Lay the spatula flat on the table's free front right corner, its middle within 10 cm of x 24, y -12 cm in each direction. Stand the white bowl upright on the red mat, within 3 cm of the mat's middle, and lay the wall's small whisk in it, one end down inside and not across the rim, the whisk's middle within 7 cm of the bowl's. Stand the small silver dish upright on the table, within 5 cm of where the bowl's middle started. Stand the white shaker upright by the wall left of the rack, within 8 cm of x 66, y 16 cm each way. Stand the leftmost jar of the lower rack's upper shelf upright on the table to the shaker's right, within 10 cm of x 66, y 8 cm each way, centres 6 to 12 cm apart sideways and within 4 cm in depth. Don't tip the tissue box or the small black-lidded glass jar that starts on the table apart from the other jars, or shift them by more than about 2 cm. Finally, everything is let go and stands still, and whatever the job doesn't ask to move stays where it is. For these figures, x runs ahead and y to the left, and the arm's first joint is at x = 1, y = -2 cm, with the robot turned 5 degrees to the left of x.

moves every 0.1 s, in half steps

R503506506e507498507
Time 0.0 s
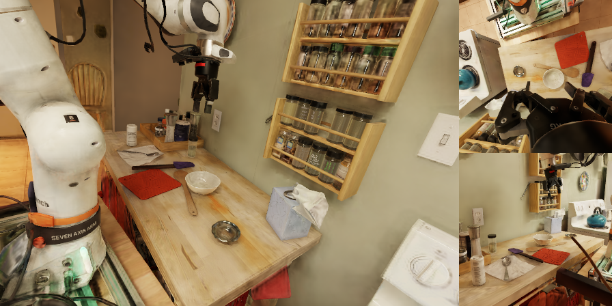C521 R482545435502597477451521585088e412464356

R510522525496502499500e529496523
R520550553493504495500e559494548
R530584586488508492500e592496583
R535618614484510489500e618504617
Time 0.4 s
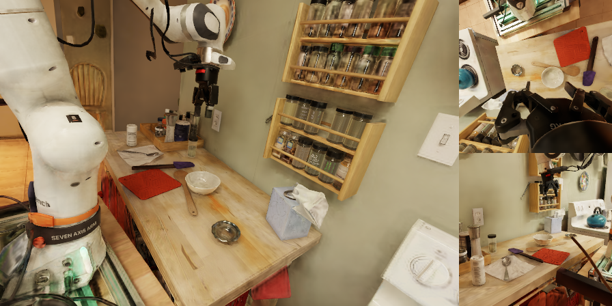C521 R483552442504597475453524585088e418463361

R534652634481510487500e633520651
R528678643479510483500e633540673
R517696641480510481500e619560686
R505698631482508481500e596576684
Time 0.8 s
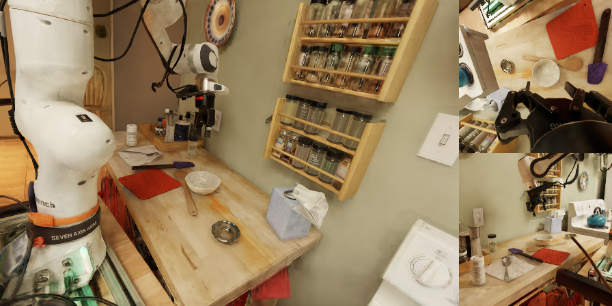C521 R484574458509594467457534584088e433466379

R496686613484506480500e570584666
R495654588489504482500e547578638
R501604563493502485500e527562597
R509552539496502489500e514538554
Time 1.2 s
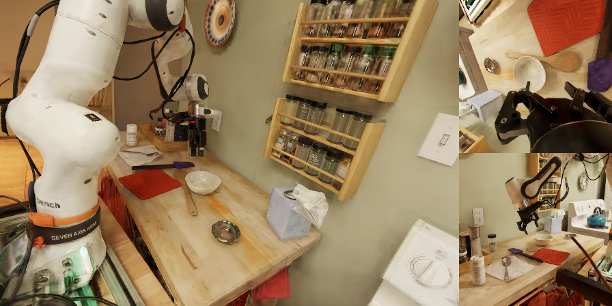C521 R481601472515591461461542582088e442477401

R516512523499502492500
R521492513501502492500
R517486505501502494500
R514488501499502494500
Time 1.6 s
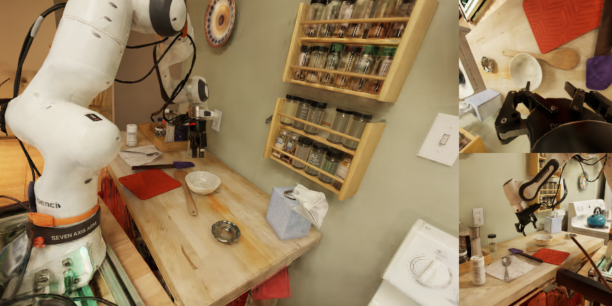C521 R482604475516590461462543582088e443479404

R510492498
R508492497
R503494495
R501496496
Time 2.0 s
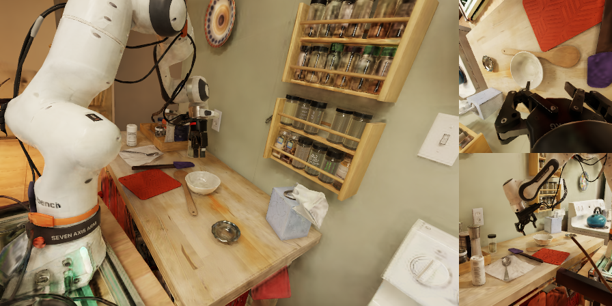C521 R483603475518590460464543582088e443479404

R499496496
hold
hold
hold
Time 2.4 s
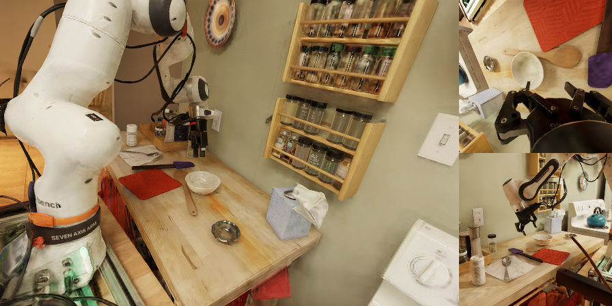C521 R483603474518590460464544582088e443479404

hold
R499516484500500500460
R501532469500500500460
R504548463500500500460
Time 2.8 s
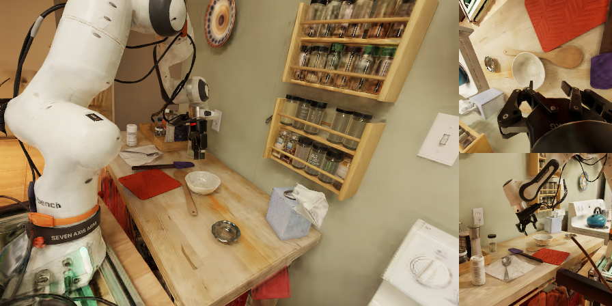C521 R483604472518589458464545582070e443479404

R504556465502498502464
R503558473504498501474
R505552481504498501484
R503546485506500501494
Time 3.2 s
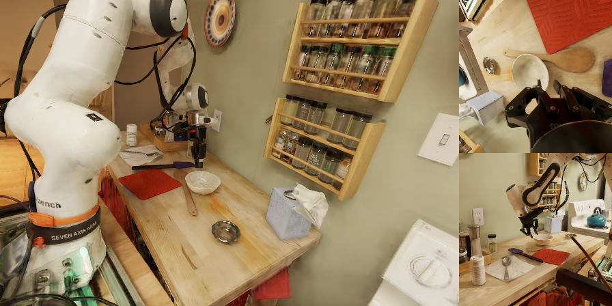C521 R484610468519589458464546581039e443480404

R504540489506500501500
R503536491506500501500
R503532493
R503532493
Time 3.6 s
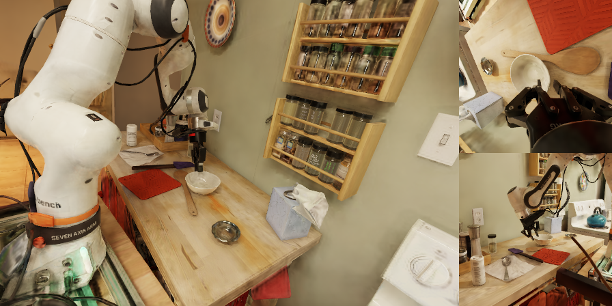C521 R484613467519589458464546581039e444480405

R503532493
R503528495
R502524498
R500520500
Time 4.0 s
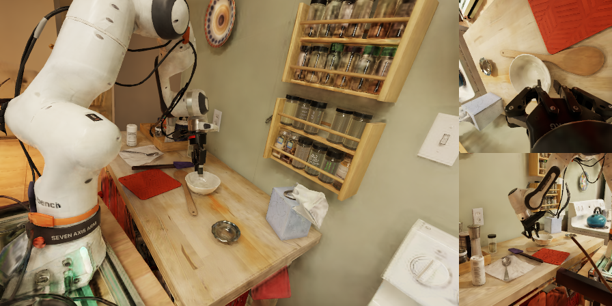C521 R485615466519589458464546581039e444481405

R500518500
R500514498
R498508498
R498504500
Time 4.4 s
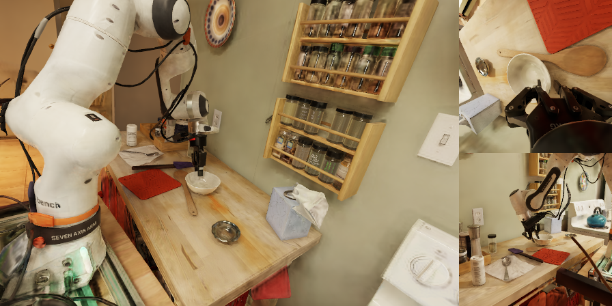C521 R485617465518590460464544582039e445481405

R496500503
R496498503
R496498503
hold
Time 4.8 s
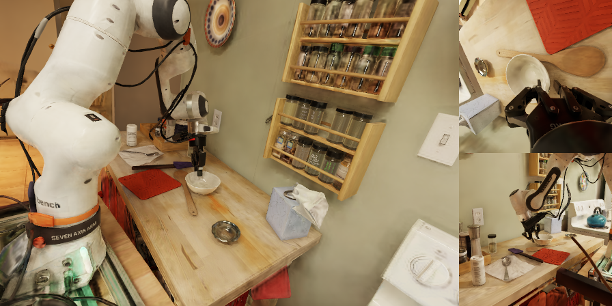C521 R485617466518590460464544582039e445481405

hold
hold
hold
R502498500500500500461
R500498500500500500461
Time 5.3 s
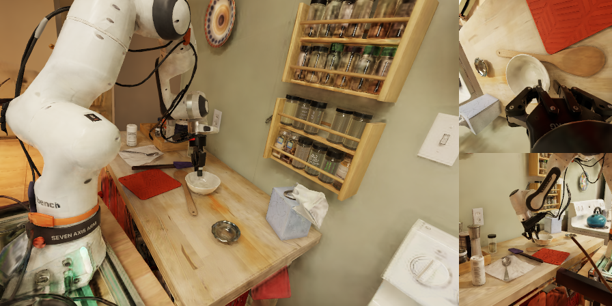C521 R485617466518590460464544582031e445481405

R500498500500500500464
R500498500500500500474
R500498500500500500484
R500498500500500500493
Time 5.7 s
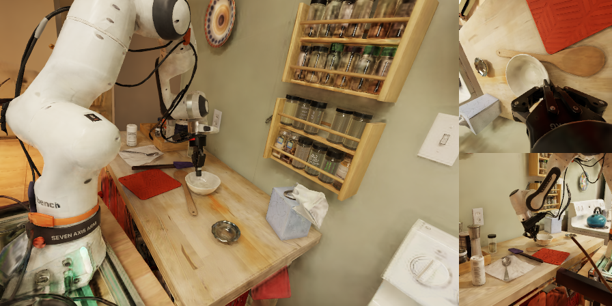C521 R485617466518590460464544582007e445481405

R500498500500500500493
R500498500500500500493
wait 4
R498478498
R496458499
R469440499498496500493
R444426496
R417436490496492503493
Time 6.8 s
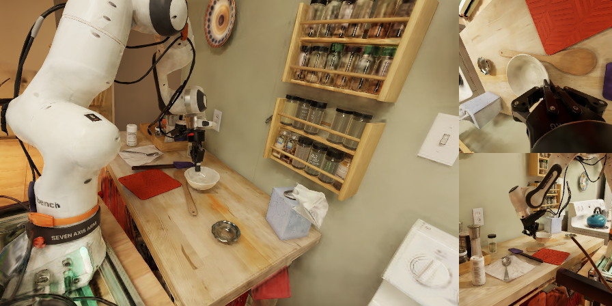C521 R482612468520590461462544582007e443479403

R400454487498492502493
R393472481498494502493
R391482479496496503493
R391486479496496503493
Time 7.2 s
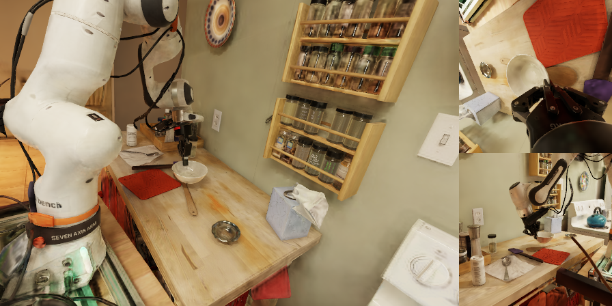C521 R467608468522590463458543580007e438475399

R395486480496496503493
R395486482496496503493
R395484482496494503493
R397484482496494503493
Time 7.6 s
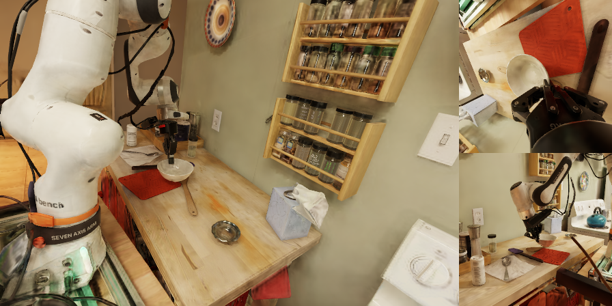C521 R452609468524590464454543577007e434474399

R397482482496496503493
R397482482496496501493
R398482484496496501493
R412508483
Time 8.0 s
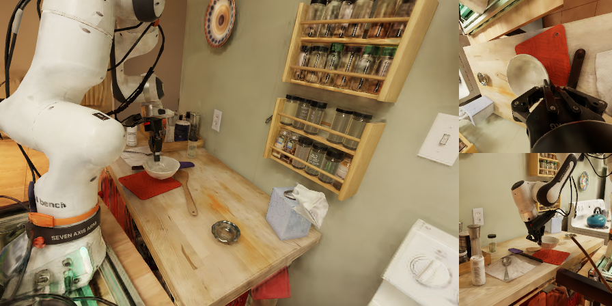C521 R438608468526590465451544575007e430473398

R424536485496498503493
R450538484
R472538491
R487532498
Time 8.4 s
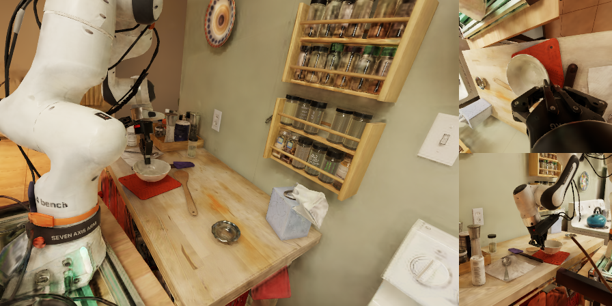C521 R430613465526590464450545574007e428474400

R494524501
R496520503
R499516504
R501514504
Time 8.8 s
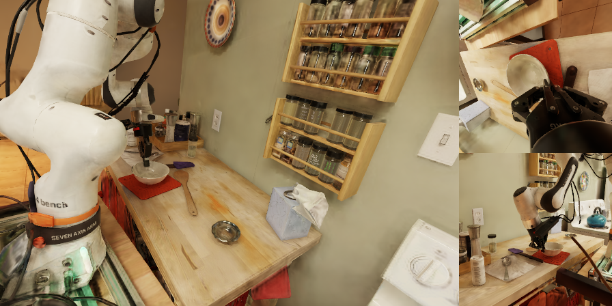C521 R430615465525590463449544574007e429475402

R501510504
R503508504
R503506506
R503506506
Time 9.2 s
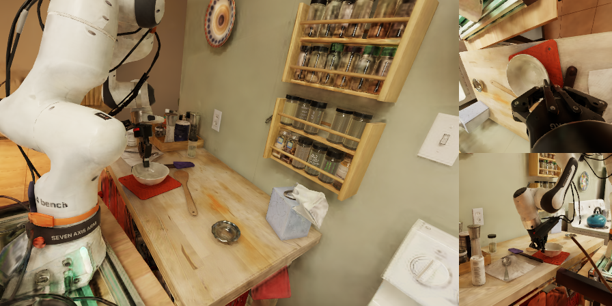C521 R430616465525590463450544574007e429476402

R503504504502500500519
R501504504500500500519
R498502502500500500519
R496502503500500500509
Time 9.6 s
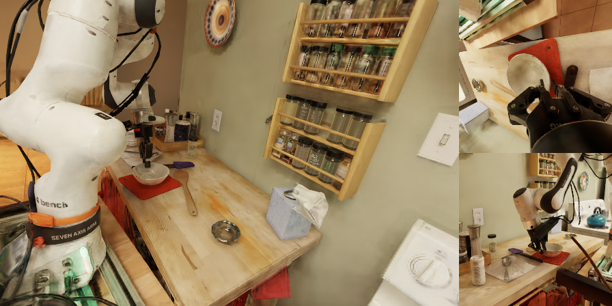C521 R430616465525590464450544575026e429476402

R496502503
hold
hold
hold
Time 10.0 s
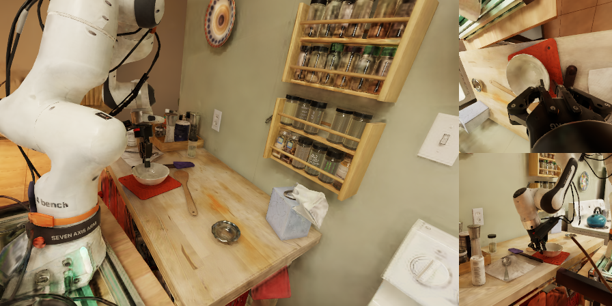C521 R430616466525590464450544574026e429476402

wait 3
R495484507
R490466514
R487430519
R482398515
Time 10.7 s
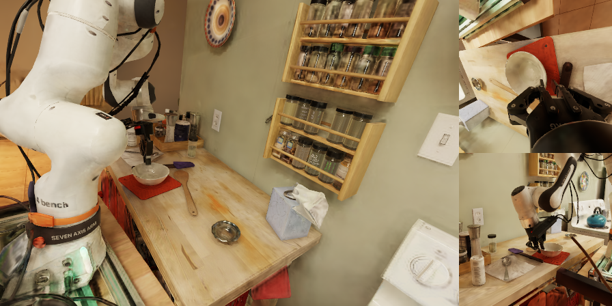C521 R430613469525590465450543575026e428475402

R483372505496500501522
R483356497496498503522
R488390488496498503520
R491428481497498505510
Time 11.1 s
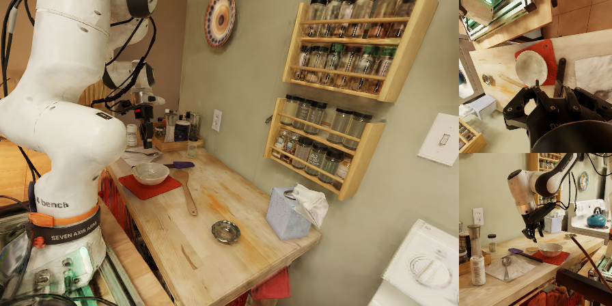C521 R428597472526590466452543576048e426472396

R492466477495498505500
R492486477493498505500
R492492477493498505500
R492492477493498505500
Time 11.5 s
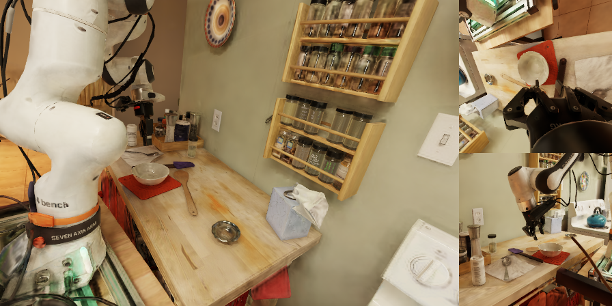C521 R428594471526590465451544576048e426471394

R493492483495498505500
R496492489
R501494492
R503494495
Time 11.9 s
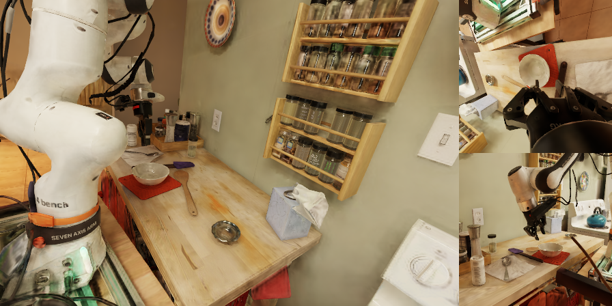C521 R427594470524590463450544574048e426471394

R503496495
R504498497
hold
hold
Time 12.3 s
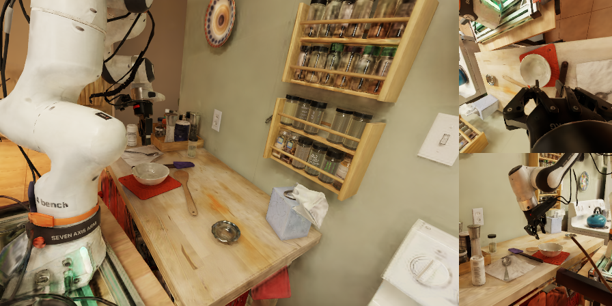C521 R428593469524590463450544574048e426470393

hold
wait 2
R563512489499504494500e512500500
R717536439491516485500e542500495
R713536442494514487500e540500495
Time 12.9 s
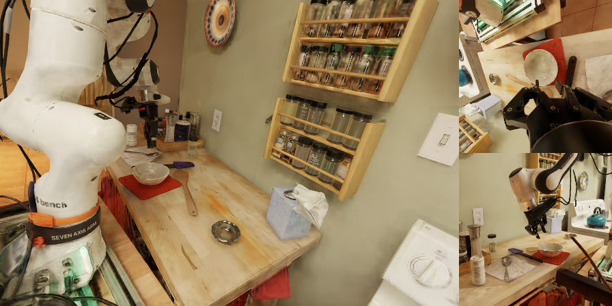C521 R440595465525588460454548575048e428470392

R844556353485524482500e570500483
R753544382490516488500e552500487
R808552282479522485500e568500472
R704534335486514490500e545500478
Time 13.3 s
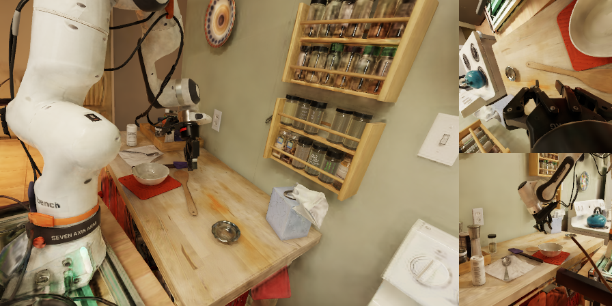C521 R485602441523582448468557576048e438470390

R709536272481516493500e551498467
R631524345487508494500e532498476
R604520355489506496500e526498475
R557510421495500495500e512498486
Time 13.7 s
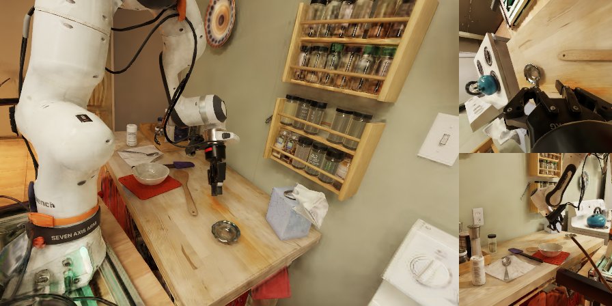C521 R505606415518577439475563573048e444470386

R532504464497496494500
R517498495501492494500
R514496508501492496500
R514496508501492496500
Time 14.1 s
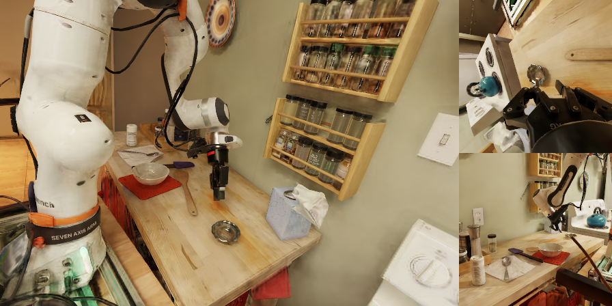C521 R508607410517577438476564573048e445470385

R514496508501492496500
R513498506501494496500
R509500503
R504500499
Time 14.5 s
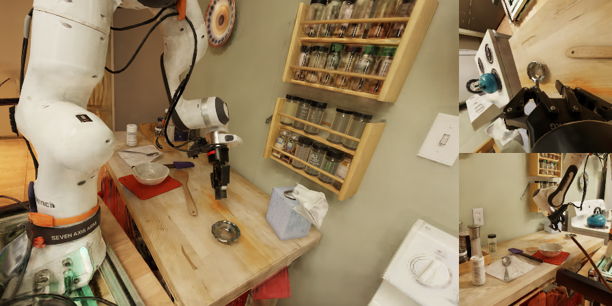C521 R509606411521577439475564572048e444470385

hold
hold
hold
hold
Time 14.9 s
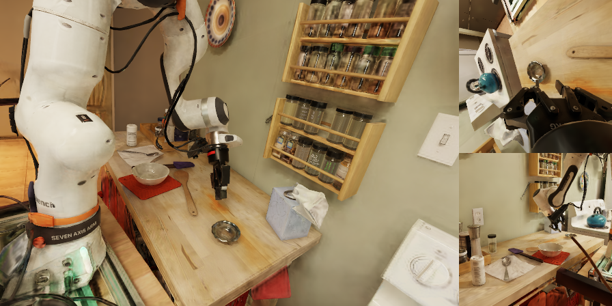C521 R509606411521577439475564572048e444470385

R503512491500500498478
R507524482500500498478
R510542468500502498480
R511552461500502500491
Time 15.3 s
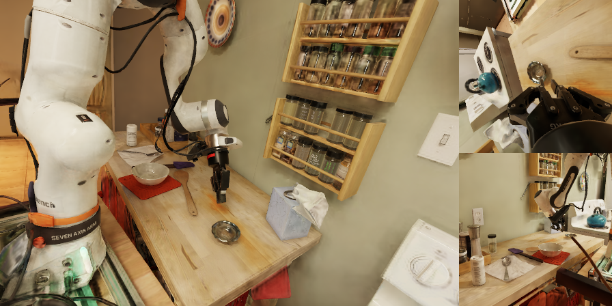C521 R510608409522577440474564572026e445470385

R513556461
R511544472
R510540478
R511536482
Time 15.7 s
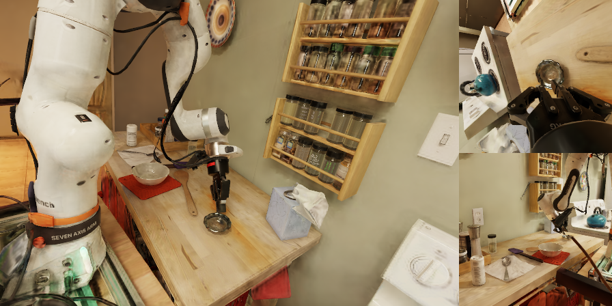C521 R511614403522577440474564572026e447471386

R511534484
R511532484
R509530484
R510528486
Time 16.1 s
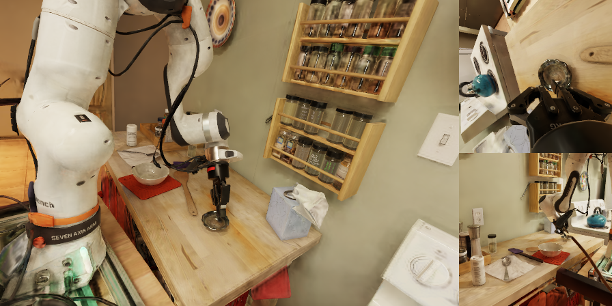C521 R512617401522577440474564572026e448472387

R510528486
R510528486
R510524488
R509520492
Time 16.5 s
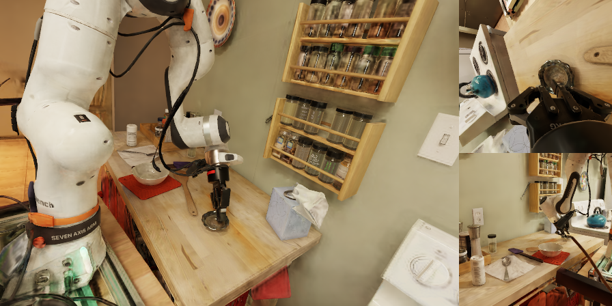C521 R512619400522577440474564572026e450473387

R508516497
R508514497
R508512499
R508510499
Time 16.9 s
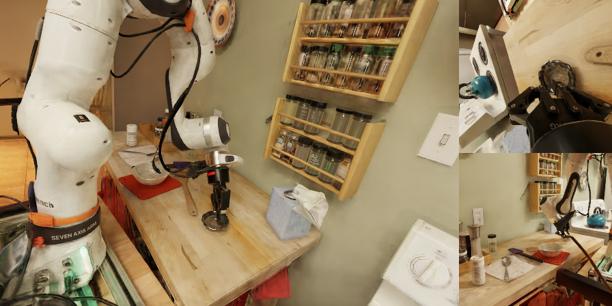C521 R512620399521577440474564572026e450473388

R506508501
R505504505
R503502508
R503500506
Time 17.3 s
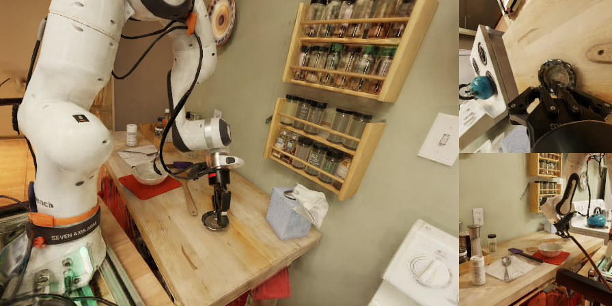C521 R513621399521577440475564573026e451474388

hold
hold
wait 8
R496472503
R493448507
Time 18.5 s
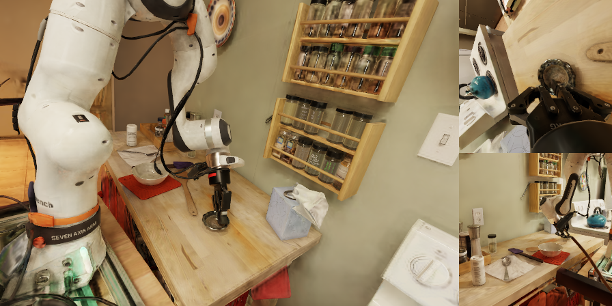C521 R513621399521577439475564572026e451474389

R479434532
R465428553
R459442554
R448466564
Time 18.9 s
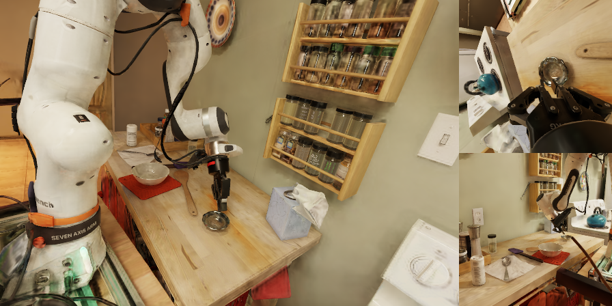C521 R512613404523576439477565572026e447471386

R443486569501500506500
R440500574501502506500
R447504566499504506500
R467522532499504504500
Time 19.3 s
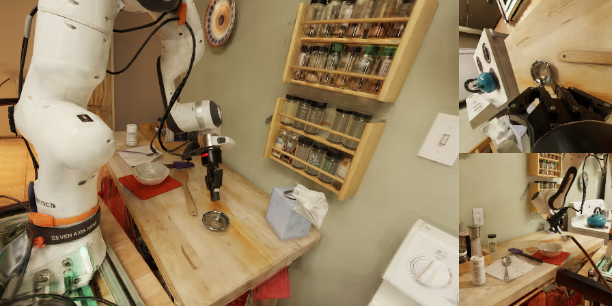C521 R504610415524576440475565572026e445471388

R484536503499506504500
R495542485501506504500
R500542480501506504500
R505538483
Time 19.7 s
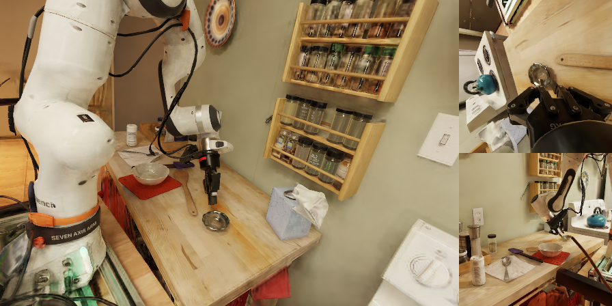C521 R503614413522575438475566571026e446473390

R506534487
R506530489
R504528491
R504526489
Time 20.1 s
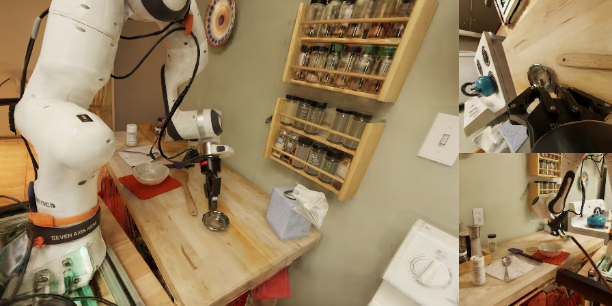C521 R504617411521575437475566571026e448474392

R504526489
R502524489
R501520492
R499516494
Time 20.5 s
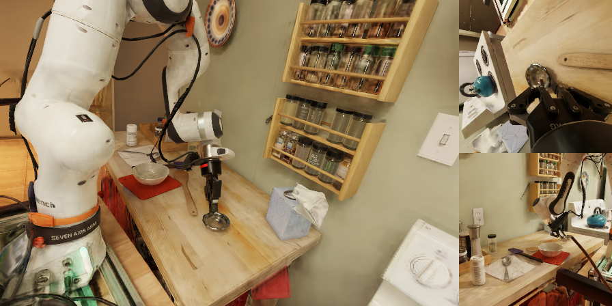C521 R505619410521575437475566571026e449475392

R497514496
R497512496
R497510496
R498506498
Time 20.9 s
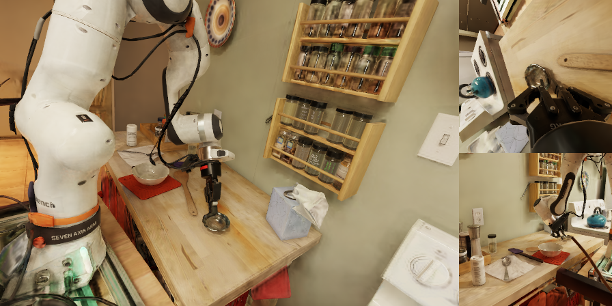C521 R505621410521576438475565572026e449475392

hold
R499498504
R499498504
R498498502
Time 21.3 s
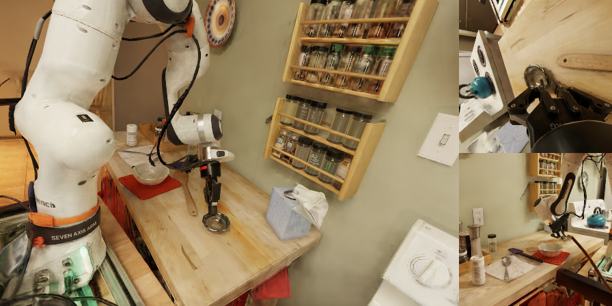C521 R505621410521576439475565572026e449475392

hold
hold
hold
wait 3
R500498500500500500474
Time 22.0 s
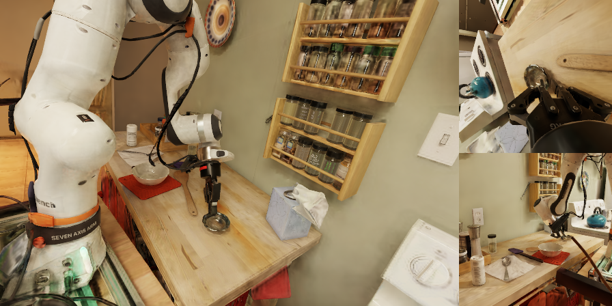C521 R505621410521576439475565572026e449475392

R500498500500500500474
R500498500500500500477
R500498500500500500487
R500498500500500500493
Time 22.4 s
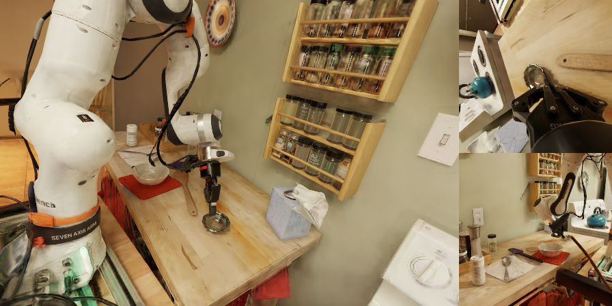C521 R505621410521576439475565572007e449475392

R500498500500500500493
R500498500500500500493
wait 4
R497478505
R491458508
R482434526
R471414544498502502493
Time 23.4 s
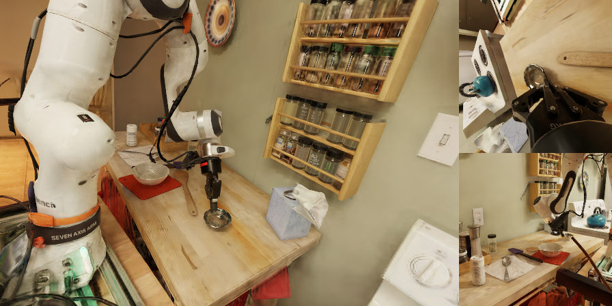C521 R505616412523576439477565573007e447473391

R465428567499506504493
R465448586499508506493
R470472585499510506493
R475492588497510507493
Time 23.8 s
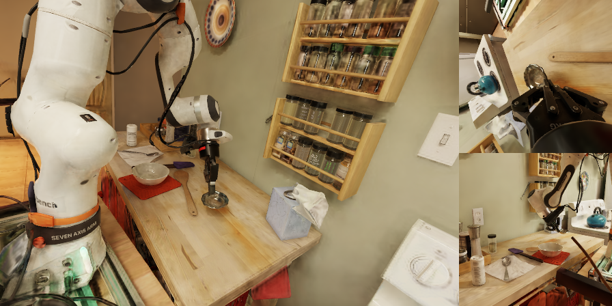C521 R501607423522577440479564574007e443472390

R478504591495512507493
R478514593495514507493
R477518600495514507493
R476520604495516507493
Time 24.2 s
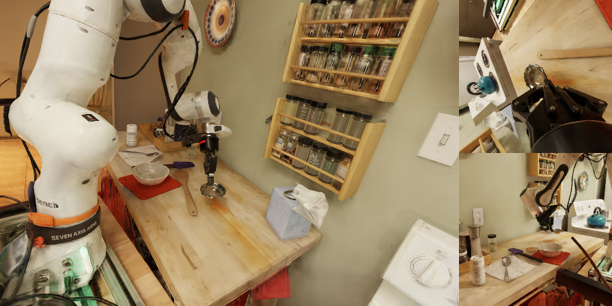C521 R499606435519577440481563575007e445475396

R478520602495516507493
R476518604495516505493
R476520606495516505493
R474520604495514505493
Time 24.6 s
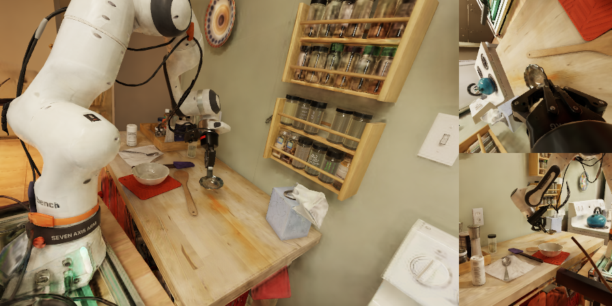C521 R497606447517577439485563576007e447480403

R476544594495514507493
R478570581495512507493
R481568554495512507493
R486560533495510507493
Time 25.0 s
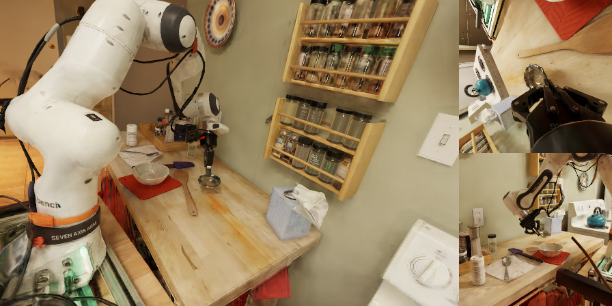C521 R495612459515577438487563576007e449488411

R487546519495508507493
R486532513497508507493
R485526509497506507493
R485524507497506507493
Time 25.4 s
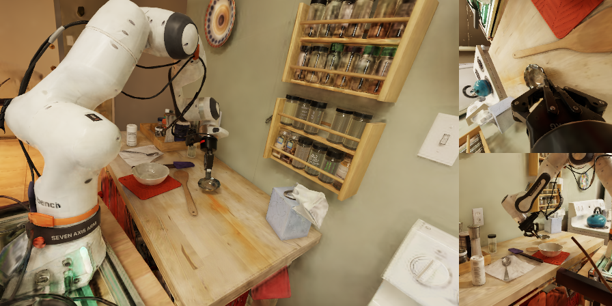C521 R495616460514577438488564576007e450491414

R483524507497506507493
R485522507497506507493
R485520507499506506493
R485518507499506506493
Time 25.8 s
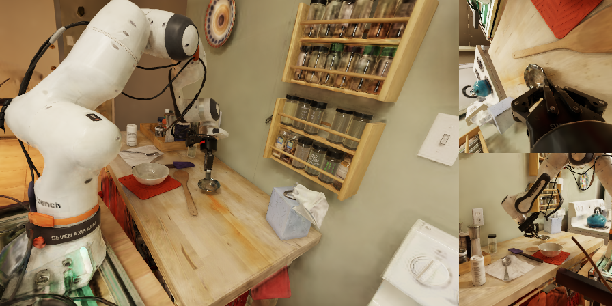C521 R495617460514577437488564576007e450492415

R485516507499506506493
R485516507499506506517
R487514506499506504517
R491510504499504504517
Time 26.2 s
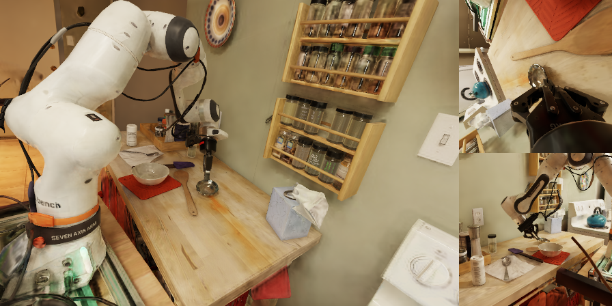C521 R494618461511577437488564576014e451493415

R494506503498502502515
R498502500498502502505
hold
hold
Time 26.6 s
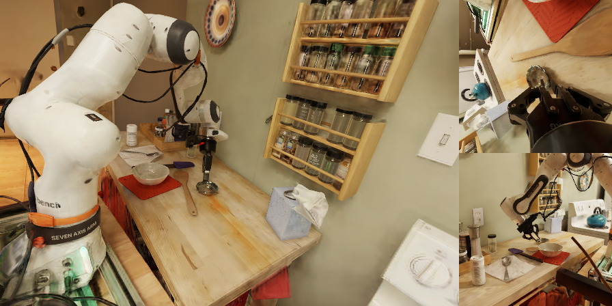C521 R493619461510576436488565575024e451494416

hold
hold
hold
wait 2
R497484509
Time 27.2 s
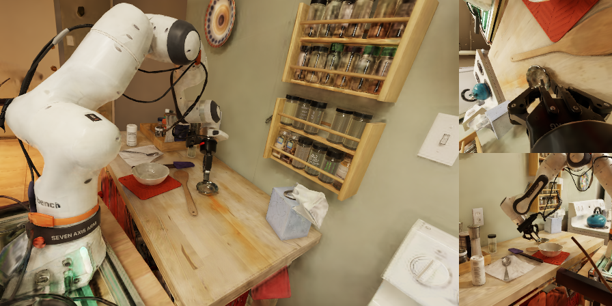C521 R493619461510576436489565575024e451494416

R497470519
R496438525
R495412529
R496390523502498500524
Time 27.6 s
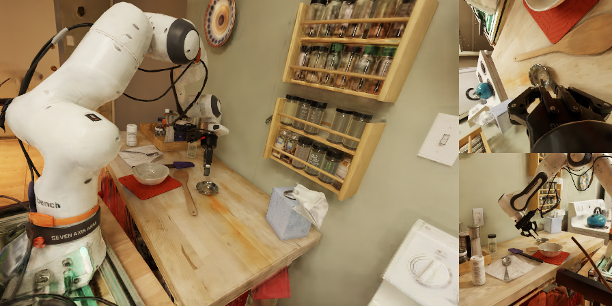C521 R493611464509576436489565575026e451493415

R497376515502496500524
R497406507502496500521
R496442501502496502511
R497476496
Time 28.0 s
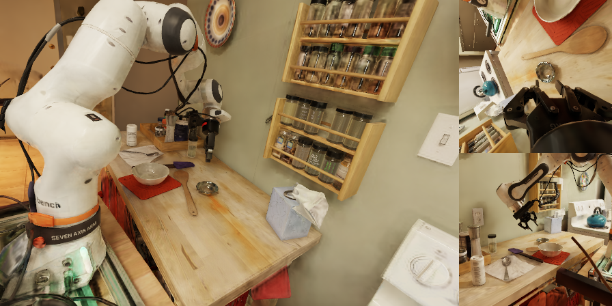C521 R493598466510577437490564576048e449488412

R497496494
R499502494
R499502494
R499502494
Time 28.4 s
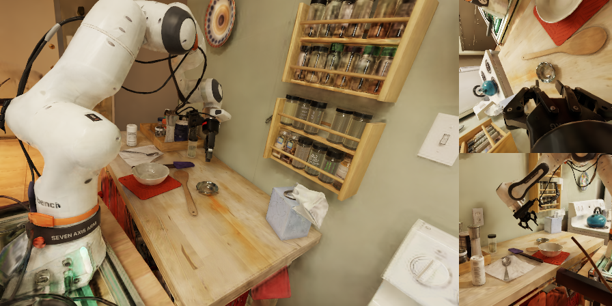C521 R493598466510577437488564576048e448488412

R499500496
hold
hold
hold
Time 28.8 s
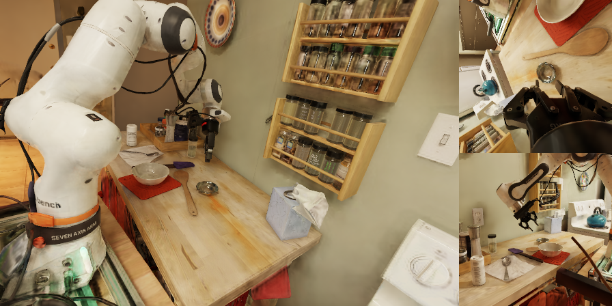C521 R493598466510576436488565575048e448488412

hold
hold
hold
hold
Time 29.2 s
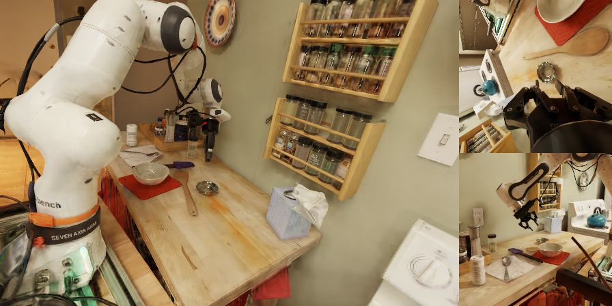C521 R493598466510576436488565575048e448488412

hold
hold
hold
hold
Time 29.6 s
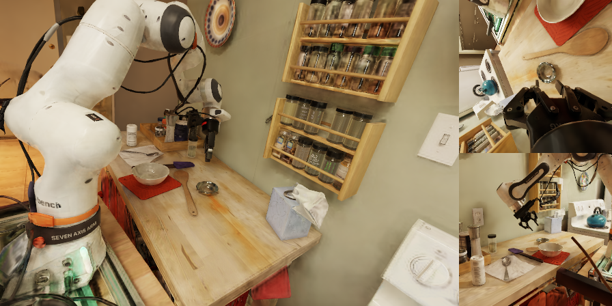C521 R493598466510577437488564576048e448488412

hold
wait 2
R493504505502498502500e498500500
R475512517509494504500e493492493
R445522534520486511500e485480484
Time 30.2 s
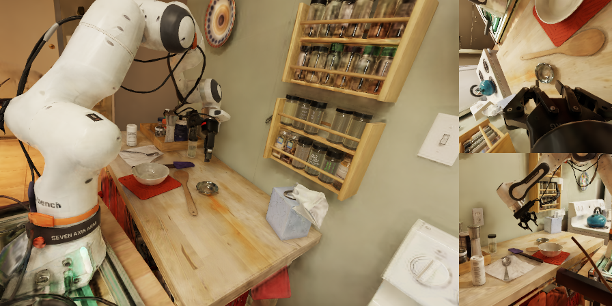C521 R491599468510579439486562578048e447487411

R410530553531478517500e477466472
R375530563540472521500e468454457
R351524565549468524500e462444446
R338516561553466523500e456438435
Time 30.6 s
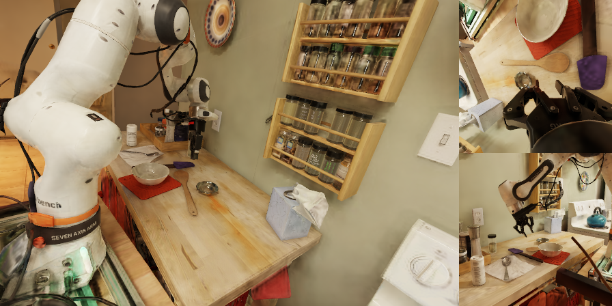C521 R474605480507591460469541586048e443482407

R336506550555466521500e452436427
R344496536552468517500e450440426
R360490521547472514500e452446425
R382486509543476511500e457454430
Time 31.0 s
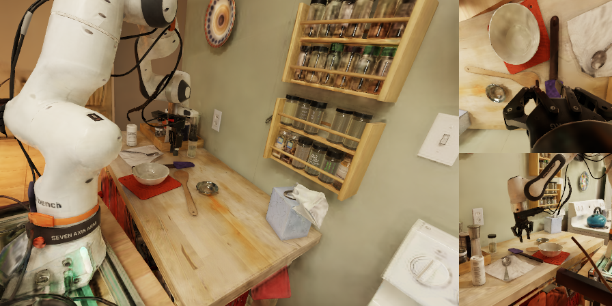C521 R450606488502599487453513587048e437475399

R411484500534480506500e465464441
R442484494523486504500e475474454
R468488493513492502500e485484470
R487490496506496501500
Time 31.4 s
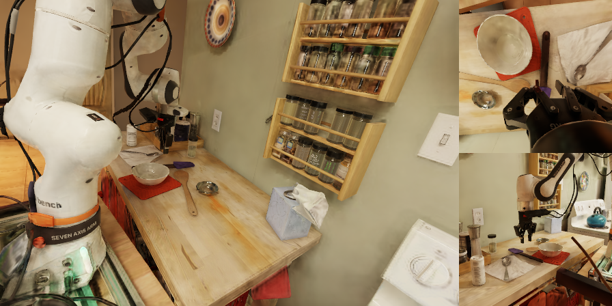C521 R441605488501600499447501585048e433471393

R494494499
R494496503
R494496503
R495496505
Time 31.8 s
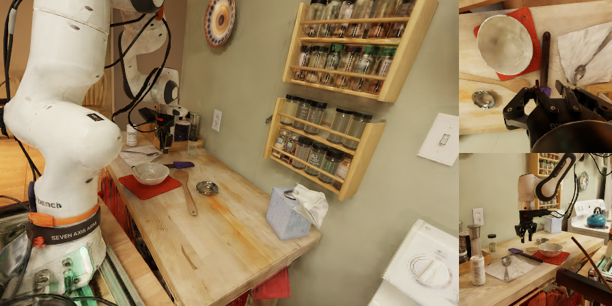C521 R441605487501600500447500585048e432470392

R495496505
R496496503
R496498503
R500498502
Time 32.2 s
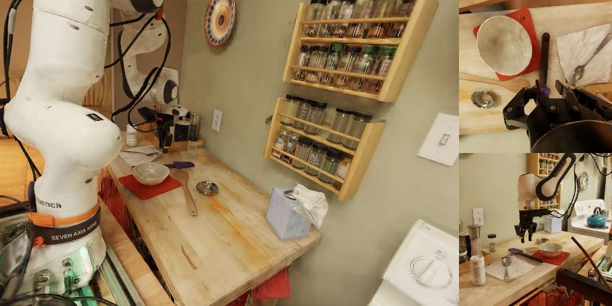C521 R440605487501600501446500584048e432470392

hold
hold
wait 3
R503516506
R506532509
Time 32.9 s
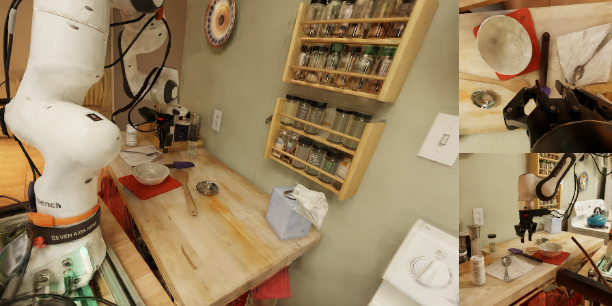C521 R441605487501600501446500584048e433471392

R506558511
R508576513
R511584516
R513568514
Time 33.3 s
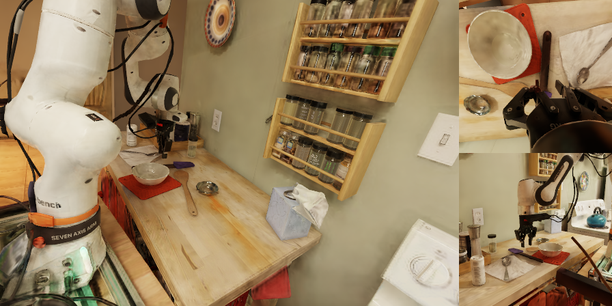C521 R440612487499600500446499584048e435473396

R513560514
R511552514
R511546514
R510544512
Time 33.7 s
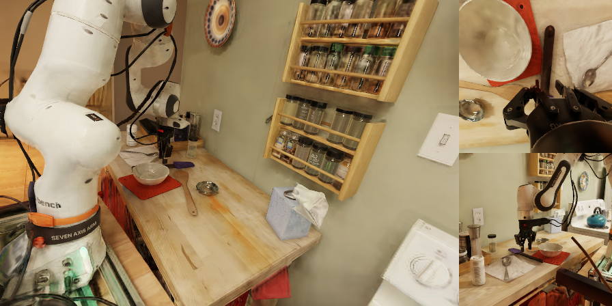C521 R441617488498600500446499584048e437475400

R508540511
R508538511
R506536511
R506536511
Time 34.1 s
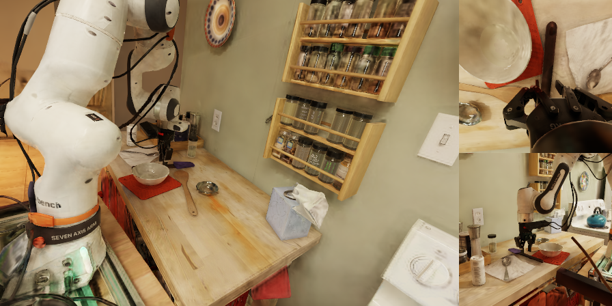C521 R441621488498600500446499584048e438477402

R506534509
R506528509
R506524509
R506518509
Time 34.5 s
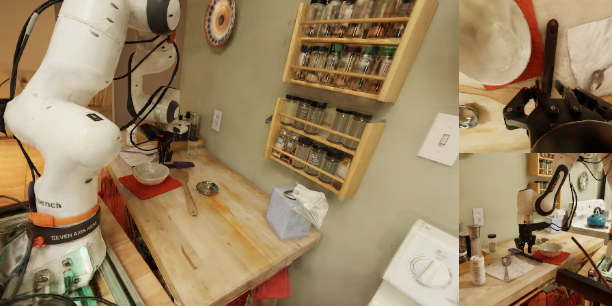C521 R441623488498600500446499584048e439478403

R506516509501500494500
R506516509501500494500
R505516507
R503516508
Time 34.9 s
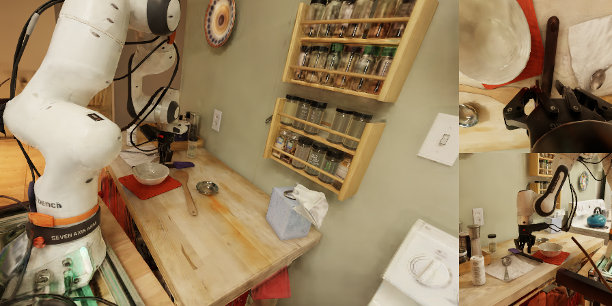C521 R442624489500600500446500584048e439479404

R501512506
R501506504
hold
hold
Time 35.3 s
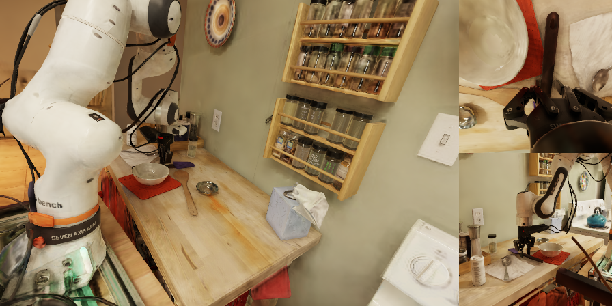C521 R442625489501600500446500584048e439480406

R502496498
R502496498
R501498496
R499498496
R499498496
R499498496
R499498496
R499498496
R499498496500500500460
R499498496500500500460
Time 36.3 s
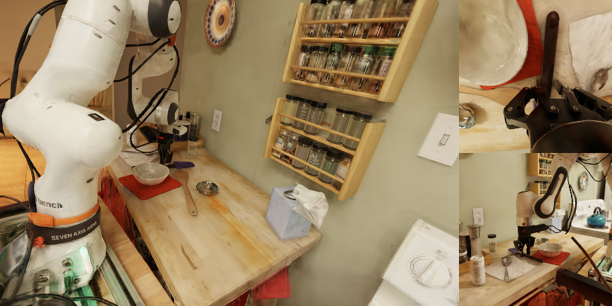C521 R442625489501600500446500584045e439480406

R499498496500500500460
R499498496500500500465
R499498496500500500472
R499498496500500500472
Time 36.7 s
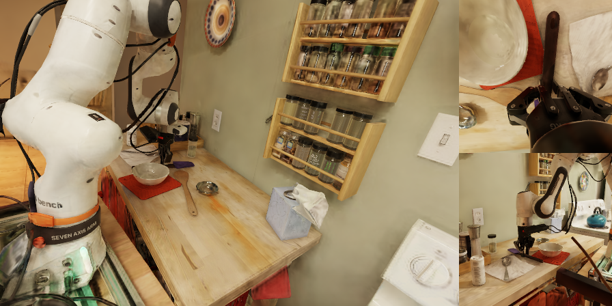C521 R442625489501600500446500584028e439480406

R499498496500500500472
R500498498
hold
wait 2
R500484502
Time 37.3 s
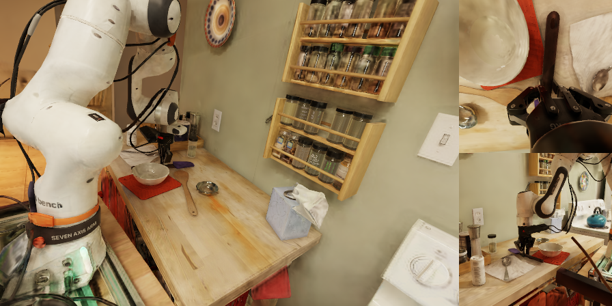C521 R442625489501600500446500584028e439479405

R500470502
R502430498
R501394492
R510394464496508503490
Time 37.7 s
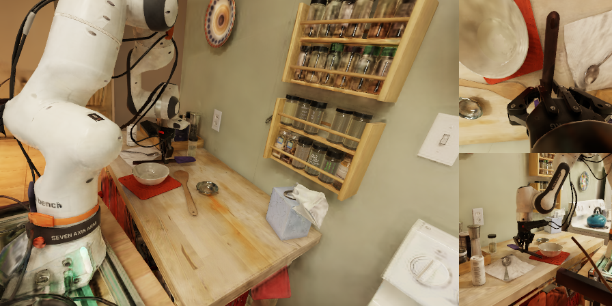C521 R443617490502600502447500585028e437476400

R519406438496512503490
R521434427497512505490
R525460414497514505490
R528474408497516505490
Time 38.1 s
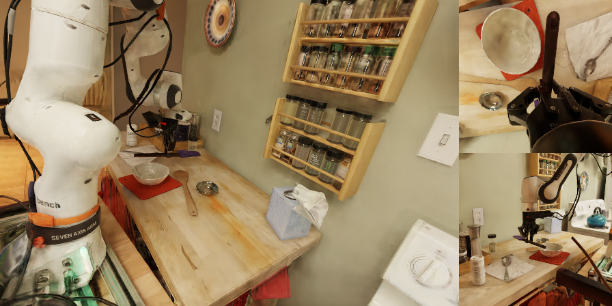C521 R448607481503600501454500589028e433469389

R529480403497518505490
R523484425499514504490
R525484426501514504490
R527484426501516504490
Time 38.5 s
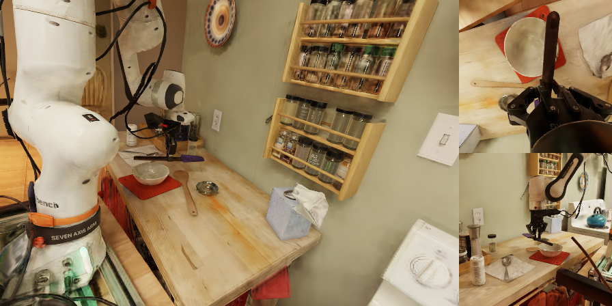C521 R452605469503600499462502593028e430466381

R535486421503518506490
R528486438503514504490
R529488436505514503490
R531490434505516503490
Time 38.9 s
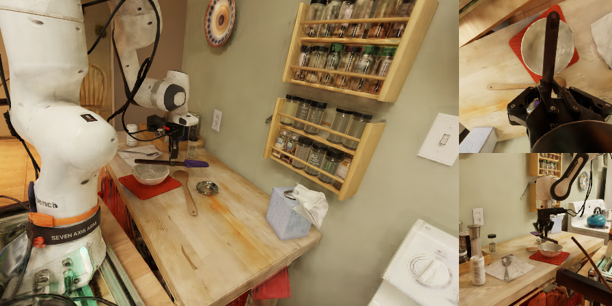C521 R457605459502600498470502595028e427464374

R533494425505518503490
R528494442505514503490
R530496440505514503490
R531498437505516503490
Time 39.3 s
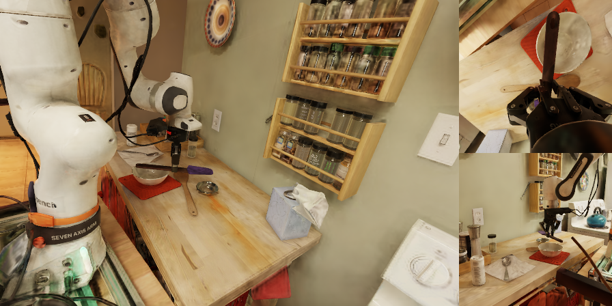C521 R462605448502600498479503598028e425463368

R538500428505518503490
R531498444505514503490
R532498441507514503490
R534500439507516503490
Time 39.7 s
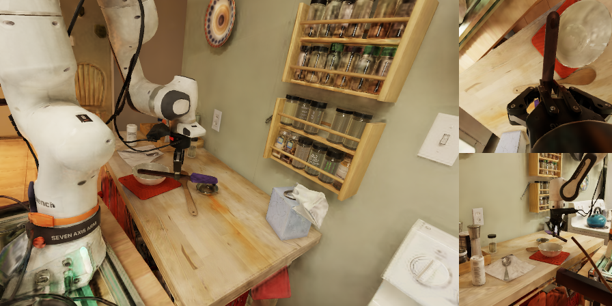C521 R468606436501600497489503599028e423463363

R538502430506518501490
R533500445506514501490
R535500443504514501490
R538500440504514501490
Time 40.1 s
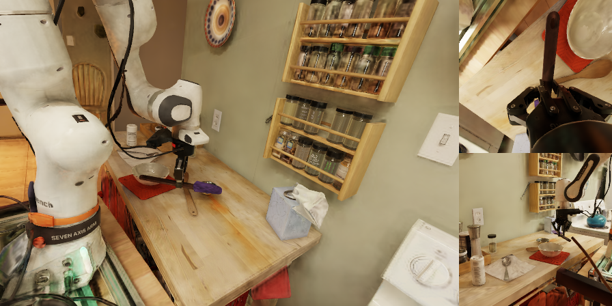C521 R472608425501600498499502600028e421463359

R544502429504516501490
R539500444504512499490
R542500440504514499490
R543502435504514497490
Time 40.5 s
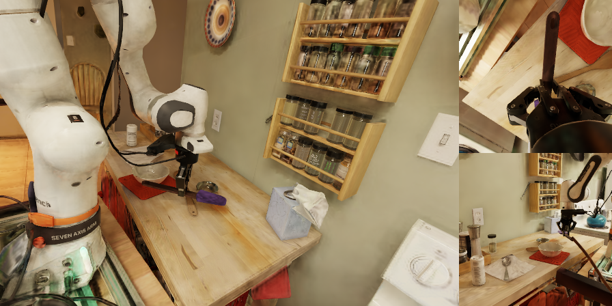C521 R477609415500600498509502600028e419463356

R550502426504516497490
R544502439504512497490
R546500437504512497490
R547502435502512498490
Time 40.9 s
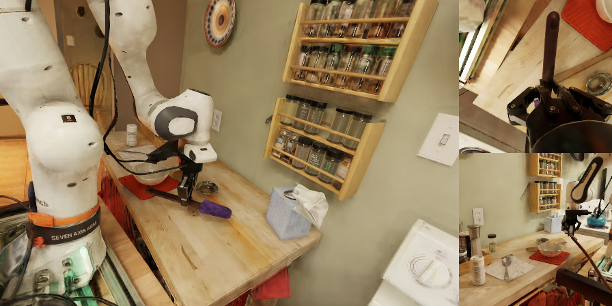C521 R481611406500600499517501599028e419463355

R553504423502516498490
R546502437502512498490
R547502435502512498490
R548504430502514498490
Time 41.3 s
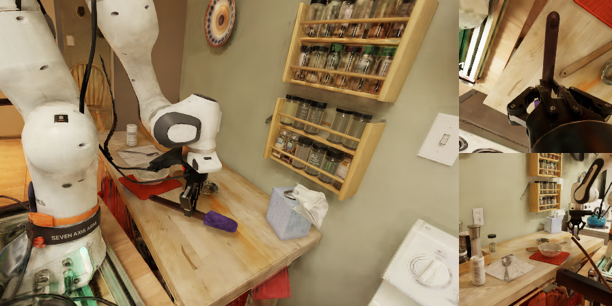C521 R486612396500600499526501597028e418463354

R555506421502516498490
R547506435502512500490
R541532446500508500490
R537558457500506500490
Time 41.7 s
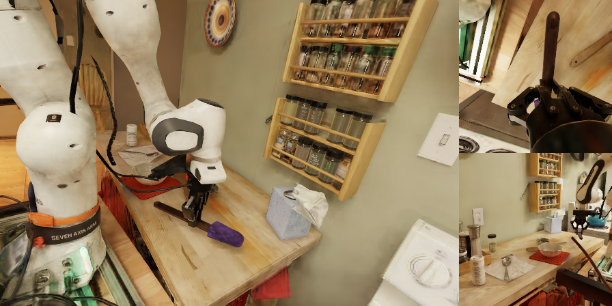C521 R491613386501600501535499594028e421463354

R532568466
R528564473
R525550481
R525536490
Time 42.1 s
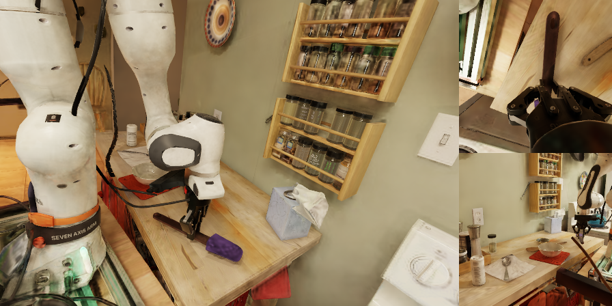C521 R492621382501600500536500593028e431463359

R528524495
R528518499
R528514499
R527512501
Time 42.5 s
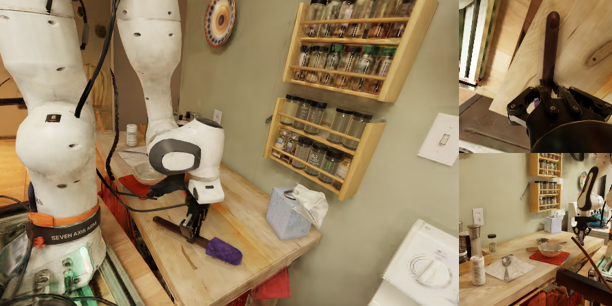C521 R492624382500600500536500593028e435464361

R527508501
R525506502
R525504502
R525504502500500500514
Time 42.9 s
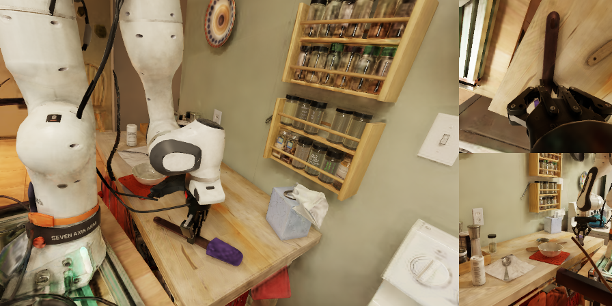C521 R493624382501600500536500593028e436464362

R522504500500500500511
R516506499500500500511
R508504499
hold
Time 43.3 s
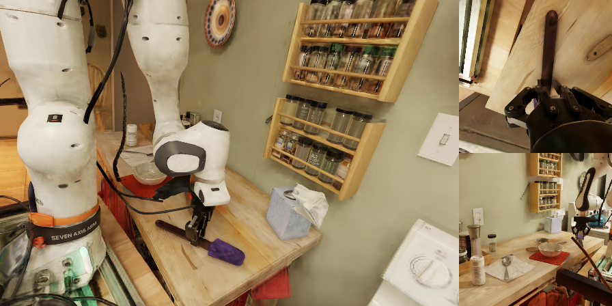C521 R496625382501600500536500593040e438464363

hold
R496498501
R496498501
R496498501
R496498501
R496498501
R496480501
R496462501
R496426501
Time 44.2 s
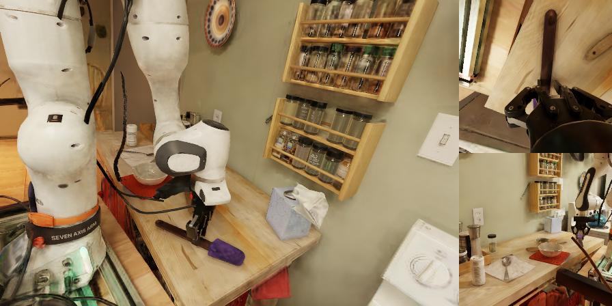C521 R496623382501600500536500593040e436464361

R493396497
R493372495498500500524
R495358493498502498524
R496390491497502496521
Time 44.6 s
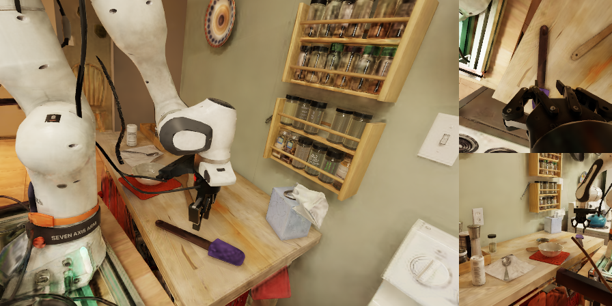C521 R496609384499600502535498594057e419463353

R496428487495504497511
R495466483493504497500
R492488479492504499500
R490498479490502500500
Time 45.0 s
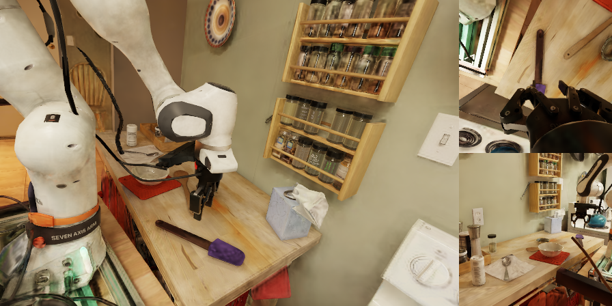C521 R496602384501600504535496594063e410465348

R492498479490502500500
R495498485492502499500
R498496490
R499496494
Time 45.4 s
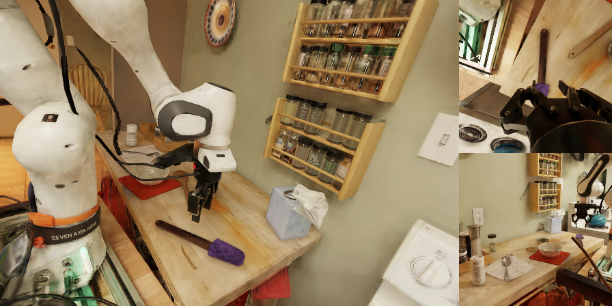C521 R495602382501600500536500593063e409465348

R500496498
hold
hold
hold
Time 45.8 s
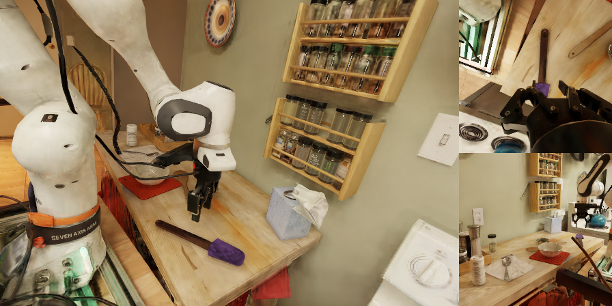C521 R495602382501600499536500593063e408465348

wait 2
R502500502500496500500e504500501
R505498503496486499500e504498501
R513492504491472497500e507498503
R521486506487452496500e509498503
R532476510481434493500e513498504
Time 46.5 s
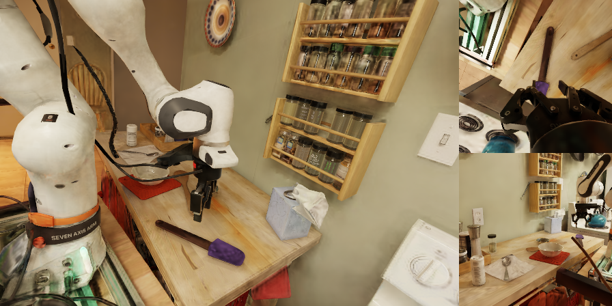C521 R496601381504600495523504597063e408465349

R543466515474418492500e515496505
R552458519466404494500e518496507
R563450525460392493500e522496508
R573442532452382494500e524494510
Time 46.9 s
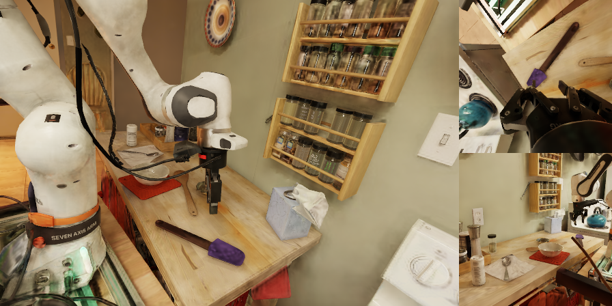C521 R503595382516597481476522595063e408465349

R582434538446374493500e527494513
R590424549438370495500e529494517
R596416560430368494500e534492518
R601404573422368494500e536492522
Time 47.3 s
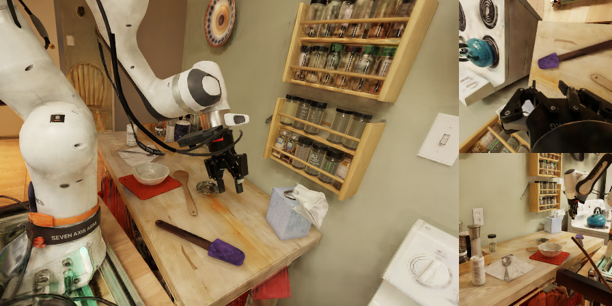C521 R516582387539586468430550550063e408465349

R601396590413370491500e537492524
R600386606409374490500e537492526
R593378624404380487500e537492526
R585372635401388483500e537492526
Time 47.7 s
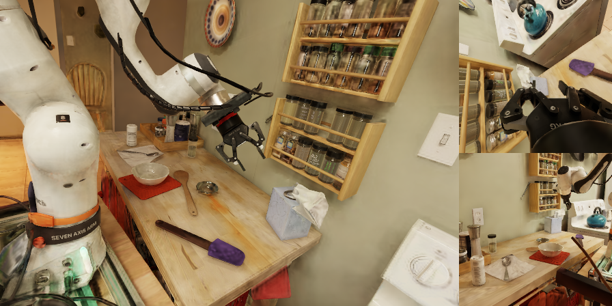C521 R531562400569564467428564474063e410464351

R573368647401398479500e535492526
R558370654400408477500e536494528
R543372659404418473500e534494529
R529380659410428471500e532494529
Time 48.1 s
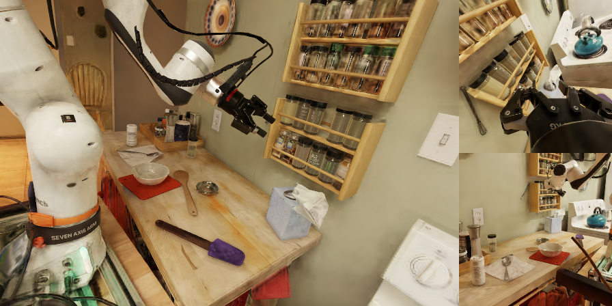C521 R539538420591536480464546419063e411464352

R517390653415438470500e531494527
R508404645424448473500e529494527
R499420630433458475500e529494525
R496438614444466480500e529496525
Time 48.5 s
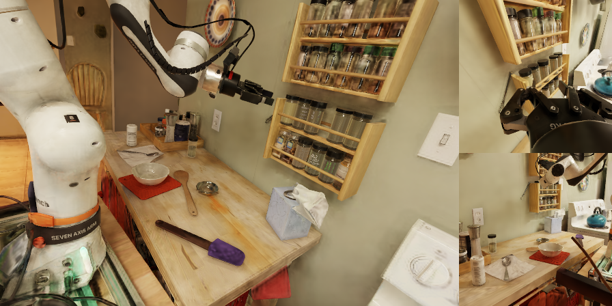C521 R539521437599516494491520402063e412464353

R495460594454474484500e527496524
R498484569468484492500e526496522
R501506549479490498500e524496522
R504520534486494502500
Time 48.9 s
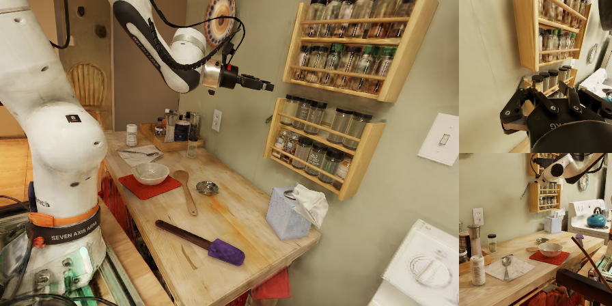C521 R538512446600505502502504400063e412464354

R505526528491496506500
R507528525491498506500
R506528523493498507500
R506528523493498507500
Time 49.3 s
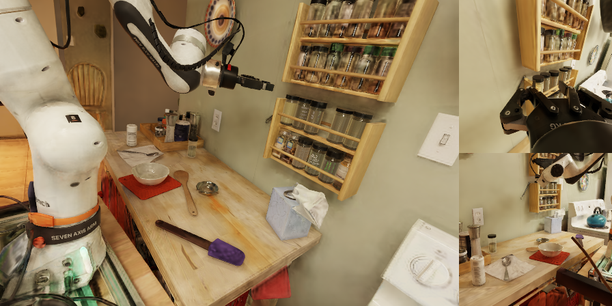C521 R538512447600505503503502400063e413464354

R506526521495498507500
R503520518497498505500
R502512510
R500504502
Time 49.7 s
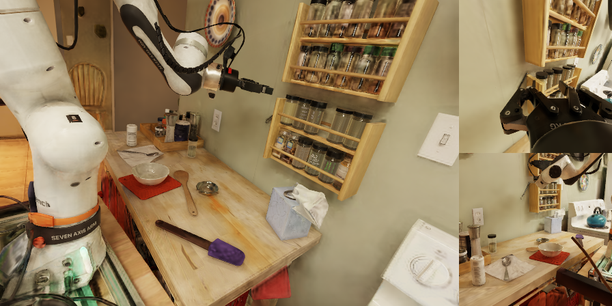C521 R539515450600507504504499400063e415463356

hold
R499496494
R499498494
R499498494
R497500494
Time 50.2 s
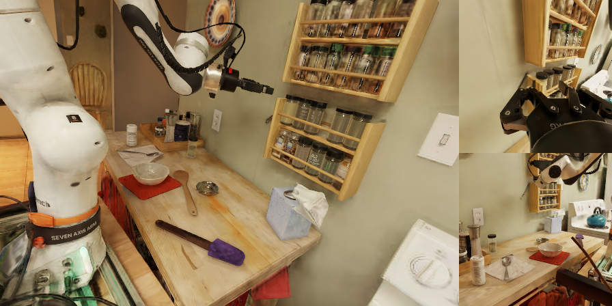C521 R539515450600507503503499400063e415463357

R497500496
R495498497
R495500497
R495500497
R497502496
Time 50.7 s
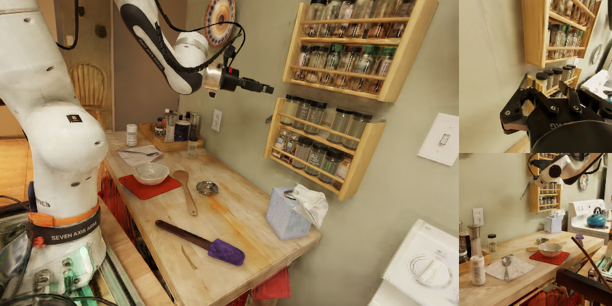C521 R539515450600507503504500400063e415463356

R497504496
R497504496
R497504496
R497504496
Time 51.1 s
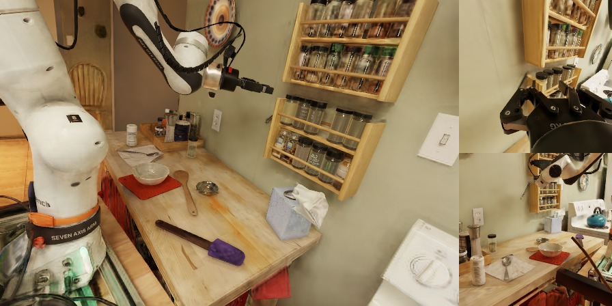C521 R539515450600507504504500400063e415463356

hold
hold
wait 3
R519502503
R535502504
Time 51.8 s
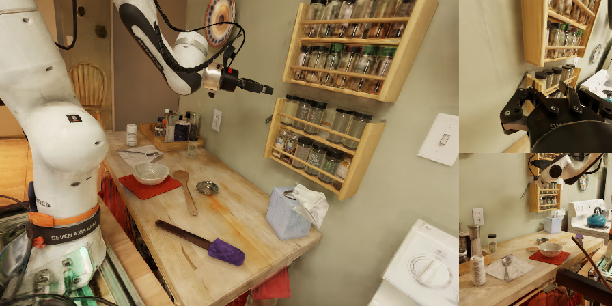C521 R539515449600508503503500400063e415463356

R562506507
R579506512
R589506521
R573506523
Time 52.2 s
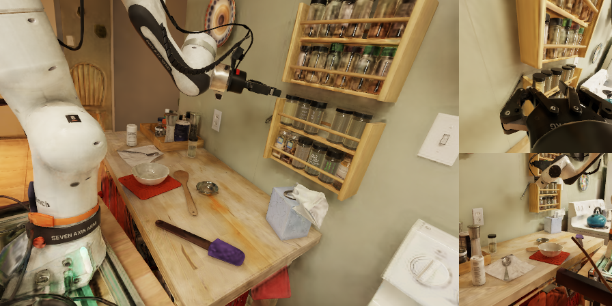C521 R546516447600509502502499400063e418463358

R568506526
R560504528
R555502525
R553502523
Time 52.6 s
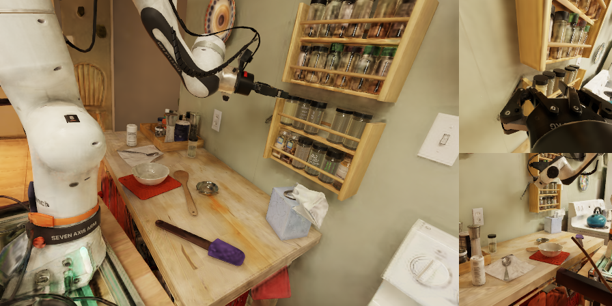C521 R552517448600509502502498400063e422463361

R549504522
R544504521
R542504521
R542502521
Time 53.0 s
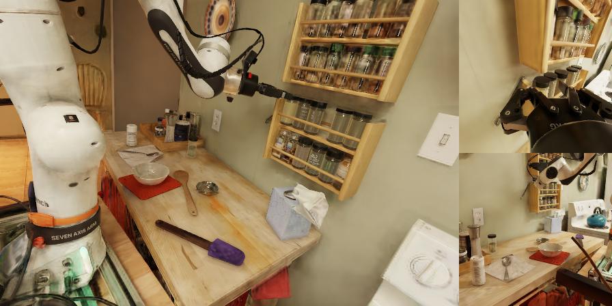C521 R555517448600509502502498400063e424463363

R540502519
R536502518
R529502517
R526502518
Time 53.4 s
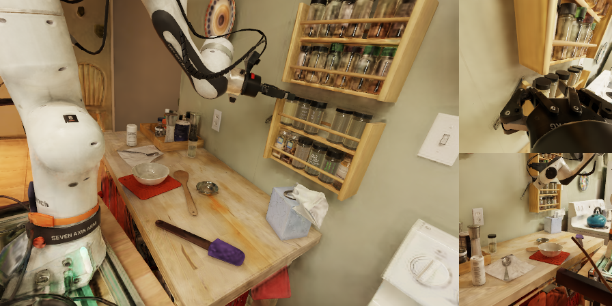C521 R557517449600509502502498400063e426463364

R522502518
R521502517
R519504515
R514504510
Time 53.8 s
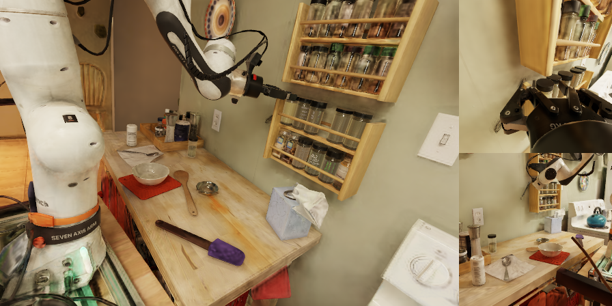C521 R560517450600508503503499400063e427463365

R507502507
R501498504
R496496503
R494496499
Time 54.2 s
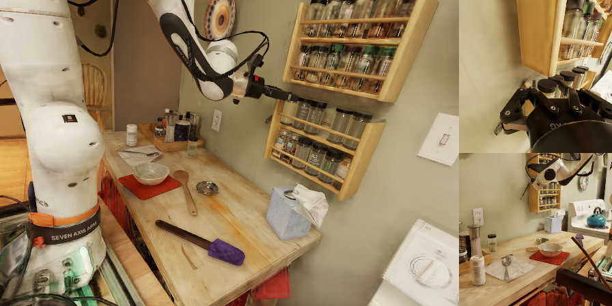C521 R561518451600507504504500400063e429463366

R494498499
R495498497
R495498497
R497498494
R497498494
R497498494
R495498495
R495498497
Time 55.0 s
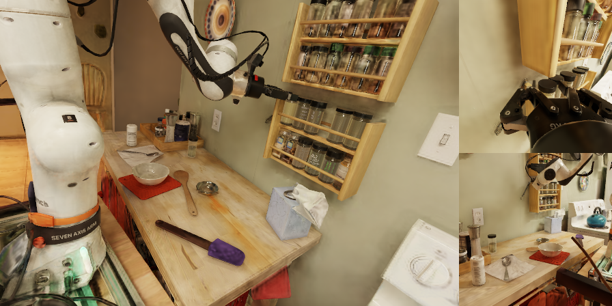C521 R561517451600507504504500400063e429463366

R495500497
R495502497
R497502496
R497502496
R497502496
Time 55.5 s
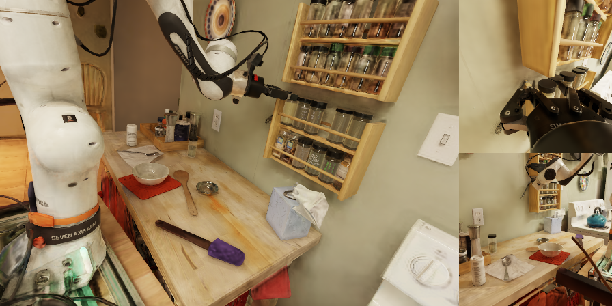C521 R560517451600507504504500400063e428463366

hold
hold
hold
hold
hold
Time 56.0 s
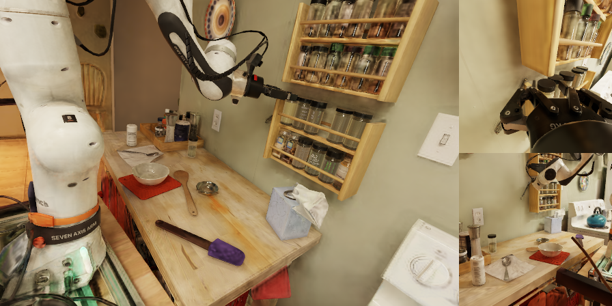C521 R560517451600507504504500400063e428463366

R500500500500502500460
R502500500500502500460
R502500500500502500460
R502500500500502500460
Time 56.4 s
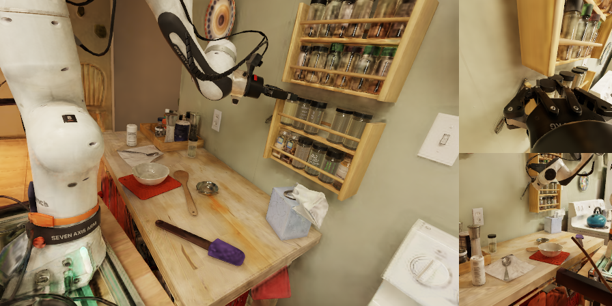C521 R560517451600507504504500400045e428463366

R502500500500502500460
R502500500500502500460
R502500500500502500460
hold
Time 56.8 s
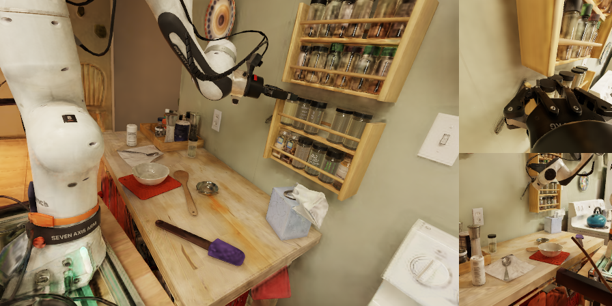C521 R560517451600507503503500400045e428463366

hold
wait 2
R503492504
R505484505500500502490
R502476502507500495490
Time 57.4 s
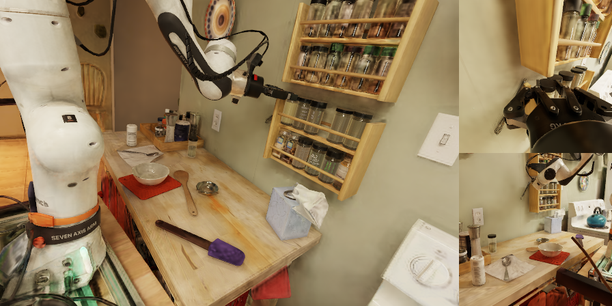C521 R560517450600508503503500400045e428463366

R498470498512498486490
R489470494520494474490
R480472491526488465490
R473480485529484460490
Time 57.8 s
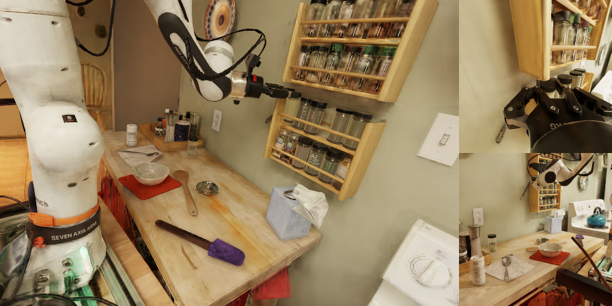C521 R560514450600499503503506400045e428463366

R466484480529482458490
R462486480529480456490
R458486483529480456490
R458488483529480456490
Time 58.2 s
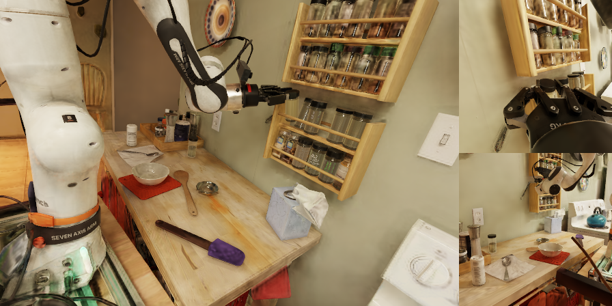C521 R556513446597478506510518402045e427463366

R459490487529482456490
R457486487527482457490
R455482488527484457490
R453468488521484468490
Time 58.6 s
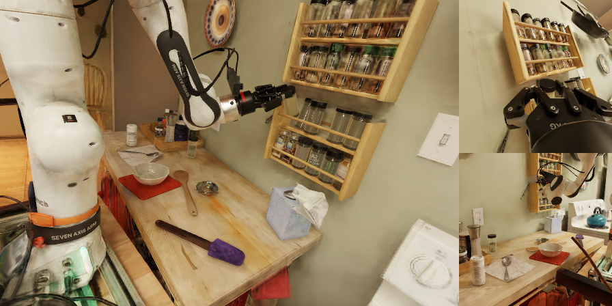C521 R551511441590457505518527405045e430464369

R452454490514486477490
R439454478506488491490
R425458465502492500490
R412466449499494506490
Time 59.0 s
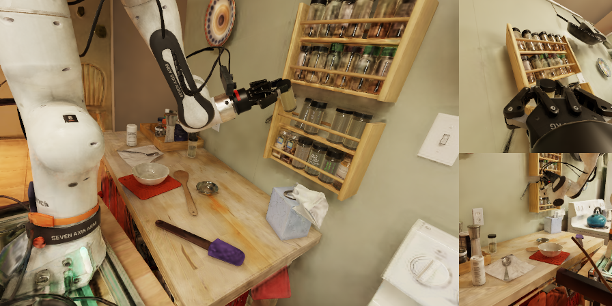C521 R545507438586450504522530407045e427463367

R425478455497496509490
R425504481493502518490
R426530507490506524490
R435538524488506524490
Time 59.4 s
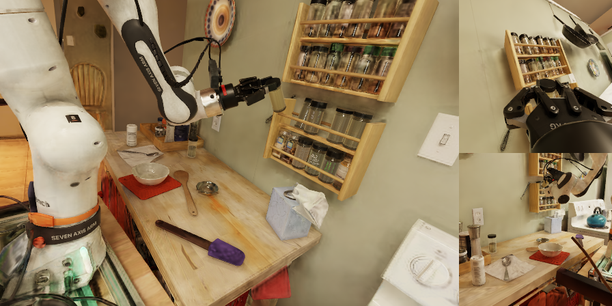C521 R534508433590457501515528405045e416463358

R445548542488508526490
R456556551487510529490
R467556553488510526490
R477560565488510526490
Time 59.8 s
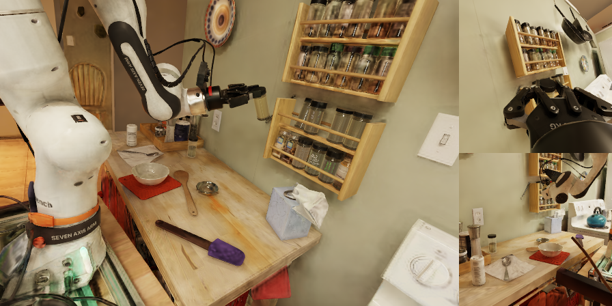C521 R526516436595467498506524403045e415463358

R487566575489510528490
R492574583489510528490
R499578586489510528490
R501582587488510526490
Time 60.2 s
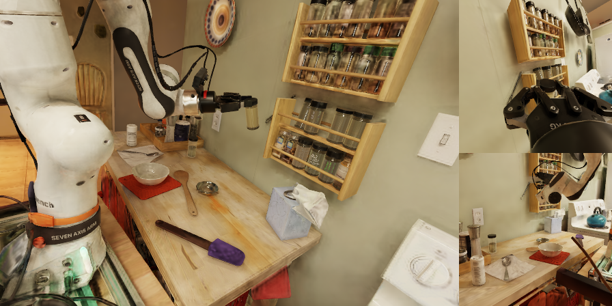C521 R523527445598482492495516401045e421463366

R505580584490512524490
R511580581492512522490
R514582577493510518490
R517580574493510516490
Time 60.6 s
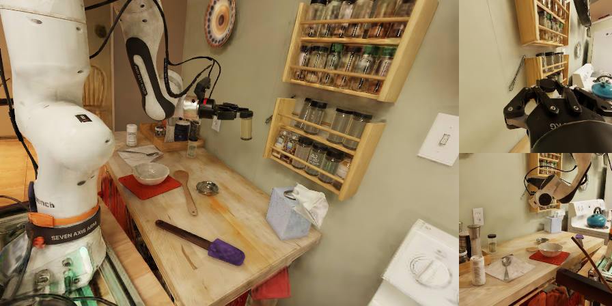C521 R523540454599493487488510401045e429465378

R523582569494510513490
R526582568496508513490
R530584566496508511490
R532584565496508509490
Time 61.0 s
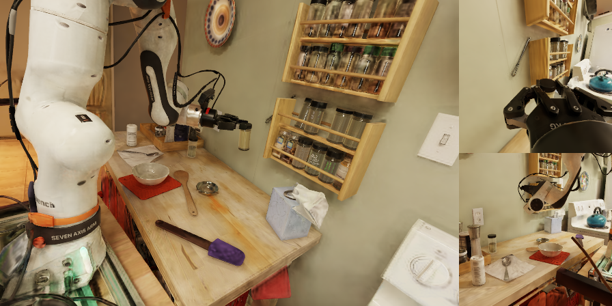C521 R525551460599499484484506401045e436469388

R534584563496508509490
R536586563497508509490
R529560550499506506490
R528560546499506504490
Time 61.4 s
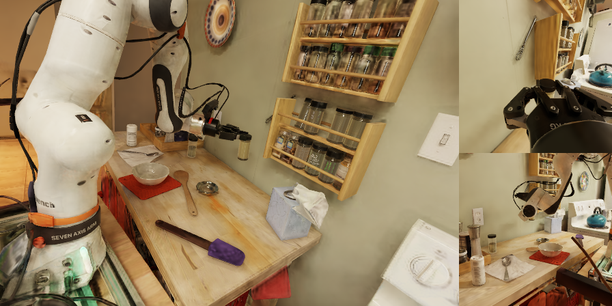C521 R529565467598505480480502402045e445477399

R528564544499504504490
R528572546499504504490
R528584542498504502490
R525590538
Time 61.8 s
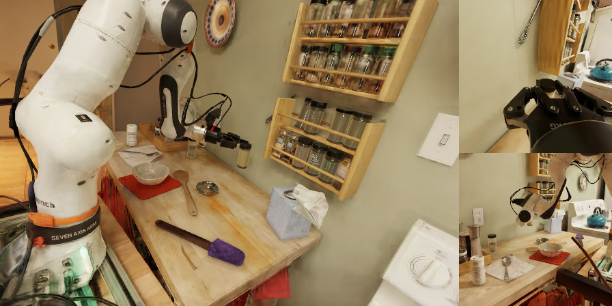C521 R531577470597508478478499402045e450484406

R523592537500502500490
R518594531
R517592529503500495490
R517592525505498493490
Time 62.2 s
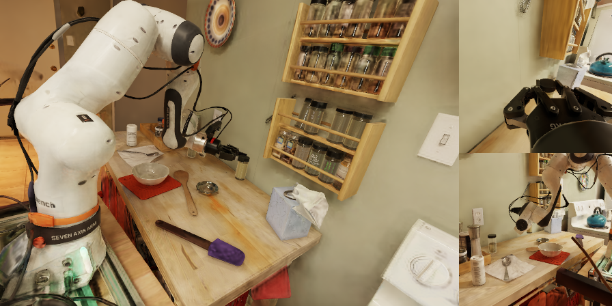C521 R532592472596511475475496403045e454492413

R515562526504496491490
R515538526506494491490
R515518528506494489490
R515506528506494489490
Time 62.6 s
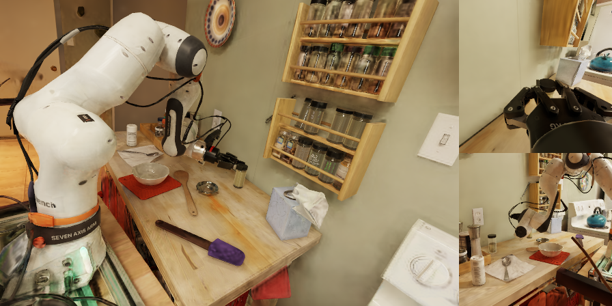C521 R532600472596511474474496403045e457499417

R515502526506494491490
R514502524506492491490
R514502522506492491490
R514502522506492491490
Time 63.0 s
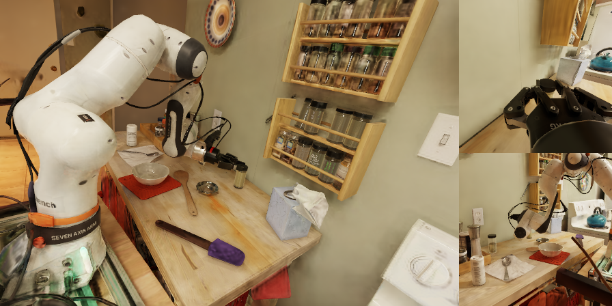C521 R533601472596511474474496404045e457500418

R512502522506492491490
R512502520506492491490
R512502520505492493490
R512502520505492493517
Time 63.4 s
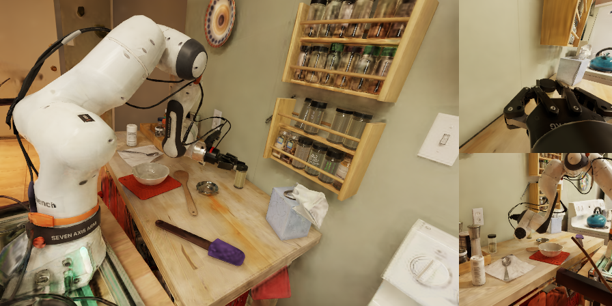C521 R533601472596510474474497404045e457500418

R512502520505492493517
R511502518505494495517
R506502513504496497511
R503502508
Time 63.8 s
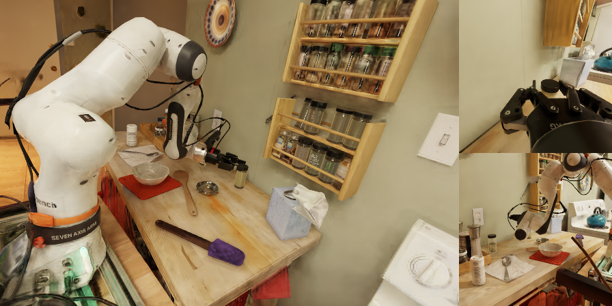C521 R534601475597507477477499403062e457501419

R501502504
hold
hold
hold
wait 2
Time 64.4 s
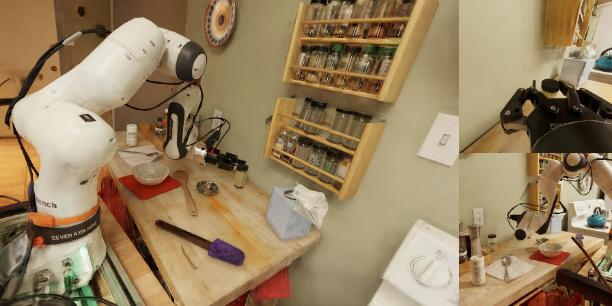C521 R534601475597507477477500403062e457501419

hold
R496482499
R490464500
R479430496
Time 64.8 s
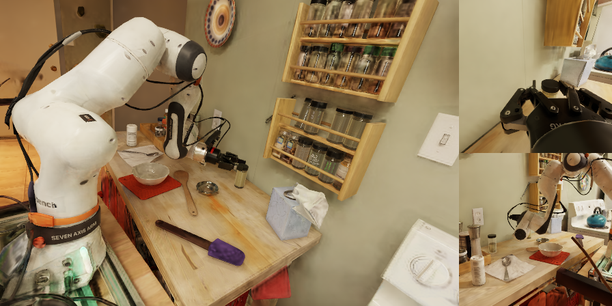C521 R534600476597507477477500403062e456500419

R466400490
R451380478
R441372464
R435370455494502503460
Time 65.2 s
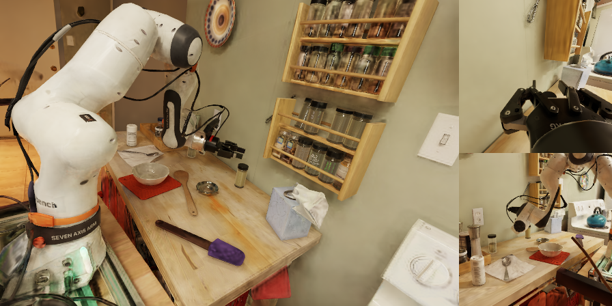C521 R531588477597507478478502402062e453493415

R434372449494502503460
R449408452494502503462
R464442458494502503472
R477474463492502503482
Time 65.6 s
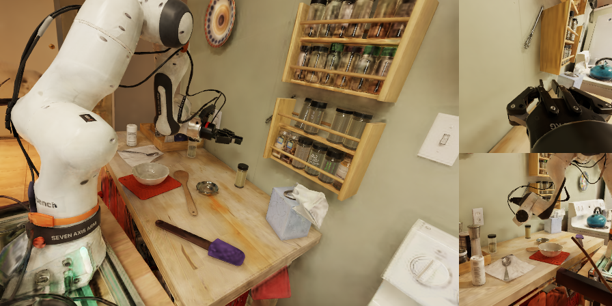C521 R525573475598507479479503402029e446483407

R486492470492504503492
R487500474494504503500
R490498477494504503500
R491494481496504503500
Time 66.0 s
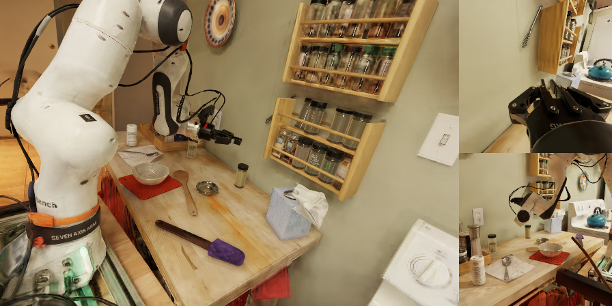C521 R524573472597507478478501402021e446482406

R494490487
R495490493
R497492496
hold
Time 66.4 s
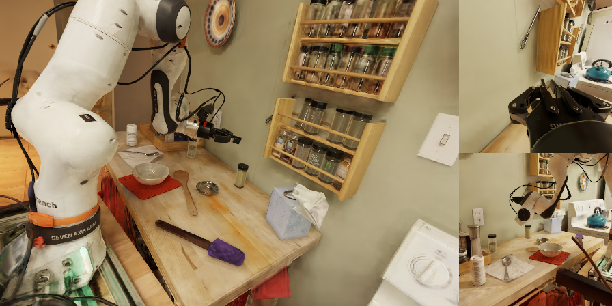C521 R523572471597508477477500403021e445481405

hold
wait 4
R507496503502498498500e500500500
R519482505508494490500e499496494
R538462509519486480500e498488486
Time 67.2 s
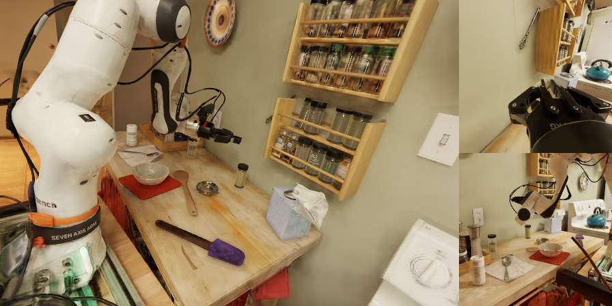C521 R524571471597507478478501403021e445480404

R559436514531474470500e495480472
R573414513540464464500e491470459
R577404511548456463500e485462448
R573402509551446468500e480456436
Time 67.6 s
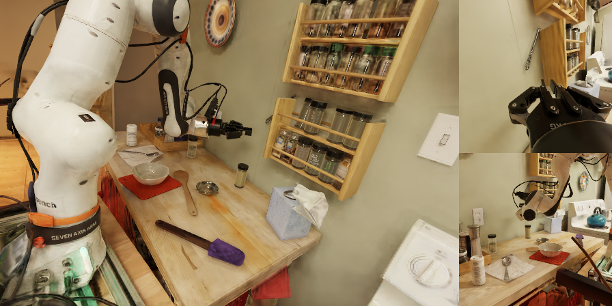C521 R534559473599491492494522403021e445478400

R560404506552440472500e477454429
R545412500551436479500e474454425
R529426493547436488500e472456424
R514442489542438495500e471460426
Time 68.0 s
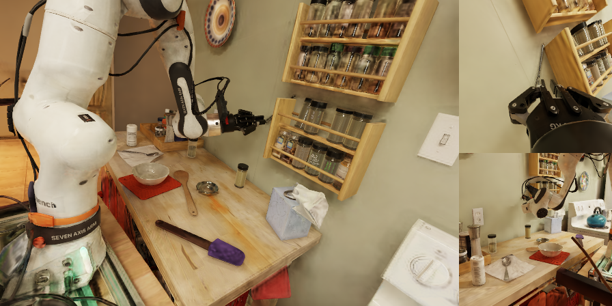C521 R543545473596477516525544414021e443472392

R503458485537442502500e473464430
R493470485529448505500e474470436
R488482488522456508500e478476447
R488492492516468507500e483484460
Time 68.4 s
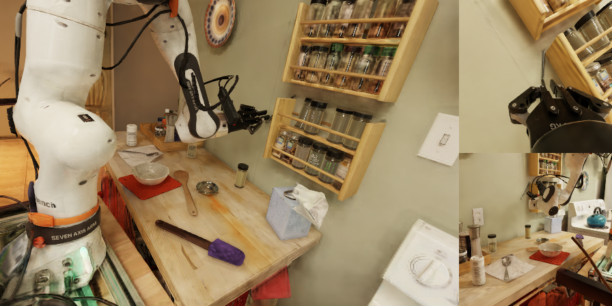C521 R544540471591473532542554428021e440469384

R489498496509478506500e487490474
R490502502505486505500
R493504507503490504500
R494504509501490504500
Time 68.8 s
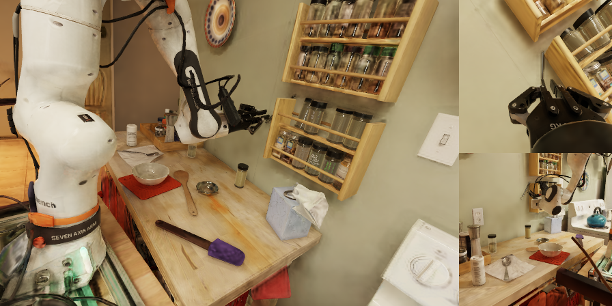C521 R543540470589473537546558432021e439468382

R494504509501490504500
R497502505501494504500
hold
hold
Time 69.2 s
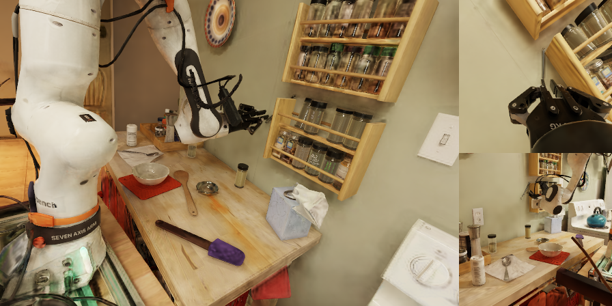C521 R543540471588474539547559434021e439468381

hold
hold
hold
hold
R487490486492502499514
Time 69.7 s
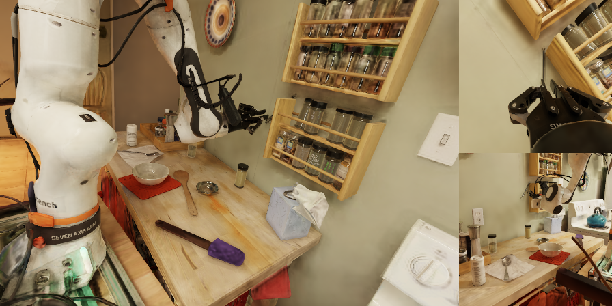C521 R543540471588474539547559434022e438467380

R472482470484504501514
R457466451474506503512
R446452435466510502500
R442446425464512502500
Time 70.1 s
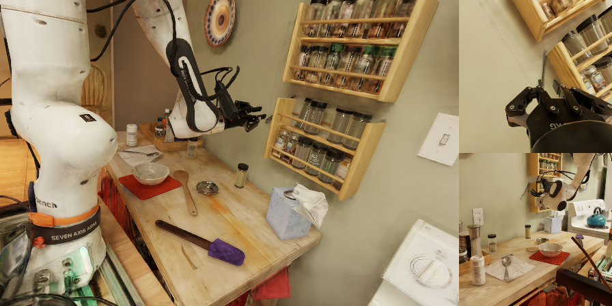C521 R538537466589480541545551427035e433465371

R450438411458516503500
R460434403452518505500
R486430401448520505500
R506426399448520505500
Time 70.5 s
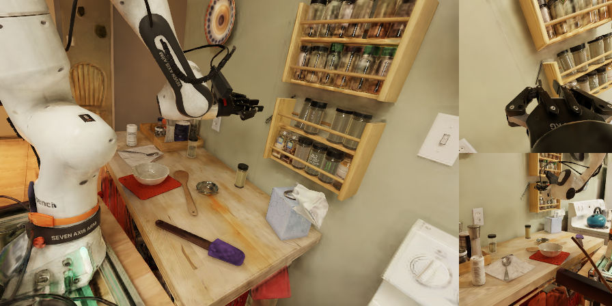C521 R533529455592493539539534414035e421463353

R521426403446520506500
R529428410446520506500
R534430417446520506500
R540430426446518506500
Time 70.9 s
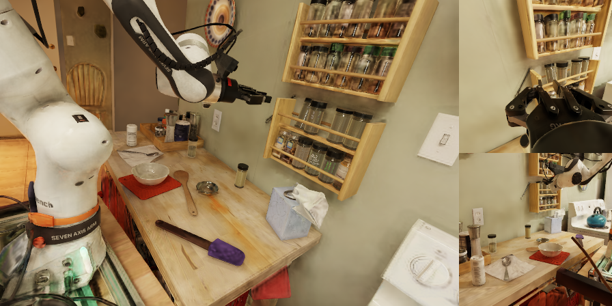C521 R536521443594504533532514406035e411465342

R563444456456514504500
R585458485466512504500
R586478505476510502500
R591496520482508503500
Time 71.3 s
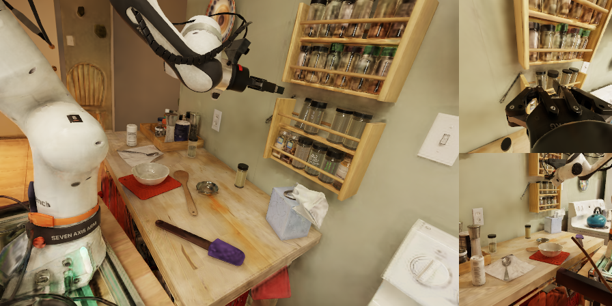C521 R543513436596510526527496404035e409466342

R588508529489506504500
R585510532491504504500
R574508529492504503500
R568504526494502501500
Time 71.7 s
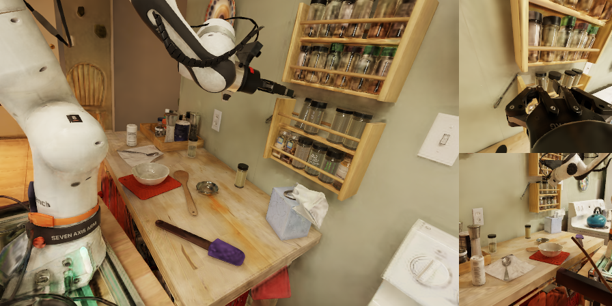C521 R552514439596512524525495403035e416464348

R559502524
R553502521
R548502518
R546500518
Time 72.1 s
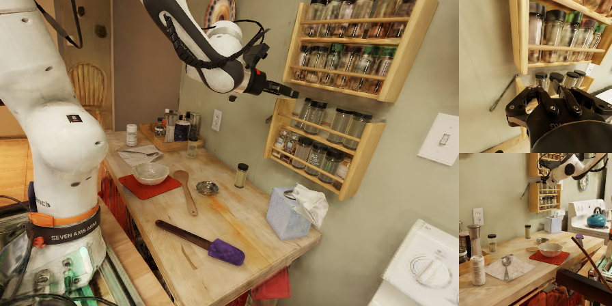C521 R556515440596513524525493403035e420463351

R544500519
R544500519
R540502519
R533502516
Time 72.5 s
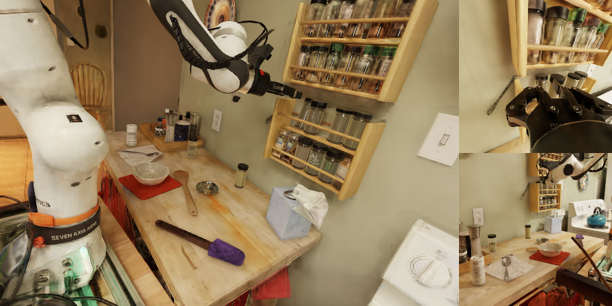C521 R559515440596513524525493403035e422463353

R527502515
R523500514
R523498514
R523498512
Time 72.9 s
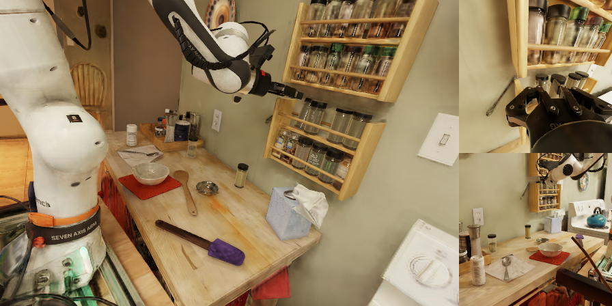C521 R560515441596513524525493403035e423463354

R521500513
R514502510
R507502507
hold
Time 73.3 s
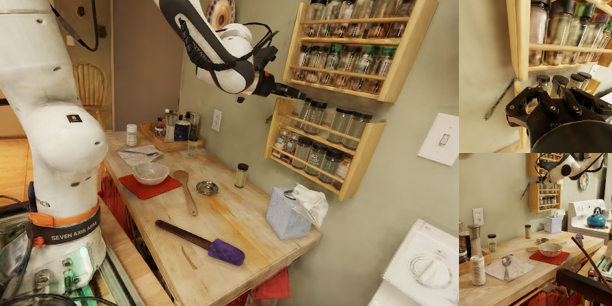C521 R563515442596513524525493403035e425463356

hold
R496496499
R495498497
R495498497
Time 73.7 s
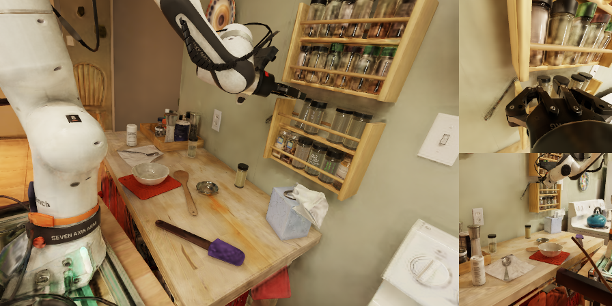C521 R563515443596513524525493403035e425463356

R495498497
R495498497
R495498497
R495498497
R495498497
R495498497
R495500497
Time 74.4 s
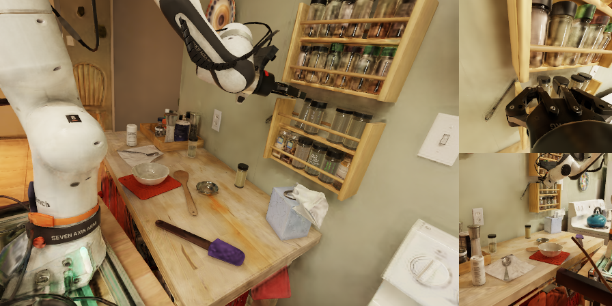C521 R563514443596512524525493403035e425463356

R497502496
R497504496
R497504496
hold
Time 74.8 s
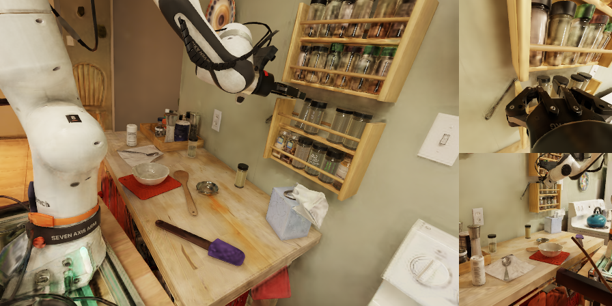C521 R562515442596513524525493403035e424463356

hold
hold
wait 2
R515500505496500501505
R527500513494500503505
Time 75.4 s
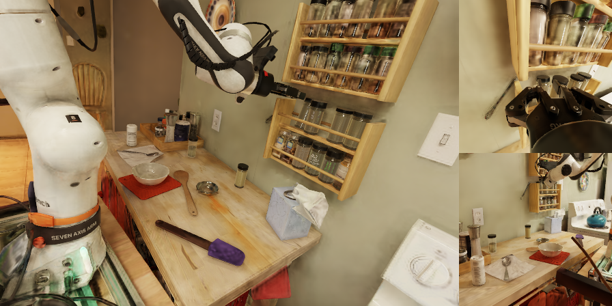C521 R562515442596513524525493403038e424463356

R537502516494500503505
R546504520494500503500
R548508520494500503513
R546510520494500503512
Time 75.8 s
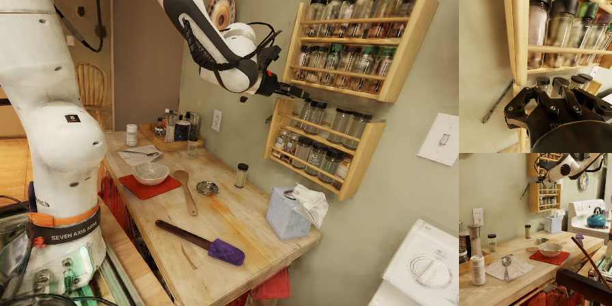C521 R565515443596513523524492403048e426463358

R544510521494498503509
R542508519
R538506518
R538506518
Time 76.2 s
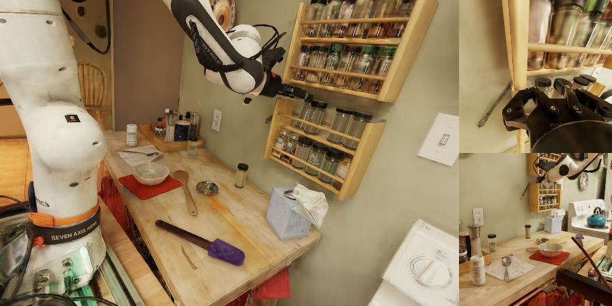C521 R568515444596514523525491403052e429463360

R538506518
R535506516
R533508514
R531508515
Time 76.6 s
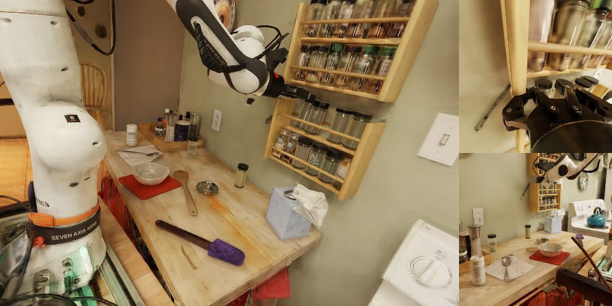C521 R571515444596514523525490404052e430463361

R527506513
R523506514
R521506513
R519506513
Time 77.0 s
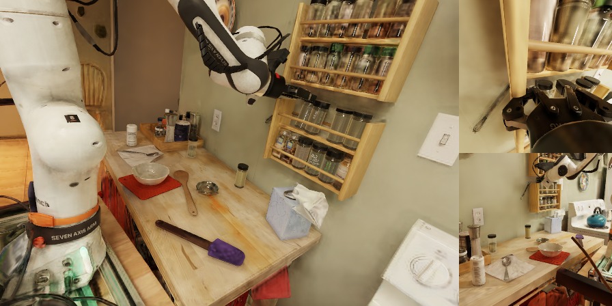C521 R571516444596514523525490404052e431463362

R518506511
R518504511
R518504511
R512504510
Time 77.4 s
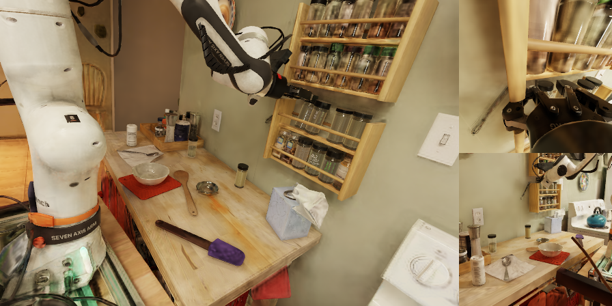C521 R573516445596515524525490404052e433463363

R507502507
R501500506
R496498503
R496498501
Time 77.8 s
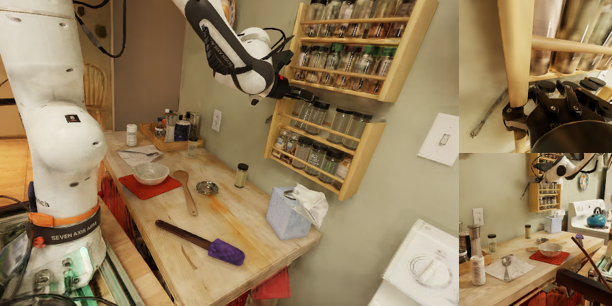C521 R574516446596515524526490404052e434464364

R496498499
R495498497
R495498497
R495498497
R495498497
R495498497
R495498497
R495498497500502500460
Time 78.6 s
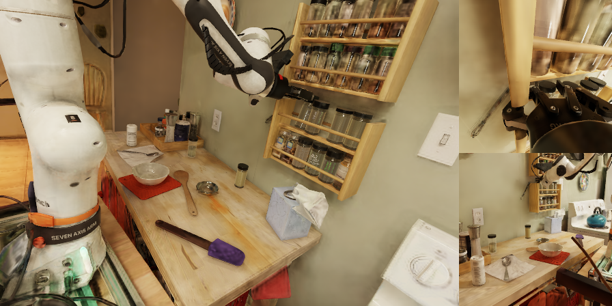C521 R574516446596515524526490404052e434464364

R497500496500502500460
R497500496500502500460
R497502496500500500460
R497502496500500500460
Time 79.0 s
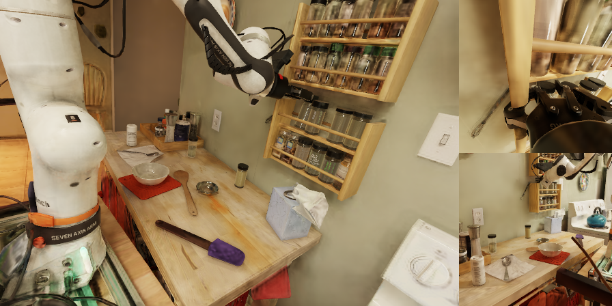C521 R574516446596515524526490404044e434464364

R497502496500500500460
R497502496
hold
hold
hold
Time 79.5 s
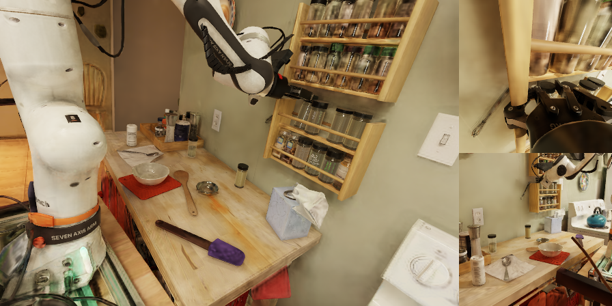C521 R574516446596515524526490404044e433464364

R495498497503500495490
R493494495507500493490
R484490493510502486490
R476486490513502483490
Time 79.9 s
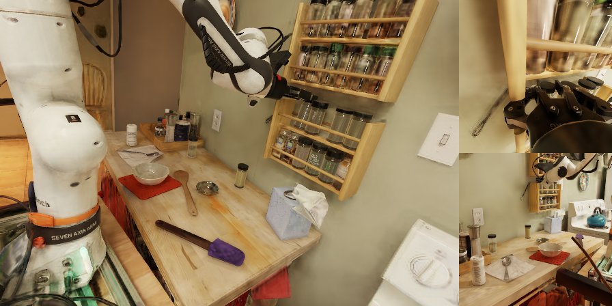C521 R573516445596511524525492404044e432463363

R470486491515502481490
R466486492515500481490
R469488495513500483490
R471490497511500484490
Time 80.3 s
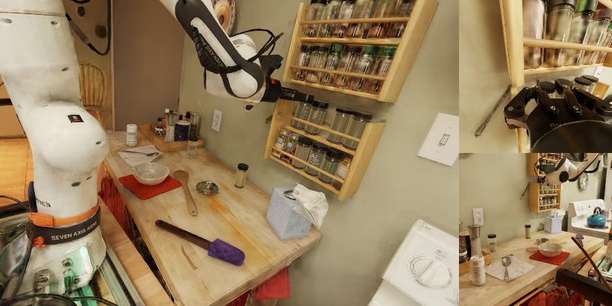C521 R569515443597502524524497403044e430463360

R475490498512500486490
R480492500510500488490
R486494500506500491490
R491498504503498493490
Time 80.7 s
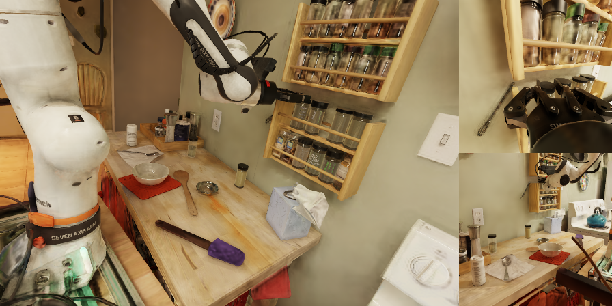C521 R566515442597497524524500403044e428463359

R495500505
R497502505
R499502504
R499502504
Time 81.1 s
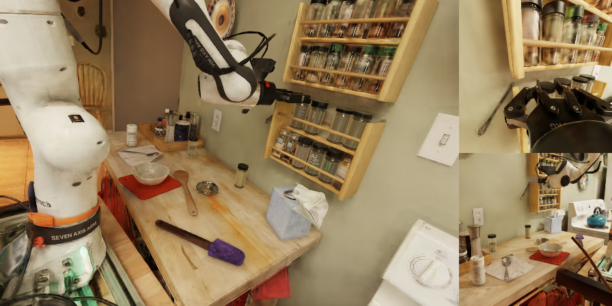C521 R566515442597496524524499403044e428463359

R499502504
R499502504
R499502504
R499502504
R499502504
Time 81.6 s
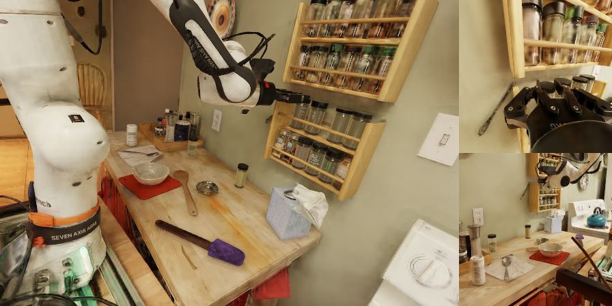C521 R566515443597495525525499403044e428463359

R501502504
hold
hold
R504502499
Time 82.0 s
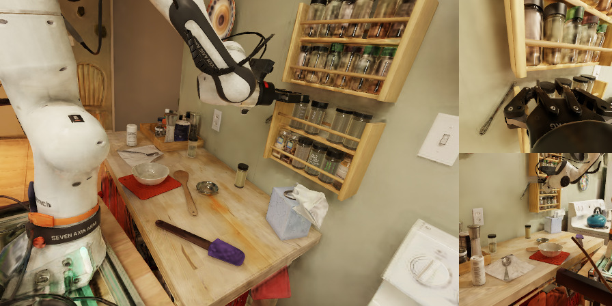C521 R565515443597495525525500403044e428463359

R504502499
R504502501
R504502501
R504502501
R504502501500502500514
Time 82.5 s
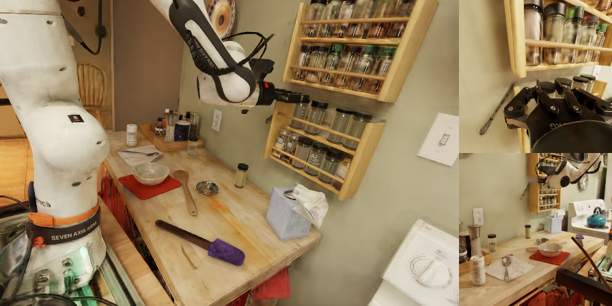C521 R565515443597495525525500403044e428463359

R504502501500502500511
R504500501500502500511
R504500499500502500505
R502494500
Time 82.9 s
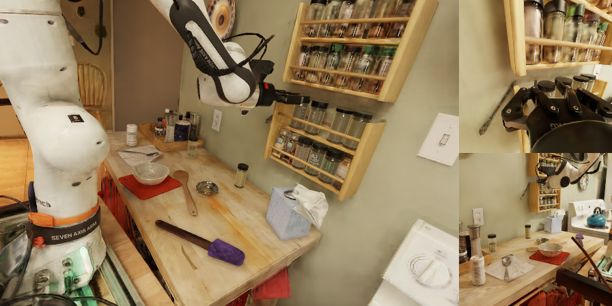C521 R566516443597495525525500403055e428463360

R502494500
R502494500
R502494500
R502494500
R502496500
R502496500
R491496497
R483494497
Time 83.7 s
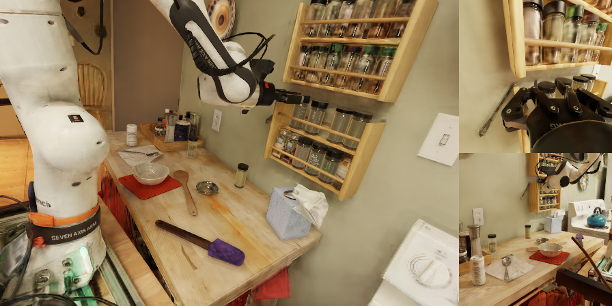C521 R566516443597495524524500403055e428463360

R460490491
R438486483
R414488473
R394492462
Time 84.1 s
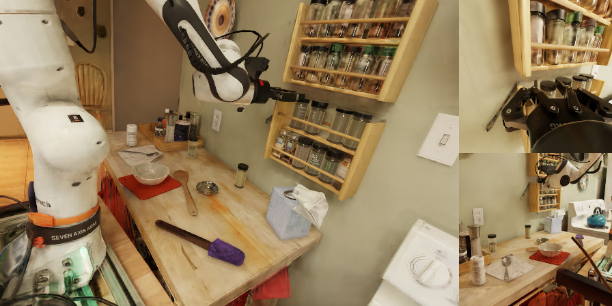C521 R560515444597495524524500403055e425463357

R382496456
R378504463506496499466
R375510470512494498466
R402510477512494498469
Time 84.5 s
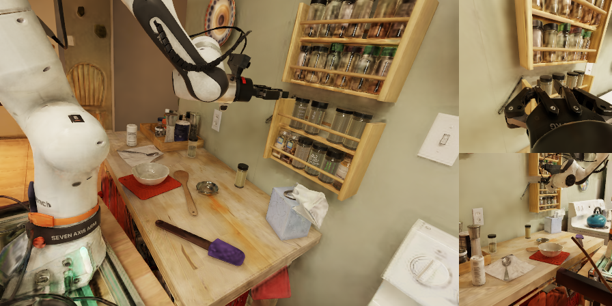C521 R546515441597495525525502403037e416464349

R418520496524490500479
R431530514536486500489
R437540534547482500500
R439546547551478499500
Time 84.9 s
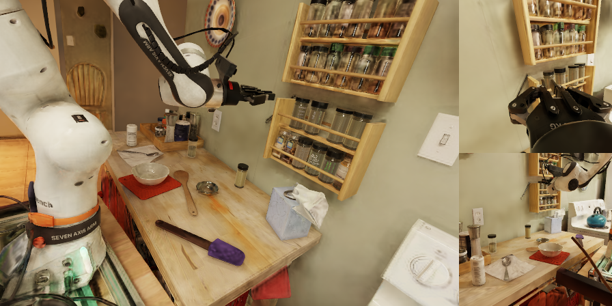C521 R537519443596491528529518406021e414464347

R443550555551476499500
R446552560551474499500
R461554568549474499500
R477554573547474500500
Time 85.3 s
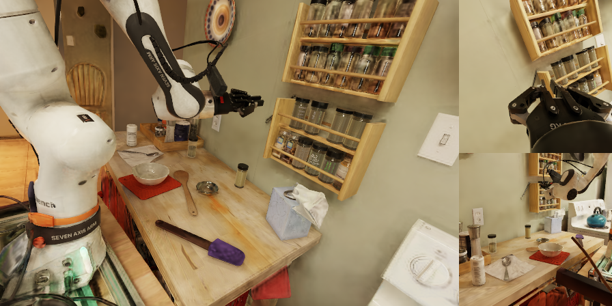C521 R531526451593483533537540416021e419463353

R504556579541478501500
R525554581533480500500
R537546581527482501500
R542540576520484500500
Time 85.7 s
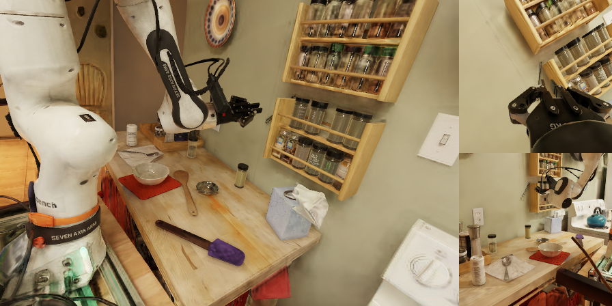C521 R533533458591478535542552425021e427463364

R540532566516486499500
R534526555512488500500
R530520545510490500500
R525514536508490499500
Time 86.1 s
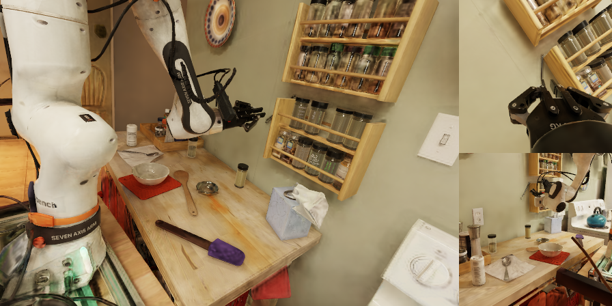C521 R539538466590476536543557430021e434465375

R519508529508490499500
R517508525506492499500
R516506522506492499500
R514506522506492499500
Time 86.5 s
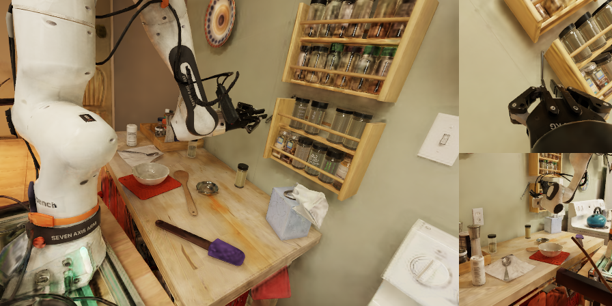C521 R541539468590475536544558431021e437467379

R514506522506490499500
R511504518504490499500
R506502513504492497500
R504500509504492497500
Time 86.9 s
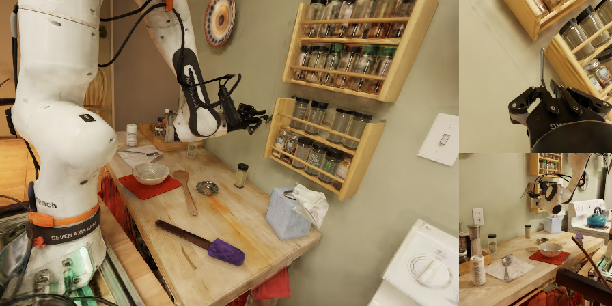C521 R543540470590475537544559432021e438467381

R499498508502492498500
R499498508502492500500
R499496508502492500500
R499496506502494500500
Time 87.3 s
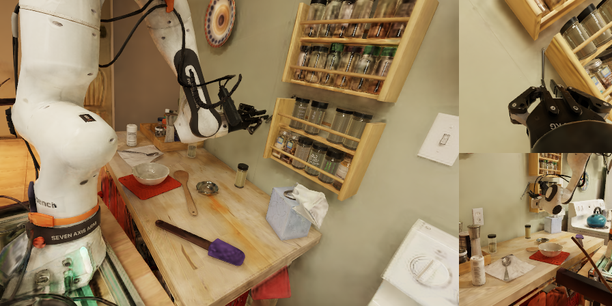C521 R543540470589474538545559433021e439468381

R499498504
R496500503
R496502503
R496502503
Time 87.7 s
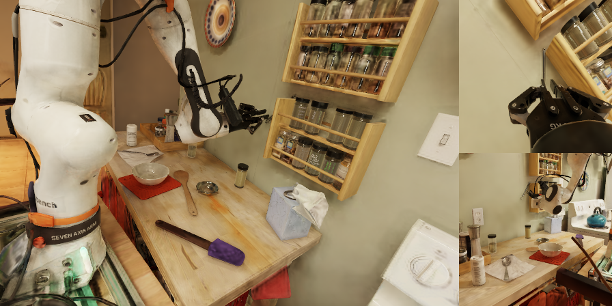C521 R543539471588474539547559435021e439468381

hold
hold
hold
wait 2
R513498504
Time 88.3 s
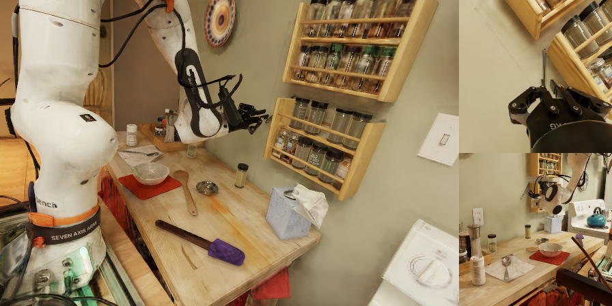C521 R543540471588474539547559435021e439468381

R526494510
R540488517
R547486522
R547488522
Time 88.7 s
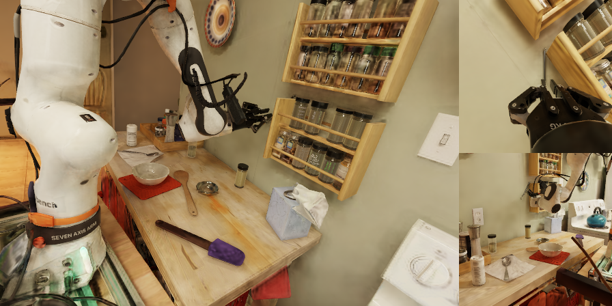C521 R546538472588474539546560435021e440468382

R542492521
R536496518
R531498517
R525498514
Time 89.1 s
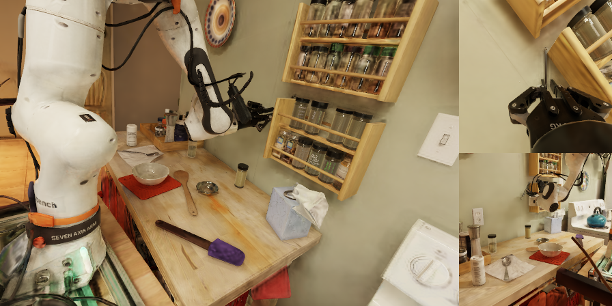C521 R551537474588474539546560435021e441469383

R523498512
R523496512
R522496510
R522498508
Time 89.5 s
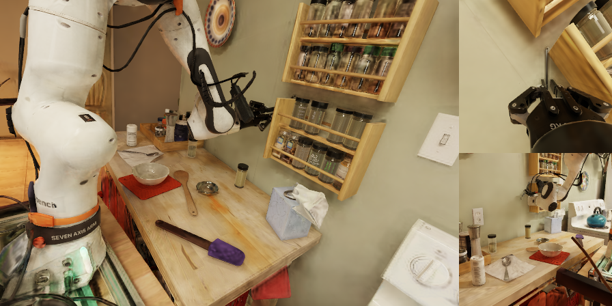C521 R553536475588474539546560435021e442469384

R518500507
R513500506
R509500504
R507500505
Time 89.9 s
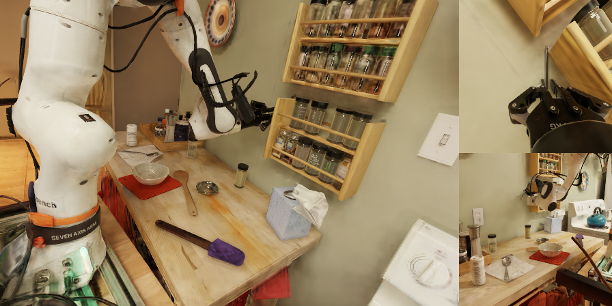C521 R554536476588474539546560435021e443470385

R507500505
R507500505
R507500503
R505500503
hold
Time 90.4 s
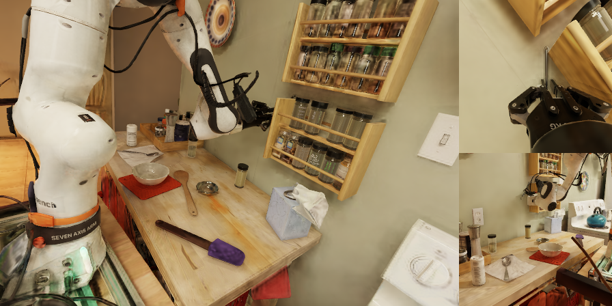C521 R555536476588474539546560435021e443470385

hold
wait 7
R499500504
R501500506
R501502506498500498479
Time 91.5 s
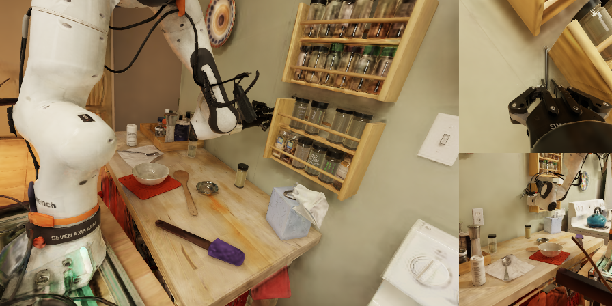C521 R555536476588474539546560435020e443470385

R501502506498500498479
R503502504498500498481
R498500500498500498492
R498500500498500498495
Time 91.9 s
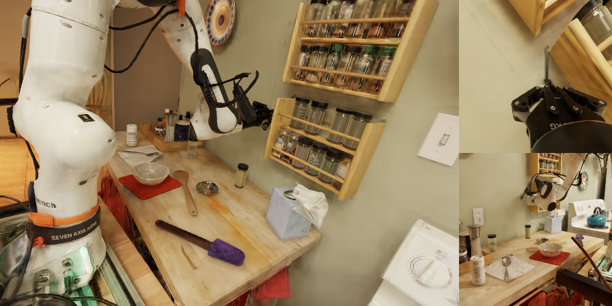C521 R555536476588474539547560435006e443470385

R498500500498500498495
R498500500498500498495
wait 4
R490494502507500507495
R485490505519500513495
R478490500519500513495
R474490492514502512495
R464492480510502508495
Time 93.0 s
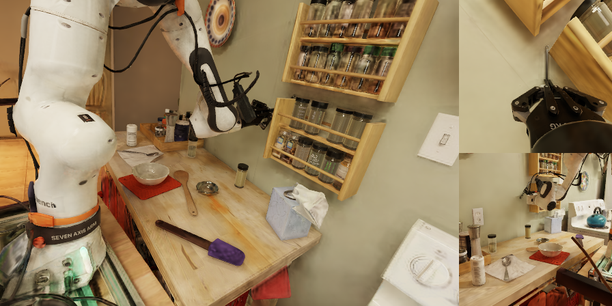C521 R554535477589475539545564438006e443469384

R452494468507502507495
R425498465502506510495
R400504465499508514495
R380506467495510517495
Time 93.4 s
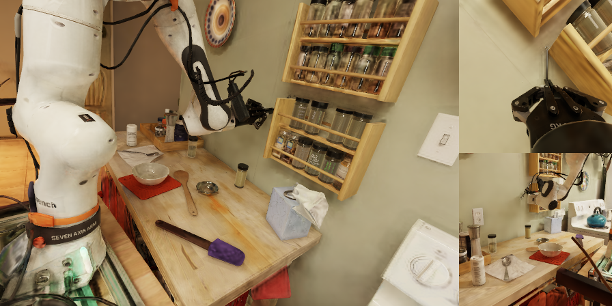C521 R547537476590479538542566438006e439468381

R380512463489514520495
R386520455488516523495
R394526450486516525495
R399534447484518525495
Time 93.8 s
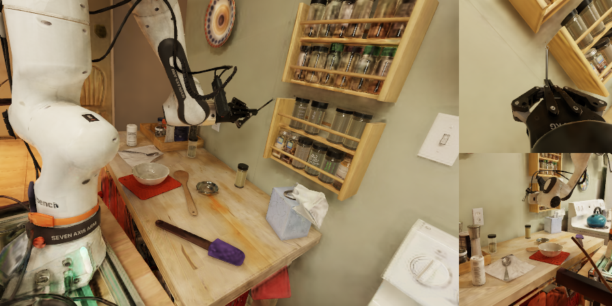C521 R534540475593489535533566433006e433465376

R403540446483518527495
R405544448483518527495
R431530455487514521495
R431530455487514521495
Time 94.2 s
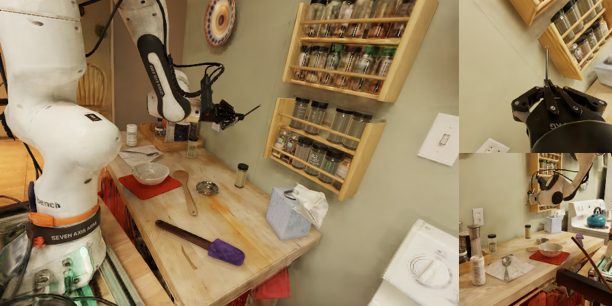C521 R520548471596505528519564425006e428464371

R429536454486516523495
R418544452484518525495
R432530459487514519495
R429532458487512519495
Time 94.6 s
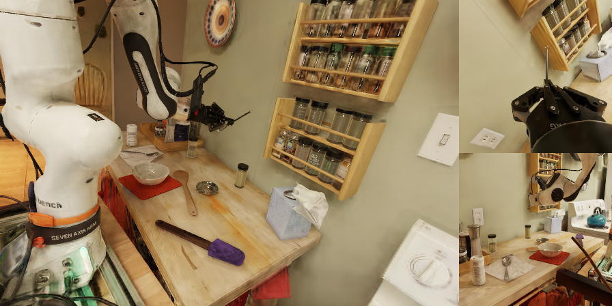C521 R511554469596517522508560420006e426464369

R429536454485514521495
R418546450482518526495
R433532457487514521495
R432532459487514521495
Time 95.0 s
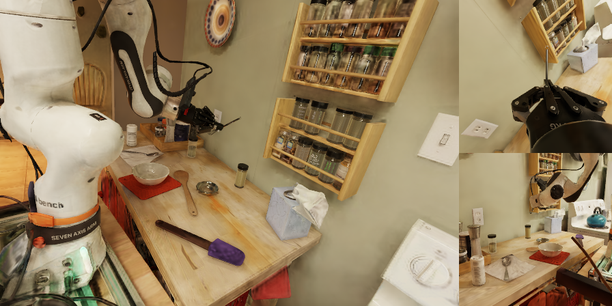C521 R502560466595528515497555416006e424463369

R429536454486514523495
R420544451482516526495
R436530459485512519495
R433532457485514519495
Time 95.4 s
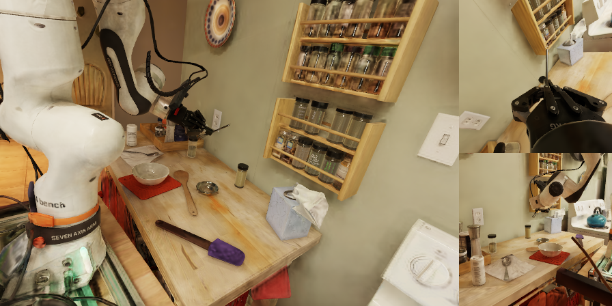C521 R492567464592539509487549413006e423463369

R431536453483516521495
R420544451482518526495
R436530461485514517495
R434530463483514517495
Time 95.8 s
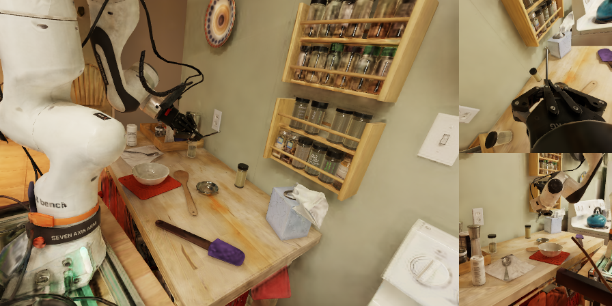C521 R483573461587550502478541412006e422463369

R432536459481516520495
R421546457478520524495
R439532466483516517495
R437534467481516518495
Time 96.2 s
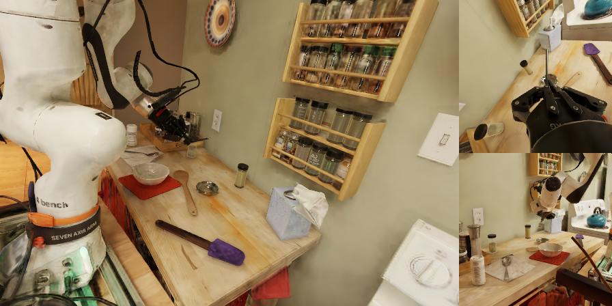C521 R473579458581558494470533411006e422464370

R431540466479516520495
R420548461476518525495
R437534467481516518495
R435536467479516518495
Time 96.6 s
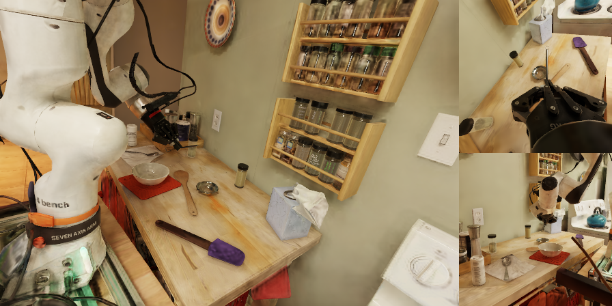C521 R464585455574566486462523411006e422464374

R429538464477516520495
R416546460476518525495
R433532465481514518495
R437540467481514518495
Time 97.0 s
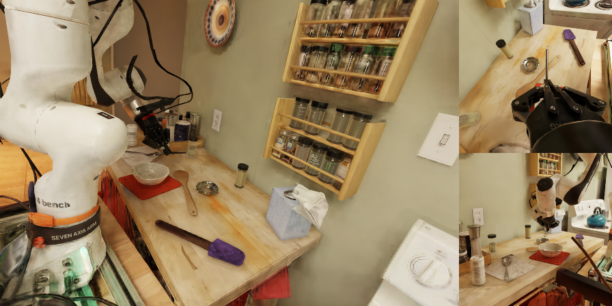C521 R456591453566572478456514411006e422465378

R439550464479514518495
R436556463479514518495
R448570471482512513495
R461584476485510509495
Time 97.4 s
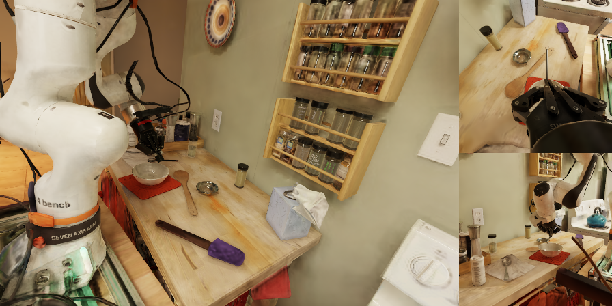C521 R449600451560575470451504413006e423467385

R472596481489508506495
R478580482492508503495
R487558486496506501495
R496534491
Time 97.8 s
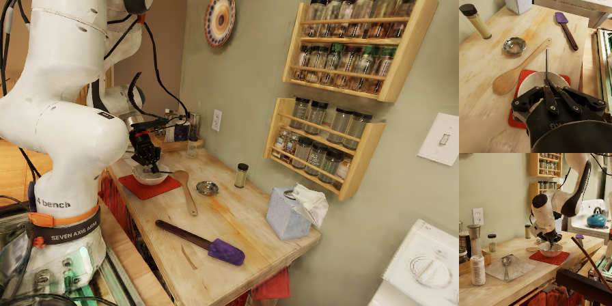C521 R446611449557575467450499413006e425471394

R501518494
R503510491
R503508491
R502504489
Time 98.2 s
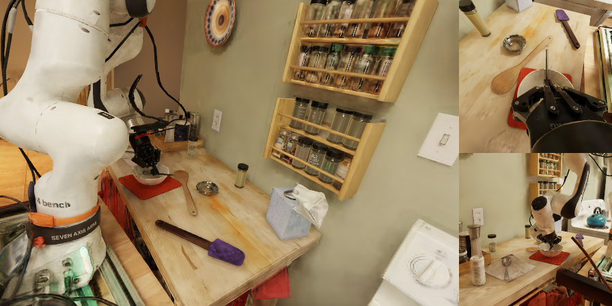C521 R446613450557575467450500413006e425472396

R502504489
R502502489
R502500489
R502500489500504498519
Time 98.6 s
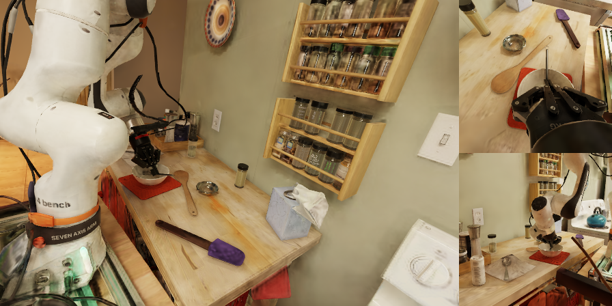C521 R446613450557575467450500414006e425472397

R502500487500504498519
R502500487500504498518
R500500488500502498508
R498500490
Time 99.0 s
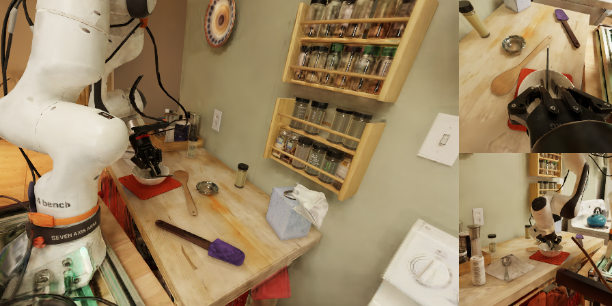C521 R446614449557575466449500414025e425472397

R496498491
R497498492
R499498494
R501496496
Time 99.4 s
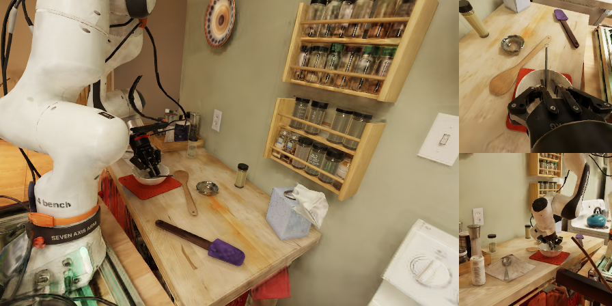C521 R446614448557575466449500414024e425472397

R502496498
R502496498
R496472503
R491450506
R485406507
R479368508
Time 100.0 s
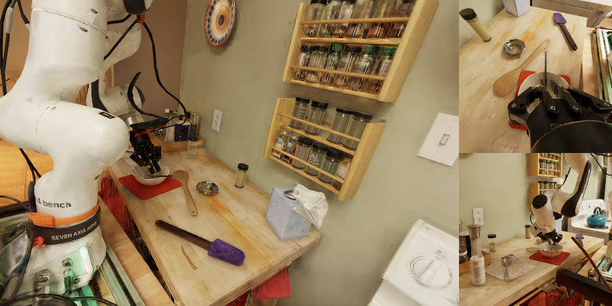C521 R446610449558575466448501415024e424471394

R479342508496500503540
R481330507499498504540
R486376502497498505540
R489426498497498505540
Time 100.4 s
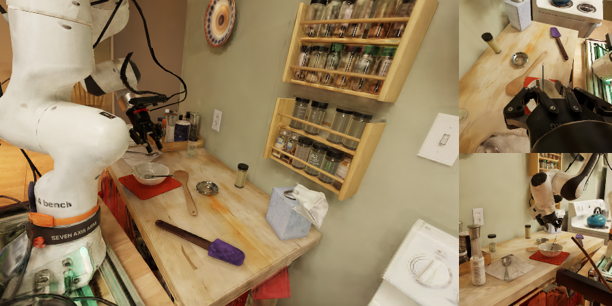C521 R444587451558574467448503415051e421466379

R491470494495498505532
R491494494495498505523
R491502494493500505513
R491502496495500505500
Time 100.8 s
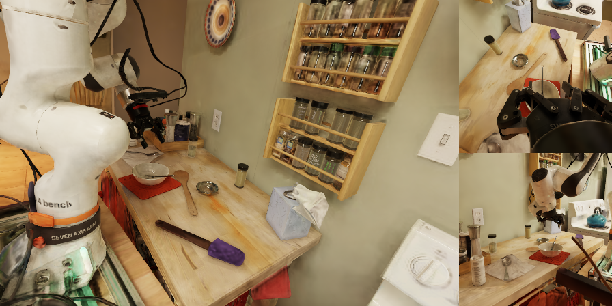C521 R444585450558575467448503415078e421465377

R491500497494500503500
R496500501
hold
R501500506
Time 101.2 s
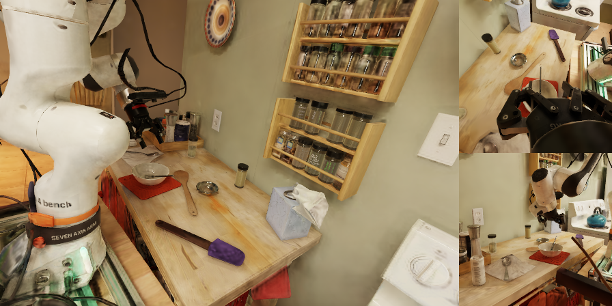C521 R443585449557575466449500414078e420465377

R501500506
R501500506
R499500504
hold
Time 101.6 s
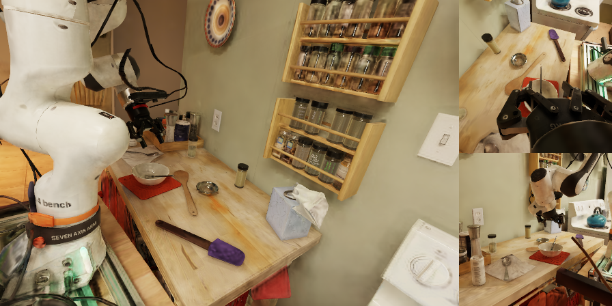C521 R443585450557575465448500414078e421465377

hold
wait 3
R497500507502502502500e500500500
R484500525509506503500e502502512
R467502555516512507500e503508528
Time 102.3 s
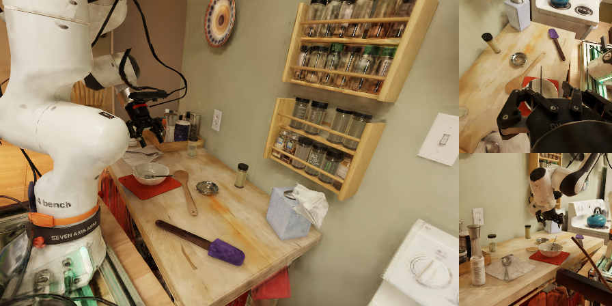C521 R442585451556575465448500415078e421465378

R447504591524522510500e505514550
R425510625531532513500e507522574
R408514657537540516500e505534597
R398520681540548519500e504544613
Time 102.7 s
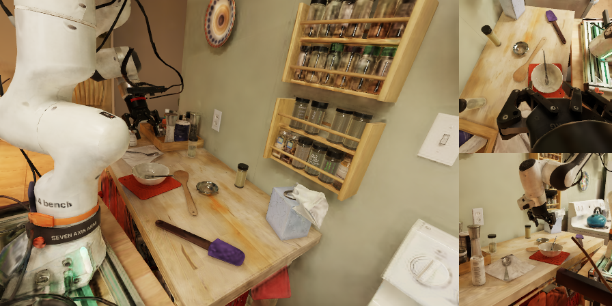C521 R433583464547583469437507422078e421467384

R393522698542554521500e498556624
R389524711543560523500e491566630
R388524715542564521500e483578631
R388524715540564521500e477588630
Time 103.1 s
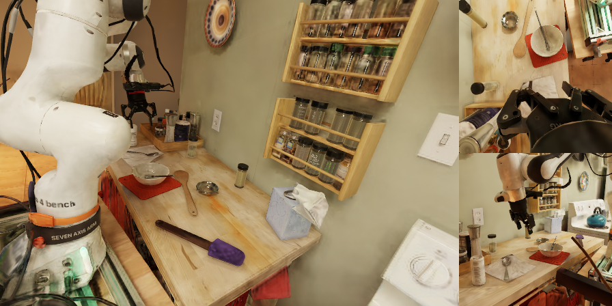C521 R414584495526594479415511448078e421475401

R389522711536564520500e469594623
R392522700534562518500e464600614
R398520689531560517500e460602605
R405520671529556515500e457600591
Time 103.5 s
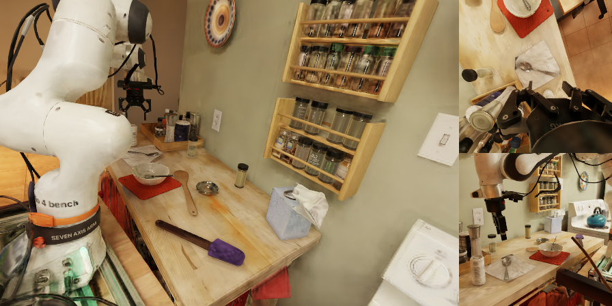C521 R399585518511599488404507474078e418485415

R413518650527550513500e459594576
R427516627523542512500e460584562
R443512600518532509500e466570547
R462510574513524504500e473552533
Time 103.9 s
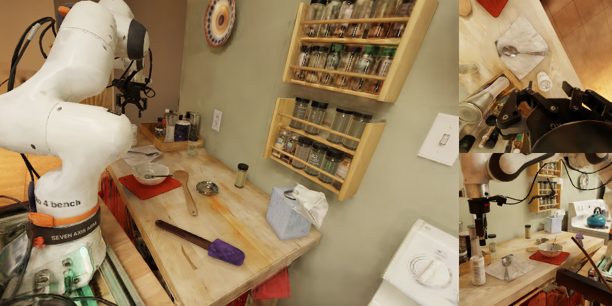C521 R386587536499600497400499497078e413497424

R481508550510516500500e482536522
R493508532508510497500
R500508520505506495500
R503506516505506495500
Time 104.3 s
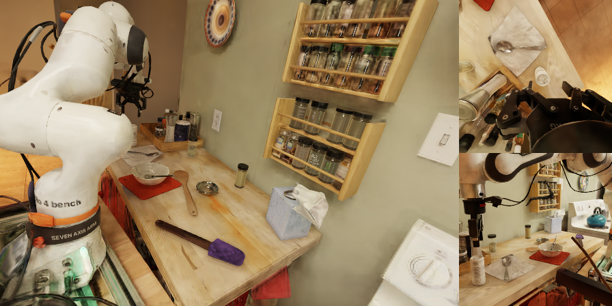C521 R384587540498600499400498500078e412500426

R502506512505504495500
R502506510503504495500
R502508510503504495500
R499506508
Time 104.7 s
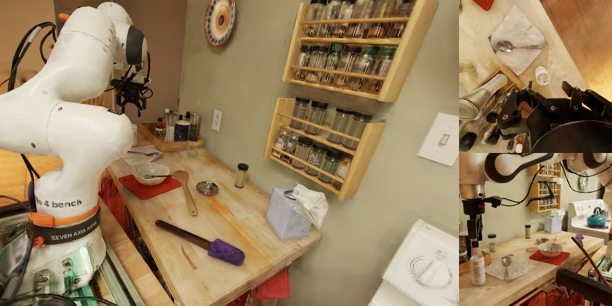C521 R384587541500600499400500501078e411501426

R501504506
R503502504
hold
hold
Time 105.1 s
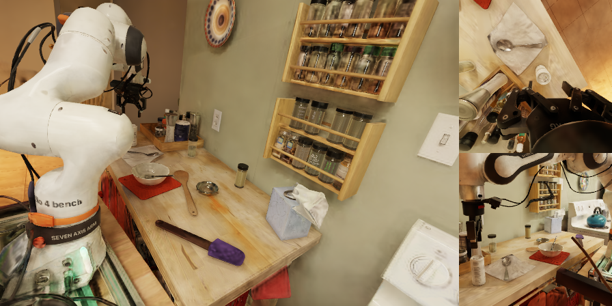C521 R384588542500600500400500502078e410501427

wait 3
R500514500
R500530500
R500552502
R502566502
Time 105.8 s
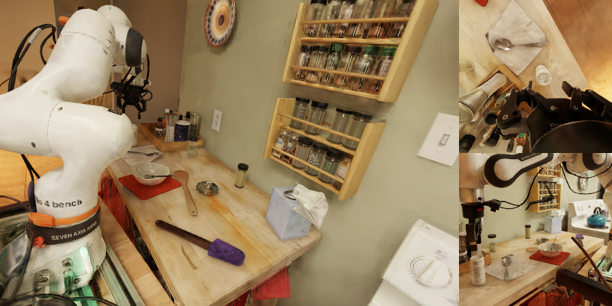C521 R384591542500600500400500502078e410503428

R502568502
R504550499
R506540497
R506530497
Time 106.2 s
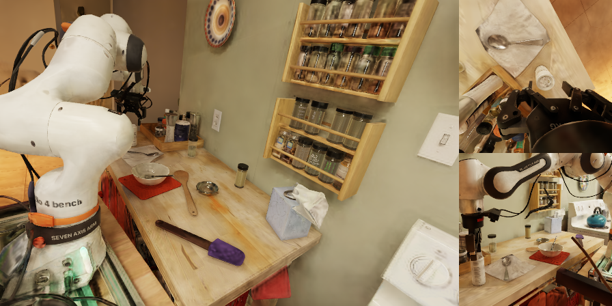C521 R384599543500600500400500502078e410506429

R505526495
R505524495
R505524495
R505524495
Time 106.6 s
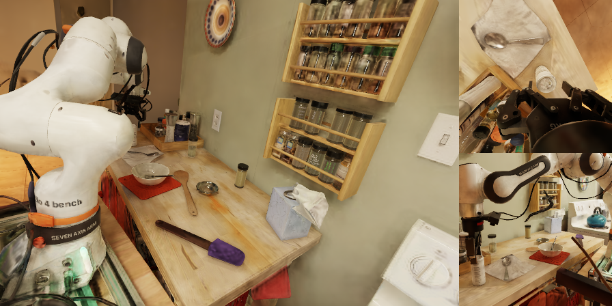C521 R384603543500600500400500502078e410508430

R507522495
R507522495
R507518495
R505512493
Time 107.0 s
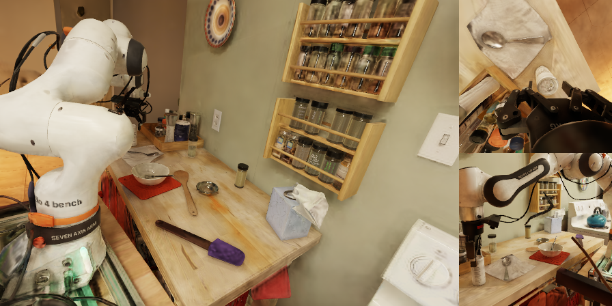C521 R384606544500600500400500503078e410509431

R505506493
R505502493
R505502493
R505502493
R505502493
R505500493
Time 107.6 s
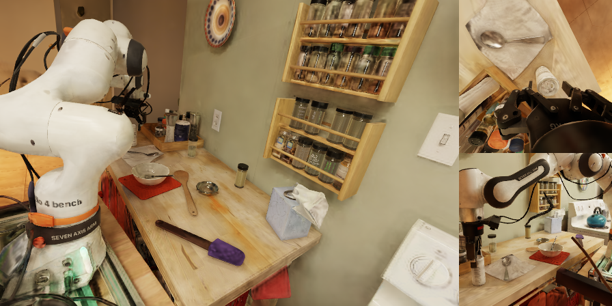C521 R384607543500600500400500503078e410509431

R505498493
R503496493
R503494495
R501492496
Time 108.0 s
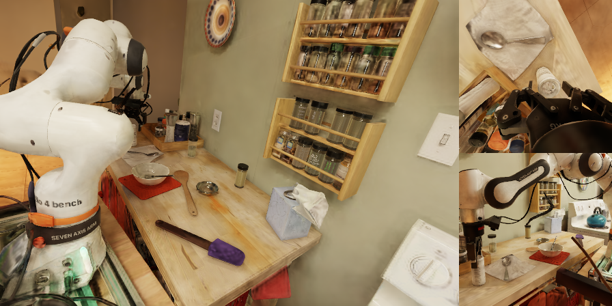C521 R385607543500600500400500503078e410509431

R501494496
R499496496
hold
hold
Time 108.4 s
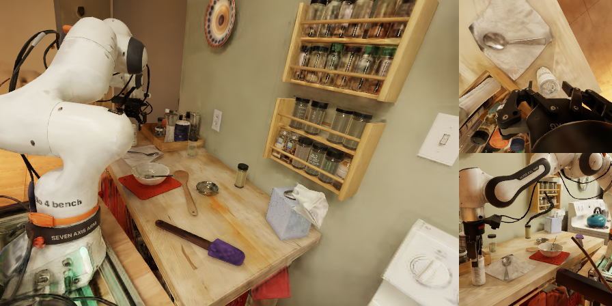C521 R385606543501600500400501502078e410508430

hold
hold
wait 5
R500502502500500500460
R500502502500500500460
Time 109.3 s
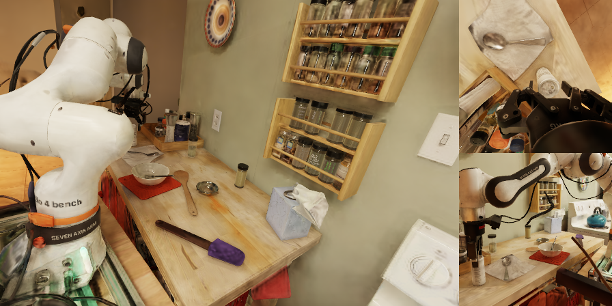C521 R385606542501600500400501502071e410508430

R500502502500500500460
R500502502500500500460
R500502502500500500460
R500502502500500500460
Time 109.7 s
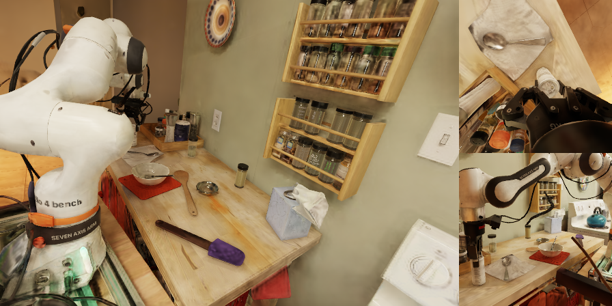C521 R385606542501600500400501502052e410508430

R500502502500500500460
R500502502500500500460
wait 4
R500478502
R500454502
R521430490500508500490
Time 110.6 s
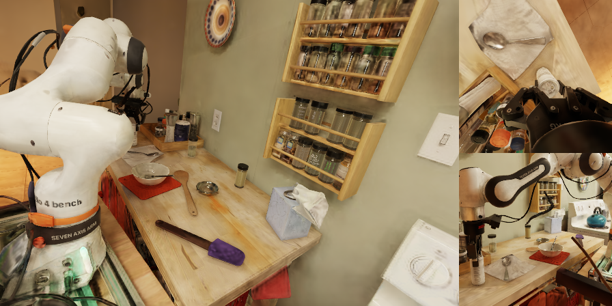C521 R385606543500600501400500502052e410508430

R540408475500514500490
R565420456498524500490
R582442437496530501490
R590464423494532501490
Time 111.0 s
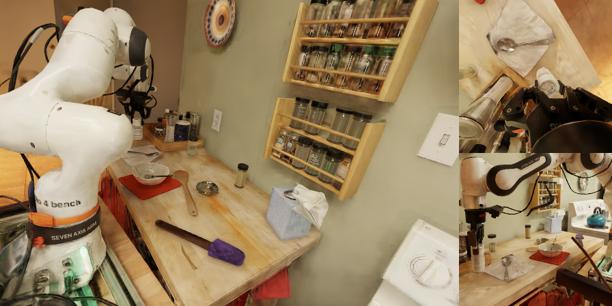C521 R394596542501600502401501512052e414500427

R567480431494526501490
R561486434496528503490
R561488434499530504490
R569486431501534504490
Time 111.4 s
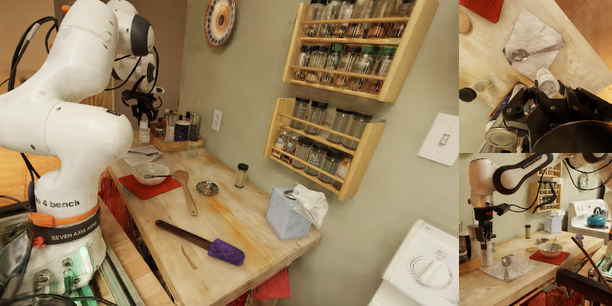C521 R404596536502600500403502522052e417494423

R556484439501528504490
R560482438501530506490
R562480438501532506490
R570482435501534506490
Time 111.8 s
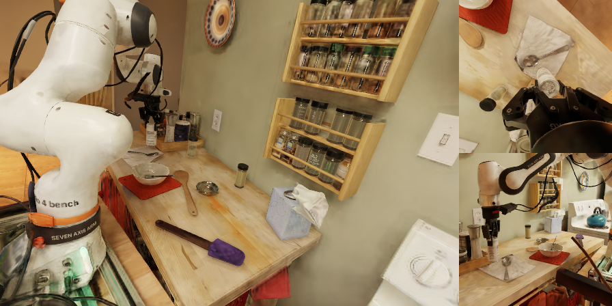C521 R414596529503600500406503535052e420489418

R557482443501530506490
R559482445501530506490
R561482444501532506490
R569482443503534506490
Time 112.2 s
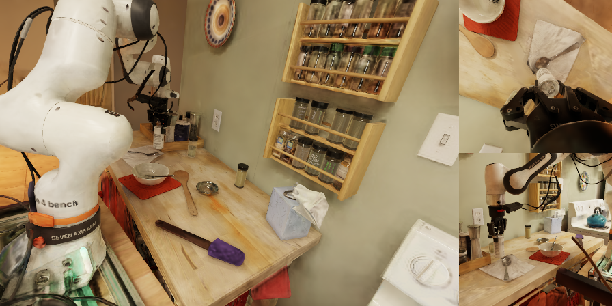C521 R427596523503600499412503548052e423484413

R556482451503528506490
R558482451503528506490
R562482450503530506490
R570484449503532506490
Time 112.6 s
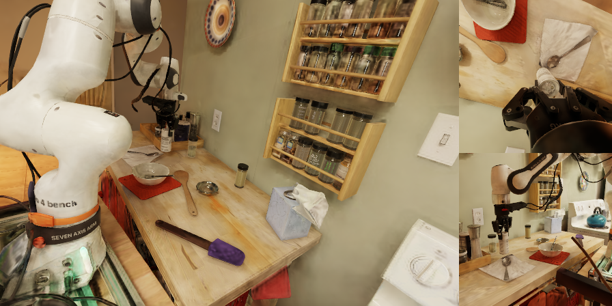C521 R438596517503600499419503558052e426481410

R555482458503526506490
R558482459503526506490
R560482461503528508490
R570484459503532508490
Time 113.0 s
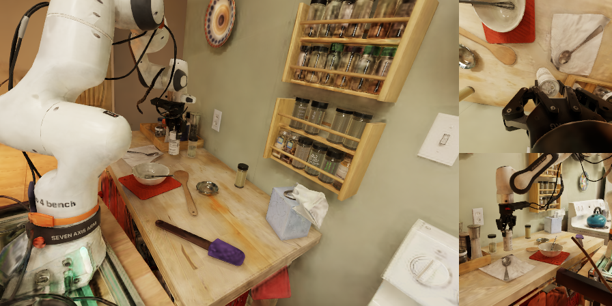C521 R449596512503600499426503567052e428479407

R557484465503526506490
R561484467505526505490
R561482467505526505490
R569484465505530505490
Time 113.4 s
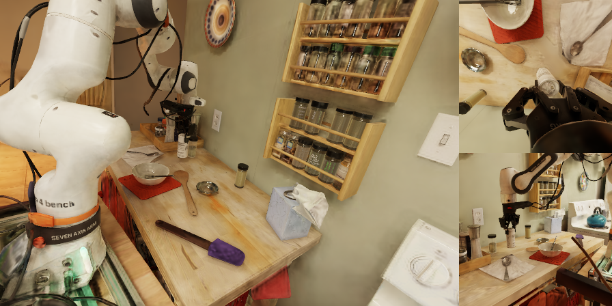C521 R460596508503600498434503575052e431478406

R556482470505524505490
R560482473505524505490
R563484475505526505490
R572484473505528505490
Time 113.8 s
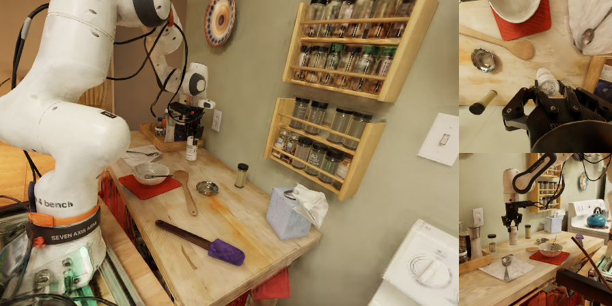C521 R472596504503600498441503581052e433478404

R557484478505524505490
R561486479505522505490
R566486482505524505490
R576488482505526505490
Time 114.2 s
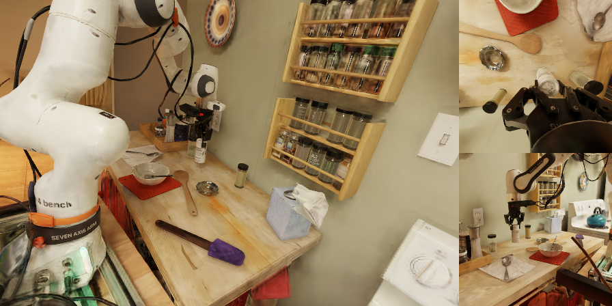C521 R483596500503600498449503586052e436478404

R563488487505522505490
R567490490505522505490
R572492495503522506490
R583492497503524506490
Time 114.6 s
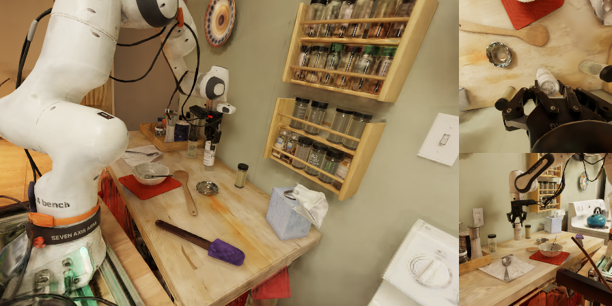C521 R494596496503600499458502591052e439478403

R569492502503520504490
R571494499503520506490
R573492497501520506490
R582492495501522506490
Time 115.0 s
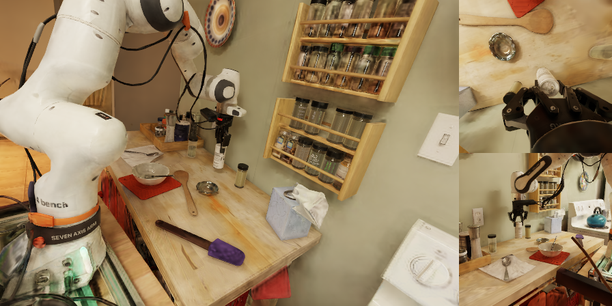C521 R506596493503600500466501594052e442480405

R569490498501520506490
R555516500501516506490
R541544505501514506490
R530550507501510506490
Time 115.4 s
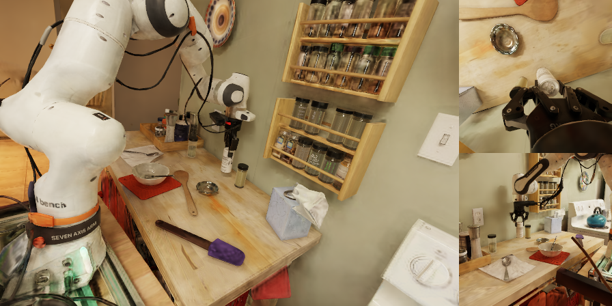C521 R514600491502600499473502596052e446483407

R521542513503508504490
R515528518505504503490
R509512519505502503490
R505504519505502503490
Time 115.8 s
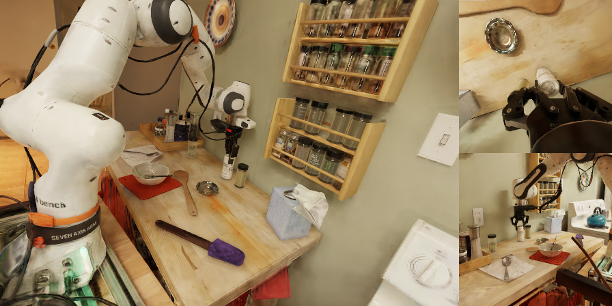C521 R516606490502600497475503597052e447486410

R505498519505502503490
R505500517505502503490
R503500518505502503490
R503500516505502503490
R503500516505502503490
R503500516505502503490
R503500516505502503518
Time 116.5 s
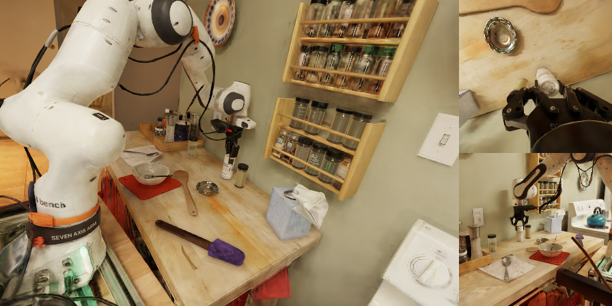C521 R516606491502600498475503597052e448486410

R503500516505502503518
R504500513505500503518
R505500507502500502512
R505498503
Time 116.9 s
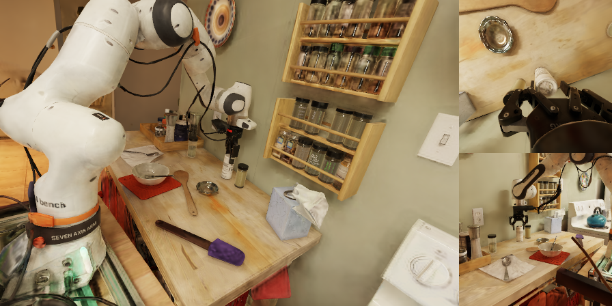C521 R516607493500600500476500597070e448487411

R502496500
hold
R498496498
R495498497
R495498497
R495498497
R495498497
R495480497
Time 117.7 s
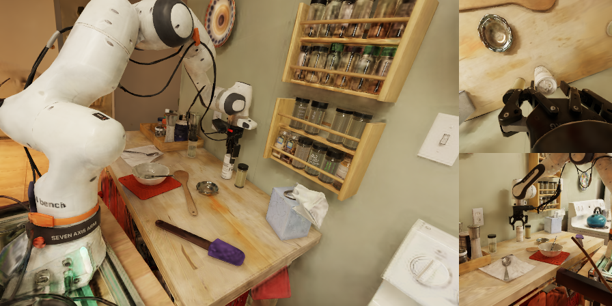C521 R517606493501600500476500597070e448487411

R497462496
R492426491
R485394486
R475374476
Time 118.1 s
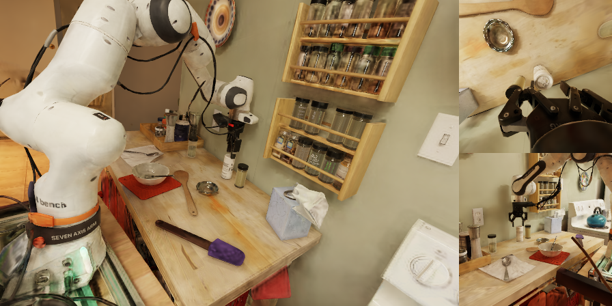C521 R516598494500600501476499597070e447485409

R465366466
R472404466
R480446467
R486484470495504497500
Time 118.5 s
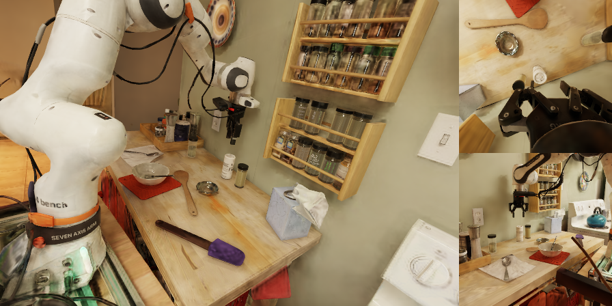C521 R513583493499600503475497597070e444479403

R493504473493504497500
R496506476493504495500
R498502480495504495500
R498498486
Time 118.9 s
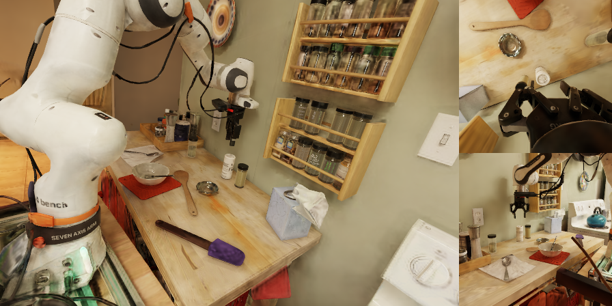C521 R513585490500600500476500597070e443478402

R497494492
R499494496
R500494500
hold
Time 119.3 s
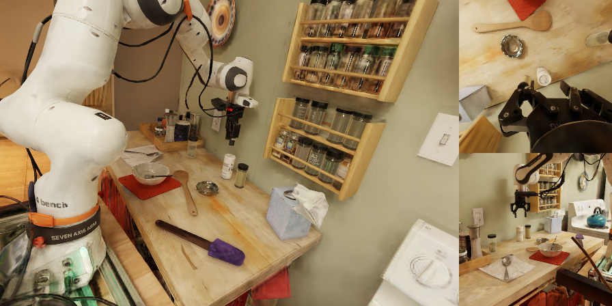C521 R512583489500600499476501597070e443477401

R503502504
R503504504
R501504504
R501502504
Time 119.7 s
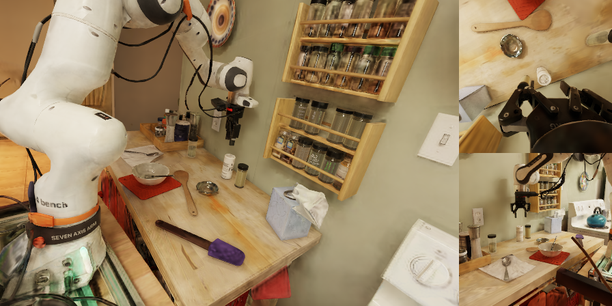C521 R513584489501600500477500597070e443477400

R501502504
hold
hold
hold
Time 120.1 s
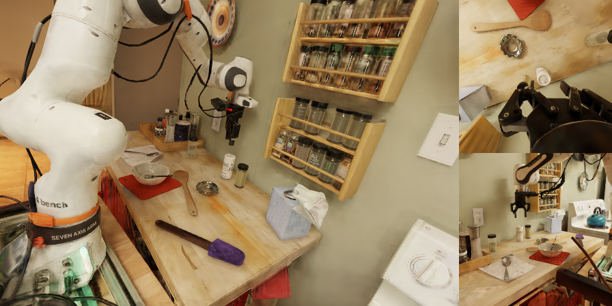C521 R512584489501600500476500597070e443477401

hold
hold
hold
hold
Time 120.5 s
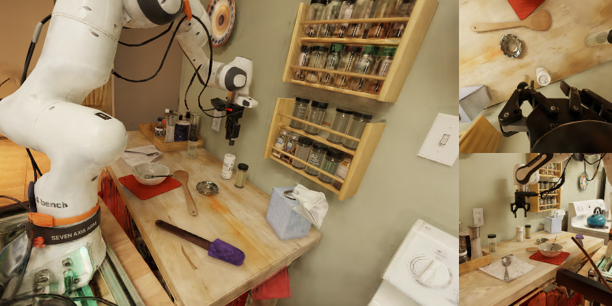C521 R512584489501600500476500597070e443477401

hold
hold
hold
hold
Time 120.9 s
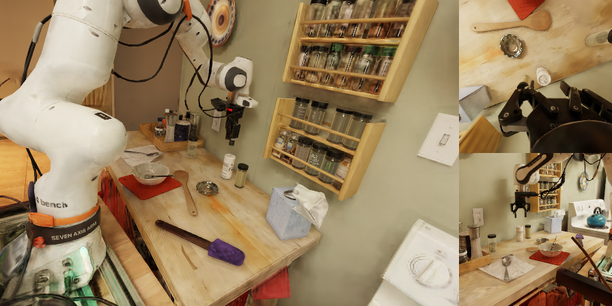C521 R512584489501600500476500597070e443477401

done
